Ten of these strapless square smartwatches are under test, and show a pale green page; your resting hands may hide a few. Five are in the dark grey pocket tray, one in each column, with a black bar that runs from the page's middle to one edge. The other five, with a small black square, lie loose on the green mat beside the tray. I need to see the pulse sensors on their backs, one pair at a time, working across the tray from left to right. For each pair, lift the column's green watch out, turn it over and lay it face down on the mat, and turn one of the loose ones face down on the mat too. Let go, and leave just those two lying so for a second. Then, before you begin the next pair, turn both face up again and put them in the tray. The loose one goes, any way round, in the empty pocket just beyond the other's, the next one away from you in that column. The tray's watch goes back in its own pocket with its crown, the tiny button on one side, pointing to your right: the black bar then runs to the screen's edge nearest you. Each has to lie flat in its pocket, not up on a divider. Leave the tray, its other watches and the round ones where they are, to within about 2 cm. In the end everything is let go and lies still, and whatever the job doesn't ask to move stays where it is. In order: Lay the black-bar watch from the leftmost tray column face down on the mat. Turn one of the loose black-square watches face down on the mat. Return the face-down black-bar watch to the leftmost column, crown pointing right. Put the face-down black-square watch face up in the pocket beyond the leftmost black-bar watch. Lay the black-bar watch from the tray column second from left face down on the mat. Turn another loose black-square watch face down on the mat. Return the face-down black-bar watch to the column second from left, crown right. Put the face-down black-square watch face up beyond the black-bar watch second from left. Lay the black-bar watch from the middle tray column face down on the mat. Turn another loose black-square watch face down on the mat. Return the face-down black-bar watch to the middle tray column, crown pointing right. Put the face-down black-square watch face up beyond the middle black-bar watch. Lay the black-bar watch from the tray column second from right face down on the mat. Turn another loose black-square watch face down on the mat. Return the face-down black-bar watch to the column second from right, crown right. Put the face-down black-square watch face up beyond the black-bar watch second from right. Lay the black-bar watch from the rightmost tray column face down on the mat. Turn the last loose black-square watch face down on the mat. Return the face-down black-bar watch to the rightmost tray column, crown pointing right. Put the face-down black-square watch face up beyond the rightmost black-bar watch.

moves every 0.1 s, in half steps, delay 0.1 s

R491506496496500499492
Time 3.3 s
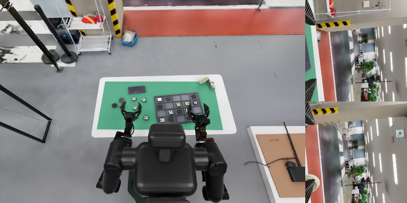C562 R578763393500490600600509501095e581759243 L457776402505500600600506495094e436764253

R481512492491500499492
R454526479478496497486e545478482
R433540470468496498489e560472482
R401550458458490494486
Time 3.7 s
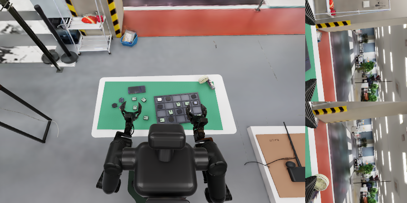C562 R573768391501503600600508499084e584758241 L457776402505500600600506495094e436764253

R385558450450490496490
R381556448448492495487
R380552449450492496490e473538554
R377548454451492498486e445552579
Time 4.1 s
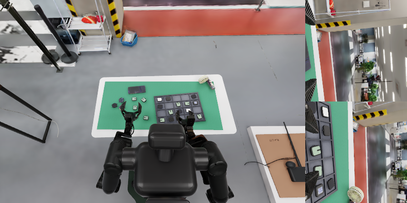C562 R552783380498541591600503501069e584758243 L457776402505500600600506495094e436764253

R377546457452492497490
R383540466455494499486
R388542469457494500490
R416544482467496500494
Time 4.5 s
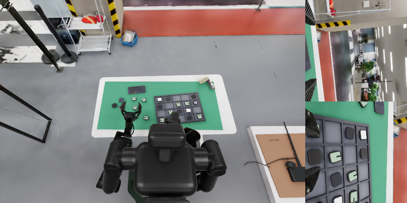C562 R529795369496571570600501505054e568767258 L457776402505500600600506495094e436764253

R441558487470496495500e505514587
R467548502483496496500
R489534509495498497500
R498516503
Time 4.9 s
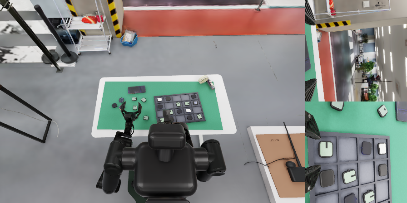C562 R518805367496582558600501507050e566770272 L457776402505500600600506495094e436764253

R498506499e521500509
Re521500509
hold
hold
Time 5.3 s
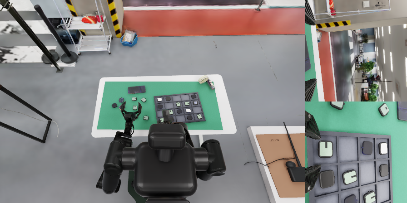C562 R518806367496582557600500507050e568770274 L457776402505500600600506495094e436764253

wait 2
R497514505
R492528512
R492544519e537500527 Le471494507
R492554523e543498536 Le465492510
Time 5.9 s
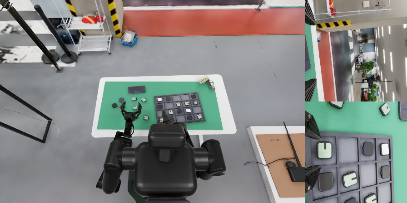C562 R517810369496582557600501507050e570770275 L457776402505501600600506495094e435764253

R500546522 L504500501
R501534520
R500520514
R502512508e527496525 Le473494508
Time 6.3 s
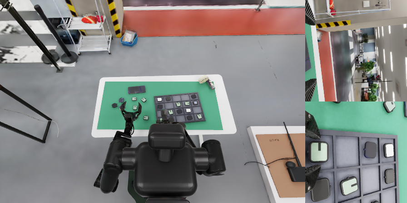C562 R516817373496582557600500507050e575769280 L457776402506501600600506494094e432763254

R501508503500500500464e532494524 Le473494508
R502506501500498500464
R501504498498498499471
R501504498498500499471
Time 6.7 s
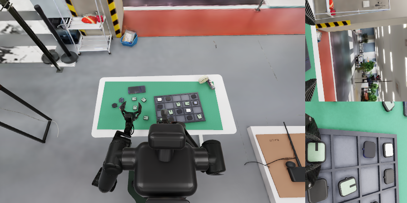C562 R516818374495582558600501507043e579769284 L457776402506500600600506494094e430762255

R501490498500500500471
R501474498e513496516
R498446503497502512490e518496519
R497426512496502524490 Le487496506
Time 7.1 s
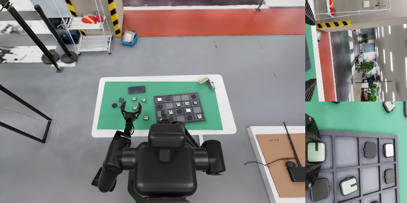C562 R515816373494583556600503507043e580768285 L457776402505501600600506495094e429762255

R499420526492504548490 L508498498499506497491e481494504
R497422529486506568490 L518498495501514496491
R507428536482512577490 L538494487501530491483
R504434534480512580490e555484489 L549498480499544487487
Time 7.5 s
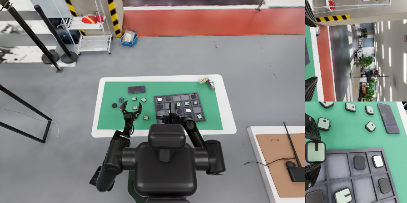C562 R511800376460578548590543504043e586767285 L461775402514500599599503486087e425761256

R508444534477512581490e552484491 L564496473499558483483
R509446533477510581490 L578494470500568478488
R507446533477510581490 L581492472501570477483
R501446532478508584490 L584492472499572476488
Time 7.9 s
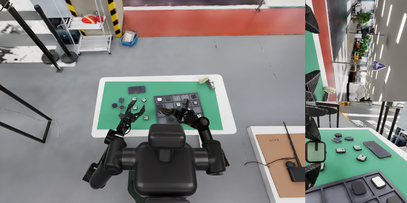C562 R509785382422547541547588489043e592765284 L477773395557494582581488443068e416758262

R497448529479508579490 L580494474500568478483
R497452529479508575490e488502518 L574492479501564481488
R494458523483506561490e493500522 L562494483499552483492
R493474514487502544490 L549494492500540486500
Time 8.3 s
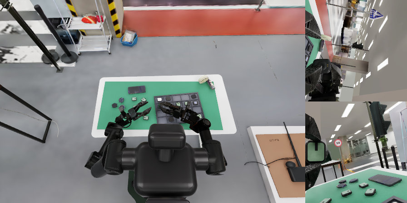C562 R508773387410502543491596475043e590766286 L494771388588482544540478411051e416760278

R493478510492502531490 L535498494499526490500
R494486508494500520490 L521498502499514494500
R498490503498500511490e506496509 L509500501498506499500
R499496502e511496505
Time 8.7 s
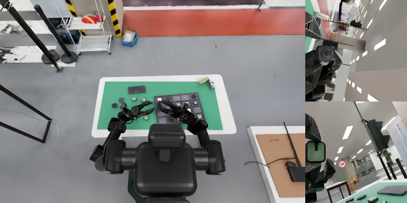C562 R507769389411486544471591470043e588766288 L500770386593476528523476406050e420761288

hold
hold
hold
hold
hold
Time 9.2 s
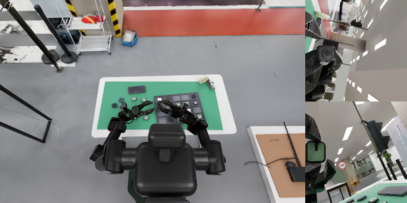C562 R507769389411486544471591470043e589766289 L500771386593476528523476406050e420761288

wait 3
L510496499
L521492502
L532488502
L540484505
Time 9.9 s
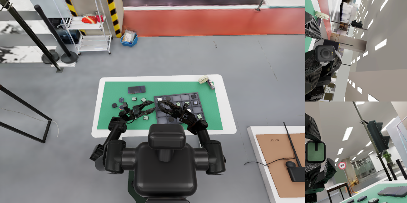C562 R507769389411486544470591470043e589766289 L503770387593477529523475406050e420762288

Re518494505 L536486504
Re520492506 L528490504
L518496505
L513496502
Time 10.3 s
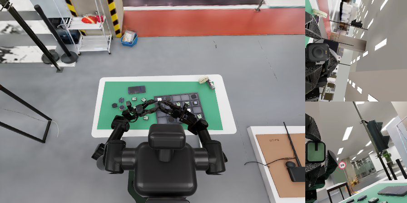C562 R507769389411486544471591469043e591765289 L509768388593477529523475406050e422762290

L506498502501502498465
L504500501501502498465
R502500501500500500514 L502502501500500500473
R500500500500500500512 L501500498500500500479
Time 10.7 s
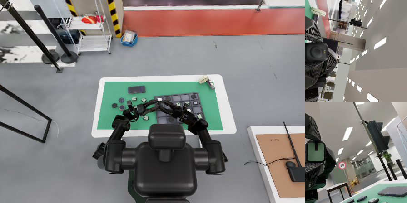C562 R507769389411486544471591470044e591765289 L510767388593476528522476405036e423763291

R500500500500500500510 L501500498500500500479
Re512494503 L501502498500500500479
R514504493e521492497 L487500498
R527506484 L471498497501502503490
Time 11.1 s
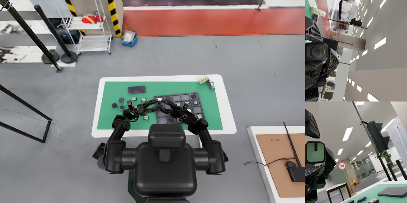C562 R507769389411486544470591470054e593764289 L510767388593476527522476405037e422762291

R529516481510494492500 L437512497502508518490
R528522480520488484500 L416526497506512530490
R508532491536480471500 L394544504511518545490
R486538496551470459500 L384564505512524554490
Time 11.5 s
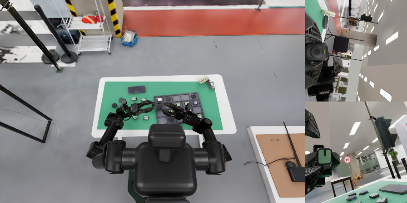C562 R511773383407489535481596478054e597762293 L497772386598491519517482403037e414757293

R471536500561464454500 L375566511513524557490
R465536498565460452500 L377568507512524558490
R458536494568458452500 L379568506512526558490
R458538491569456450500 L379566506512526558490
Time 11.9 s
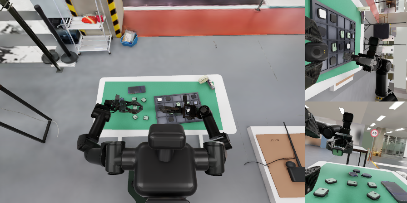C562 R505784382401514510516596522054e599756309 L472787386595532500502495400037e404746302

R457540486568456449500 L377566507513526557490
R457542486566456451500 L377566507513526557490
R456544483566454451495 L390568506510522550490
R456544483566454451495 L403566505509520544490
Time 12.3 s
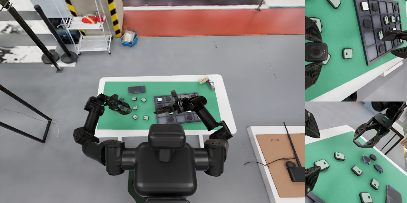C562 R499793381411545497533568565054e600749319 L450801386575565489485500401037e402739310

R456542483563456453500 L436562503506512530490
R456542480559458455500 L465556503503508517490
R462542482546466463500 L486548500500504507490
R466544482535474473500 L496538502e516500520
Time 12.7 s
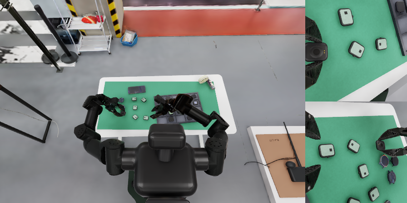C562 R490804380436576504523514596050e595743329 L435815386556582485474500404037e404737316

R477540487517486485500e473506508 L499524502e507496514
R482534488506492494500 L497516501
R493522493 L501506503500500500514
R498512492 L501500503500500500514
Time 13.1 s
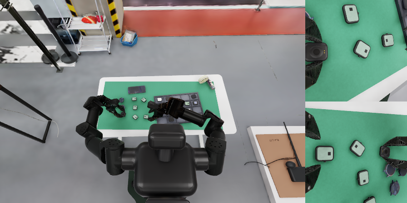C562 R486811379443582509515499599050e590743331 L434820386556582485474500403037e407738319

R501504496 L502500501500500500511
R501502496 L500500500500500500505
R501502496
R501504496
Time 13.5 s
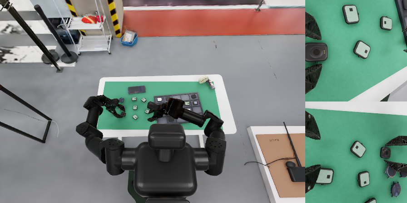C562 R486811379443582509514499599050e590743331 L434820386556582485474500403049e407737319

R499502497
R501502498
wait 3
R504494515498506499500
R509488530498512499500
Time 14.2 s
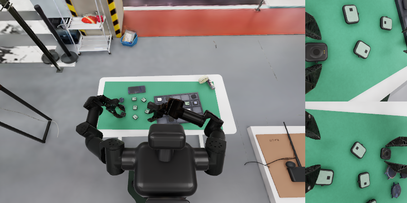C562 R486812378443582508515500599050e590743331 L434820386556582485474500403049e407737319

R512480558502522501500
R516480578502530501500
R507500555499522502500
R492516526499510502500
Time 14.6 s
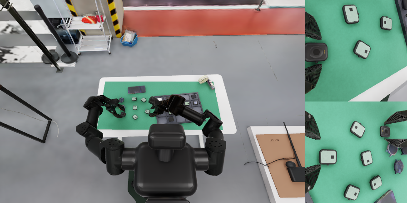C562 R489810390446582517530500595050e587744332 L434820386556582485474500403049e407737319

R493516507
R496504502
hold
hold
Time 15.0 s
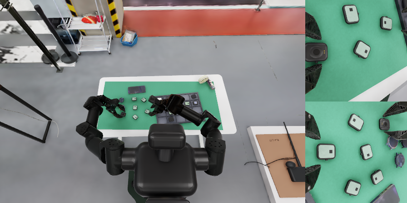C562 R489812392446582518533500595050e585745332 L434820386556582485474500403049e407737319

hold
R489514502
R479528506
R474538502
R474538502
R482528502
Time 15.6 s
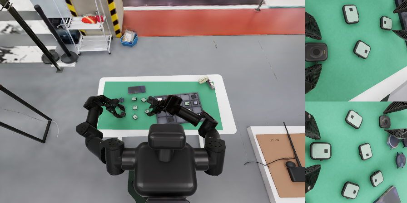C562 R486816393446582519533500595050e582746332 L434820386556582485474500403049e407737319

R490518501
R496508499500500500464
R497504498500500500464
R498502499499498502473
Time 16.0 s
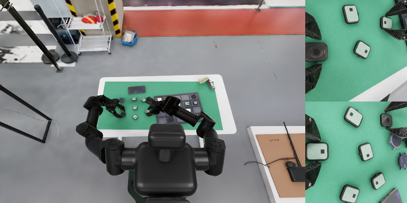C562 R483820394446582519533500595039e579747332 L434820386556582485474500403049e407737319

R498502499499500502478
R503486499500500500478
R503472499500500500478e511484512
R503444502493504507490e518482512 L500486500
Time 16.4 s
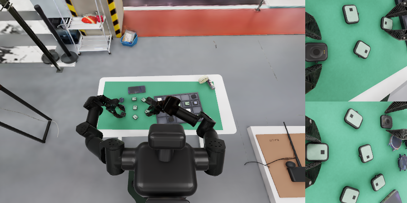C562 R483819393445582518532501595037e579746332 L434820386556582485474500403049e406737319

R509428504487508513490 L500472500
R518422505470520531490 L514444500500496493500e463478476
R527426503456530545490 L532424499498492484500e459474471
R542438506447538551490 L562426493494488470500
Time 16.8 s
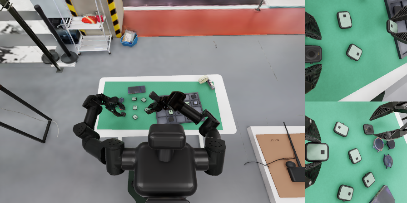C562 R484805391434575510538522590037e584745332 L437811387560579486477501403049e403735316

R544442503442540555490 L593430494492480454500
R545446501439540556490 L603438494489476447500
R545446501439540556490 L605440493488476446500
R544446503439540556490 L610442494489474445500
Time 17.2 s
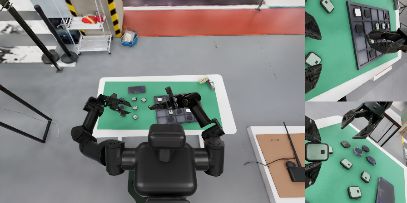C562 R491792390411546504540571558037e589751323 L456796387584553494493500400049e400737309

R542446502439538556490 L613442493489474445500
R540448500439538556490e500536438 L610444489487476443505
R540446500440540558490e499538425 L612442490488476442505
R544460498442536551490 L604446492489478447505
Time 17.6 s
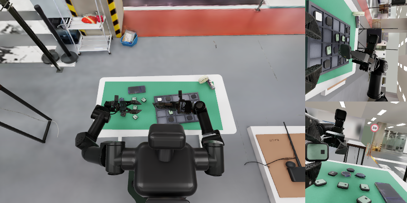C562 R498779390402511516513599511037e588759311 L479782387599514510511491401051e403745301

R538466497446534548490 L595448491489480452500
R530468498456528541490 L575456495492482461500
R522478493465522532490e505518424 L562466493495486468500e547542466
R517482497478514522490e520506448 L538474497496490478500e535530476
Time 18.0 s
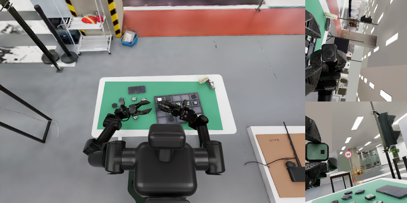C562 R506771390408489538479595476037e585766295 L497773387596484524520479404054e411755294

R506496487486506510490 L524484497497494486500
R504496498494504506490 L507492500499496494500
L502496501
hold
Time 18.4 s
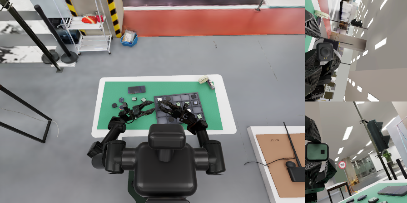C562 R507769389411486544471591470037e586767288 L502770386593476528522475406054e415758291

hold
hold
L514494504
L532492507
L542488506
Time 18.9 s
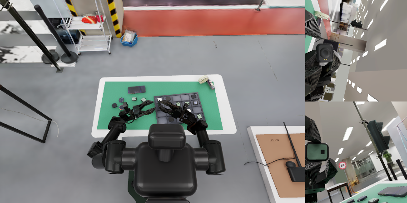C562 R507769389411486544471591470037e587767288 L503770387593477529523475406054e416759292

Re524492504 L542488509
Re527492503 L531490508
R497504493 L521492504
L509496501503500499460
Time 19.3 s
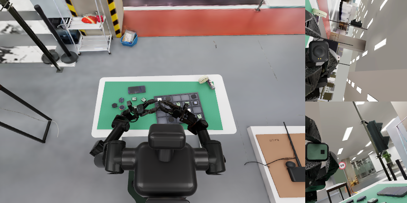C562 R507769389411486544471591470037e589766289 L510768389593476529523475406054e419760294

L506496499503502499460
R500500500500500500514 L503500499500502500469
R500500500500500500513e522492503 L503500499500500500473
R500500500500500500510e521492504 L503500499500500500473
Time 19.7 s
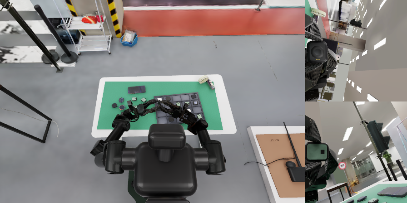C562 R507769389411485544470591470041e589766289 L511768389593476528522476406043e419760294

R499502497 L503500499500500500473
R516504491 L489498498501500503490
R534506484 L475498498499502504490
R542510484 L462520506497502522490
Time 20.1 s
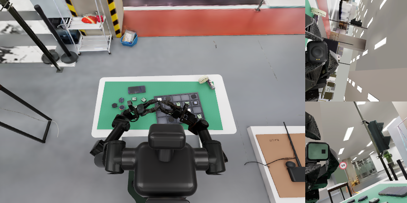C562 R509769388411485543470591470048e592765288 L510768388593477528522476405043e418759294

R537510484 L459540511498502539490
R521508490 L459556518498506557490
R509504497 L464572522498508568490
L465576524497508573490
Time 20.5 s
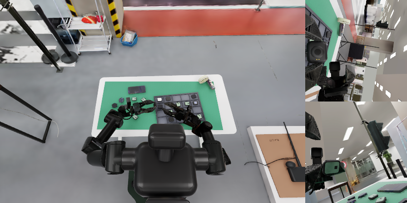C562 R514771385411486543471591470048e595764286 L502780391596510525526481406043e408751298

L466580523497508573490
L465580524497508573490
L466580526497508573490
L476574522499508559490
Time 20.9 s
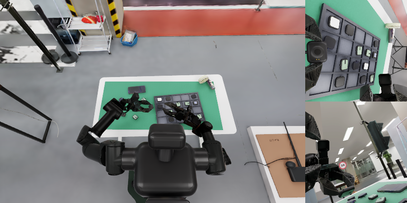C562 R514771385411486544471591470048e596764286 L493799395578560519529493405043e404742309

L487568516498508547490
L489564509498504532490
L494552508501502517490
L493544503500500507490
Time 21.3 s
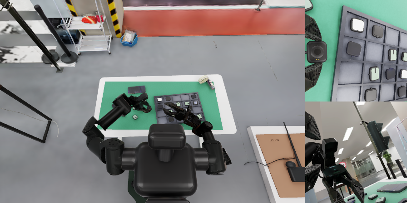C562 R514771385411486544471591470048e596764286 L490812398558580515526500403043e409740319

L497536501
L499524502
L498518499
L497508501500500500514
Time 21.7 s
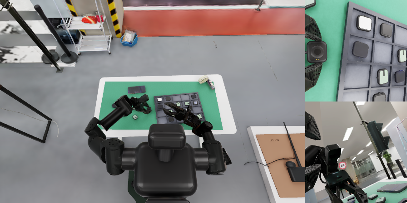C562 R514771385411486544470591470048e596764286 L489819398556582515526501403043e411742320

L498504499500500500513
L498504499500500500511
L498504499500500500505
L498488499
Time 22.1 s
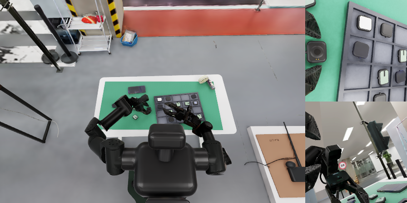C562 R514771385411486544470591470048e596764286 L489819399556581515526501403054e411742319

L498474499
L485450497500492500500
L471436497500484500500
L438450488503468499500e456498447
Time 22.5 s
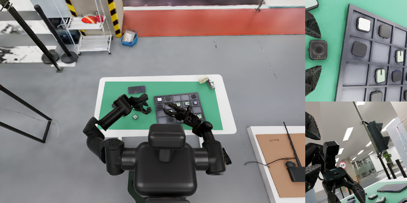C562 R514771385411486544470591470048e596764286 L487813397555582516530499404054e408741317

L412470473503454499500e452508417
L390488460500444500500
L383490459500440500500
L376494456500438500500
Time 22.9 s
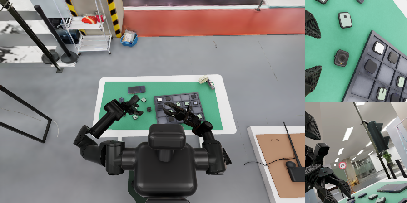C562 R514771385411486544470591470048e596764286 L472808393548582533556500417054e400741305

L375496458500436500500
L380498461500440500500
L390498463500444500500
L411508475500456500500
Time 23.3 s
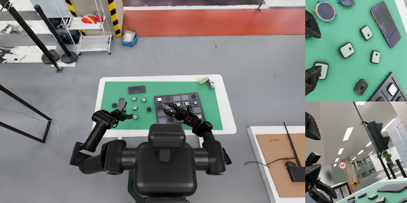C562 R514771385411486544470591470048e596764286 L447807385529582550587500450054e399746283

L432516483501466498500
L461522493500480500500
L486526500498490499500e497496493
L495516504e490492501
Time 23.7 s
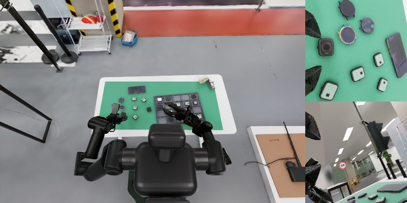C562 R514771385411486544470591470048e596764286 L434810381515582556596500473054e404751272

L494508498
hold
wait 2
L495514511
L492528523500502500500
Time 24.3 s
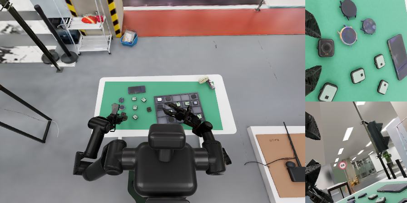C562 R514771385411486544470591470048e596764286 L433812382515582556597500475054e403750273

L496534528
L499534526
L502524518
L504514512
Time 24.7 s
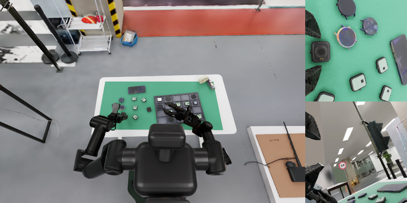C562 R514771385411486544470591470048e596764286 L432819387515582555596500474054e403750276

L502506508502500501460
L504502505500500500460
L502498501500500500468
L503498499500500500472
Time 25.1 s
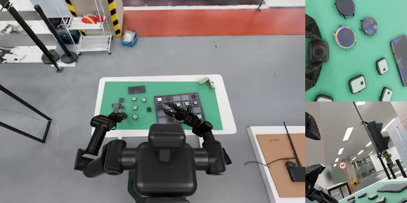C562 R514771385411486544470591470048e596764286 L432820388515582556596501474043e403751277

L503482499501500498472
L503466499501500498472
L517440504507506493490
L536424507512510486490
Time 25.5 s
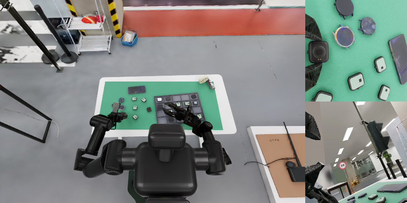C562 R514771385411486544470591470048e596764286 L434816387517581556596499473043e403750276

L569420505520520473490
L599422506528530461490
L609434498529534457490
L615438497530534455490
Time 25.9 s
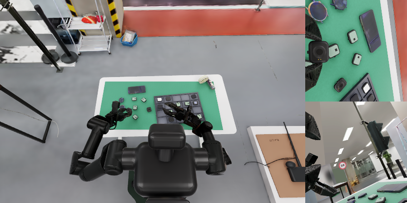C562 R514771385411486544470591470048e596764286 L448801389540568562590485458043e400747272

L616444495530534455490
L620446496528534454490
L620442500529534452490
L619436505532534452490
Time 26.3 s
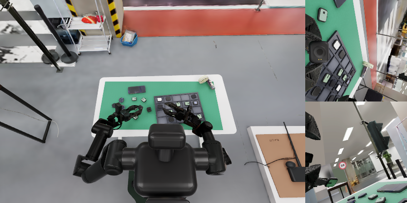C562 R514771385411486544470591470048e596764286 L473787388574534558567471432043e404750269

L614442506530532455490
L611444506527532456490
L591452508522526464490
L573462510518518473490
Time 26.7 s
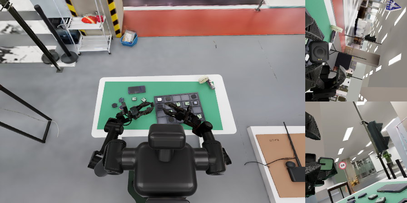C562 R514771385411486544470591470048e596764286 L500773387592490537533471410043e420762280

L546474507514512483490
L530484505508508488490
L513492506503504495490
L505494503
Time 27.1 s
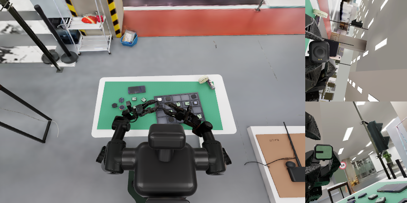C562 R514771385411486544470591470048e596764286 L508768388593477528522475406043e429766287

L501496503
L501496503
L501496503
hold
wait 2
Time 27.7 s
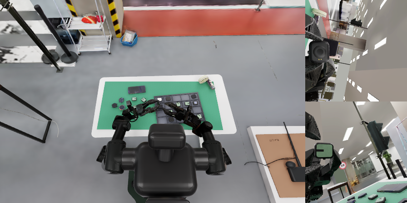C562 R514771385411486544470591470048e596764286 L509768389593476528522476405043e429766288

hold
R489496505
R480492508
R468486512
R461486515
R465488513
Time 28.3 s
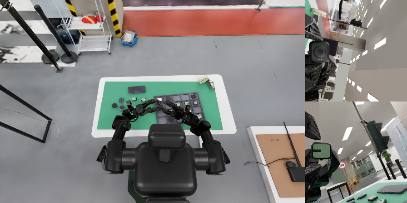C562 R511770387411486544471591470048e594764287 L509768389593476528522476405043e429766288

R471492512
R482496509
R487498506
R493502503498500499466
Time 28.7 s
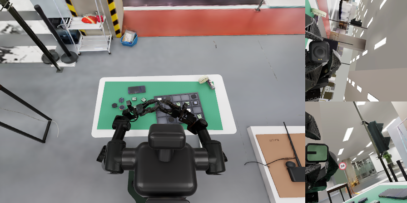C562 R506767389411485544470591470048e591765289 L509768389593476528522476405043e429766288

R497502501498500499466e512496503
R498500499500500500474e515494503 L500500500500500500514
R497500498500498500478 L500500500500500500513
R498500499500498500478 L500500500500500500511
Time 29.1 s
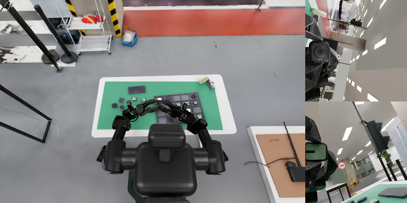C562 R505768389411486544470591470037e593765290 L509768389593476528522476405047e429766288

R500500500500500500478 L500500500500500500505
R513506502501500496490 L484504494
R525514502502500494490 L468508491
R531528497509498472490 L448532495499500516500
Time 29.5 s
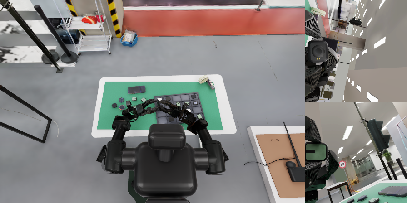C562 R506769389411487543472591470037e594764290 L508767388593475527521476405055e428765288

R528544490513496451490 L441550499498500532500
R522546481518496433490 L443564510496504557500
R515556474521494418490 L451578520495508576500
R510550466523492415490 L453574527498510583500
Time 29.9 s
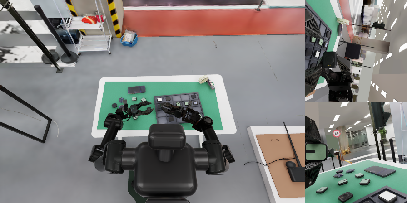C562 R511780387411521541512597478037e601761288 L496781389596507526526480406055e417759290

R508550467523490415490 L456576526497510584500
R503550463522490416490 L460574524496510582500
R500550467523490415490 L463572523497510577500
R497548465525488416490 L475564519498508561500
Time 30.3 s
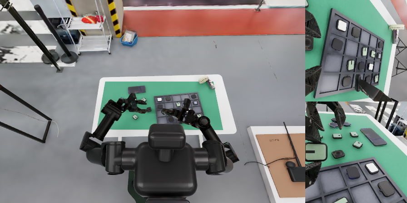C562 R516794381440566545571570494037e605759288 L486799394576562519529493405055e407749303

R492548466524488417490 L486558514498508547500
R489552466517488427490 L500548507498506525500
R484554470515488438490 L507534504501502510500
R489556481510492456490 L499520502
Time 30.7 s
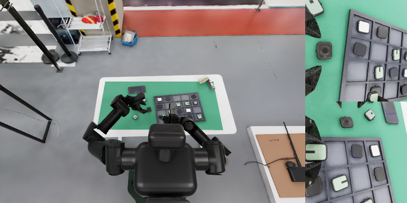C562 R518805376483582554598517505037e597762294 L484810397556581515526500403055e410745313

R486558481505494474490 L500506500
R497550491502498489490
R496542492
R501530496
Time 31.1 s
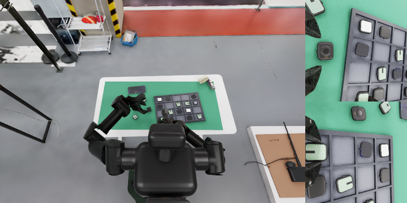C562 R516815374494581558600501508037e591764294 L484811397555582515526500403055e410746313

R501522496e491506489
R501512496498498499514e491506489
R501504496498500499509
R500500500500500500507
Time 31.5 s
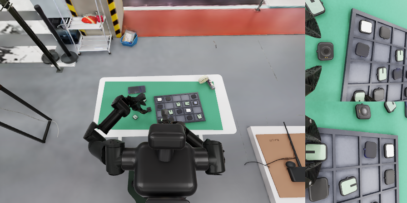C562 R516818373495582557600500509041e590765293 L484811397555582516526501403055e410746313

hold
hold
hold
hold
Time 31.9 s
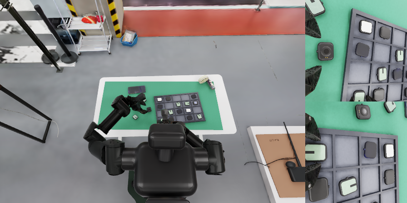C562 R516818374494582557600501509045e590765293 L484812397555582516526501403055e411746313

hold
R500486500 L508516503
R500472500 L518530505
R498444506497502515500 L522536503
R496424509493502532500 L523536506
R503422521488506554500 L516526506
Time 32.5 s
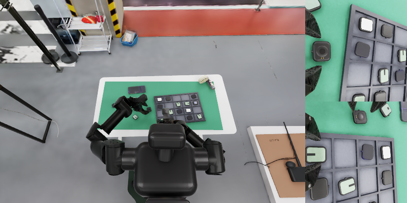C562 R515811373488583555599509509045e592764292 L487817398555582516526501403055e414748314

R504430522483508573500e557482466 L511514502
R517438528482512577500e554482454 L502504504500500500460
R517444525479512579500 L502500501500500500460
R519448525477510578500 L499500502500500500468
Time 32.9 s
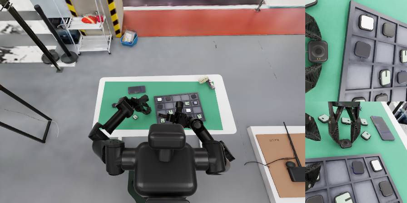C562 R512795376446571545580560501045e601761287 L489820398555582515526501403045e416749315

R518450527479510579500 L500500500500500500472
R514450526477510581500 L500484500500500500472
R511454524475510582500 L500466500500500500472
R509454523478510577500 L508432498500498486490
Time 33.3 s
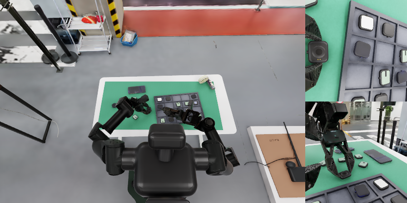C562 R513782381415533540530594486045e605760283 L489819398555582515526500403043e415749315

R506458521480508570500 L517410497502498472490
R502464518483506558500 L524400489505494448490
R499474516486504546500 L537396481506492430490
R496482509492502531500 L532406478505490424490
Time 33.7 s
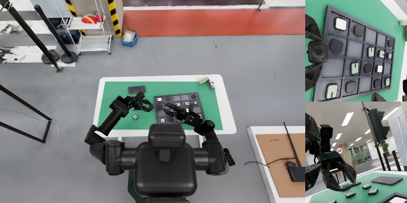C562 R515772384410495543482595473045e600762284 L496799396576562518527494404043e412750308

R497490505495500518500 L533410479505490420490
R498492503496500509500 L535418476503490420490
L532424478501490426490
L527436482502492439490
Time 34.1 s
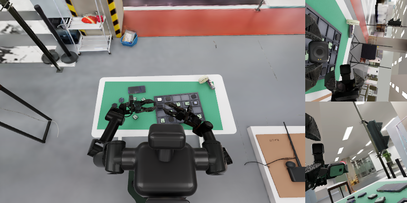C562 R515770385411486544471591470045e597763286 L504781392596516523526484405043e416758295

R497498498 L520450487502494451490
R497498498 L513468492500496467490
L506482494499496480490
L498490499498498492490
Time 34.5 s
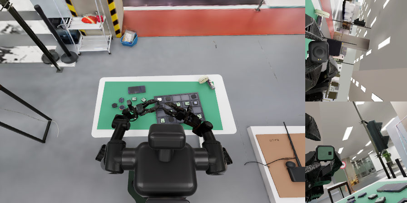C562 R515770385411486544471591469045e597763286 L509769389594478527522476405043e428765289

hold
hold
hold
hold
hold
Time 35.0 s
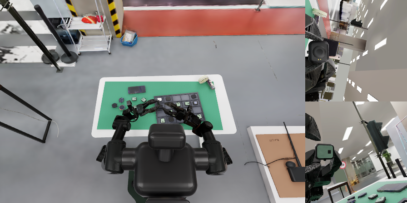C562 R515770385411486544471591469045e597763286 L509768389593476528522475406043e429765289

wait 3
R489498505
R480496508
R468490512
R463488516
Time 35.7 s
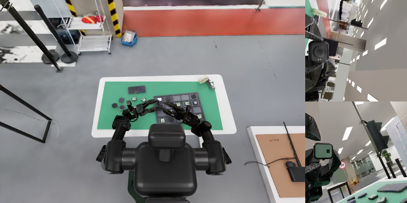C562 R512770386411486544471590469045e596764287 L509768389593476528522475406043e429765289

R466490516
R474492514
R484496509
R491500506
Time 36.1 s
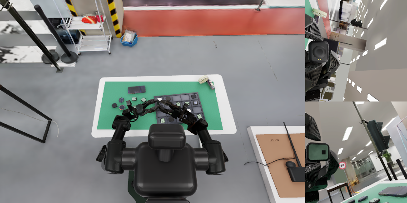C562 R506768389411486544470590469045e592765289 L509768389593476528522475406043e429765289

R495502504501500498469
R498500503501500498469
R501500503500500500477 L500500500500500500514
R501502503500500500478e511496505 L501500498500500500513
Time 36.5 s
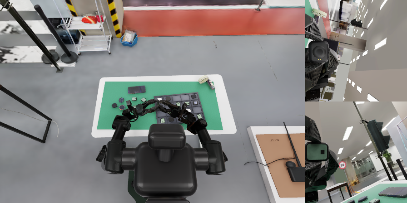C562 R505768389411486544471591469037e592765290 L509768389593476528522475406043e429765289

R499500502500500500478e511494505 L501502498500500500511
R500502500501500498478 L500502500500500500505
R513506502502500497490 L486506496
R526512505502500494490 L472510491
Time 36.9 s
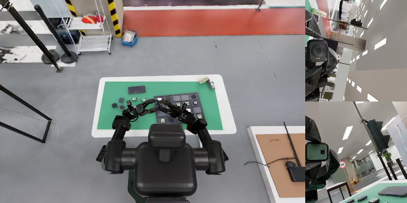C562 R505769389411487543471591469037e593764290 L509768388593476528522475406054e428765288

R532530507507500471490 L459512490488500497500
R530542505512498453490 L454512489475500491500
R523546506518494433490 L469506489452504482500
R513554502523494419490 L484500492433506475500
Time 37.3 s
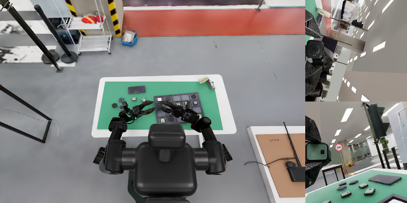C562 R510777390409509541497597474037e599762291 L501770387592475531519460410055e424764285

R507544500528492415490 L491494492422508470500
R502548494524490413490 L490496493414508467500
R502546497523490415490 L488496492414508467500
R498546496525490416490 L487496491414508467500
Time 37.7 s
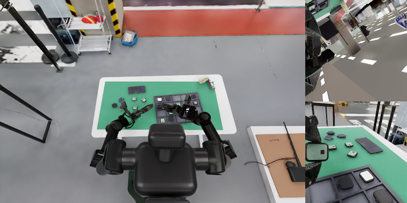C562 R513791390430557543559580490037e603759294 L499769386588475541499413450055e421763282

R495548497525488416490 L487498494420508469500
R487546494524488417490 L488502497423508471500
R484548494520488427490 L489504498439504476500
R481554492515488438490 L493506496450504481500
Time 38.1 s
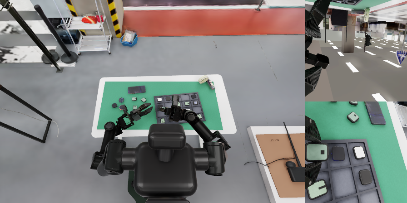C562 R517803391474581552596528503037e596759304 L496767385585482549476403506055e422763280

R487558494510492459490 L501508496466504490500e483492489
R486556493506494477490 L501510496480502494500
R494550494502498489490 L503504495491502496500
R494542494 L505504496
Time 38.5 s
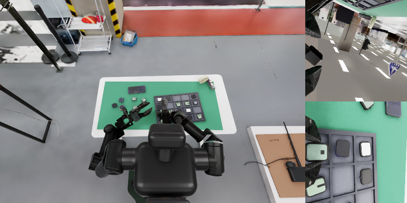C562 R515813390495582558600501508037e588761308 L496767384585486551468409527055e420762278

R499530494
R499522494
R499512497500498500514
R498506496498498499509
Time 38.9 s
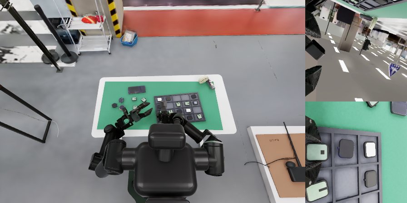C562 R515818390495582558600500508037e587761307 L496768384585486551468409528055e420762278

R498504496499498502506
R499504497
R501492498
R501478498
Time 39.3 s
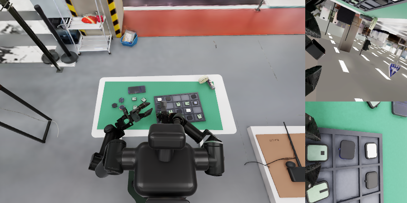C562 R515818390495582557600500509045e587761307 L496768384585486551468409528055e420762278

R517454497500496500500
R534438496500492500500
R568448495503486499500
R594466488503480499500
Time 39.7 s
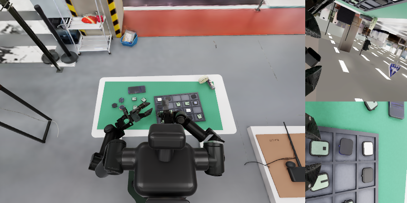C562 R519809388492582556599500514045e593759308 L496768384585486551468409528055e420762278

R595496487501482498500
R579512493501486498500
R545522497500492500500
R521524504
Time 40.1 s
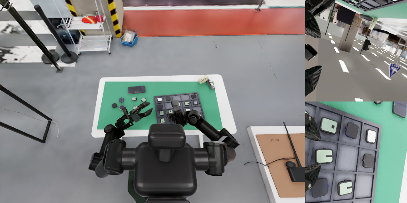C562 R534808386485582556597500525045e609752304 L496768384585486551468409528055e420762278

R504516501
R501508496
R498504496
R498504496
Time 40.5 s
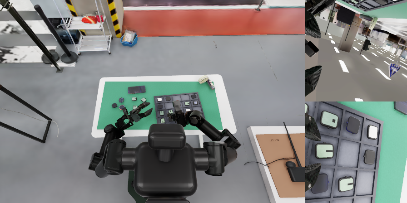C562 R536810387485582556597500525045e610751303 L496768384585486551468409528055e420762278

R498504496
R498504496
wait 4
R497514508
R493530517
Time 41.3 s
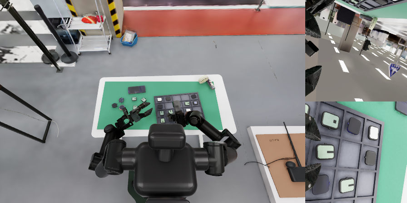C562 R536811387485582556597500526045e610751303 L496768384585486551468409528055e420762278

R490536522
R490534522
R493522517
R493514510
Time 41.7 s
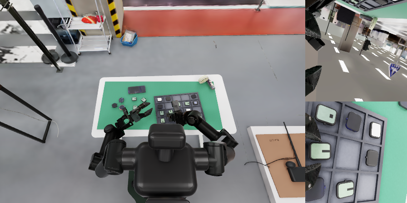C562 R535817391485582556597501526045e607753305 L496768384585486551468409528055e420762278

R498510503498500499469
R502506501499500497469
R502504501499500497477
R500504500498500499478
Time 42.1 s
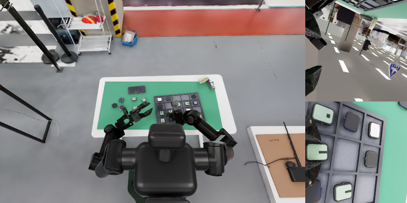C562 R534818392485582556597500526037e606753306 L496768384585486551468409528055e420762278

R501488498500500500478
R501474498
R494444501506494509490
R487420506512488518490
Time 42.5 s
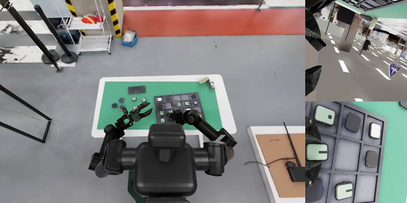C562 R534816391484582555596501527037e608752305 L496768384585486551468409528055e420762278

R481410504524476533490
R468408501534466547490
R475420491536460550490
R471428486537458553490
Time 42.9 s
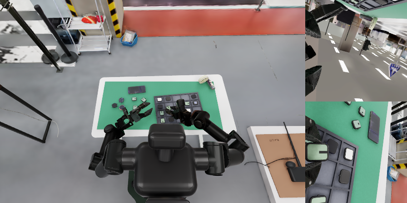C562 R526796392450560562585521549037e619746297 L496768384585486551468409528055e420762278

R473434487538460554490
R471436490537460556490
R473442494532462553490 L509502501500502500500
R471442500532466550490 L519504501500506500500
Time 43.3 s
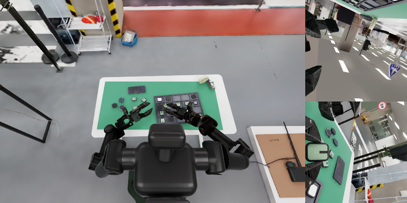C562 R518780389414514550552531580037e621745290 L496768384585486551468409528055e420762278

R473448504527472542490 L537508503502510501500
R476458508523478534490 L550510507500512500500
R483468511514488522490 L542504506500510500500
R489480509507494514490 L529502503500508500500
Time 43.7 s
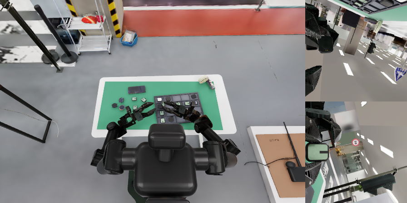C562 R513771388407481531526526593037e609755294 L503770385588487545471409530055e422763284

R495486504504496508490e477512506 L513502502
R497494505 L507500500
R501492506
R501494503
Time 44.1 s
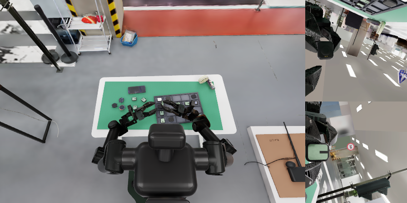C562 R512769388407477528522525594037e605757296 L505770385589487543472409531055e423763286

R499494502
R499494502
R499496502
hold
hold
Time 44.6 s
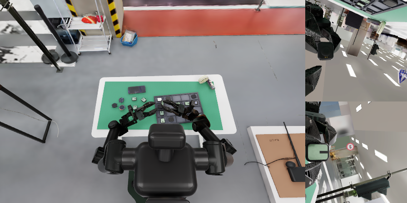C562 R512769388407476528522525594037e605757296 L506770385589487543472409531055e423763287

hold
L509498504
L521496509
L532494514
L538492515
L532492514
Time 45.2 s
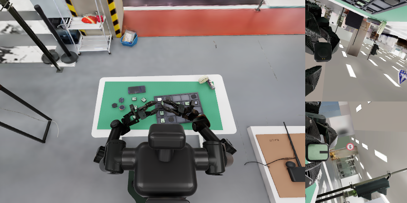C562 R512769389407476528522525594037e605757296 L510770387589487543472409531055e426764288

L526492512
L515496510
L510498507
L504500505500498500460
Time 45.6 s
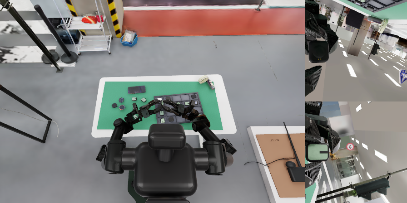C562 R512768389407476528522525594037e605757296 L515768389589486543471409531055e428765290

L501500503500498500460
R500500500500500500514 L500500500500500500468
R500500500500500500513 L500500500500500500472
R500500500500500500510 L500500500500500500472
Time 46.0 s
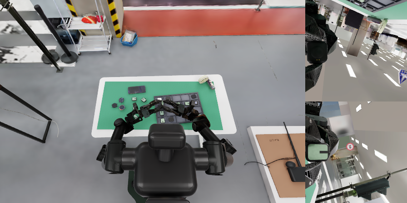C562 R512768389407476528522525594041e605757296 L516768390589487543472409530043e429765290

L499500502500500500472
R518504495 L484504502
R535510490 L473510501503502502490
R542514487 L450524500514506514490
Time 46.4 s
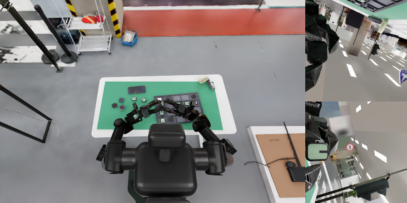C562 R514768388407476528522524595048e606757295 L514769389590486542472409530043e428764291

R539516488 L433532499523512527490
R524510492 L416538497534518539490
R511506498 L409540492544522549490
L403538494547524553490
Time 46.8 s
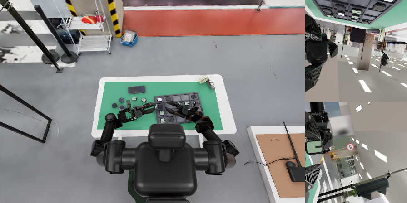C562 R520770386407476528522525594048e608756293 L501778386595500530496401513043e418758298

L406534490548526554490
L411532486549528552490e425432512
L414536481548530554490e425430498
L416544475547530555490
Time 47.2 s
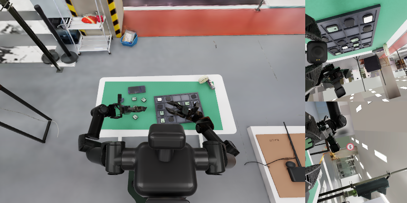C562 R520771386407476528522525594048e608756293 L481787384594530517534409475043e404746302

L418542475547530553490
L417546474547530553490
L416550471546530554490
L417550469544530553490
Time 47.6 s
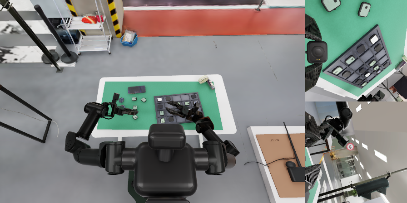C562 R520771386407476528522525594048e608756293 L462797381578560516556444438043e392733297

L418550467544530553490
L429556470538526547490
L441558470531522537490
L462558475518514524490
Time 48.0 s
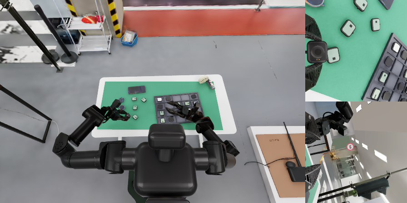C562 R520771386407476528522525594048e608756293 L445807378556579526554489417043e384721288

L476558482509508516490
L492548490503504507490
L497540493
L498524499
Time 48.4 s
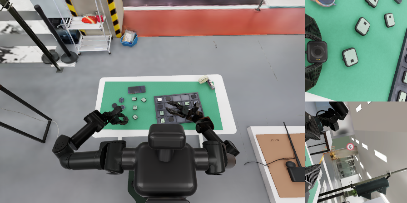C562 R520771386407476528522525594048e608756293 L441817375549582528550500413043e384721286

L498514503
L498504503503498499514
L499500502501498498513
L497500498500500500511
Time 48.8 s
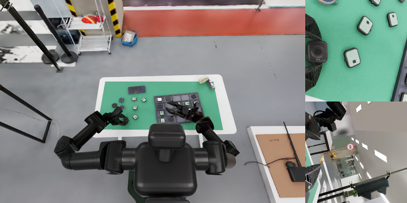C562 R520771386407476528522525594048e608756293 L441820375550582529550500414047e385723286

L497500501499500502505
L497488501
L499472502
L505450503502496501500
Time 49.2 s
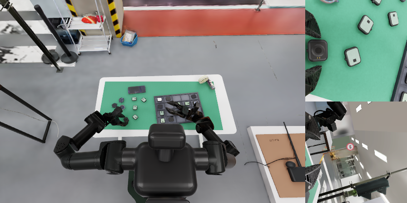C562 R520771386407476528522525594048e608756293 L441818374550582529550500414055e384721286

L513438502502492501500
L539450502502480501500
L559470505500468500500
L568494502498472499500e522568496
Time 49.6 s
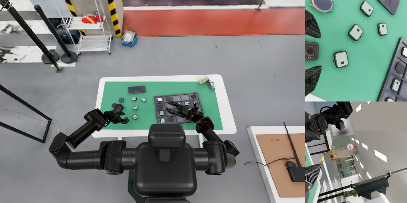C562 R520771386407476528522525594048e608756293 L445809376544582536562501421055e383717286

L558508510501478498500e533584498
L538514511501488498500
L519518508
L506512506
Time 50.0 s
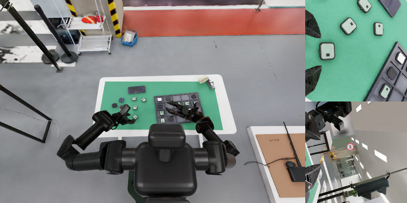C562 R520771386407476528522525594048e608756293 L455811377540582541571500430055e387729286

L500506500
hold
hold
L504510505500498500500
L506520509
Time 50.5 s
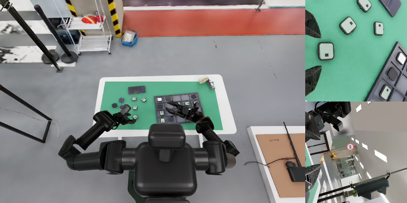C562 R520771386407476528522525594048e608756293 L456812378540582541572500430055e388731286

L512530511
L514534514500498500500
L516530513
L512524511
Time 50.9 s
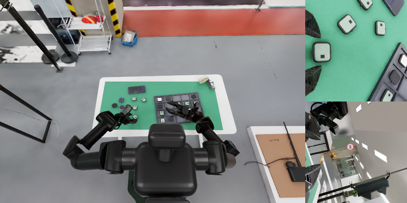C562 R520771386407476528522525594048e608756293 L458818380539582542572501431055e391736288

L506514509
L506508506
L502504504500500500460
L503502499500500500460
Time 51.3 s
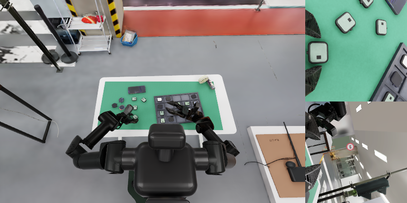C562 R520771386407476528522525594048e608756293 L459820382539582542573501431051e393738289

L500502500500500500468
L501504498500500500472
L499488497500500500472
L499474497498500499472
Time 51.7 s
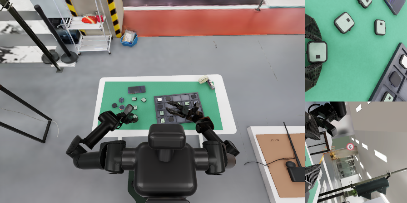C562 R520771386407476528522525594048e608756293 L460820382539582542573501431043e393738289

L509448501494496491490
L520430506489494483490
L539420517482486466490
L559422520471480450490
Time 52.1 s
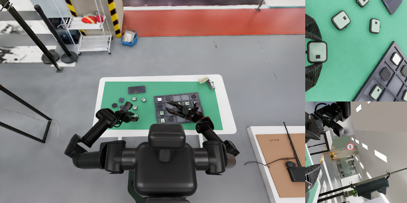C562 R520771386407476528522525594048e608756293 L464810380547581536574487434043e394738291

L564432523463476440490
L566436527460476437490
L567440525460476437490
L567440525460474437490
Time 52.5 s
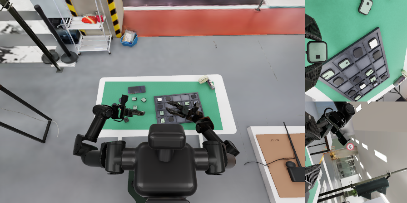C562 R520771386407476528522525594048e608756293 L479796382574562525566439457043e402746296

L568444521457474435490
L569446519457474435490
L568446517457474435490e548536493
L569450515457476435490e548536479
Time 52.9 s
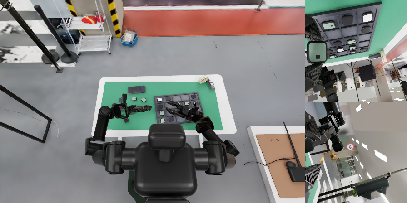C562 R520771386407476528522525594048e608756293 L495782386592528526532406491043e414755299

L567464508458478441490
L567462504461480443490
L554470502468484455490
L545478501474488463490
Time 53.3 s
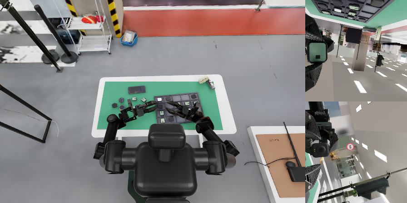C562 R520771386407476528522525594048e608756293 L508772389593496537488403520043e425763293

L529484500484492477490
L521490497490496486490
L507492500496498492490
L504498498
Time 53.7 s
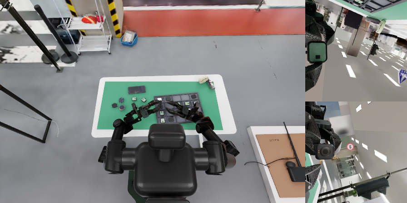C562 R520771386407476528522525594048e608756293 L514769389589487543472409530043e431766289

hold
hold
R483496503
R466492508
R456486509
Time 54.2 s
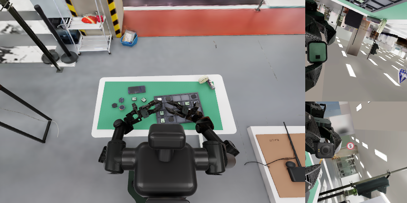C562 R519771387407476529523525594048e608756293 L514769389589486543471409530043e432766289

R454484508
R465488506
R476492503 Le486494503
R487496501500498500466 Le483494503
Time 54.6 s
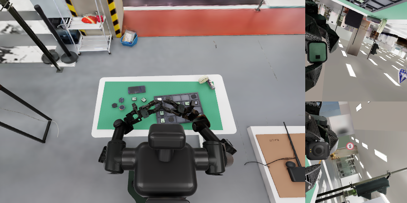C562 R512768389407476529523525594048e605757295 L514769389589486544471409530043e432766289

R491498499500498500466
R496500499500500500474 L502494501502500501514
R496500499500500500478 L502496497503502499513
R496500499500500500478 L502496497501502498510
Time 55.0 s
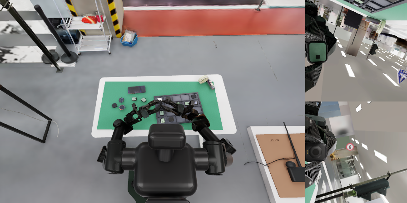C562 R511768389407476528522524594037e605758296 L514769389589486543471409530047e430766289

R494500498500500500478 L497504505
R507500497499500497490 L483506496
R518498495502498494490 L470506487
R508516496503494478490 L445516478508504510500
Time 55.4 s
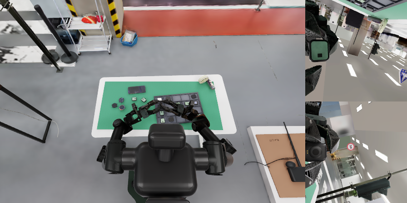C562 R511768388407477528522524594037e606757296 L512769388589486543471409530054e428765289

R492534497503490463490 L427524476517508521500
R471552497505484448490 L408538482532516538500
R452568497506480437490 L405542485544524549500
R442570497507478432490 L396536494548526551500
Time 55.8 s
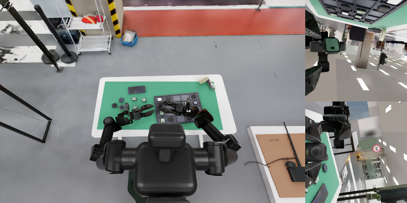C562 R508780387402508519521517596037e610751302 L498776381595499531494401515054e417759292

R438570500507478428490 L399534493548526554500e419430535
R435572500507476428490 L407530491548526551500e416424514
R427566497508474431490 L420534480544528549500
R435568497507478440490e405484593 L439530479534524539500
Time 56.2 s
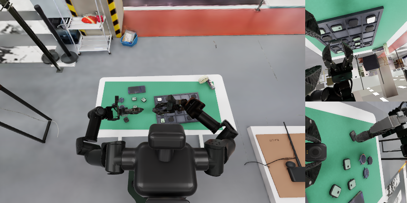C562 R499796387415552508513507599037e608745317 L479784380595525519528406482054e404747298

R439564498507480450490e397486576 L451522484528518533500
R459564497503488466490 L469516489517512521500
R471554497503492481490 L482512488509508511500
R491548499501498491490 L493508493504504505500
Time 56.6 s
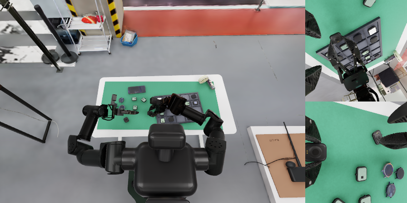C562 R488812386440580501501500600036e589743332 L468790378589544515546422458054e395739296

R496538499 L496504495
R500526500 L501502496
R501518498
R498508499500500500514
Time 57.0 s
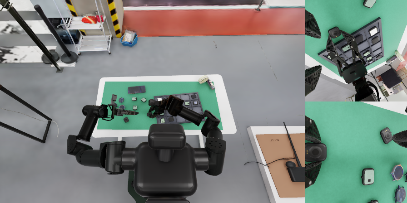C562 R487819386442582501500500600036e585744333 L468790377588545514547423456054e395738296

R499508497498500499513
R501506498498500499510
R500502500
R500484500
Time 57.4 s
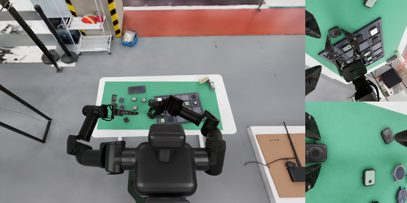C562 R487820386442582500500500600047e585744333 L468790377588545514547423456054e395738296

R500468500
R504440501490506508500
R511422502481514514500
R525422509462528528500
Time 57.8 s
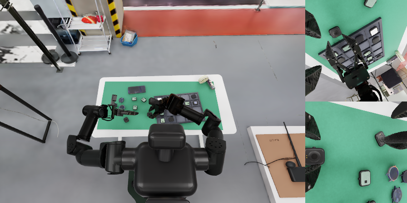C562 R488812385440580497503507600048e587743333 L468790377588545514547423456054e395738296

R532430507445538540500
R548446510436544542500
R546450507432546544500
R546452507431546546500 L491504499504502505500
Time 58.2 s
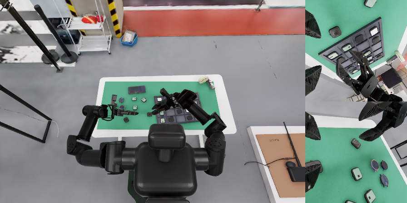C562 R493797384418556486519549585048e592745328 L468790377588545514547423456054e394738296

R546452507432546544500 L482510498509506511500
R546452507432546544500 L463520495521512523500
R544452505431546546500 L448528487529516532500
R543454504430546547500 L428536481539524543500
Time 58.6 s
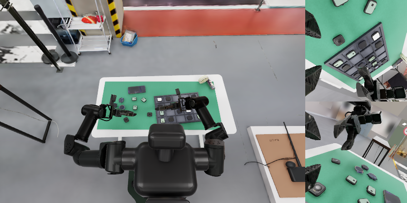C562 R501786384402521496518589543048e593752319 L461793377583555515553435446054e391733293

R544454503430546547500 L416544478545528552500
R544454503434544545500 L419542477543528550500
R543458504438542543500e470546396 L426544475540526548500
R537464505447536537500e495532396 L441546480532520538500
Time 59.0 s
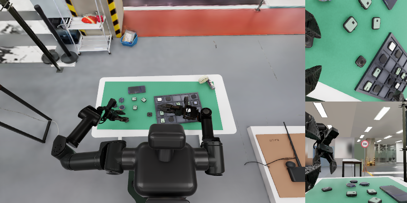C562 R509775385403495522494600496048e587763303 L443802374562575523557478421054e383720286

R534480496448530531500e508524390 L460550481523516530500
R520494487461520522500e511514411 L482544488511510517500
R506508480479508510500 L499532494504504505500
R503500492493504503500 L504514505
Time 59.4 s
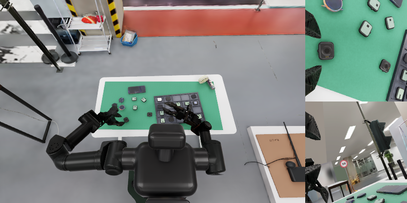C562 R514770386411486543472592471048e587767287 L436811371550582528550499414054e381712283

L501502506
L500496507
L500496507
L499498504
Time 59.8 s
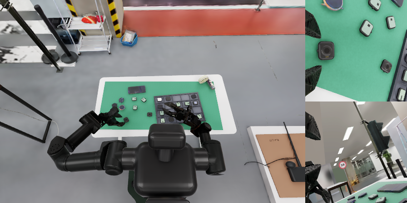C562 R514770385411486544471591470048e587767285 L436812372550582529551500414054e382715283

hold
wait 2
L508514506
L515528510500498500500
L522534510
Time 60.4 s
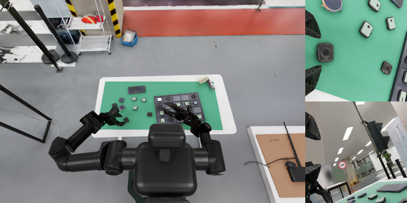C562 R514770385411486544471591470048e587767285 L437814373549582530551501414054e382718283

Re525492502 L523532513
Re528492502 L518522509
R497504493 L511514505
L503506502500498500460
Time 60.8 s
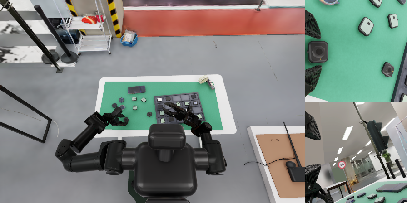C562 R515771385411487544471591470048e590766285 L441820375549582530551501414054e386726283

L501504498500498500460
L501502498500500500469
Re522492503 L498500499499500502472e500500500
Re524492504 L499484497498500499472
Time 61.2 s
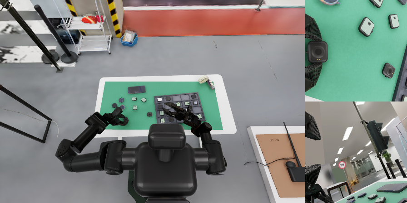C562 R514770385411486544471591470048e590766285 L441820375549582530552501415043e386726283

R499502497 L499470497500500500472
L513446502502502494490
L531430504502504487490
L562424512507504471490
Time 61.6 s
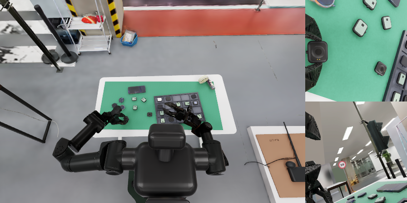C562 R514770385411486544471591470048e592765285 L443812375552580530552499415043e385723283

L587422517512506457490
L604430516511506447490
L607434523510504445490
L612434524512504443490
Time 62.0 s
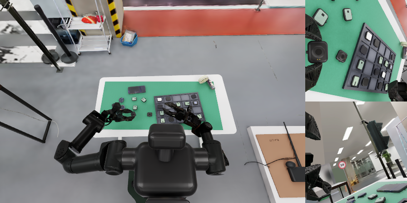C562 R514770385411486544471591470048e593765285 L459798378573561533547491412043e386726281

Re512496503 L613432525512506443490
Re512494503 L613432525512506443490
L614430528512506443490
L604436524511506447490
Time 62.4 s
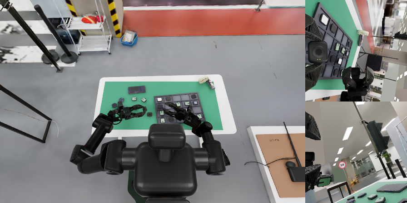C562 R515770385411486544471591470048e594764285 L486782383593517532535480409043e400747283

L598442522510504452490
L577454518508504459490
L563462513507504468490
L539476514503502481490
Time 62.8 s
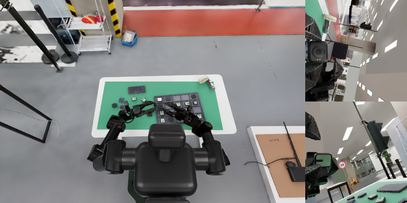C562 R514770385411486544471591470048e594764285 L504770387594484529525476406043e417760288

L524484507502502487490
L509492504502500494490
L504498501
hold
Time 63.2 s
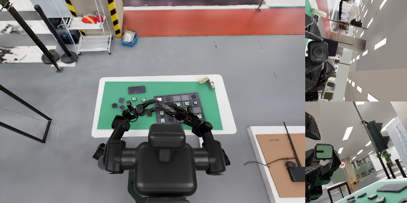C562 R514770385411486544471591470048e594764285 L509768388593476528522476406043e423763290

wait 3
R482496505
R465492513
R457490515
R458490516
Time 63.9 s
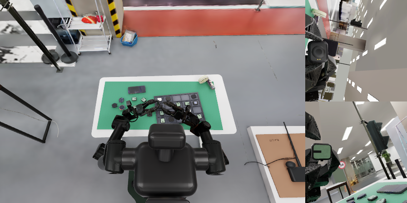C562 R511770387411486544471591470048e592765286 L509768388593476528522476406043e424763290

R468494512
R478496507e503498514
R491500503500498500466e512494511
R497502498500498500466
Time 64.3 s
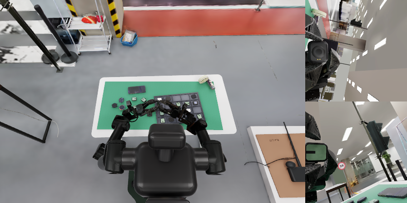C562 R505768389411486544470591470044e590766289 L509768388593476528522476406043e424763290

R500502500500500500474 L500500500500500500514
R500502500498500499478 L501500498500500500513
R500502500498500499478 L501500498500500500510
R498500499500500500478 L500502500500500500505
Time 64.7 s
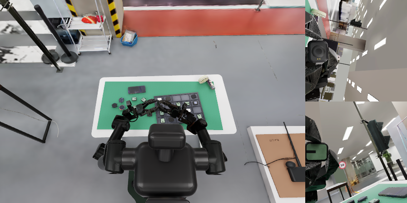C562 R505768389411486544471591470037e591765289 L509768389593476528522476406052e423763290

R512508501501500498490e520492506 L484504494
R525514502502500494490e528488509 L466508490
R539534507505498470490 L447530489501504517500
R543544507510496452490 L442548490501508534500
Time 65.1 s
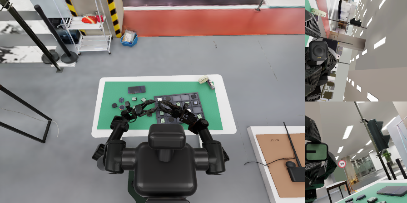C562 R508771389410490543476592471037e595763290 L505769387594478527522477405055e421761290

R548546510518496433490 L443562496503514557500
R545550508523494419490 L450572500506522574500
R543548507526492414490 L452574504508524582500
R542546506526492414490 L455576503507524584500
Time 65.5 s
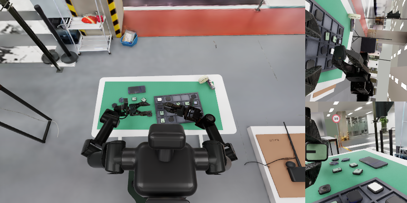C562 R517784390415532541527595482037e605758291 L494785385596521515518487403055e408752295

R538548504524492413490 L457572503506524581494
R535548502524492413490 L460570502507526577495
R532546502523490415490 L476562501506520559500
R529548503522490416490 L487556501503514545500
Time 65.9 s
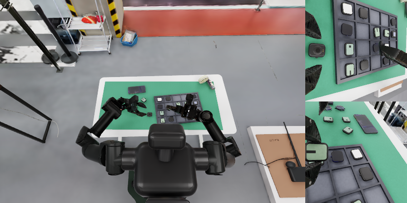C562 R527797391449573546581558498037e608755296 L484802386570571503506499400051e403742307

R522550503521492425490 L499546497501510524500
R514552500517492435490 L510530499502506508500
R505554496510492456490 L500520500
R499552497505496474490 L500506500
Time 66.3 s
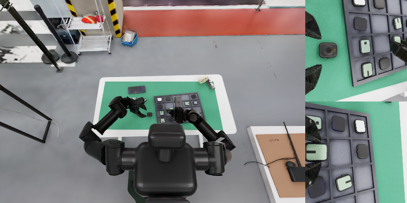C562 R534808392489582556599509507037e603756303 L483811386558582500500500400051e405742312

R502546497503498488490
R497538498
R501528498
R502520497
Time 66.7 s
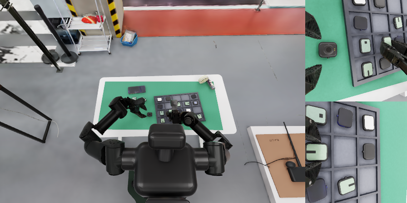C562 R534817392494581558600500510037e601758303 L483811386558582500500500400051e405742312

R501508498498502499514
R499502497498502499509
R500500500500502500506
hold
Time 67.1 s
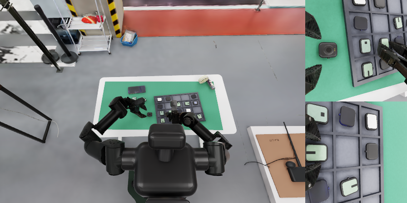C562 R534818392495582557600500509044e600758303 L483812386558582500500500400051e406742312

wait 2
R502486501 L508508503
R502470501 L515516503
R494442501496500517500 L526526501
R487422501495502533500 L529530500
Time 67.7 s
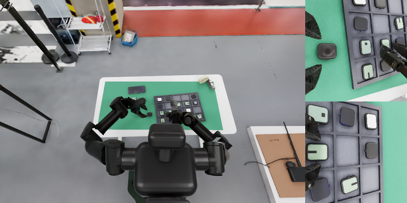C562 R533815391493583556600502509044e601757302 L485814387557582501500501400051e407743313

R486420503491506554500 L526528498
R476428496483506573500 L521524497
R487434498481510579500 L514516497
R487440498480512580500 L509510497
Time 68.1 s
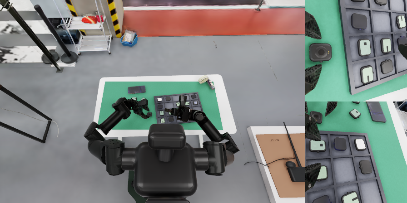C562 R527801389463579549592539506044e607755299 L489818387557582501500501400051e410745314

R486448493477510581506 L504506498499502502464
R484446492477510581506 L504504498499502502464
R483448493477510581507 L504500498498502499473
R478448493476508583500 L504500498498500499479
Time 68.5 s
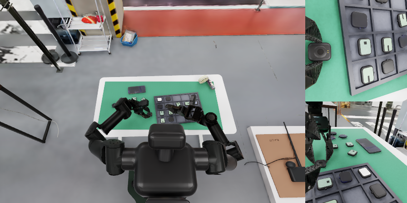C562 R521785387421545541545589490049e611755290 L490820387557582500499501400037e411746315

R478452493478508577500 L504482498500500500479
R479454496480508573500 L504464498500500500479
R482462495485506559500 L511434502501496484490
R483474496486504546500 L517412504498492470490
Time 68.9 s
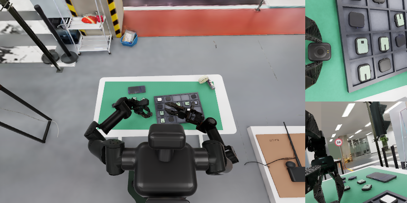C562 R516774386409502542491596475052e605759287 L491815386559581500500500400037e410745314

R488480497491502532500 L524404504497486447490
R491490499494500520500 L536398504496480430490
R497492501497500508500 L530410505493474423490
R497494501 L533412505494474419490
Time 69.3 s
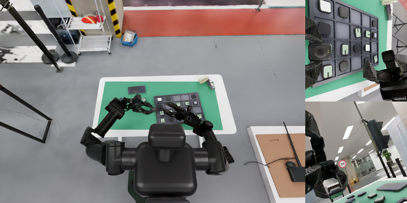C562 R514771385411487543472591470052e600762287 L497796387583556504508497400037e407746307

R499494502 L535420502493474421490
R500496500 L532424502492476425490
L528438502493480438490
L521450502494484451490
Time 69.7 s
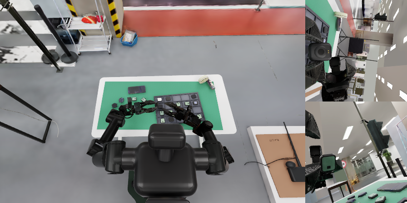C562 R514771385411487543472591469052e600762287 L506774388598497521520483404037e416758294

L512468501496490466490
L507482500497494479490
L502492501498496492490
hold
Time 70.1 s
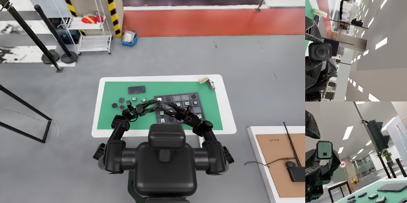C562 R514770385411487543471591469052e600762287 L509768389593477528522476405037e424763290

hold
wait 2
R486494510
R472488517
R460482517
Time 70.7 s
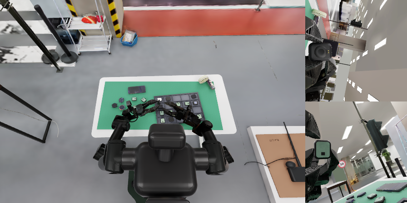C562 R513770386411487544472591469052e599762287 L509768388593476528523476406037e424763290

R458484516
R468490512
R478494507
R489498505502500501461
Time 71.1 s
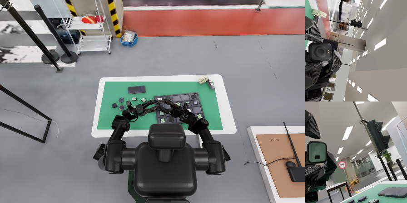C562 R506767389411486544471591470052e595763290 L509768388593476528523476406037e424763290

R494502501500500500461
R497500501500500500470 L501500498500502500514
R497500501500500500471 L501500498500502500514
R497500501500500500471 L501500498500500500511
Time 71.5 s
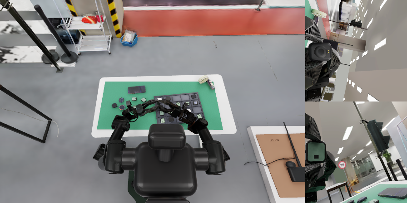C562 R506768390411486544471591470043e595764290 L509768388593476528522476406041e424763290

L501502503500500500505
R512506503501500498490 L486504496
R524514507502500494490 L472508491
R538532515507498471490 L462512489488500497500
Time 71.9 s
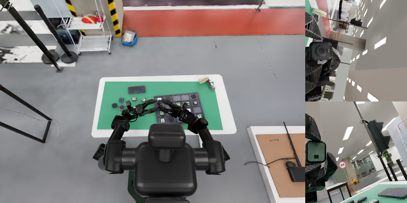C562 R506768390411486543471591470043e595764291 L508768388593476527522476405049e424763290

R543542522512496453490 L460514488474502492500
R547546531518496433490 L479508491451506484500
R541552532523494419490 L499502494433508477500
R540546534526492414490 L512498493421512474500
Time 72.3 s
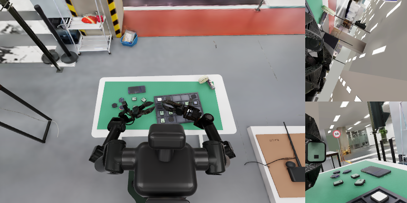C562 R514780394411520541512597478043e603759295 L501770386591475532516449416049e419761287

R537548532526492414490 L512498493413514471500
R532548531526492414490 L511496495412512470505
R531550530523492415490 L511494498413512471505
R528548530523490415490 L510498499418512472505
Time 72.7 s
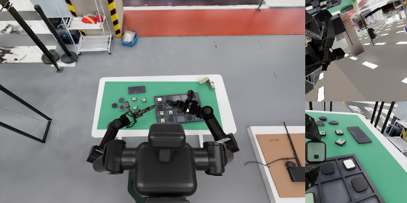C562 R524794401438565544570571494043e607753303 L504770385590479539493406465051e416760287

R525548531523490415490 L509500501422510472500
R517550525521490425490 L506502502438508478500
R510554521517490435490 L506504499451506484500
R508558513509494453490 L507504497466504490500
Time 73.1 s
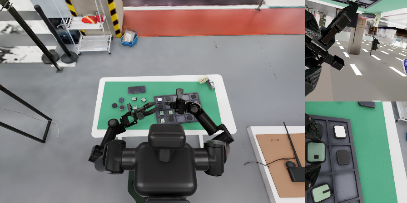C562 R532805407482582554598518506043e601752313 L505769385589484543474405517054e418761288

R500556507506496473490 L505506496480504494500
R502548501503498488490 L504504498489502498500
R498542496 L500504500e507504497
R501528498 L501500498e508504498
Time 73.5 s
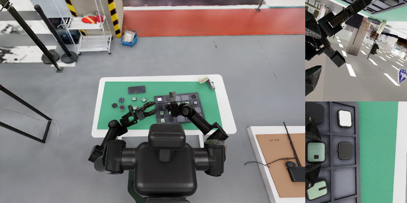C562 R532815409495581558600500509043e596753316 L506769385589487543472409531054e418761287

R501520498
R498508499498500499514
R501506498498500499507
R503504499500500500505
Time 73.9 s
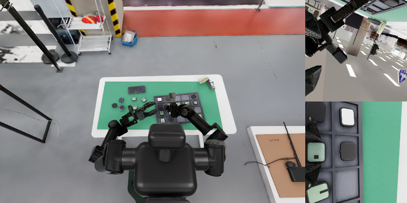C562 R532818409495582558600500509047e595754316 L506769385589487543472409531054e419761287

R506504499
R505490496
R505478496
R520454499500496500500
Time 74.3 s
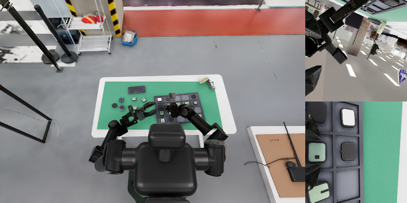C562 R532817408495582557600500509049e596753316 L506769385589487543471409531054e419761287

R534436499500492500500
R573444498503488499495e565472485
R597460492503480499495e588460469
R598490490501484498500
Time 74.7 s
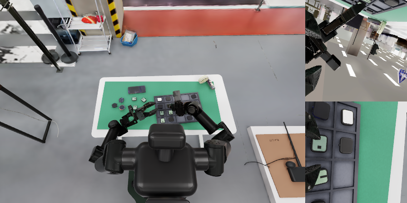C562 R540808406489582556598501518047e604749315 L506769385589487543471409531054e419761287

R583506498501488498500
R546520499501492498500
R524522504
R500516500
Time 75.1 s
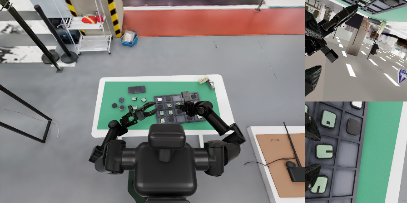C562 R554809406485581556597500526045e615743310 L506769385589487543471409531054e419761287

R501508498
hold
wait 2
R494514508
R491528518
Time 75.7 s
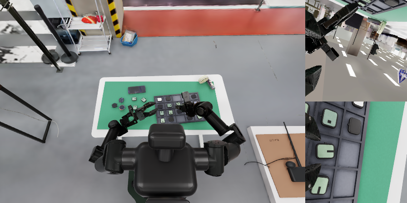C562 R554811406485582556597500526045e614744310 L506769385589487543471409531054e419761287

R487536520
R487534523
R492524516
R495514511
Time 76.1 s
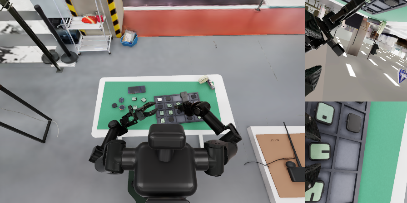C562 R552818410485582556597500526045e611746312 L506769385589487543471409531054e419761287

R498508506500500500469
R502504501498502499469
R503502499498500499477
R501502498500500500478
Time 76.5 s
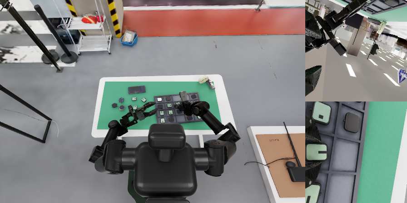C562 R551819411485582556597500526037e610746313 L506769385589487543471409531054e419761287

R501486498500500500478
R501470498500500500478
R489438498506494509490
R476416496514486519490
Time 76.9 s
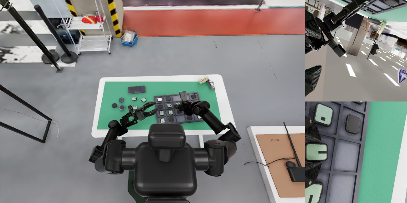C562 R551815410484582555596501527037e612745312 L506769385589487543471409531054e419761287

R458410480526474534490
R444414465534466547490
R441428451535460552490
R437434446535458552490
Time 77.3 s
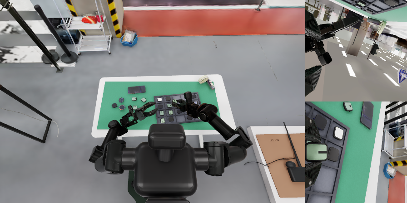C562 R539796407449559563585520549037e622741302 L506769385589487543471409531054e419761287

R437438446535460552490
R435438450536460555490e471548461
R438444456532462553490e444566482
R439442465531466552490
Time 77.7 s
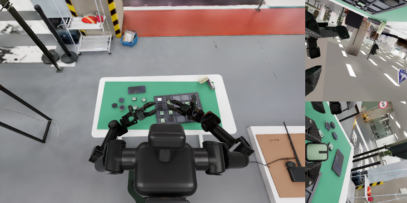C562 R524780395415514550552530580037e622745292 L506769385589487543471409531054e419761287

R449448476526472544490
R454458482522478536490
R469470492516486523490
R481482497508492513490
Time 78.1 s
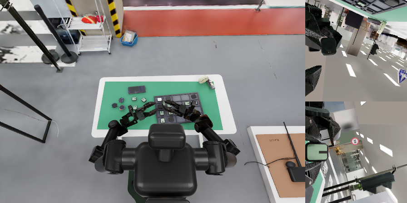C562 R514770389407481531526526593037e609755294 L506769385589487543471409531054e419761287

R493490500504496505490
R496494502
R499496502
R499496502
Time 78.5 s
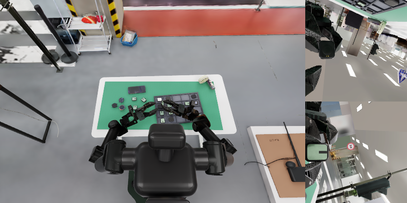C562 R512769389407477528523524594037e605757296 L506769385589487543471409531054e419761287

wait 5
L510500507
L519500511
L531498515
L536496519
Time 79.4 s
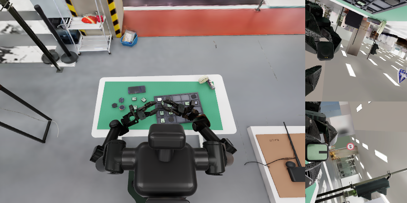C562 R512768389407476528523524594037e605757296 L509769386589486544471409531054e421762288

L532494517
L527496513
L518500509
L511498505
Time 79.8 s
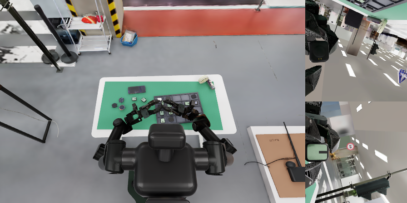C562 R512768389407476528522524594037e605757296 L515769389589486544471409531054e424763290

L504500505502500501460
L503500502502500501460
R500500500500500500514 L502498501500500500469
R501500498500500500513 L502498501500500500472
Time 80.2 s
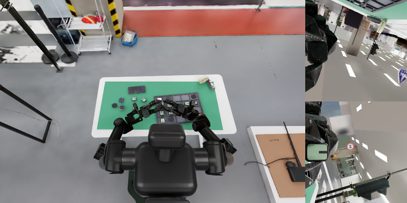C562 R512768389407476528523524594037e605757296 L516769390589487544472409530043e425763291

R501500498500500500510 L502498501500500500472
L503498499500502500472
R518506495 L487504501
R535510490 L472512503502502504490
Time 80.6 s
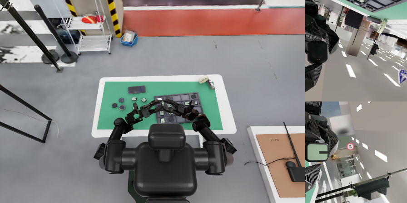C562 R513768388407476528522524594048e606757296 L516768390589486543472409530043e424763291

R543514490 L447530503510504521490
R541514489 L431536502519508537490
R525510495 L414542503528510552490
R512504501 L410546498533514565490
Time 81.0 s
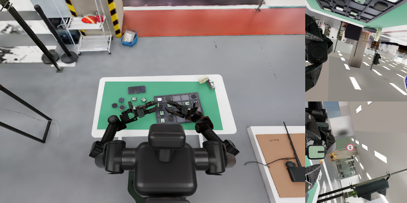C562 R519770386407476528522524595048e608756294 L505776389593501538491403523043e417758294

R503500502 L408544497536516569490
R503500502 L411542496537518570490
R503500502 L412544495537518570490
R503498502 L413542493537518568490
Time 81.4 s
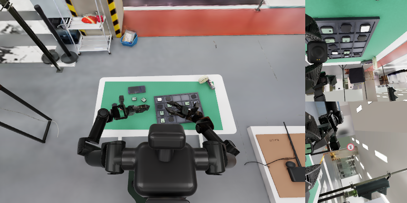C562 R520771386407476528522524594048e609756293 L486788387586539532543410496043e403748296

L413544490536520569490
L414546489535520571490
L415546487536518569490
L417550484534518568490
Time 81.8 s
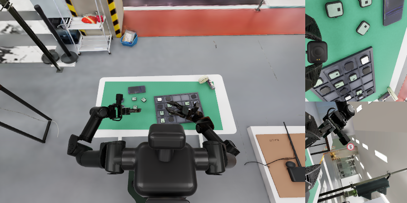C562 R520771386407476528522524594048e609756293 L467798387561570537579448468043e394738294

L430556480528518562490
L443558481525516553490
L462560482516512534490
L478558483507508522490
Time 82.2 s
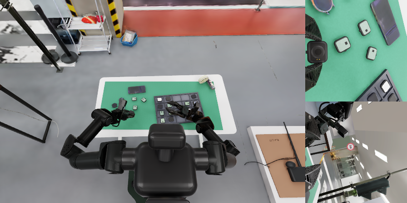C562 R520771386407476528522524594048e609756293 L452809386533581549588494452043e390733289

L489550491502502511490e510518492
L499542494
L501530496
L498520496
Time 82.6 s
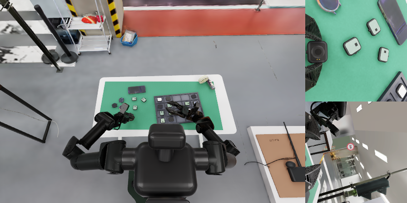C562 R520771386407476528522524594048e609756293 L450818385528582550587501450043e391735287

L498510496498500499514
L498506496498500499513
L497502498500500500511
L496502499500500500505
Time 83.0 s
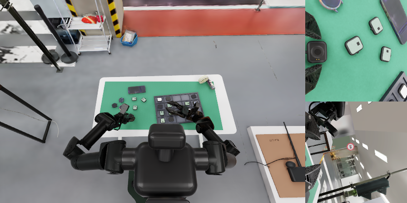C562 R520771386407476528522524594048e609756293 L450819384529582550587500450050e391736287

L496488499
L494472498
L507450519502504501500
L518440534501506503500
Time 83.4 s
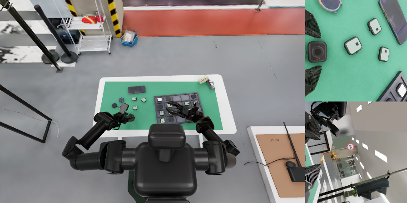C562 R520771386407476528522524594048e609756293 L450816384529582549586500450055e391735289

L546446579503512499500
L566462606503520499500
L573478618503522499500
L572486620503522499500
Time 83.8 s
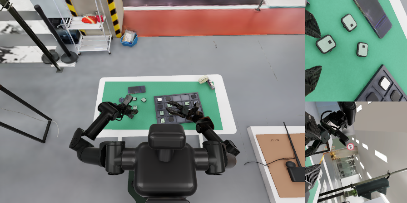C562 R520771386407476528522524594048e609756293 L460808399534582546580500440055e398738303

L557504598500516500500
L547514581500512500500
L527524547499506502500
L512524522
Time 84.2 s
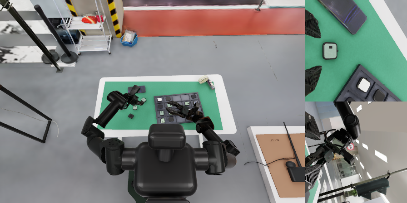C562 R520771386407476528522524594048e609756293 L471809417539582542573500432055e409739320

L503516507
L502504501
hold
hold
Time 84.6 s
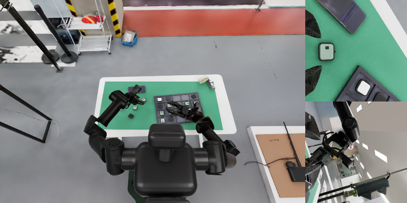C562 R520771386407476528522524594048e609756293 L472812419539582542573500432055e412740323

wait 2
L506512509
L514528514
L520538513500502500500
L517538514
L509528511
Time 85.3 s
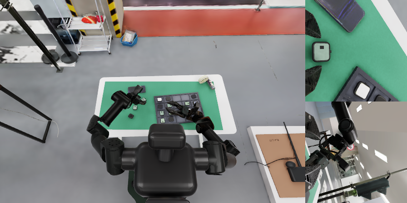C562 R520771386407476528522524594048e609756293 L475817422539582542572501431055e415741324

L506518506
L502508504500500500460
L502502501498500499460
L502502501500500500468
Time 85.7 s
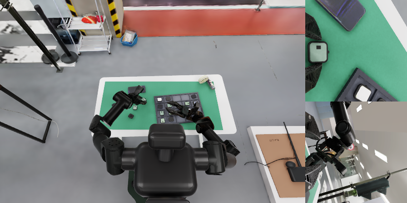C562 R520771386407476528522524594048e609756293 L476820423539582542572501431045e418742325

L500502500500500500472
L503486499500500500472
L502472497500500500472
L508446496497498491490
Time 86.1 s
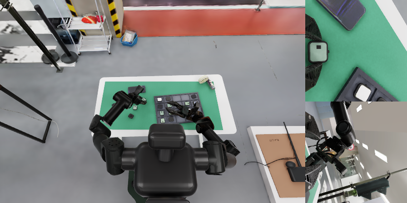C562 R520771386407476528522524594048e609756293 L477819422539582541572500431043e418741326

L512430493491494482490
L525422481478486464490
L539424471468480450490
L542434463462476441490
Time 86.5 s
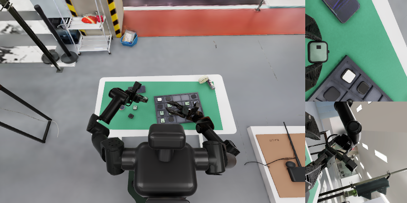C562 R520771386407476528522524594048e609756293 L481808419549579536574483435043e416740326

L546442456457476435490
L543448457457474435490
L545448458457474435490
L544450455455474434490
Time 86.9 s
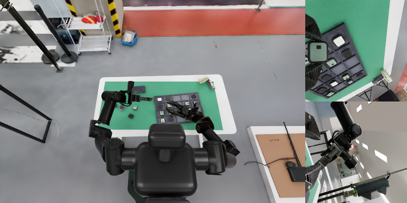C562 R520771386407476528522524594048e609756293 L493792408580555524560429464043e419746322

L543452457455474434490
L543454454455474434490
L544454452455474434490e533560418
L541460453457476438490e526552410
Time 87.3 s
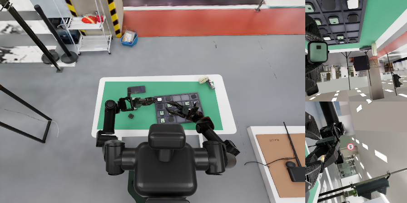C562 R520771386407476528522524594048e609756293 L504778399594519528520402499043e427757311

L543472449459480446490
L542474456468486455490
L529478467474488463490
L515484481482490476490e506510451
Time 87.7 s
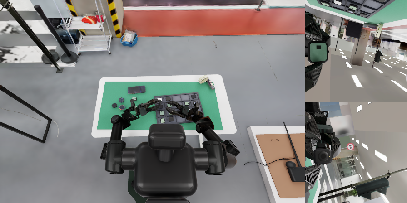C562 R520771386407476528522524594048e609756293 L512770391592492539481405525043e434766295

L511492483490496486490e489502469
L508500488496500495490
L504502493
hold
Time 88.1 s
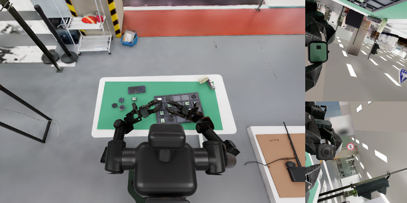C562 R520771386407476528522524594048e609756293 L514768389589486543471409530043e435767289

hold
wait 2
R485496504
R467490509
R456486509
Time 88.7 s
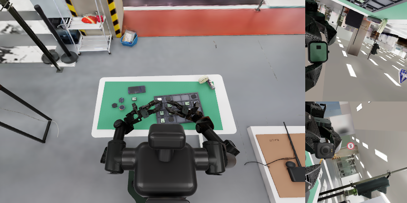C562 R519770387407477529523525594048e608756294 L514769389589486543471409530043e434767289

R456486509 Le482494502
R467490507 Le477494502
R476492503
R488498499502498501466 L502496501
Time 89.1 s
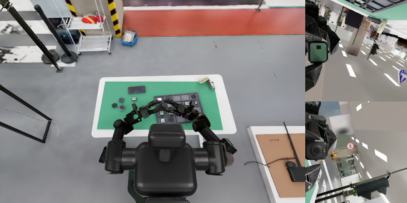C562 R512768389407476529523524594048e605757296 L514769389589486543471409531043e432767289

R494500498502498501466 L501496503
R497502501500500500474 L499498502500500500514
R497502501498500499478 L500498500500500500513e482494502
R497502501498500499478 L500498500500500500511e482494502
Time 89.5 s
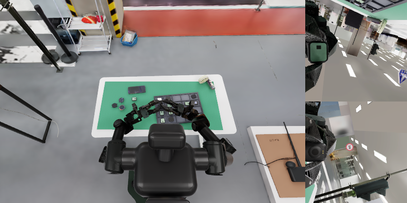C562 R511768389407476528522524595037e605757296 L514769389589486543471409530047e432766289

R497502498500500500478 L501504498499500502505
R508500496499500497490 L487504494
R518498495501498496490 L473506487
R509518489502494479490 L449518483505502511500
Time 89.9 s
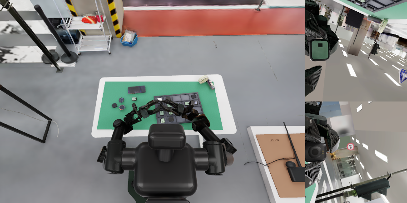C562 R512768388407477528522524595037e606756297 L513768388589486543471409530055e429765289

R494536487503490463490 L435526478510504521500
R472554481505484446490 L421538486520508542500
R456570480504480436490 L418546486529514558500
R448572477505478431490 L411540496535514564500
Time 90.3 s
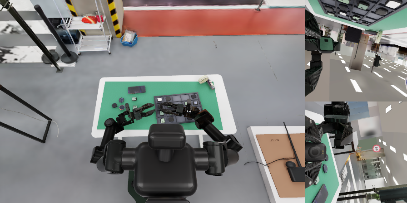C562 R510777386402501521521518596037e612751299 L502775383593499538489404524055e420762288

R445574478507478428490 L414538496536514565500
R441574477507476428490 L422534494534516561500
R436572477508476431490 L428530496530516556500
R441566480508478441490e415494588 L443524496525512545500
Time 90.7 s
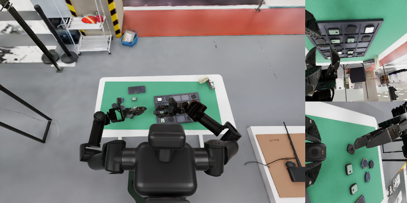C562 R499799381419558506512505599037e609745315 L483786382587538531541409496055e407752290

R444566482505480448490 L457516496520510535500
R458562487503488466490 L474512492513506523500e471472493
R472552491502492482490 L484508494507504514500e476476493
R493548496499498490490 L496508492503504507500
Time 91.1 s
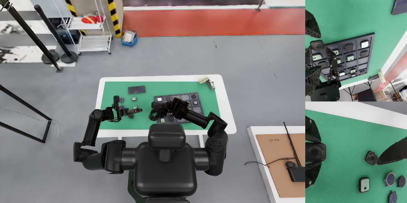C562 R491812378440580501501500600037e595744328 L474790382578553533561422483055e401747289

R498538499 L502502494
R499524502
R501518498
R498508499500500500514
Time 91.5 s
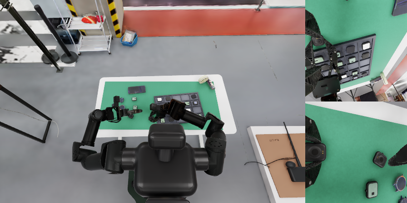C562 R490819377443582500500500600037e592745329 L474790381577555532562424481055e400746289

R500504500500500500513
R501504498500500500510
hold
R501486498
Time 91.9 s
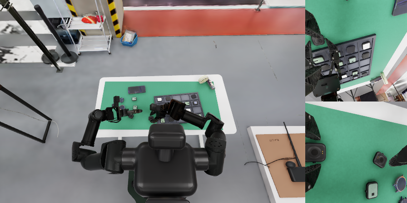C562 R490819377442582500500500600048e591745329 L474790381577555532562424481055e400746289

R502470501
R504440505490506508500
R510422507480514516500
R522424517462528528500
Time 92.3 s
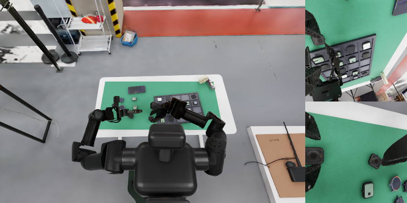C562 R490812376440580497503506600048e593744329 L474790381577555532562424481055e399746289

R529432514444538537500
R542446520435544541500
R542448520432546544500
R543452522432548544500 L493504500503502507500
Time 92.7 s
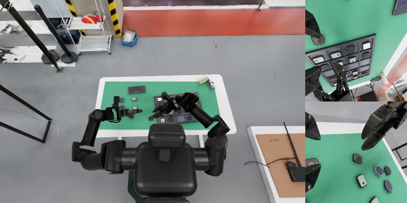C562 R494799377421560487517543589048e597746325 L474790381577555532562424481055e399746289

R540452519431546546500 L486508500506502513500
R538452518431546546500 L468518498514506526500
R539454517431546546500e477546444 L453528495519510537500
R539452517431546546500e470550437 L438534492526512551500
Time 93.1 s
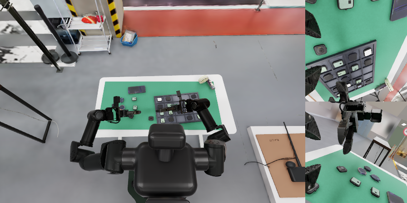C562 R503786380402521496517589543048e596753315 L469794380570563534571435474055e397743288

R538450515430546547500 L427540490531516562500
R541454515434544545500 L430540487530516560500
R537460513438542543500 L436542488527516557500
R531466511448534538500e486528409 L454544489522514543500
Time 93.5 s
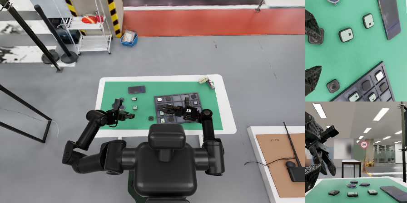C562 R509776383403495523494600495048e588763301 L452802380542579544587478456055e392737283

R529476507453530531500e513516408 L471546490515510532500
R514500490468514515500 L486542496507504519500
R501500484484506509500 L499532497501502506500
R501498496492504504500 L501514506
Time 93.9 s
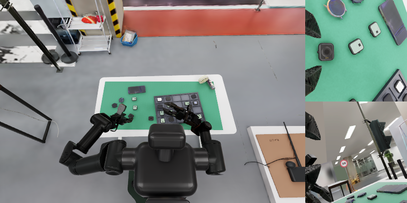C562 R514771385411486543472592471048e587767287 L447811379529582550587500450055e390734280

Re512498493 L498504503
Re514496500 L499498504
L499498504
L498500503
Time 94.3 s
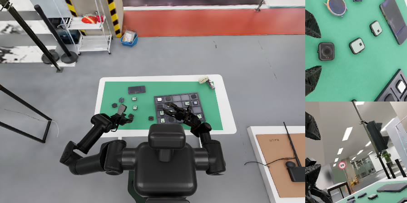C562 R514771385411486544471591469048e588767285 L447812379529582549586500450055e390735280

L497498505
L498498503
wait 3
L504514508
L511530517
L516538516500498500500
Re519494503 L517536518
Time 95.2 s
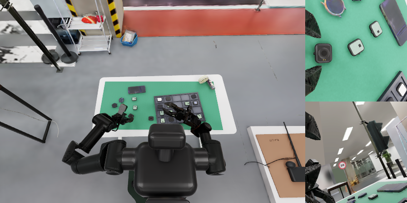C562 R514770385411486544471591469048e589766285 L448815382528582550587501450055e392738282

Re524492504 L513526513
L509516508
L502508504498500499460
R501496503 L503504499498500499460
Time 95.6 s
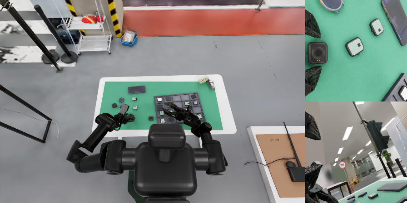C562 R514771385411486544471591469048e591766285 L450820384528582551587501451051e395741284

L501502498500500500468
L501502498500502500473
Re517494504 L502488497500502500472
Re517494504 L499474497500500500472
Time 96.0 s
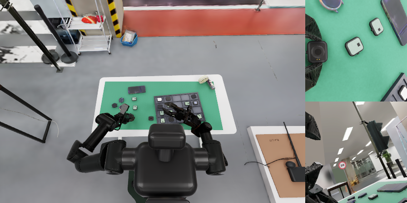C562 R514770385411486544470590469048e591766285 L450820384528582550587500451043e395741284

L512446503504504493490
L524432504508508488490
L552424505515514474490
L576422505521520461490
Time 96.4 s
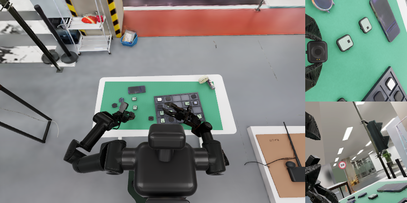C562 R514770385411486544471591469048e593765285 L454809385537577552585495447043e393738283

L585430502524524453490
L593436501524528449490
L593444501524526449490
L596442504524526449490
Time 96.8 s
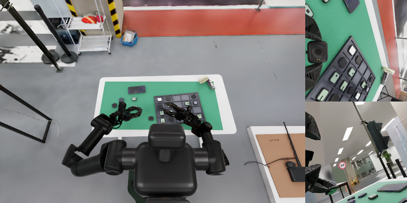C562 R514770385411486544471591469048e593765285 L474792387570548554568480430043e394739278

Re511496502 L598440505524526449490
Re512496503 L597436509525526447490
L590442509523526451490
L582448511522522457490
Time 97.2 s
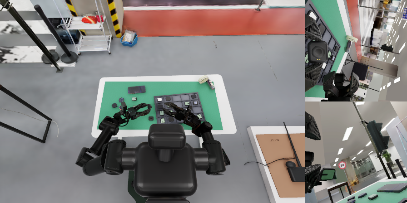C562 R514770385411486544471591469048e594764285 L494778387590507542542472414043e406753281

L565456510519518464490
L555466508514514471490
L536478507509508482490
L522488503505506489490
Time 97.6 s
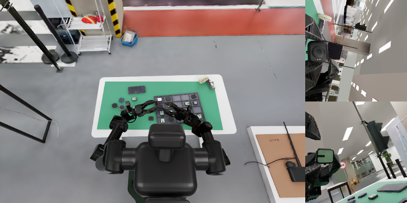C562 R514770385411486544471591469048e595764285 L507769388593480530525475406043e421762289

L509494501503504495490
L504498501
hold
hold
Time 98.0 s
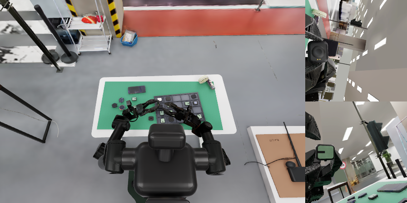C562 R514770385411486544471591469048e594764286 L509768389593476528522476405043e424763291

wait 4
R484498506
R470496513
R458492516
R457492517
R468494512
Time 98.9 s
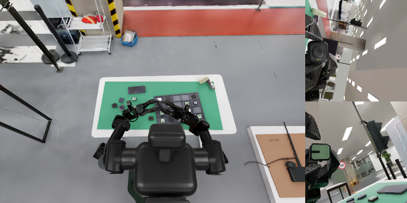C562 R509769388411486544470591469048e592765287 L509768389593476528522476405043e424763291

R480496508e501498513
R492500504500500500466e511496509
R497502498501498498466
R498502499501498498474 L500500500500500500514
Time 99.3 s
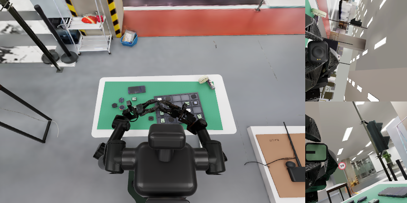C562 R505769389411486544470591470039e591765290 L509768389593476528522476405043e424763291

R498502499500500500478 L500502500498500499513
R498500499500500500478 L500502500497500501511
R498502499500500500478 L500500500500500500505
R512506503501500498490 L483502493
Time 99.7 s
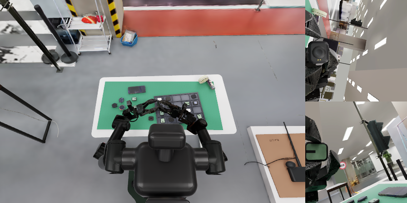C562 R505769389411486544471591470037e592765290 L509768389593476528522476405054e424763291

R524510507501500496490e523490508 L466510490
R543526514506500477490e543480514 L451532487498502518500
R551538517508498462490 L444546482500506533500
R560542525514496442490 L448560480506516557500
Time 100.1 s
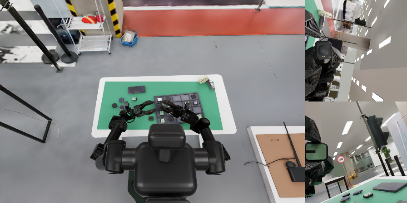C562 R510773391410494543481594471037e597762292 L502772386595483526522478405055e418760290

R563546532520494430490 L457578478505522575500
R568540535524494425490 L459574482507524584500
R566542534522494423490 L464574478507526584500
R563542535523494422490 L467572478507524579495
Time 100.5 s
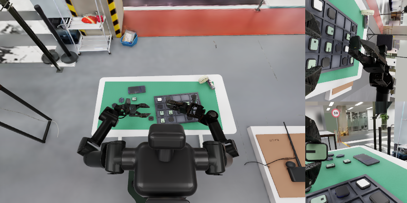C562 R523785396416536541532593484037e607755297 L492791382592537511516491402055e403748296

R560544533523494422490 L470570480507524577495
R558542532522492423490 L481564482505520561500
R557542530519492424490 L494554487505516544500
R556544532519492424490 L501546491502510526500
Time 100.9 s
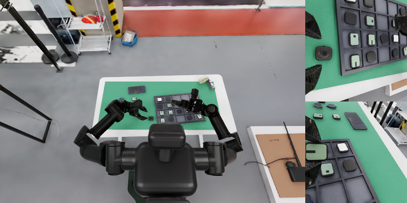C562 R538796403447571546579561498037e612750304 L485806378563577502503500400051e400741305

R552546530521492425490 L512532493501504510500
R539548524518492437490 L506518499
R527550518513492448490 L502506501
R517552511508496467490 L499498504
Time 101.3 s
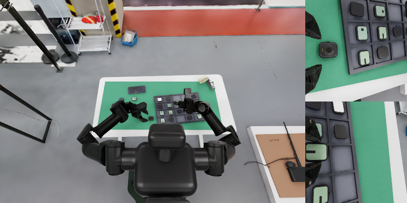C562 R550807409485582555599513507037e609749310 L487812377557582500500500400050e403742308

R507552504503498481490
R503544499501500491490
R497536498
R499526497
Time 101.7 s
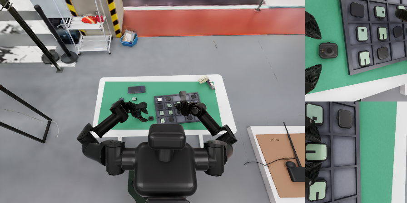C562 R551815411495581558600500509037e606750312 L486812377557582500500500400050e403742308

R501520496
R499508497500500500514
R499504497500500500509
R498502499500500500506
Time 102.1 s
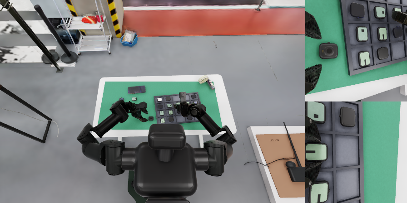C562 R552818411495581558600500509041e605751311 L486812377557582500500500400050e403742308

hold
hold
hold
R500486500 L507508500
R500470500 L516516501500502500500
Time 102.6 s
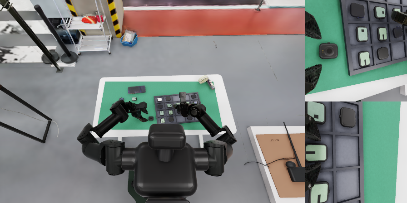C562 R551818410495582558600500509045e606751311 L487812377557582501500501400050e403742308

R489440495495500518500 L524528499
R479420491492502533500 L526534501
R472418484490506555500 L521530497
R456430468483508573500 L516526498
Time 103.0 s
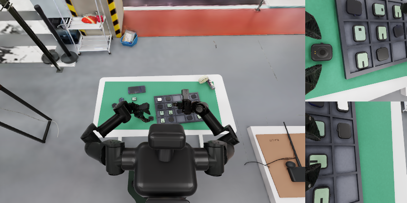C562 R546806407479582553598520508045e609749310 L492817378557582500500501400050e407744310

R461440465480510578500 L508518498
R458444465480510580500 L504512498
R459450463479510579506 L501506498500502500464
R456450461476508580506 L501504498498502499464
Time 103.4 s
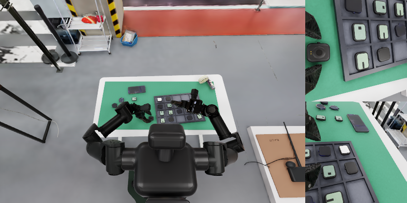C562 R534792399436563544570572498045e613750301 L493820378557582500499501400046e408746310

R453448462477508581507 L501502498498500499473
R452450463477508581500 L498502499500500500479
R453454462478508577500 L498486499500500500479
R454456465479508572500e445542463 L498468499500500500479
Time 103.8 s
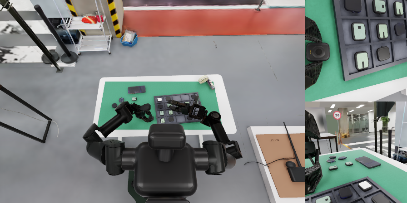C562 R524780392413528540523596484052e610755293 L493820378557582500499500400036e409746311

R461464472482506560500 L507434504500496486490
R468470479487504549500 L514412512500492471490
R480480487491502532500 L518404519497484450490
R485492490494502520500 L526400522496478430490
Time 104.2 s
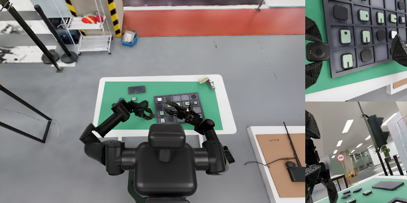C562 R516771387410492543479594472052e601761288 L496808378566576501501500400036e405744309

R495494497498502511500 L520410528493474423490e514544435
L520416528491474420490e540558440
L524418525491474420490
L521426526492476425490
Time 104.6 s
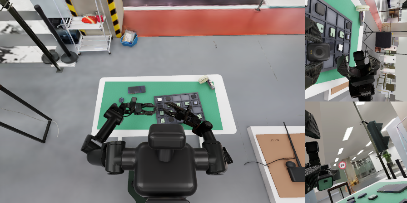C562 R514770385411486544471591470052e598763286 L504783384597522513516490402036e410753297

L518438519495482439490
L514452514494484451490
L508468510495488468490
L507484504496494481490
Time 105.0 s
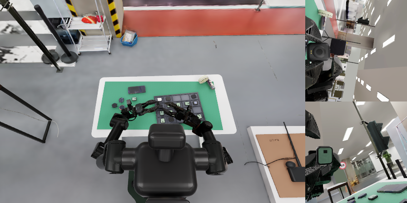C562 R514770385411486544470591470052e598763286 L509770388595482526522478405036e421762292

L499492504499498490490
hold
hold
hold
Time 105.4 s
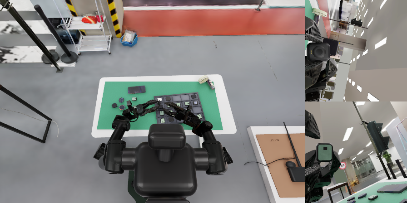C562 R514770385411486544470591470052e598763287 L509769389593476527522476405036e425763291

hold
R486498507
R471498514
R460496517
R460494517
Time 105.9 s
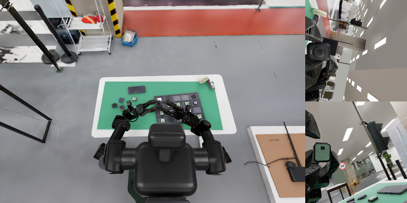C562 R511770387411485544470591470052e596764288 L509768389593476527522476405036e425763291

R471494512
R483498508
R492502504499500497461
R496502502499500497461
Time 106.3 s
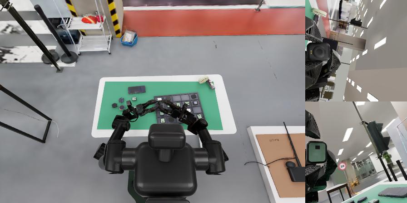C562 R506769389411485544470590470052e593764290 L509768389593476527522476405036e425763291

R496498499500498500470 L500500500500500500514
R497500498500498500471 L501500498500500500514
R498500499501500498471 L501500498500500500511
R500500500501500498471 L501500498500500500505
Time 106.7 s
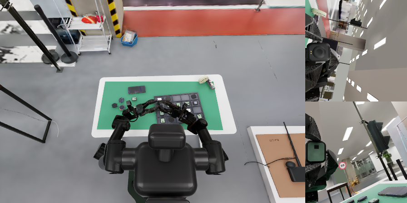C562 R505769390411486544471591470043e593764290 L509768389593476528522476405046e424763291

R512506503 L483506493
R526512508501500496490 L466510490
R542526520506500477490 L459514490
R553532533511498462490 L462514489
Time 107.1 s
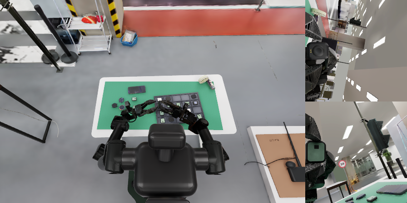C562 R508771390410489543475592470043e595763292 L505769387593475527521476405049e423763290

R562538548516496443490 L477512492
R562546555519496428490 L489508498
R561542560522494423490 L497504501
R558540558524492425490 L497504501
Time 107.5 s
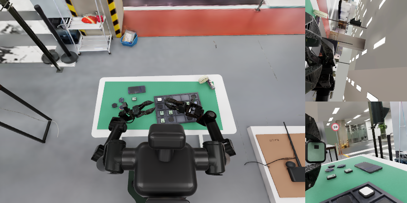C562 R520783399412525541518596479043e604757299 L502770386593475527521476405049e422762288

R557540559522494423490 L498504499
R555540558522494423490
R553538557522492423490
R553540557521492425490
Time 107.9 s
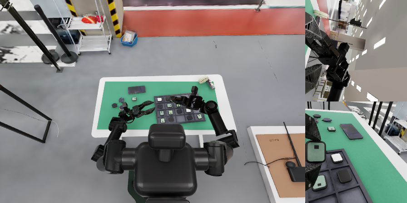C562 R533794410437564544569572494043e607750310 L502770386593475527522476405049e422762288

R551540558521492425490
R547542555521490425490
R536544548518492437490
R529550539514494447490
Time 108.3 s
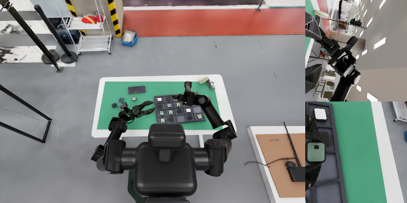C562 R546804422476582553597524506043e604745320 L501770386593476527522476405049e422762288

R518552524507496464490
R506550513504496479490
R503542507503498492490
R497536501
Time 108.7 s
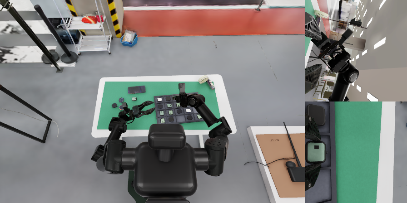C562 R550814427494582557600501509043e599745324 L501770386593476527522476405049e422762288

R500526500
R499518497
R498508499500500500514
R501504498499500497507
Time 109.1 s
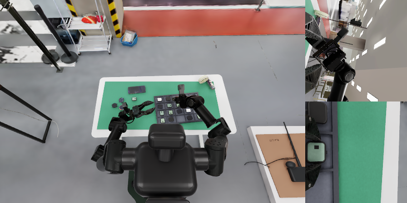C562 R549818427494582557600501509044e598746324 L501770386593476527522476405049e422762288

R501504498499500497505
R501504498
R502488497
R502474497
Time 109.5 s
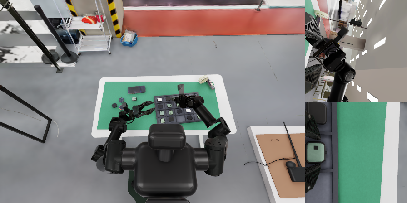C562 R549818427495582557600500509049e598746324 L501770386593476527522476405049e422762288

R521450483502502501500
R542434470
R575452442502506501500
R595470422500508500500e580500416
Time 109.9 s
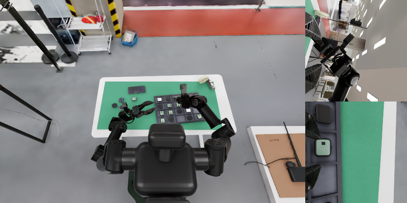C562 R554809421495582557600501508049e604745320 L501770386593476527522476405049e422762288

R593498425499508497500e567498417
R576510440501508498500
R544520467
R521524490
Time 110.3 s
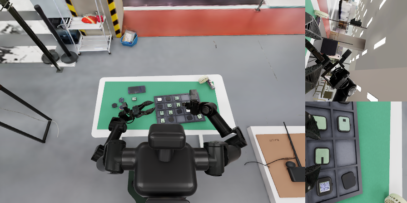C562 R570809408498582557600500503049e616744306 L501770386593476527522476405049e422762288

R506514502
R503506499
hold
hold
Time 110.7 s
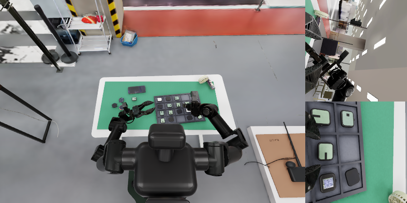C562 R572811408499582557600500502049e617745305 L501770386593476527522476405049e422762288

hold
R496514509
R494528520
R493534522
R495532526
R498524518
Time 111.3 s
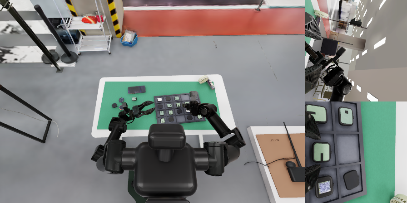C562 R571816411499582558600500502049e615746307 L501770386593476527522476405049e422762288

R497514512
R498510503500502500464
R499510497497500501464
R497512491497498501472
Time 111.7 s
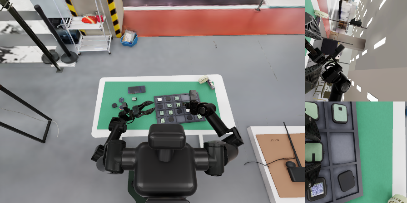C562 R571817415499581559600500501043e613747308 L501770386593476527522476405049e422762288

R498512492497500501472
R498496489496500499472
R498482489
R487454491498500511490
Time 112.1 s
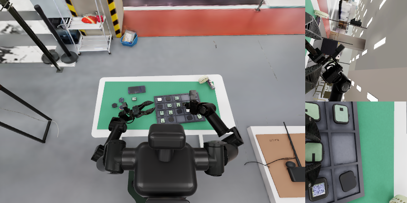C562 R571817413499582557600500501043e613746308 L501770386593476527522476405049e422762288

R478430497498500521490
R457424488493502539490
R434426480488504557490
R426434475488506569490
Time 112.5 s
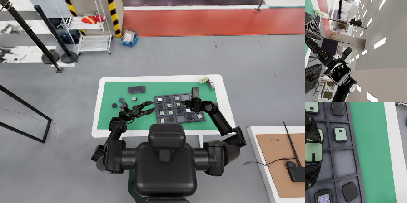C562 R562805410480583553597523501043e616745307 L501770386593476527522476405049e422762288

R423442471487506570490
R424450466484506571490
R418450467483506573490e479532470
R417452466483506573490e469540467
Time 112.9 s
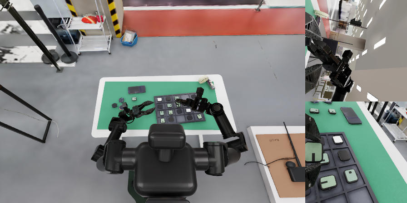C562 R544792403440566546572569493043e616747302 L501770386593476527522476405049e422762288

R414450467484506575490
R415450465482504574490
R413450464482504574490
R418452467484504571490
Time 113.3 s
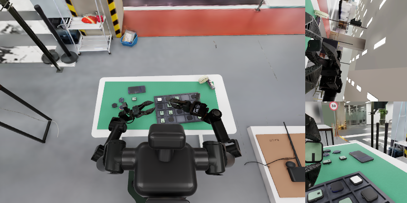C562 R525780396414530542524595481043e608755296 L501770386593476527522476405049e422762288

R421458467485504567490
R434466473486502553490
R444472475488500543490
R466480487493502529490
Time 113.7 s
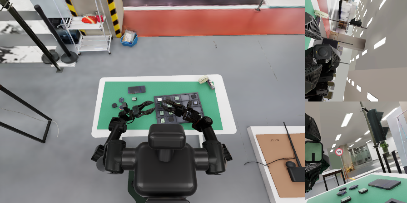C562 R511771391410495543482594472043e597762291 L501770386593476527522476405049e422762288

R475490491495500518490
R489494495499500509490
R496496499
hold
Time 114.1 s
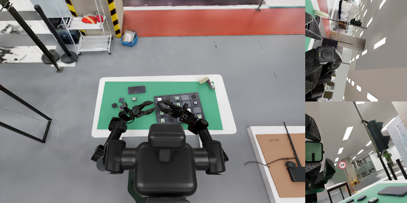C562 R507769389411486544471591470043e593764290 L501770386593476527522476405049e422762288

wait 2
L513492499
L526486498
L536484500
L539486502
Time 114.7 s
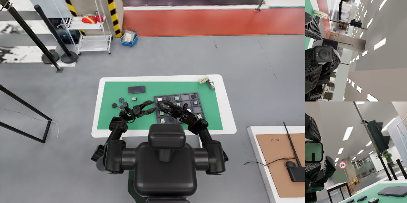C562 R507769389411486544471591470043e593765290 L504769387593476528522476406049e422762288

L531486504
L521488504
L512494503500500500466
L507494500500500500466
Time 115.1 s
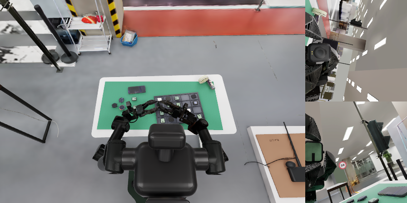C562 R507769389411486543471591470043e593765290 L509768387593476528522475406045e423763289

R502500501500500500514 L506496499502500501474
R499502497498500499512 L503496499500500500479
R499500497498500499510 L503498499500500500479
Re511496502 L503498499500500500479
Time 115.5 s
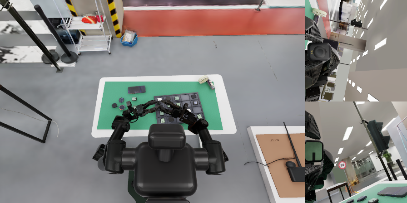C562 R507769389411486544471591470052e593764290 L509767387593476528522476406037e423763289

R514504493e518494498 L488496497
R526506486 L473494494498498503490
R538508482512502496500 L448512492490488515490
R545508482525504491500 L431528488483480525490
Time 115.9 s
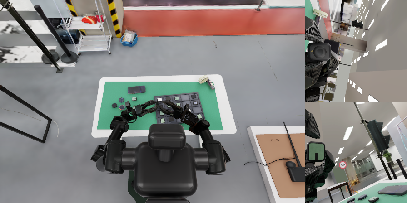C562 R510769387411486543471591471054e595764289 L505768387593480531525474407037e419761286

R536506493548508482500 L417550476475474538490
R523502501569510476500 L413562471469468547490
R516490506581512475500 L412564466470466549490
R513490506588512472500 L413566464468466548490
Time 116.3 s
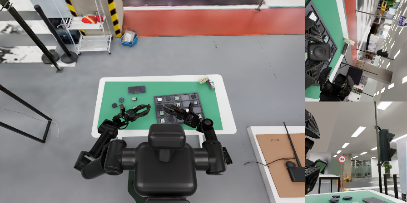C562 R516772385411482541485598512054e597763287 L487780384584515552554469422037e402749273

R509490501591512472500 L411568465467464550490
R507494497589510470500 L410566466468464551490
R503498492584508472500 L414564467467466550490
R504498493580510474500 L412566470467466550490
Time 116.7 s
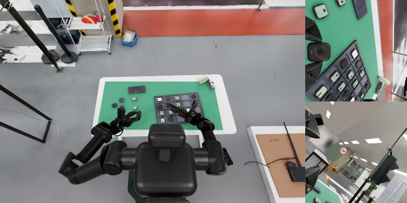C562 R519770387409476535509570571054e598763285 L467796378554556563583478449037e392736267

R502502497562508479500 L424560481474470543490e513526523
R501502498549506484500 L436558488478474536490e526544527
R503498499533504491500e482506505 L462558492486484522490
R500498500519502496500 L478552500492492512490
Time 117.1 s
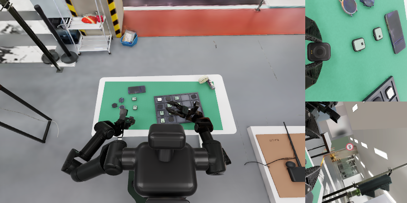C562 R520771386407477529521531593054e595764285 L451810373520579557596497471037e394739270

R502494501510502499500 L489546498496494507490
R502496501 L500536500
R502496501 L503524499
R500496500 L502516501
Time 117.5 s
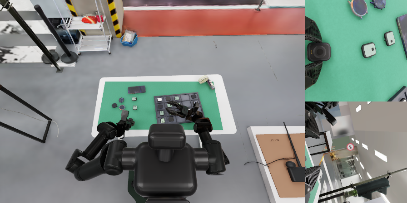C562 R520771386407476528522525594054e593765286 L449818372514582556597501474037e396743271

R500496500 L501506503500500500514
R501494498 L501500503500500500514
R501496498 L501498503500500500511
L502500501500500500505
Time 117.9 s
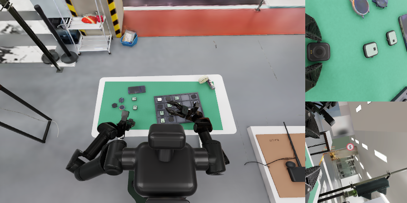C562 R520771386407476528522525594054e593765286 L449820372514582556597501474046e397743271

L499484502
L499468502
L504446522501494498500
L510436540500490500500
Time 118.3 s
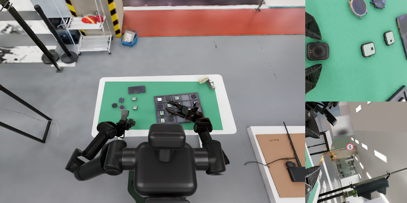C562 R520771386407476528522525594054e594765286 L450816372514582555597500475049e397744273

L523446588504480501500
L532464618504472501500
L538492605502476497500
L530506592504480498500
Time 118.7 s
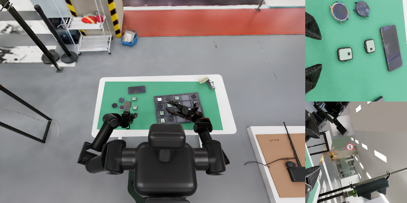C562 R520771386407476528522525594054e594765285 L454808388505582557600501490049e407753286

L517520554500488500500
L511524527
L499514512
L502504504
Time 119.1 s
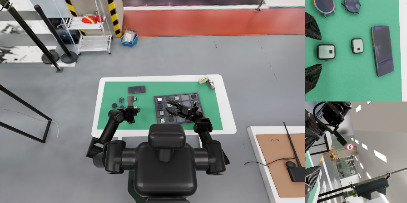C562 R520771386407476528522525594054e594765285 L457811398501582558600501498049e415758294

hold
hold
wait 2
L501514510
L501530517
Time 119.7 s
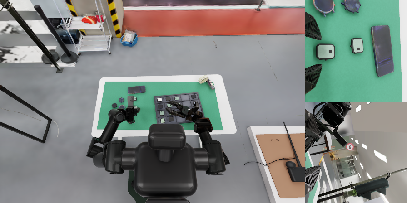C562 R520771386407476528522525594054e594765285 L457812399501582558600500498049e415758295

L501536520
L502536523
L501526517
L501516510
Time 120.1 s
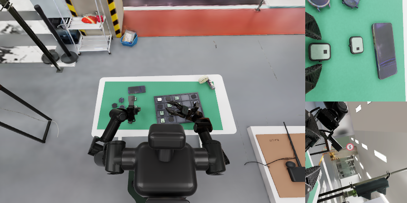C562 R520771386407476528522525594054e594765285 L457819403501582558600500498049e417758297

L501506506500500500466
L501502503500500500466
L500502500500500500474
L499504497500500500479
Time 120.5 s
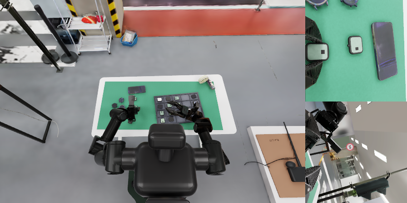C562 R520771386407476528522525594054e594765285 L457820404501582558600500498037e417758298

L501488498500500500479
L499474497498500499479
L510448499499500490490
L518428502498498482490
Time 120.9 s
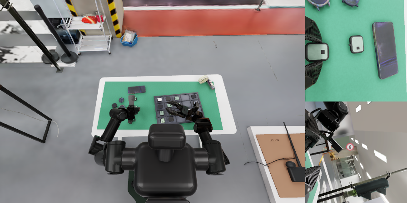C562 R520771386407476528522525594054e594765285 L458817403503583556600499497037e417758298

L540422498495496461490
L557424494491496441490
L561434488487494433490
L566444484484492430490
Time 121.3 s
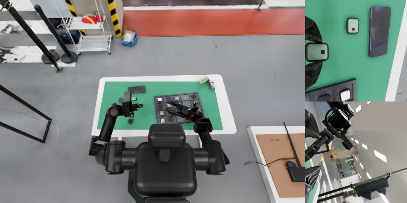C562 R520771386407476528522525594054e594765285 L469802401530581551594465499037e418758299

L570448482482494426490
L568450480482494426490
L567450482482492426490
L572450478482494426490
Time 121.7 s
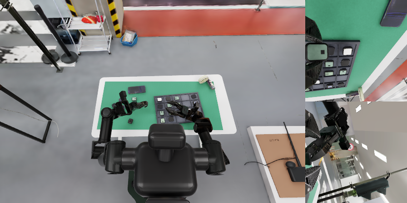C562 R520771386407476528522525594054e594765285 L486789397568558544561421509037e421761296

L572452478482494426490
L573452481482494426490
L568456480482496430490
L564460480483498436490
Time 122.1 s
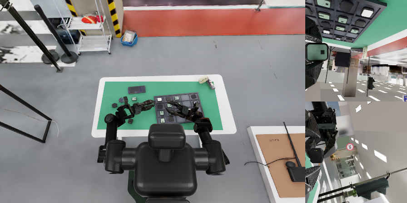C562 R520771386407476528522525594054e594765285 L502777393589518542510403521037e430765291

L554470483485498450490e527510484
L543478485489498459490e512506486
L529488488493500474490
L520496492496500485490
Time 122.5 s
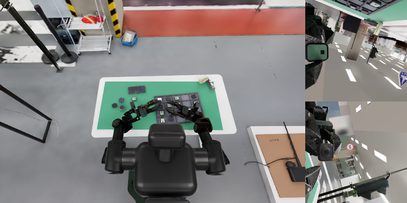C562 R520771386407476528522525594054e594765285 L512769390590490543476407529037e436768289

L508494496497500493490
L502500497e488498497
Le485496497
hold
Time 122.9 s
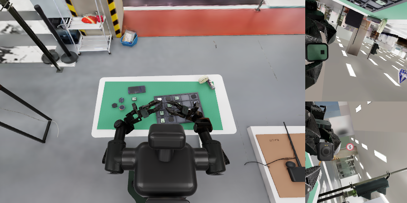C562 R520771386407476528522525594054e594765285 L514769389589486543471409531037e437768289

hold
hold
hold
hold
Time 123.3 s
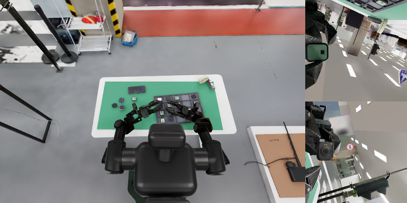C562 R520771386407476528522525594054e593765286 L514769389589486543471409531037e436768289

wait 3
R483494503
R468490508
R457486507
R456486509 Le477494502
R465490506 Le473492501
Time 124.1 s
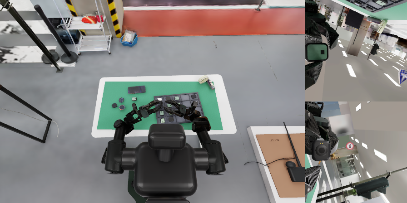C562 R515769388407476529523525594054e592765287 L513769389589486543471409531037e436768289

R477494502 L503502495
R488498499500500500460 L503496499
R493498500500500500460e510496507 L501496503
R494500501500500500469e513494509 L500498500501500498514
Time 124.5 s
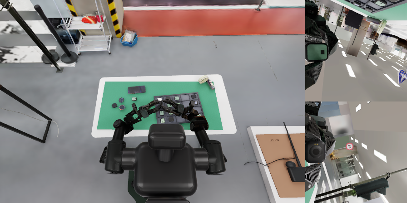C562 R511768389407475529523524594044e590766288 L513769389589487543471409531037e433767289

R496502499501498498471 L502500497500500500514e479494503
R496504499498498499471 L502502497500500500511e479492503
R498502499500498500471 L500502500500500500505
R509498497499498497490 L484504494
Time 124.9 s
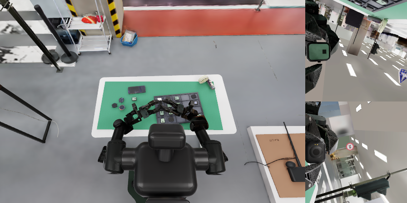C562 R511768388407476528522524594043e592765289 L514768389589486543471409530048e431766289

R518498495500498493490 L467506488
R509518489503494478490 L443518481514508507500
R496538485503490463490 L429526477527516513500
R472558481504484447490 L412534492547526524500
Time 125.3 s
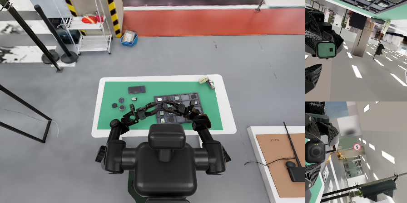C562 R512771387404486526522522595043e597763290 L507771384592486536476406525049e426764291

R455572477504480436490 L412538495561536531500
R444578475506476430490 L401536497573546534500e413398617
R443578474507476428490 L388544488585556542500e407386604
R440578475507476428490 L375556475593564548506e416388586
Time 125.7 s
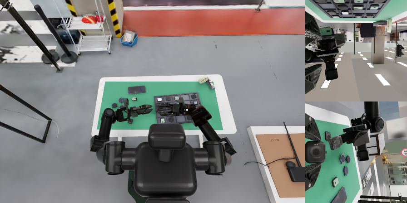C562 R504788383407533513517510598043e603757299 L496778383598492517493400496049e417755306

R438580473507474428490 L367558462598570551506e429400563
R443574477505476438490 L379548458584568546505e443422539
R447570479505480448490 L408534461563554535500e459446518
R466566487502486465490 L455518477532528517500
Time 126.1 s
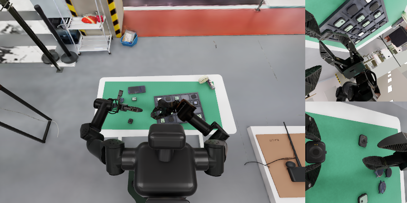C562 R494806379432573503506501600043e596753317 L477788380597521485509418444054e407741316

R474558488501490481490 L476514482516516508500
R495550497501496488490 L487504487508508503500
R499542494 L492498490
R500528500 L493498488
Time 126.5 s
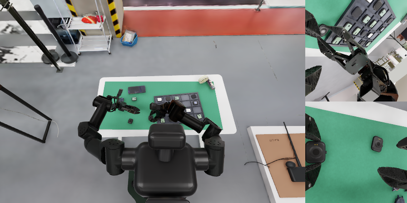C562 R490817377442582500500500600043e588752323 L473790379594529480509425434055e405738317

R504520498 L493498488
R501510496500500500514 L492498490
R502508497500500500512 L492500490
R503506495498500499510 L496500492
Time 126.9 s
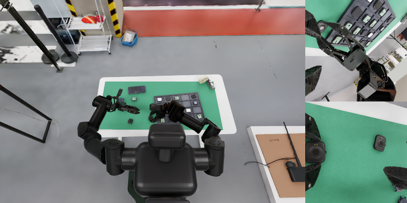C562 R489819378442582500500500600047e587752323 L472790379594529479508425434055e405738316

R504504498 L497500493
R503488499 L498500496
R503470499 Le495490504
R506442502490506508500 Le494488506
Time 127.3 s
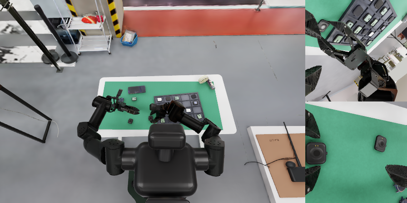C562 R490818377443582500500501600054e588752323 L472790378594528478507425434055e404738316

R511424505481514514500 L496502502
R524426514463528526500
R528432512446536538500
R541446518434544542500
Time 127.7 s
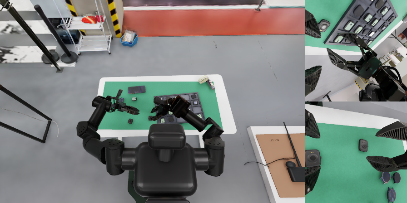C562 R492804377431571491511523597054e589752322 L472790378593529478508425434055e404737316

R538448518431546546500
R538450518431546546500 L491504499507504504500
R538450515431546546500 L485508497514510507500
R538450515431546546500 L468518493529520514500
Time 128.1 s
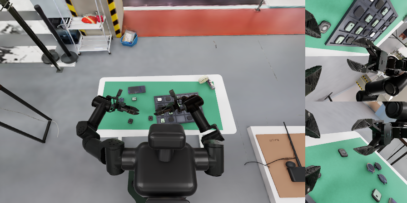C562 R499792379409539489522571567054e588756316 L471791378592531478508428431055e403736316

R538450515430546547500 L454528489542528520500
R537448517430546547495e458528462 L437534487554536527500
R537446517430546547495e487524455 L426540485564542530500
R539452517434544545500 L426544482564542530500
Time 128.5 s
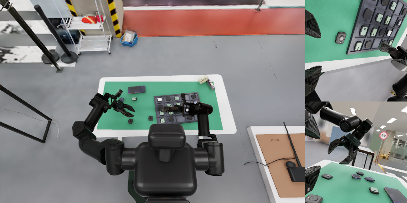C562 R505781382401507508508598519052e581762308 L459797377579555474500457410055e399732313

R545452515427546548500e480532417 L431546478559542530500
R549454513427544548500e482534397 L449546478548534525500
R555456515427544548500e487532379 L466546480536526519500
R552474508436536539500e499524386 L488542482519516511500
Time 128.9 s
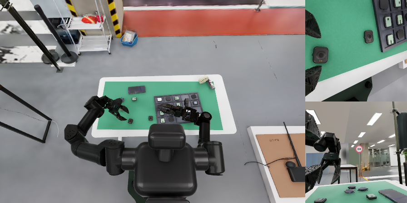C562 R508773385404491528489599492050e580766299 L446806375559579484480495402055e392727306

R541490496447524529500e509516403 L502536487508508503500
R520506484467510517500e509506439 L506520492
R499512483491500503500 L503510495
R498500496 L502502497
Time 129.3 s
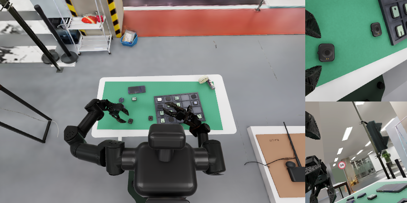C562 R515770385411486544471591470050e580768285 L445812373555582486474501403055e391728304

L502502497
L502502497
L502502497
L502502497
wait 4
L511514495498498499500
L520528492
Re531494501 L524536489
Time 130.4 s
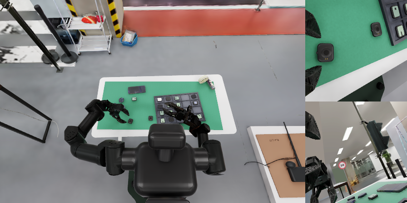C562 R514770385411486544471591469050e581768285 L446814372556582486475501403055e392728304

Re539492499 L523536491
R497506493 L515528496
L509518497
L503508499499498502460
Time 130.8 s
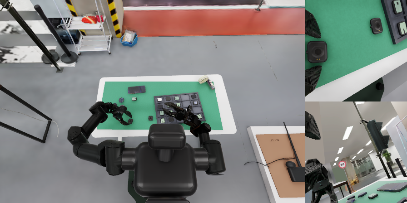C562 R514770385411486544471591469050e585767285 L451819371556581486474501403055e394731305

Re537490503 L500504500499498502460
Re541488503 L500502500502500501469
R499506494 L498502499500500500472
L498488499500500500472
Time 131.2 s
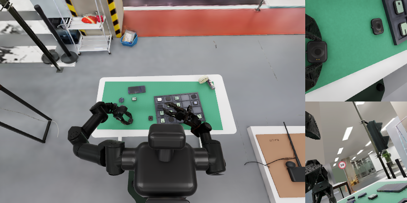C562 R514770385411486544471591469050e589766285 L451820371556582486475501403043e394731305

L498474499500500500472
L511448505500496493490
Re526492505 L523428513499492487490
Re526492505 L549420520496486471490
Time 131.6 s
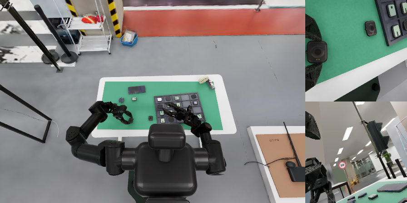C562 R514770385411486544470590470050e589766285 L453813371559579486477500403043e392730304

R498504499 L574418525494480455490
R499500502 L585428530491476448490
L592432532490474446490
L594436531490472443490
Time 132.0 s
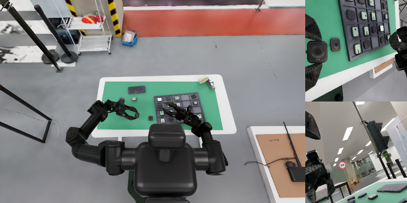C562 R514770385411486544471591470050e592765285 L469796376584554493492499400043e393732303

L595436530490474443490
L594436529489474445490
Re515494503 L594432531490474443490
Re515494503 L588438527490476446490e558570478
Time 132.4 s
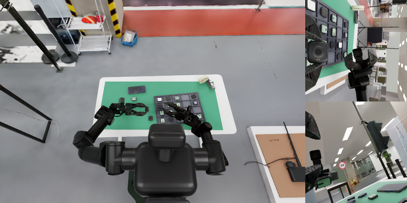C562 R514770385411486544471591469050e592765285 L487784382598520507509492401043e398740301

L582444525490476450490e564570475
L562454522490480460490
L551460514495486468490
L532472514497490479490
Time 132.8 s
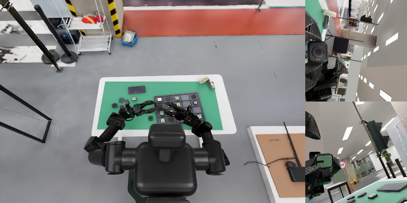C562 R514771385411486544471591469050e594765285 L504772387596486523520479404043e411754298

L519484508497494486490
L506492506499496494490
L499498504
L498498503
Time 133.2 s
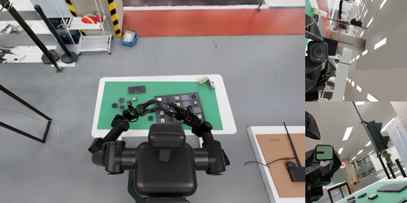C562 R514770385411486544471591469050e594765285 L509768389593476528522475406043e416757296

L498498503
L498498503
L498496503
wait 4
R484498506
R470496513
R458492516
R457492517
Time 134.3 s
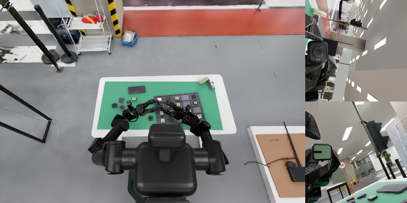C562 R511770387411486544471591469050e592765287 L509768389593476528522475406043e416757297

R468494512
R481496507e506496513
R491502503500500500464e515494510
R497502498501498498464
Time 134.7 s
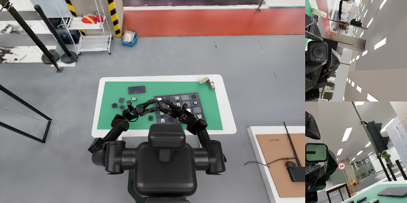C562 R506769390412485544470590470046e590765289 L509768389593476528522475406043e416757297

R498502499501498498473 L500500500500500500514
R498502499500498500478 L501502498500500500513
R498502499500500500478 L501502498500500500511
R500502500498500499478 L501502498500500500505
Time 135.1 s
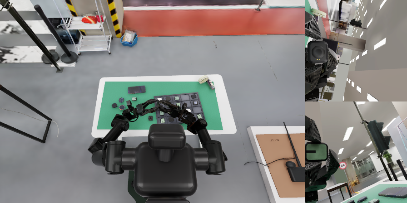C562 R505769389411486544471591470037e591765290 L509768389593476528522476406052e415757296

R513506502499500497490 L484506494
R527510506502500497490 L469510489
R552526515506500477490 L452532485501504517500
R567536523509498461490e561470521 L446548481501508532500
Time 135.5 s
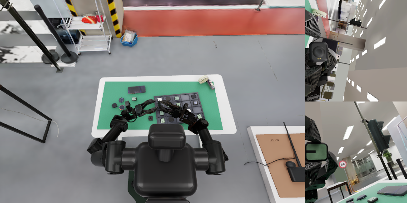C562 R508771389410489543474592470037e594764291 L505770387594478527522476405055e413755296

R583540531516496443490 L449564478504516555500
R588548534519494428490 L459574478505522575500
R593544538521496425490 L462574482508524582500
R593540540522496423490 L467574478508526582500
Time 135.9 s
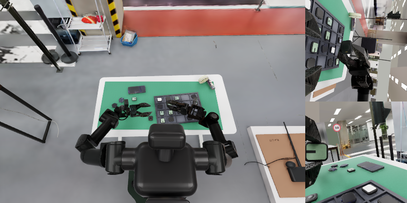C562 R524782395412524540517596480037e607756296 L495786383596522516519487403055e400744298

R591542536522494423490 L469574477507526579500
R588540537521492425490 L471568478507524577500
R588544534519492424490 L483562482503520560500
R585542535521494425490 L496554485503516543500
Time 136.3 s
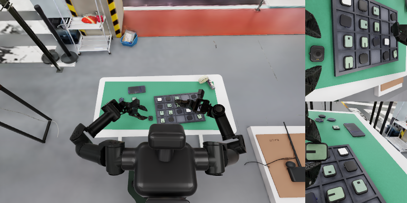C562 R544793402436563544568573494037e615748301 L486803379570571503506499400055e396734307

R583542534521492425490 L505546489501510524500
R580544531519492424490 L513532492501506510500
R569546529517494435490 L507518497
R557550523515494445490 L501508498
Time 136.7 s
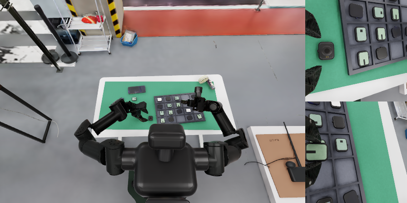C562 R563803410475581553596526505037e617744306 L487811377557582500499501400055e400735312

R537554513508496462490 Le503508495
R516552506504496479490
R508546503502498489490 L504502498
R501540498
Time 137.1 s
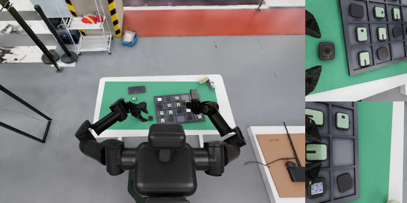C562 R571813413494581558600501509037e615745308 L486812377557582500499501400055e400736311

R497528498
R499518497
R500508500500502500514
R501504498500502500509
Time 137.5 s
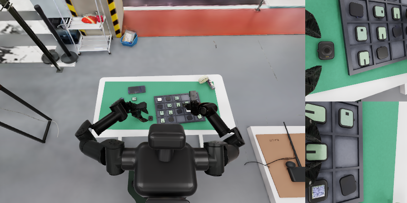C562 R571818413495582558600500509037e614746308 L487812377557582500499501400055e400737311

R499502497500500500507
hold
hold
hold
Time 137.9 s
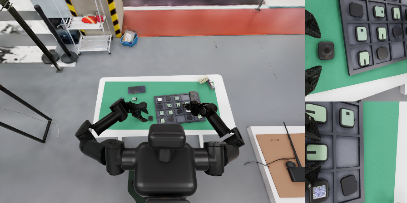C562 R570818412495582558600500509045e614746307 L487812377557582500499501400055e400737311

R502486501 L511514502500498500500
R500472500 L521528504
R488446497496502514500 L527536499
R474426492494502527500 L526538498
R458424487492504545500 L518528498
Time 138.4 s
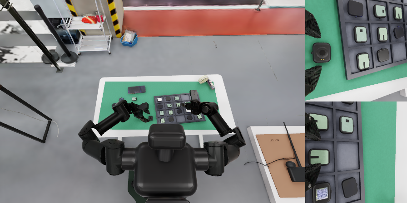C562 R567812410489583555599508509045e615745307 L491817378557582501500501400055e404740313

R440434475486506560500 L509518497
R435446464483508568500 L504508498500498500460
R435450464482508570500 L504504498498500499460
R436456462480508570500 L504502498498500499468
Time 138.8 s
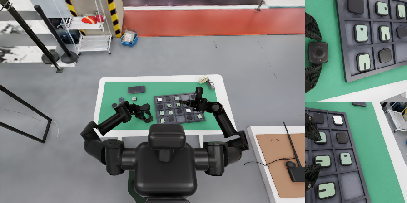C562 R553797404453575548586552503045e618745303 L493820378557582501501500400045e406742313

R432454465481508572500 L501502498500500500472
R431454464481508572500 L501484498500500500472
R427456461479506572500 L501466498500500500472
R427456461479506572500 L507434507500496486490
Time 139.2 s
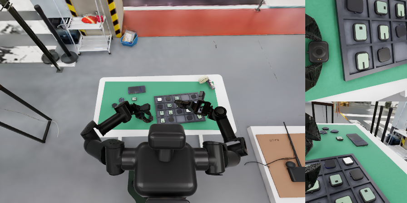C562 R537786397422547542547588490045e615749296 L493819377557582500501499400043e405741313

R427456461481506572500 L513408516500492471490
R431460464482506567500 L519400522500486450490
R434462466482506563500 L530396527499480430490
R445470471485504552500 L523406530496474423490
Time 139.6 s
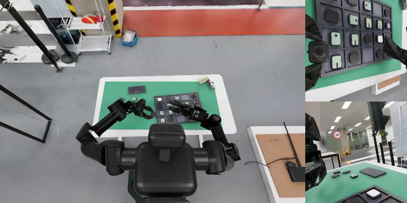C562 R523775390410508542498597477045e607757290 L499799380579561504507497400043e402741308

R454478475487502542500 L523412530494474422490
R471486486492502526500 L526418527494476422490
R479492488494500516500 L527420525493478423490e566572458
R491496496497500508500 L520438520493482438490
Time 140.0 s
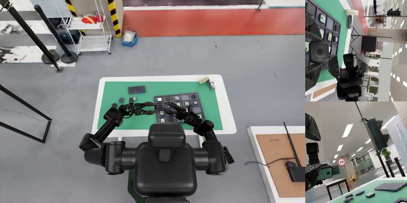C562 R515771386411488544473592470045e600762287 L506779385598508518519486403043e407750299

R497498498 L517448518496484452490
L507464514498488470490
L507478507499494480490
L499488504499496490490
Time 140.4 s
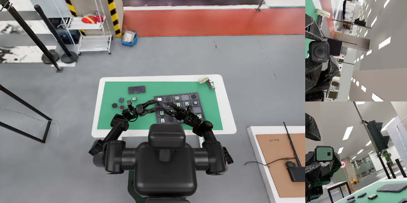C562 R514770385411486544471591470045e599762286 L509769388594479527522476405043e417759294

L499496502
L496496502
L499496502
L499496502
L497496501
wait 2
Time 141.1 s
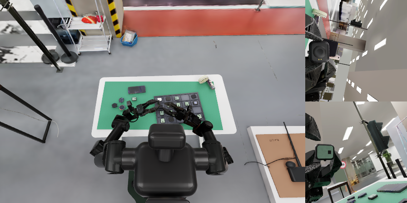C562 R514770385411486544471591470045e598763286 L509768389593476528523475406043e419760294

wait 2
R483498508
R468494515
R459490518
R459490518
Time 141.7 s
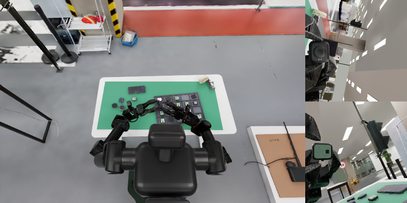C562 R511770387411486544471591469045e596763288 L509768389593476529523475406043e419760294

R470492513
R480496508
R491500503500500500469
R496502502500500500469
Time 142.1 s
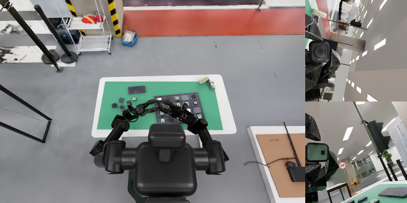C562 R505768389411486544471591470041e593764290 L509768389593476529523475406043e419760294

R499502502500500500476 L500500500500500500514
R499502502500500500478 L502500501500502500513
R499502502500500500478 L502500501500502500511
R499500502501500498478 L501500503500500500505
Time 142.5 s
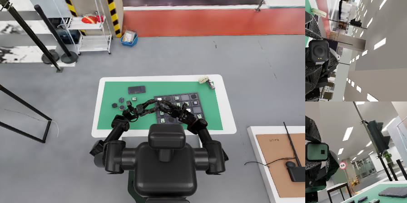C562 R505768389411486544470591470037e593764290 L509768389593476528522476406052e418760294

R514506504501500496490 L486504496
R527510506 L472508491
R551524522506498477490 L462514489488502497500
R568536535509498461490 L460514488476502493500
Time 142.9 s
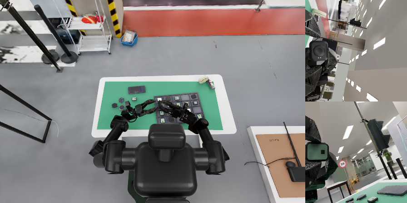C562 R508771390410489543475592470037e596763292 L506769388593475528521474406055e417759293

R584540551517498442490 L481510489452506485500
R588548556520496430490 L500504493432510476500
R591540563523494426490 L511498491420514473500
R589538564521494425490 L510498492413514471500
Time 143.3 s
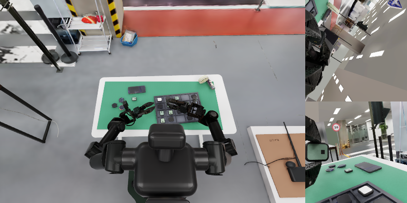C562 R524782399412525541518596480037e606755299 L502770387591475534511435425055e412756290

R586540562521494425490 L512496493413514471500
R586540559521494425490 L512498493413514471500
R584540558521492425490 L509496497420512473500
R581540559521492425490 L506500499424512474500e512508503
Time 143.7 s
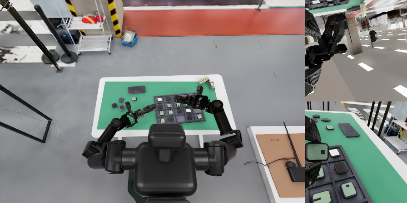C562 R543793411436563544568573494037e612746310 L505770385589480541487403481055e410755291

R581540559521492425490 L504500501438510478500e513510502
R578540556520492427490 L503500502452506482500
R568544550517494435490 L503502499468504491500
R555548544514494442490 L505504496480504494500
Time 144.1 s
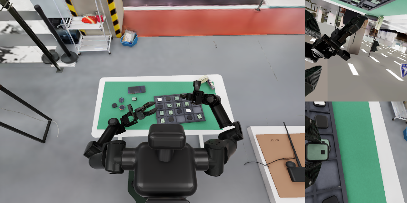C562 R560802422470581551595532504037e612741317 L506769386589484543473406522055e411756291

R536554529509494461490 L501502498492502497500
R519554518506496477490
R511548505502500489490
R501540498
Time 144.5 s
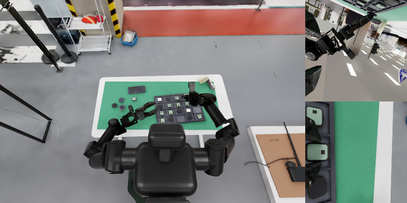C562 R569813429494582558600501509037e607741322 L507770385589486543471409530055e411756291

R499528497
R499520497
R500510500500500500514
R501504498500500500509
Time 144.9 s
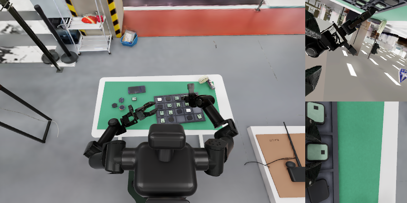C562 R569818429495582558600500509037e606743321 L507770385589486543471409530055e411756291

R501502498500500500507
hold
R501486498
R501470498
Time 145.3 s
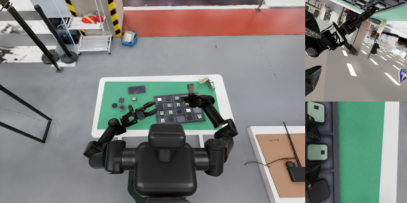C562 R568818429495582557600500509045e607743321 L507770385589486543471409530055e411756291

R517452475500498500500
R531440453500494500500
R556456415501492498500
R570474388501490498500
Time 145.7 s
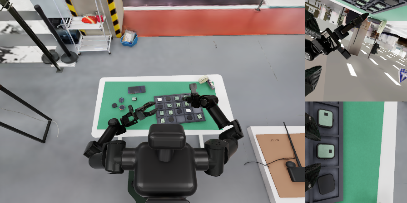C562 R571809421492582557599501512045e614740315 L507770385589486543471409530055e411756291

R579494370499488497500e593456382
R577496369499488497500e589432381
R576498368498490496500
R573500368498488496500
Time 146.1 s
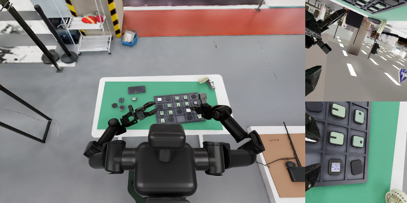C562 R584806397487581557598502520045e632728295 L507770385589486543471409530055e411756291

R564514389496488495500
R555530402493490493500
R533534440496494495500
R517538468496496495500
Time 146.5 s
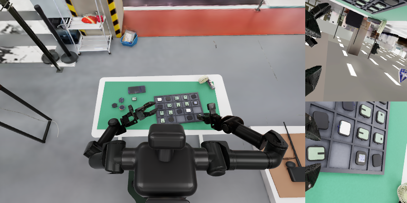C562 R595807380484581557597501526045e642702286 L507770385589486543471409530055e411756291

R502524489
R500506500
hold
hold
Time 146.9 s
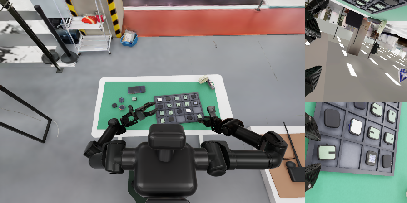C562 R596811376484582555596500527045e642703286 L507770385589486543471409530055e411756291

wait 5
R498514511
R493528522
R486532529501500503500
R485530531
R488524521
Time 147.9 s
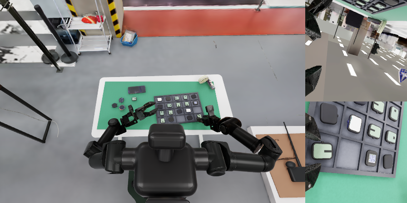C562 R595816380485582555596499528045e640714283 L507770385589486543471409530055e411756291

R491516511
R495510504500500500469
R498510496497500501469
R499508494497500501476
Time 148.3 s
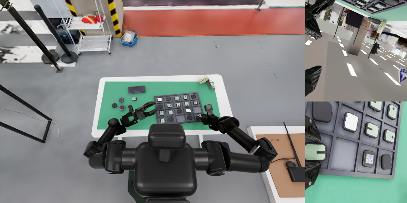C562 R594818383484581556596500528038e638721283 L507770385589486543471409530055e411756291

R499506494498500499478
R497492493498500499478
R497478493498500499478
R486452500504496505490
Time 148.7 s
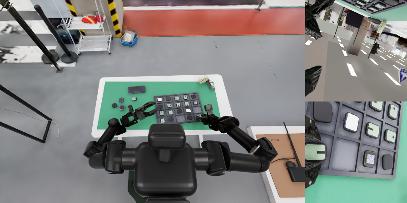C562 R594817383484582555596500527037e638719284 L507770385589486543471409530055e411756291

R472434506508492510490
R442432505514482522490
R412432506521474530490
R397444499523470534490
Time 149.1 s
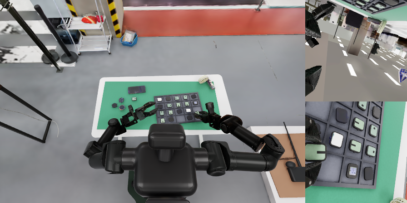C562 R584804385469574560593510536037e641710284 L507770385589486543471409530055e411756291

R386448501527470539490
R385450503527472542490
R384452505526472544490
R383446514528472545490e449626478
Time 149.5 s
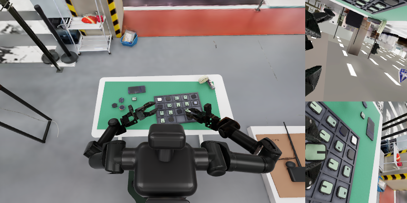C562 R560792385436548560576525560037e639717281 L507770385589486543471409530055e411756291

R382442515528472545490e435630493
R381440517528472545490
R381438517529472546490
R388442517526474544490
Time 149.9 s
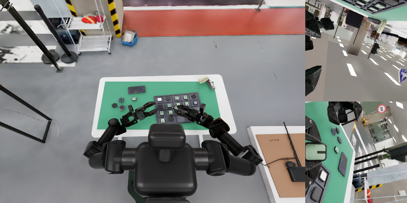C562 R536780386414513549550530581037e626741281 L507770385589486543471409530055e411756291

R395450517524476540490
R415458516521480530490
R431466514515484524490
R456474509511490517490
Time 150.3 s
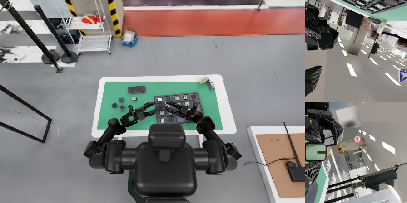C562 R517771388407483533528527592037e609756290 L507770385589486543471409530055e411756291

R470484506505494511490
R486494503502496504490
R493496503
hold
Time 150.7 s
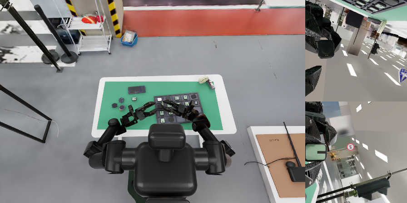C562 R512769389407476528522525594037e603759294 L507770385589486543471409530055e411756291

hold
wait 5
L514502507
L528502516
L538498518
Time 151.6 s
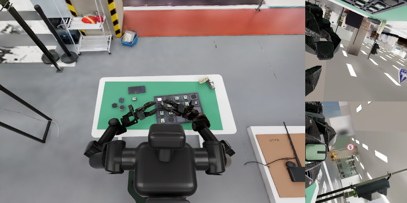C562 R512768389407476528522525594037e603759294 L508770386589486543471409530055e412756292

L538496518
L528496512
L519496508
L508500506498498499460
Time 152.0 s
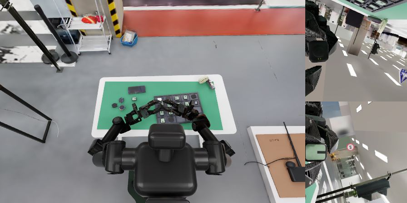C562 R512768389407476528522525594037e603759294 L514769389589486543471409530055e416758295

L505500503498500499460
R500500500500500500514 L503500499500500500468
R501502498500500500513 L504498498500500500473
R501500498500500500510 L504496498500500500473
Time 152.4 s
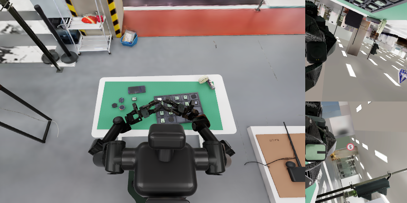C562 R512768389407476528522525594041e603759294 L515770390589486543471409530043e417758295

L503498499498500499473
R518506495 L487504501500500500490
R535510490 L474512502502500504490
R544514491 L450528507504500522490
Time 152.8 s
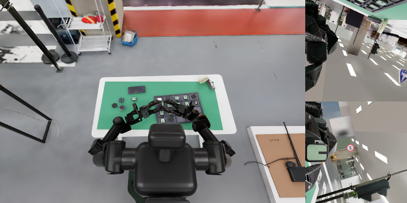C562 R514769387407476527521525595048e603759293 L514770389589486543471409530043e415757295

R543514490 L433534511508500539490
R525508495 L420538512513502557490
R512504501 L417544505516504570490
R505500503 L412542506518504577490
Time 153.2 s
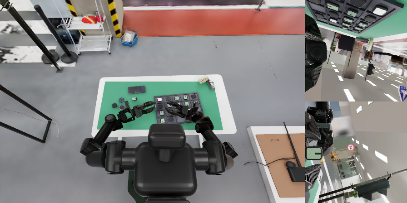C562 R519771386407476527522525594048e606758291 L502779390590508542497404527043e407751295

R503500502 L413540505520504575490
R503498502 L417544502518504574490e461454491
R503498502 L417546502517504576490e472464496
R503498502 L417542502515504575490
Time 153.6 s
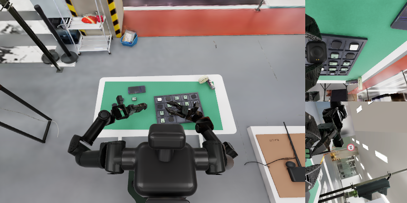C562 R520771386407476528522525594048e606758291 L480792392570557544558419513043e395739293

L416542504517504576490
L420542505518506574490
L423546500516506573490
L432548501515504565490
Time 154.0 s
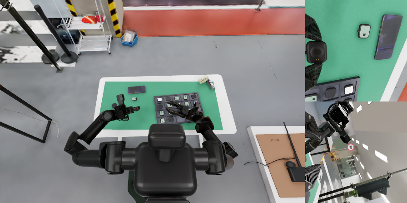C562 R520771386407476528522525594048e606758291 L461802393530580551593463504043e392735294

L448552499510504554490
L468554498506504535490
L484552499504502519490
L489544498501500510490
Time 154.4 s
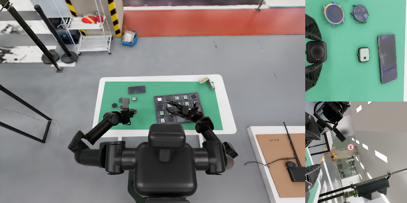C562 R520771386407476528522525594048e606758291 L450813394502582557600497500043e395738296

L502540494
L499526497
L501518496
L500508500500498500514
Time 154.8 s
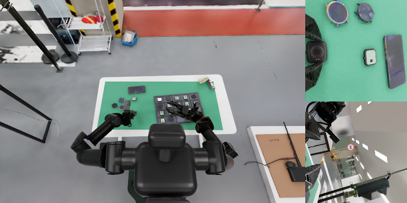C562 R520771386407476528522525594048e606758291 L449819393500582557600500500043e397741296

L501504498500500500513
L502504497500500500511
L499502497500500500505
L499486497
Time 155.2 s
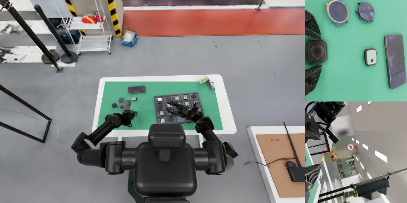C562 R520771386407476528522525594048e606758291 L449820393500582557600500500054e397741296

L498470499
L501446520
L506432542503496499500
L515442587504492501500e541522558
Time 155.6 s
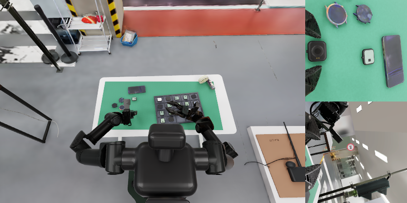C562 R520771386407476528522525594048e606758291 L450814394500583556600500500054e397740298

L525464618503492499500
L520488614501492498500
L511506599502492501500
L506520557
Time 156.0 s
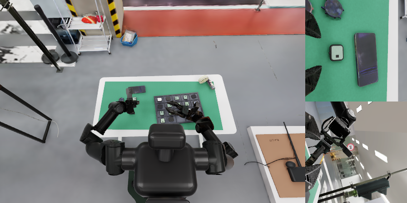C562 R520771386407476528522525594048e606758291 L454809415497582557600500506055e407744311

L504522527
L496514509
L502504504
L501496503
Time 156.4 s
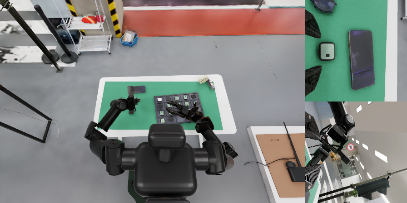C562 R520771386407476528522525594048e606758291 L454813420496582557600500507055e412745316

L501498503
L501498503
hold
L499512512
L498526521
L497534522
L497534522
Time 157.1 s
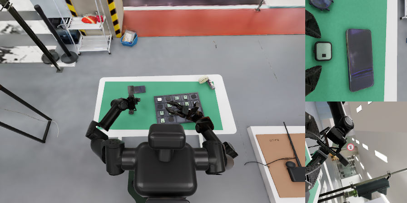C562 R520771386407476528522525594048e606758291 L454816423496582557600500507055e414745318

L499524516
L498516511
L498508506501500498460
L499502502500500500460
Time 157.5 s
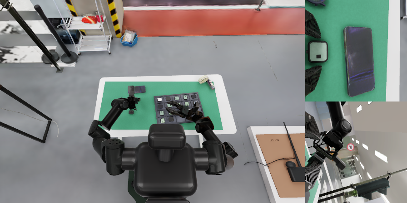C562 R520771386407476528522525594048e606758291 L454820426496582557600500507051e416746320

L500502500500500500469
L501504498500500500472
L501488498500500500472
L499472497500500500472
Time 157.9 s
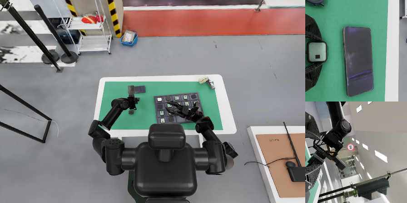C562 R520771386407476528522525594048e606758291 L454820426496582557600500507043e416746320

L511446495499500490490
L520428492497500479490
L543424478494498458490
L560428463493498442490
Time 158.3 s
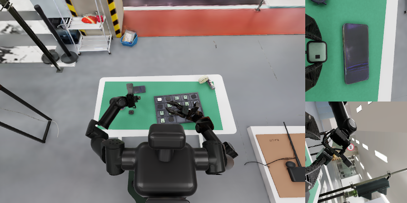C562 R520771386407476528522525594048e606758291 L459809423507583555599487507043e413744318

L569438454489498433490
L573444452488498427490
L574446450488496427490e494528448
L571448447487496429490e504534447
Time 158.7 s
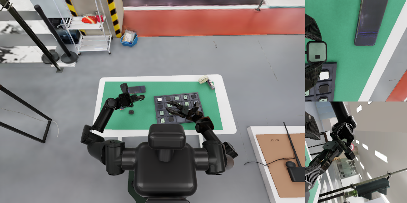C562 R520771386407476528522525594048e606758291 L476796414548573549580441510043e408746310

L579448447487498426490
L578450448487498426490
L576452447487498426490
L577454445484498427490
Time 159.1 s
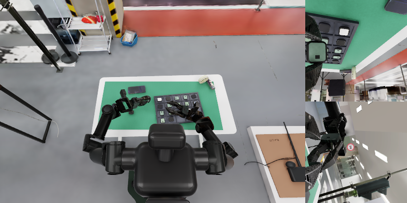C562 R520771386407476528522525594048e606758291 L493783403580541544537409517043e411753301

L572456449483498431490
L568460452485498435490
L555468460489498447490
L545476468492500458490
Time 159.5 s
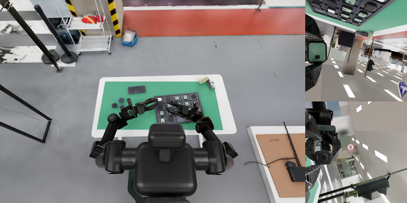C562 R520771386407476528522525594048e606758291 L508772393590502543489404527043e420760294

L530482479494500472490
L519492486495500482490
L507498493497500491490
L502502497
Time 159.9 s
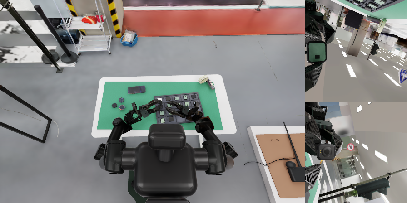C562 R520771386407476528522525594048e606758291 L514768390589486543472409530043e425764291

hold
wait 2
R483496503
R468490508
R456486509
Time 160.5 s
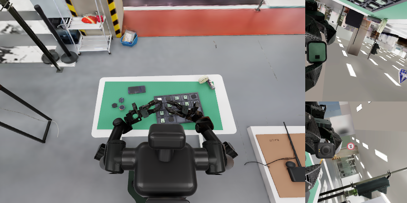C562 R519770387407477529523525594048e605758292 L514769389589486543471409530043e426764291

R454486508
R465490506
R476492503
R487498501502500501466
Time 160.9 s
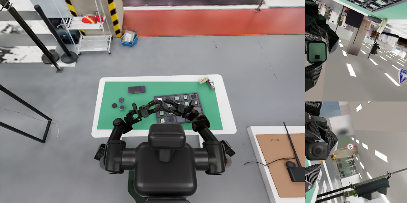C562 R512768389407476528522525594048e603759294 L514769389589486543471409531043e426764291

R494498498502500501466
R496502499500500500474 L501500498500500500514
R497502501500500500478 L502500497502500501513
R497502501500500500478 L501500498502500501511
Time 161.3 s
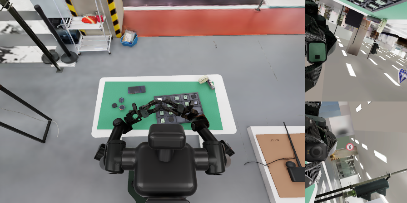C562 R511768389407476528522524594037e602760294 L514769389589486543471409530047e426764291

R496500499500500500478 L499498502500500500505
R507498497499498497490 L488500497
R519498493500498493490 L475504491
R511516491503494478490 L452516485502498511500
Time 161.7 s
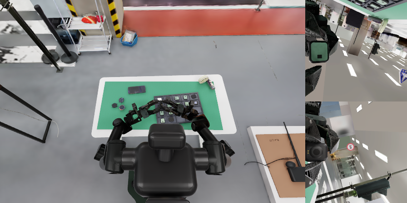C562 R511768388407477528522524594037e603759294 L513769388589486543471409530054e424763290

R497536486503490463490 L437524482504500522500
R473556482504484447490 L426536489509502544500
R457572478504480436490 L421544496514502562500
R448576477506478430490 L418544501517502572500
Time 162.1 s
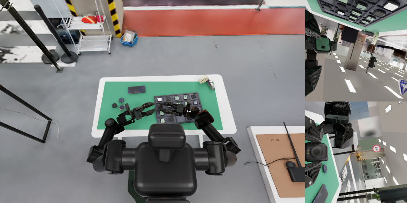C562 R509779385402508520521517596037e610753298 L500776385591506542494404527055e414758287

R444576475507478428490 L421546500516502573500
R442574476509476429490 L427538502515502568500
R439574476508474431490 L433534499514504562500
R441568480507478440490 L448528499513504549500
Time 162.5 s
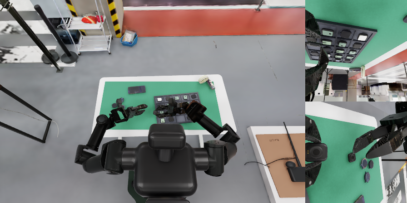C562 R499799380419558507512505599037e608747313 L484786386578546543543411516055e402749285

R444564482505480448490 L458522501510502540500
R461562486503486466490 L471516500507500526500
R476554493501492481490e448508521 L483506501506500516500
R495550497499498490490 L491504499502500508500
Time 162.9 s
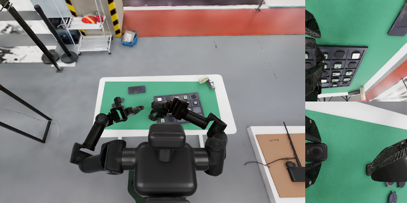C562 R491812378440580501501499600037e594745327 L476791386565561545564424511055e398745284

R494540494
R499528497
R501518498
R500508500500500500514
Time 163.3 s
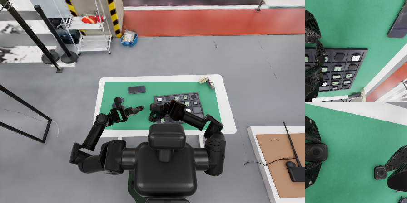C562 R490819377443582500500500600037e591747327 L476791385563563545566426510055e398745284

R501506498500500500513
R501504498500500500510
hold
R501486498
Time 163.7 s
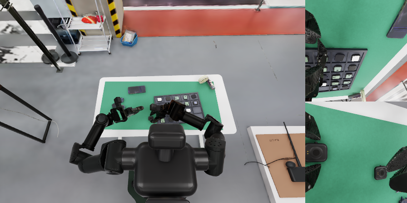C562 R490820377442582500500500600048e591748327 L476791386563563545566426510055e398745284

R501470498
R505440503490506508500
R509420508480514516500
R522422517461528527500
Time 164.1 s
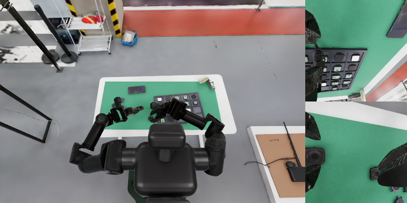C562 R490812376440580497503506600048e592747327 L476791386563563546566426510055e398745284

R529432514444538537500
R541448522436546542500
R540450519432546544500
R541450518431546546500 L493504500501500506500
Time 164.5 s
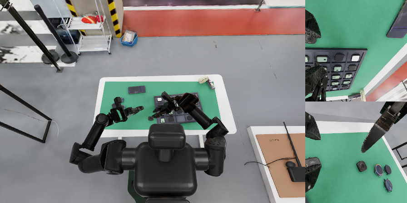C562 R495798378419557487520548585048e595749322 L476791386563563546566426510055e398745284

R538448518431546546500 L486508500503502514500
R538452518431546546500 L471520500506502528500
R538450518431546546500 L458528501510502540500
R539450517430546547500 L445536497511504555500
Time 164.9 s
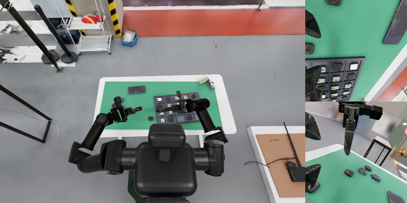C562 R503787380402522496518589543048e592756314 L470794386553570548577437508055e397743284

R540448519430548547500 L433542496513504567500
R537452517434546545500e436544434 L439542498513504564500
R535448516439544548500e456538418 L447544496512504558500
R537464513442538541500e478530406 L461544501509504544500
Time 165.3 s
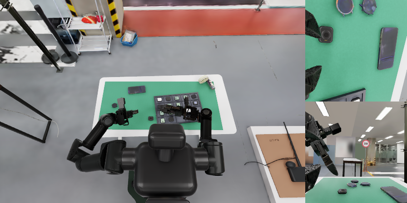C562 R508776383402496521496600499048e582764303 L454803387516582555598479503055e396742286

R538472508441534538500e487526393 L476546501505504532500
R531486501452526528500e500518406 L486538503502502518500
R514498490466514518500e512508428 L499532502
R500506486487502506500 L502518501
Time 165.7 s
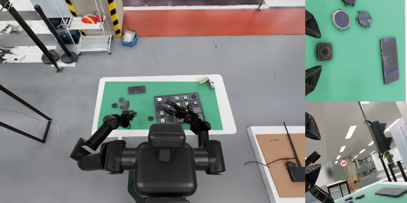C562 R514770386411486543472592473048e580768289 L449810388500581558600500500055e398744287

R498502492 L503508499
L503504499
L501504498
L501504498
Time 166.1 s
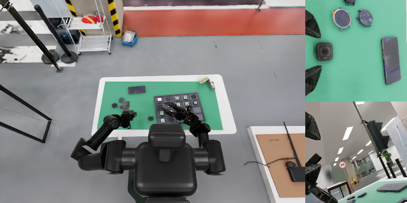C562 R514770385411486544471591470048e582768285 L449812388500581558600500500055e399745287

L501504498
L501504498
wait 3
L500516507
L500530514499498502500
L500534522
Re534492496 L501532524
Re541490496 L499522519
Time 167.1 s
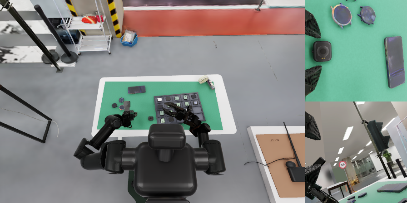C562 R514770385411486544470591470048e582768285 L449818391499582558600500501055e401748289

R499508494 L499514512
L499504509500500500460
L499500504500500500460
Re533490498 L500496500500500500467
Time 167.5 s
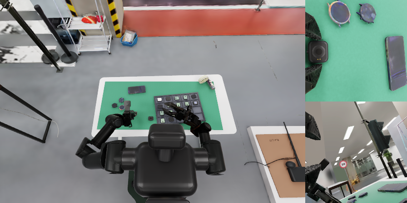C562 R514770385411486543471591470048e586767285 L449820393499582558600500501046e403749291

Re537490498 L499498497500500500472
R498504496 L498482499500500500472
L498468499500500500472
L511440505507506493490
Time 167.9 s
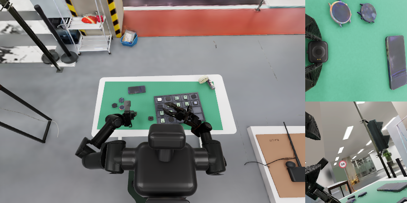C562 R514771385411487543472591470048e590766285 L450819392499582557600500501043e402748290

L526422505513514487490
Re523492498 L552418501525528476490
Re523492498 L577422496533538464490
L585430487535542461490
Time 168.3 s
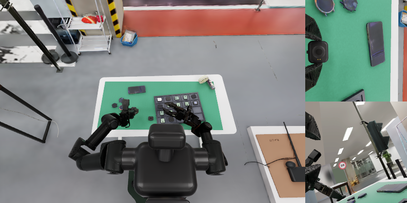C562 R514770385411486544471591470048e591766285 L459803394521572566598486485043e396742286

L590434488538546458490
L592440484538546458490
L585446487537544459490e526536479
L592444489536544457490
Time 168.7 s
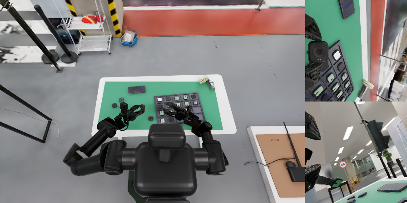C562 R514771385411486543471591470048e592765286 L479788391563538568578468446043e394740278

L588442494536544457490
L582442499537542459490
Re513496499 L577444503535538461490
Re513496499 L564454504528530468490
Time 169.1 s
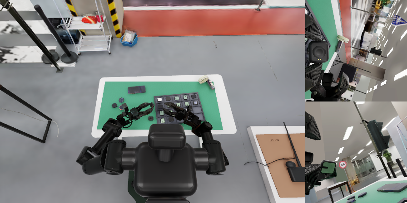C562 R514770385411486544471591470048e593765286 L499775388589497546543468416043e406753282

L553464507521524476490
L533476508516516484490
L519484508509510489490
L506492506505504496490
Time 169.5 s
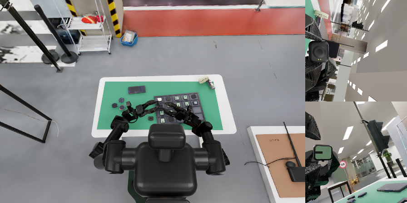C562 R514771385411486543471591470048e594765286 L508769388593478530524474406043e418760291

L501494506
L501496503
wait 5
R485494504
R469488511
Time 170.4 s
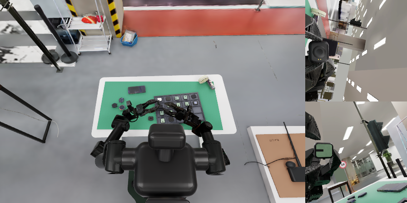C562 R514771385411487544471591470048e594765286 L509768388593476528522476405043e420761293

R460486514
R458488516
R470492513
R480496508
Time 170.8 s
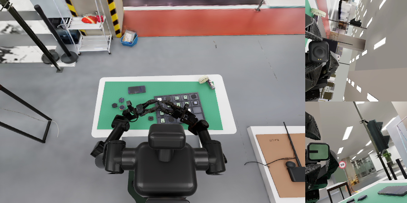C562 R507768388411486544471591470048e591765288 L509768388593476528522476405043e420761293

R491500503500500500466e511496505
R496502499500502500466e518494502
R498504496500500500474 L500500500500500500514
R499502497500498500478 L500502500497500501513
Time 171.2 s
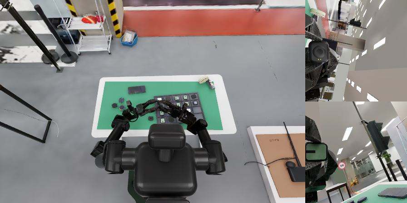C562 R506768389411486544470591470037e591765289 L509767388593475528522476405043e420761293

R498502499500498500478 L500502500497500501511
R500502500500500500478 L498500499500500500505
R512506501501500498490 L482506495
R525512502501500496490 L466512490
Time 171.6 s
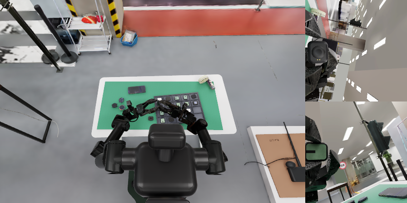C562 R505768389411486543471591470037e592765289 L509767388593475528522476405054e419760293

R554524505503500481490 L451532487501504517500
R575530502508498469490 L444548482501508534500
R595536498513498451490 L448562480503514557500
R604544495515496438490 L458574480506520574500
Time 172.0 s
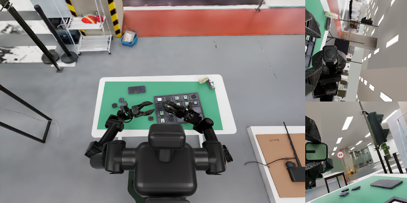C562 R516774389409499542487595473037e600761289 L499776384597493523521480404055e411755292

R611542492518496433490 L462574482508524582500
R614546491519496431490 L463576480506526585500
R612544490518494433490 L466572480506526581495
R612544490517494432490 L470570480507524577495
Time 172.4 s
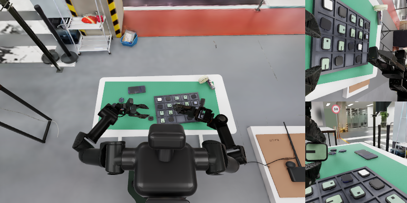C562 R538784387417537541534593485037e616751286 L490795380586551508512494401054e399742299

R612542490517494432490 L483562482505518558500
R610542489518494433490 L493554486505516544500
R610542489518494433490 L502546489501510524500
R609542488517494432490e537452474 L512532496499504509500
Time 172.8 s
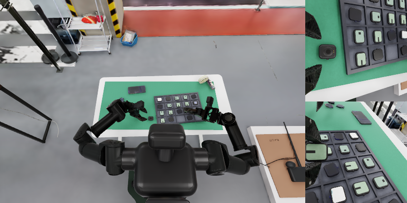C562 R562794385443568545576565498037e626741283 L486808377560580501501500400051e399738308

R606544489517496432490e531458475 L503520499
R604546485515494433490 L500506500
R586550483513494444490
R574552487510496452490
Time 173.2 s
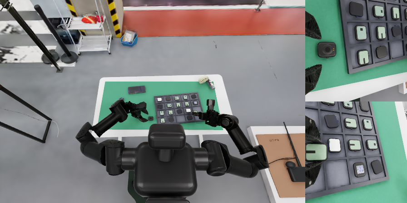C562 R585804384479581554598521506037e631735278 L487811376558582500500500400050e401739309

R543556485505496470490
R519554489501496484490
R510546492499500494490
R501538496
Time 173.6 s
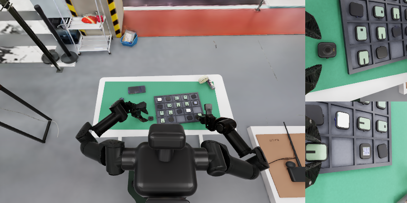C562 R593814382495581558600500509037e631735275 L487811377558582500500500400050e401739309

R500526500
R500518500
R502508501500500500514
R500502500500500500509
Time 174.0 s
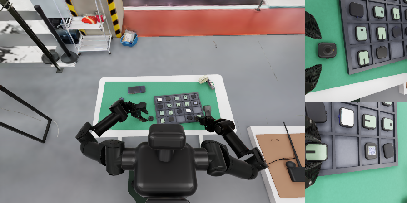C562 R593818382495582558600500508037e630737275 L487811377558582500500500400050e401739309

R500500500500500500507
hold
hold
hold
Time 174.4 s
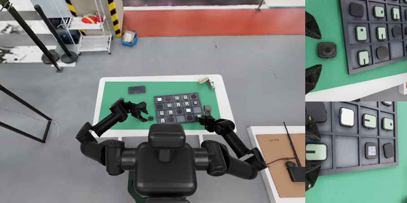C562 R594818382495582558600500508045e630736275 L487811377558582500500500400050e401739309

R500486500 L508508503
R500470500 L515516503
R482442502497500512500 L523526501
R462426503494502527500 L526532501
R435426512492504545500 L523530498
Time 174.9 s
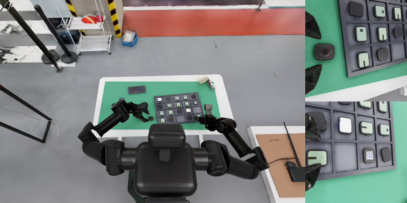C562 R589811381488583555599509508045e631735276 L489815378557582500500500400050e404741310

R413436512488506562500 L518524498
R405442513486506568500 L511516498
R405446513483506568500 L509510497
R399448512482506570505 L505506496500500500464
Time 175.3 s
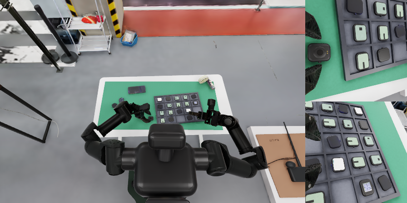C562 R570798382453575547585552502045e630737279 L492819378557582500500500400050e407743311

R397450511482506570505 L505504496500502500464
R395452507482506570505 L503502495500502500473
R395452507481506572500 L503502495500500500479
R393454506481506572500 L503484495500500500479
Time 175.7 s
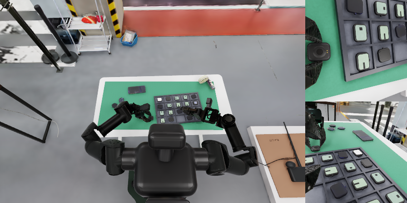C562 R548786383422547542547587489050e623745283 L492820378557582501500500400036e407744311

R392454507481506572500 L503466495500500500479
R394454504483504568500 L508434503500496486490
R401456504484504564500 L513410513500492471490
R420464502486504553500 L519404522498486448490
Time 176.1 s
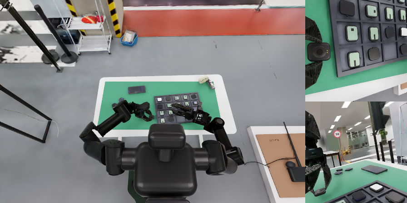C562 R527776385410509542499597477051e610756285 L494810377563578501502499400036e405743310

R432472501488502543500 L531400525497480428490
R456482502491502528500 L523408530494474422490
R473488501496500517500 L523412530493474421490
R489494502499500509500 L526420527493474423490
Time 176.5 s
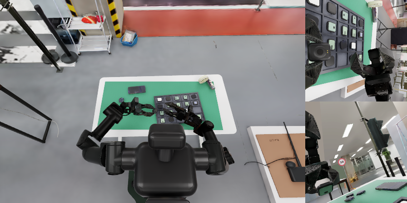C562 R515771385411488544473592470051e600762286 L502788383593536510514493401036e404747301

R494498501 L525424524492476425490e570570455
L521438519493482438490e572562464
L515450517495484449490
L508466513498488467490
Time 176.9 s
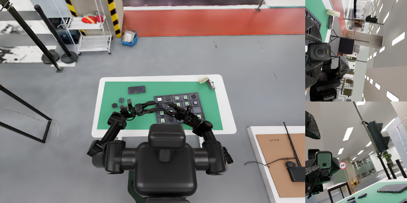C562 R514770385411486544470591470051e598763287 L508772387596488524521480404036e416758293

L507482504498494482490
L499490504499496490490
hold
hold
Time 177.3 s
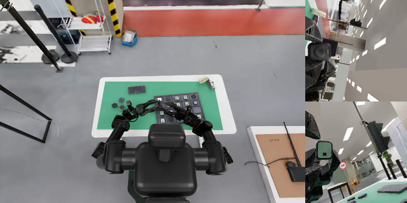C562 R514770385411485544470591470051e598763287 L509768389593476528522476405036e422762292

hold
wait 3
R486496507
R471490514
R463488519
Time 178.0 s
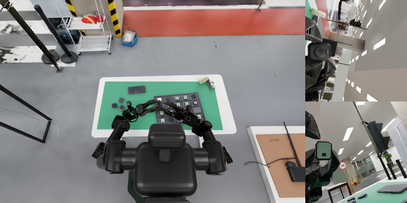C562 R512770386411486544470591470051e597763287 L509768389593475528522476406036e422762291

R462488518
R472492513
R483494508
R492498504499500497463
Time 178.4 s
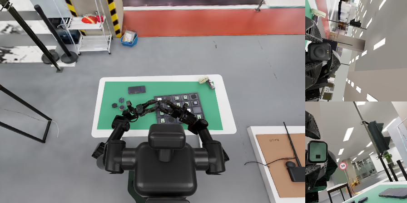C562 R506768389411485544470591470051e594764290 L509768389593475528522476406036e422762291

R496500502499500497463
R498500499500500500471 L500500500500500500514
R500500500500500500471 L503500499499500502514
R500500500500500500471 L503500499499500502511
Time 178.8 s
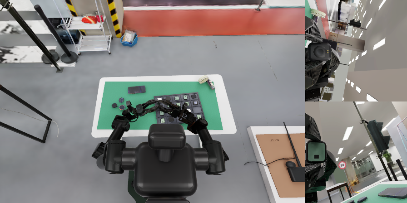C562 R505768390411486544471591470043e593764290 L509768389593475529523476406041e422762291

L501500498502502501505
R513506502 L486506496
R527510503502500497490 L473508494
R552524508505500482490 L440506489500494500500
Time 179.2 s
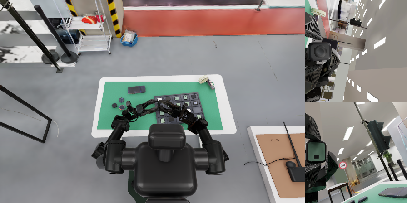C562 R506768389411486543471591470043e593764290 L508768388593475527522476405048e422762291

R573530513508500469490 L416506482497488501500
R595538515513498451490 L415498484499484502500
R604542514516496436490 L424490488500482500500
R612540516519496431490 L449490490500488500500
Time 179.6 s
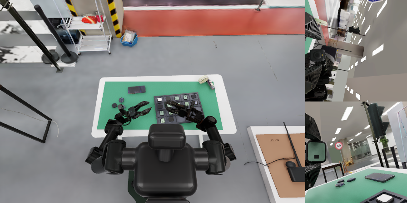C562 R521777390409509541498597475043e605758292 L492768385590476536530476408048e414759283

R612538516519496431490 L467494492500492500500
R612540516518496433490 L485494497
R612538516520494434490 L496498499
R611538514519494431490
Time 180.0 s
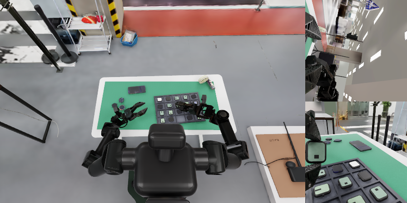C562 R543788393422547541546588488043e618748293 L486767384588476541535476410048e411757278

R610536515519496431490
R607536513518494433490
R605540512518494433490
R603542511518494433490
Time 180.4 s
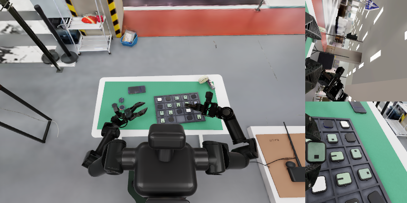C562 R567797396452574547584555500043e626740292 L486767384588475541535476409048e411757278

R598544508515494433490
R585548506513494444490
R567550504511494454490
R544552498505498470490
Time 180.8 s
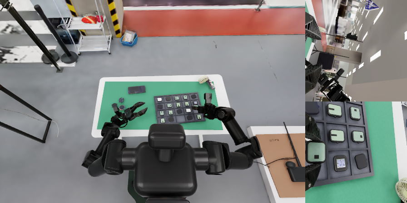C562 R587807399486582556599512507043e628737291 L486767384588475541535476409048e411757278

R522552496504498483490
R508544498502500494490
R499540494
R498526499
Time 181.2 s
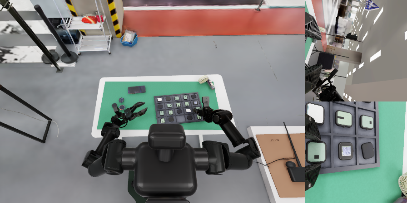C562 R592816399495581558600500508043e627739290 L486767384588475541535476410048e411757278

R500516500
R500506500500500500514
R500502500500500500507
R500502500500500500505
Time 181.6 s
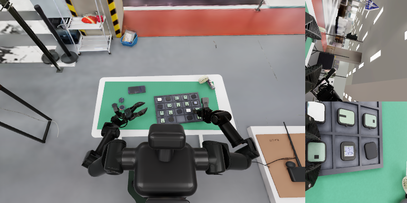C562 R592818399495581558600500508046e626740290 L486767384588475541535476410048e411757278

R501502496
R501490496
R501476496
R502440494
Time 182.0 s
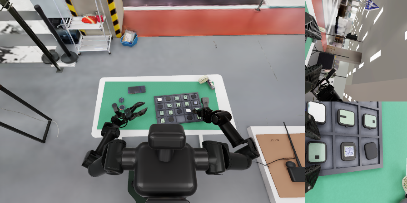C562 R591818398495582557600501508049e627739290 L486767384588475541535476410048e411757278

R504410493
R508406484
R510418473
R510446473
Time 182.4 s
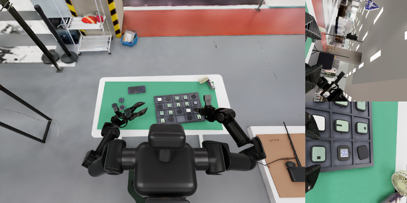C562 R591802394494582557600501508049e631733288 L486767384588475541535476410048e411757278

R508466481
R504484491
R503492499
R502496504
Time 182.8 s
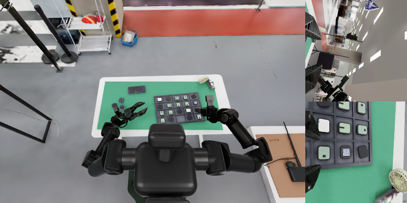C562 R592797391495582557600500508049e634728285 L486767384588475541535476410048e411757278

R501496503
R501496503
hold
hold
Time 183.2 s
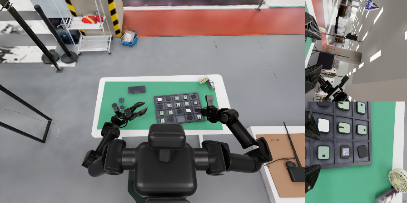C562 R592796391495582557600500508049e634728285 L486767384588475541535476410048e411757278

hold
hold
hold
hold
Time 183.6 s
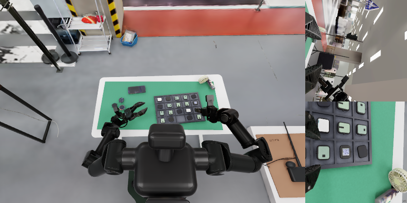C562 R592796391495582557600500508049e634728285 L486767384588475541535476410048e411757278

hold
hold
hold
hold
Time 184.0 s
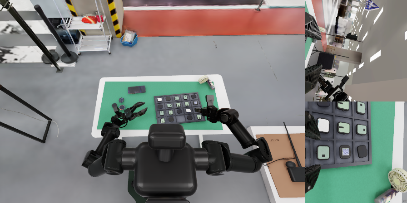C562 R592796391495582557600500508049e634728285 L486767384588475541535476410048e411757278

done
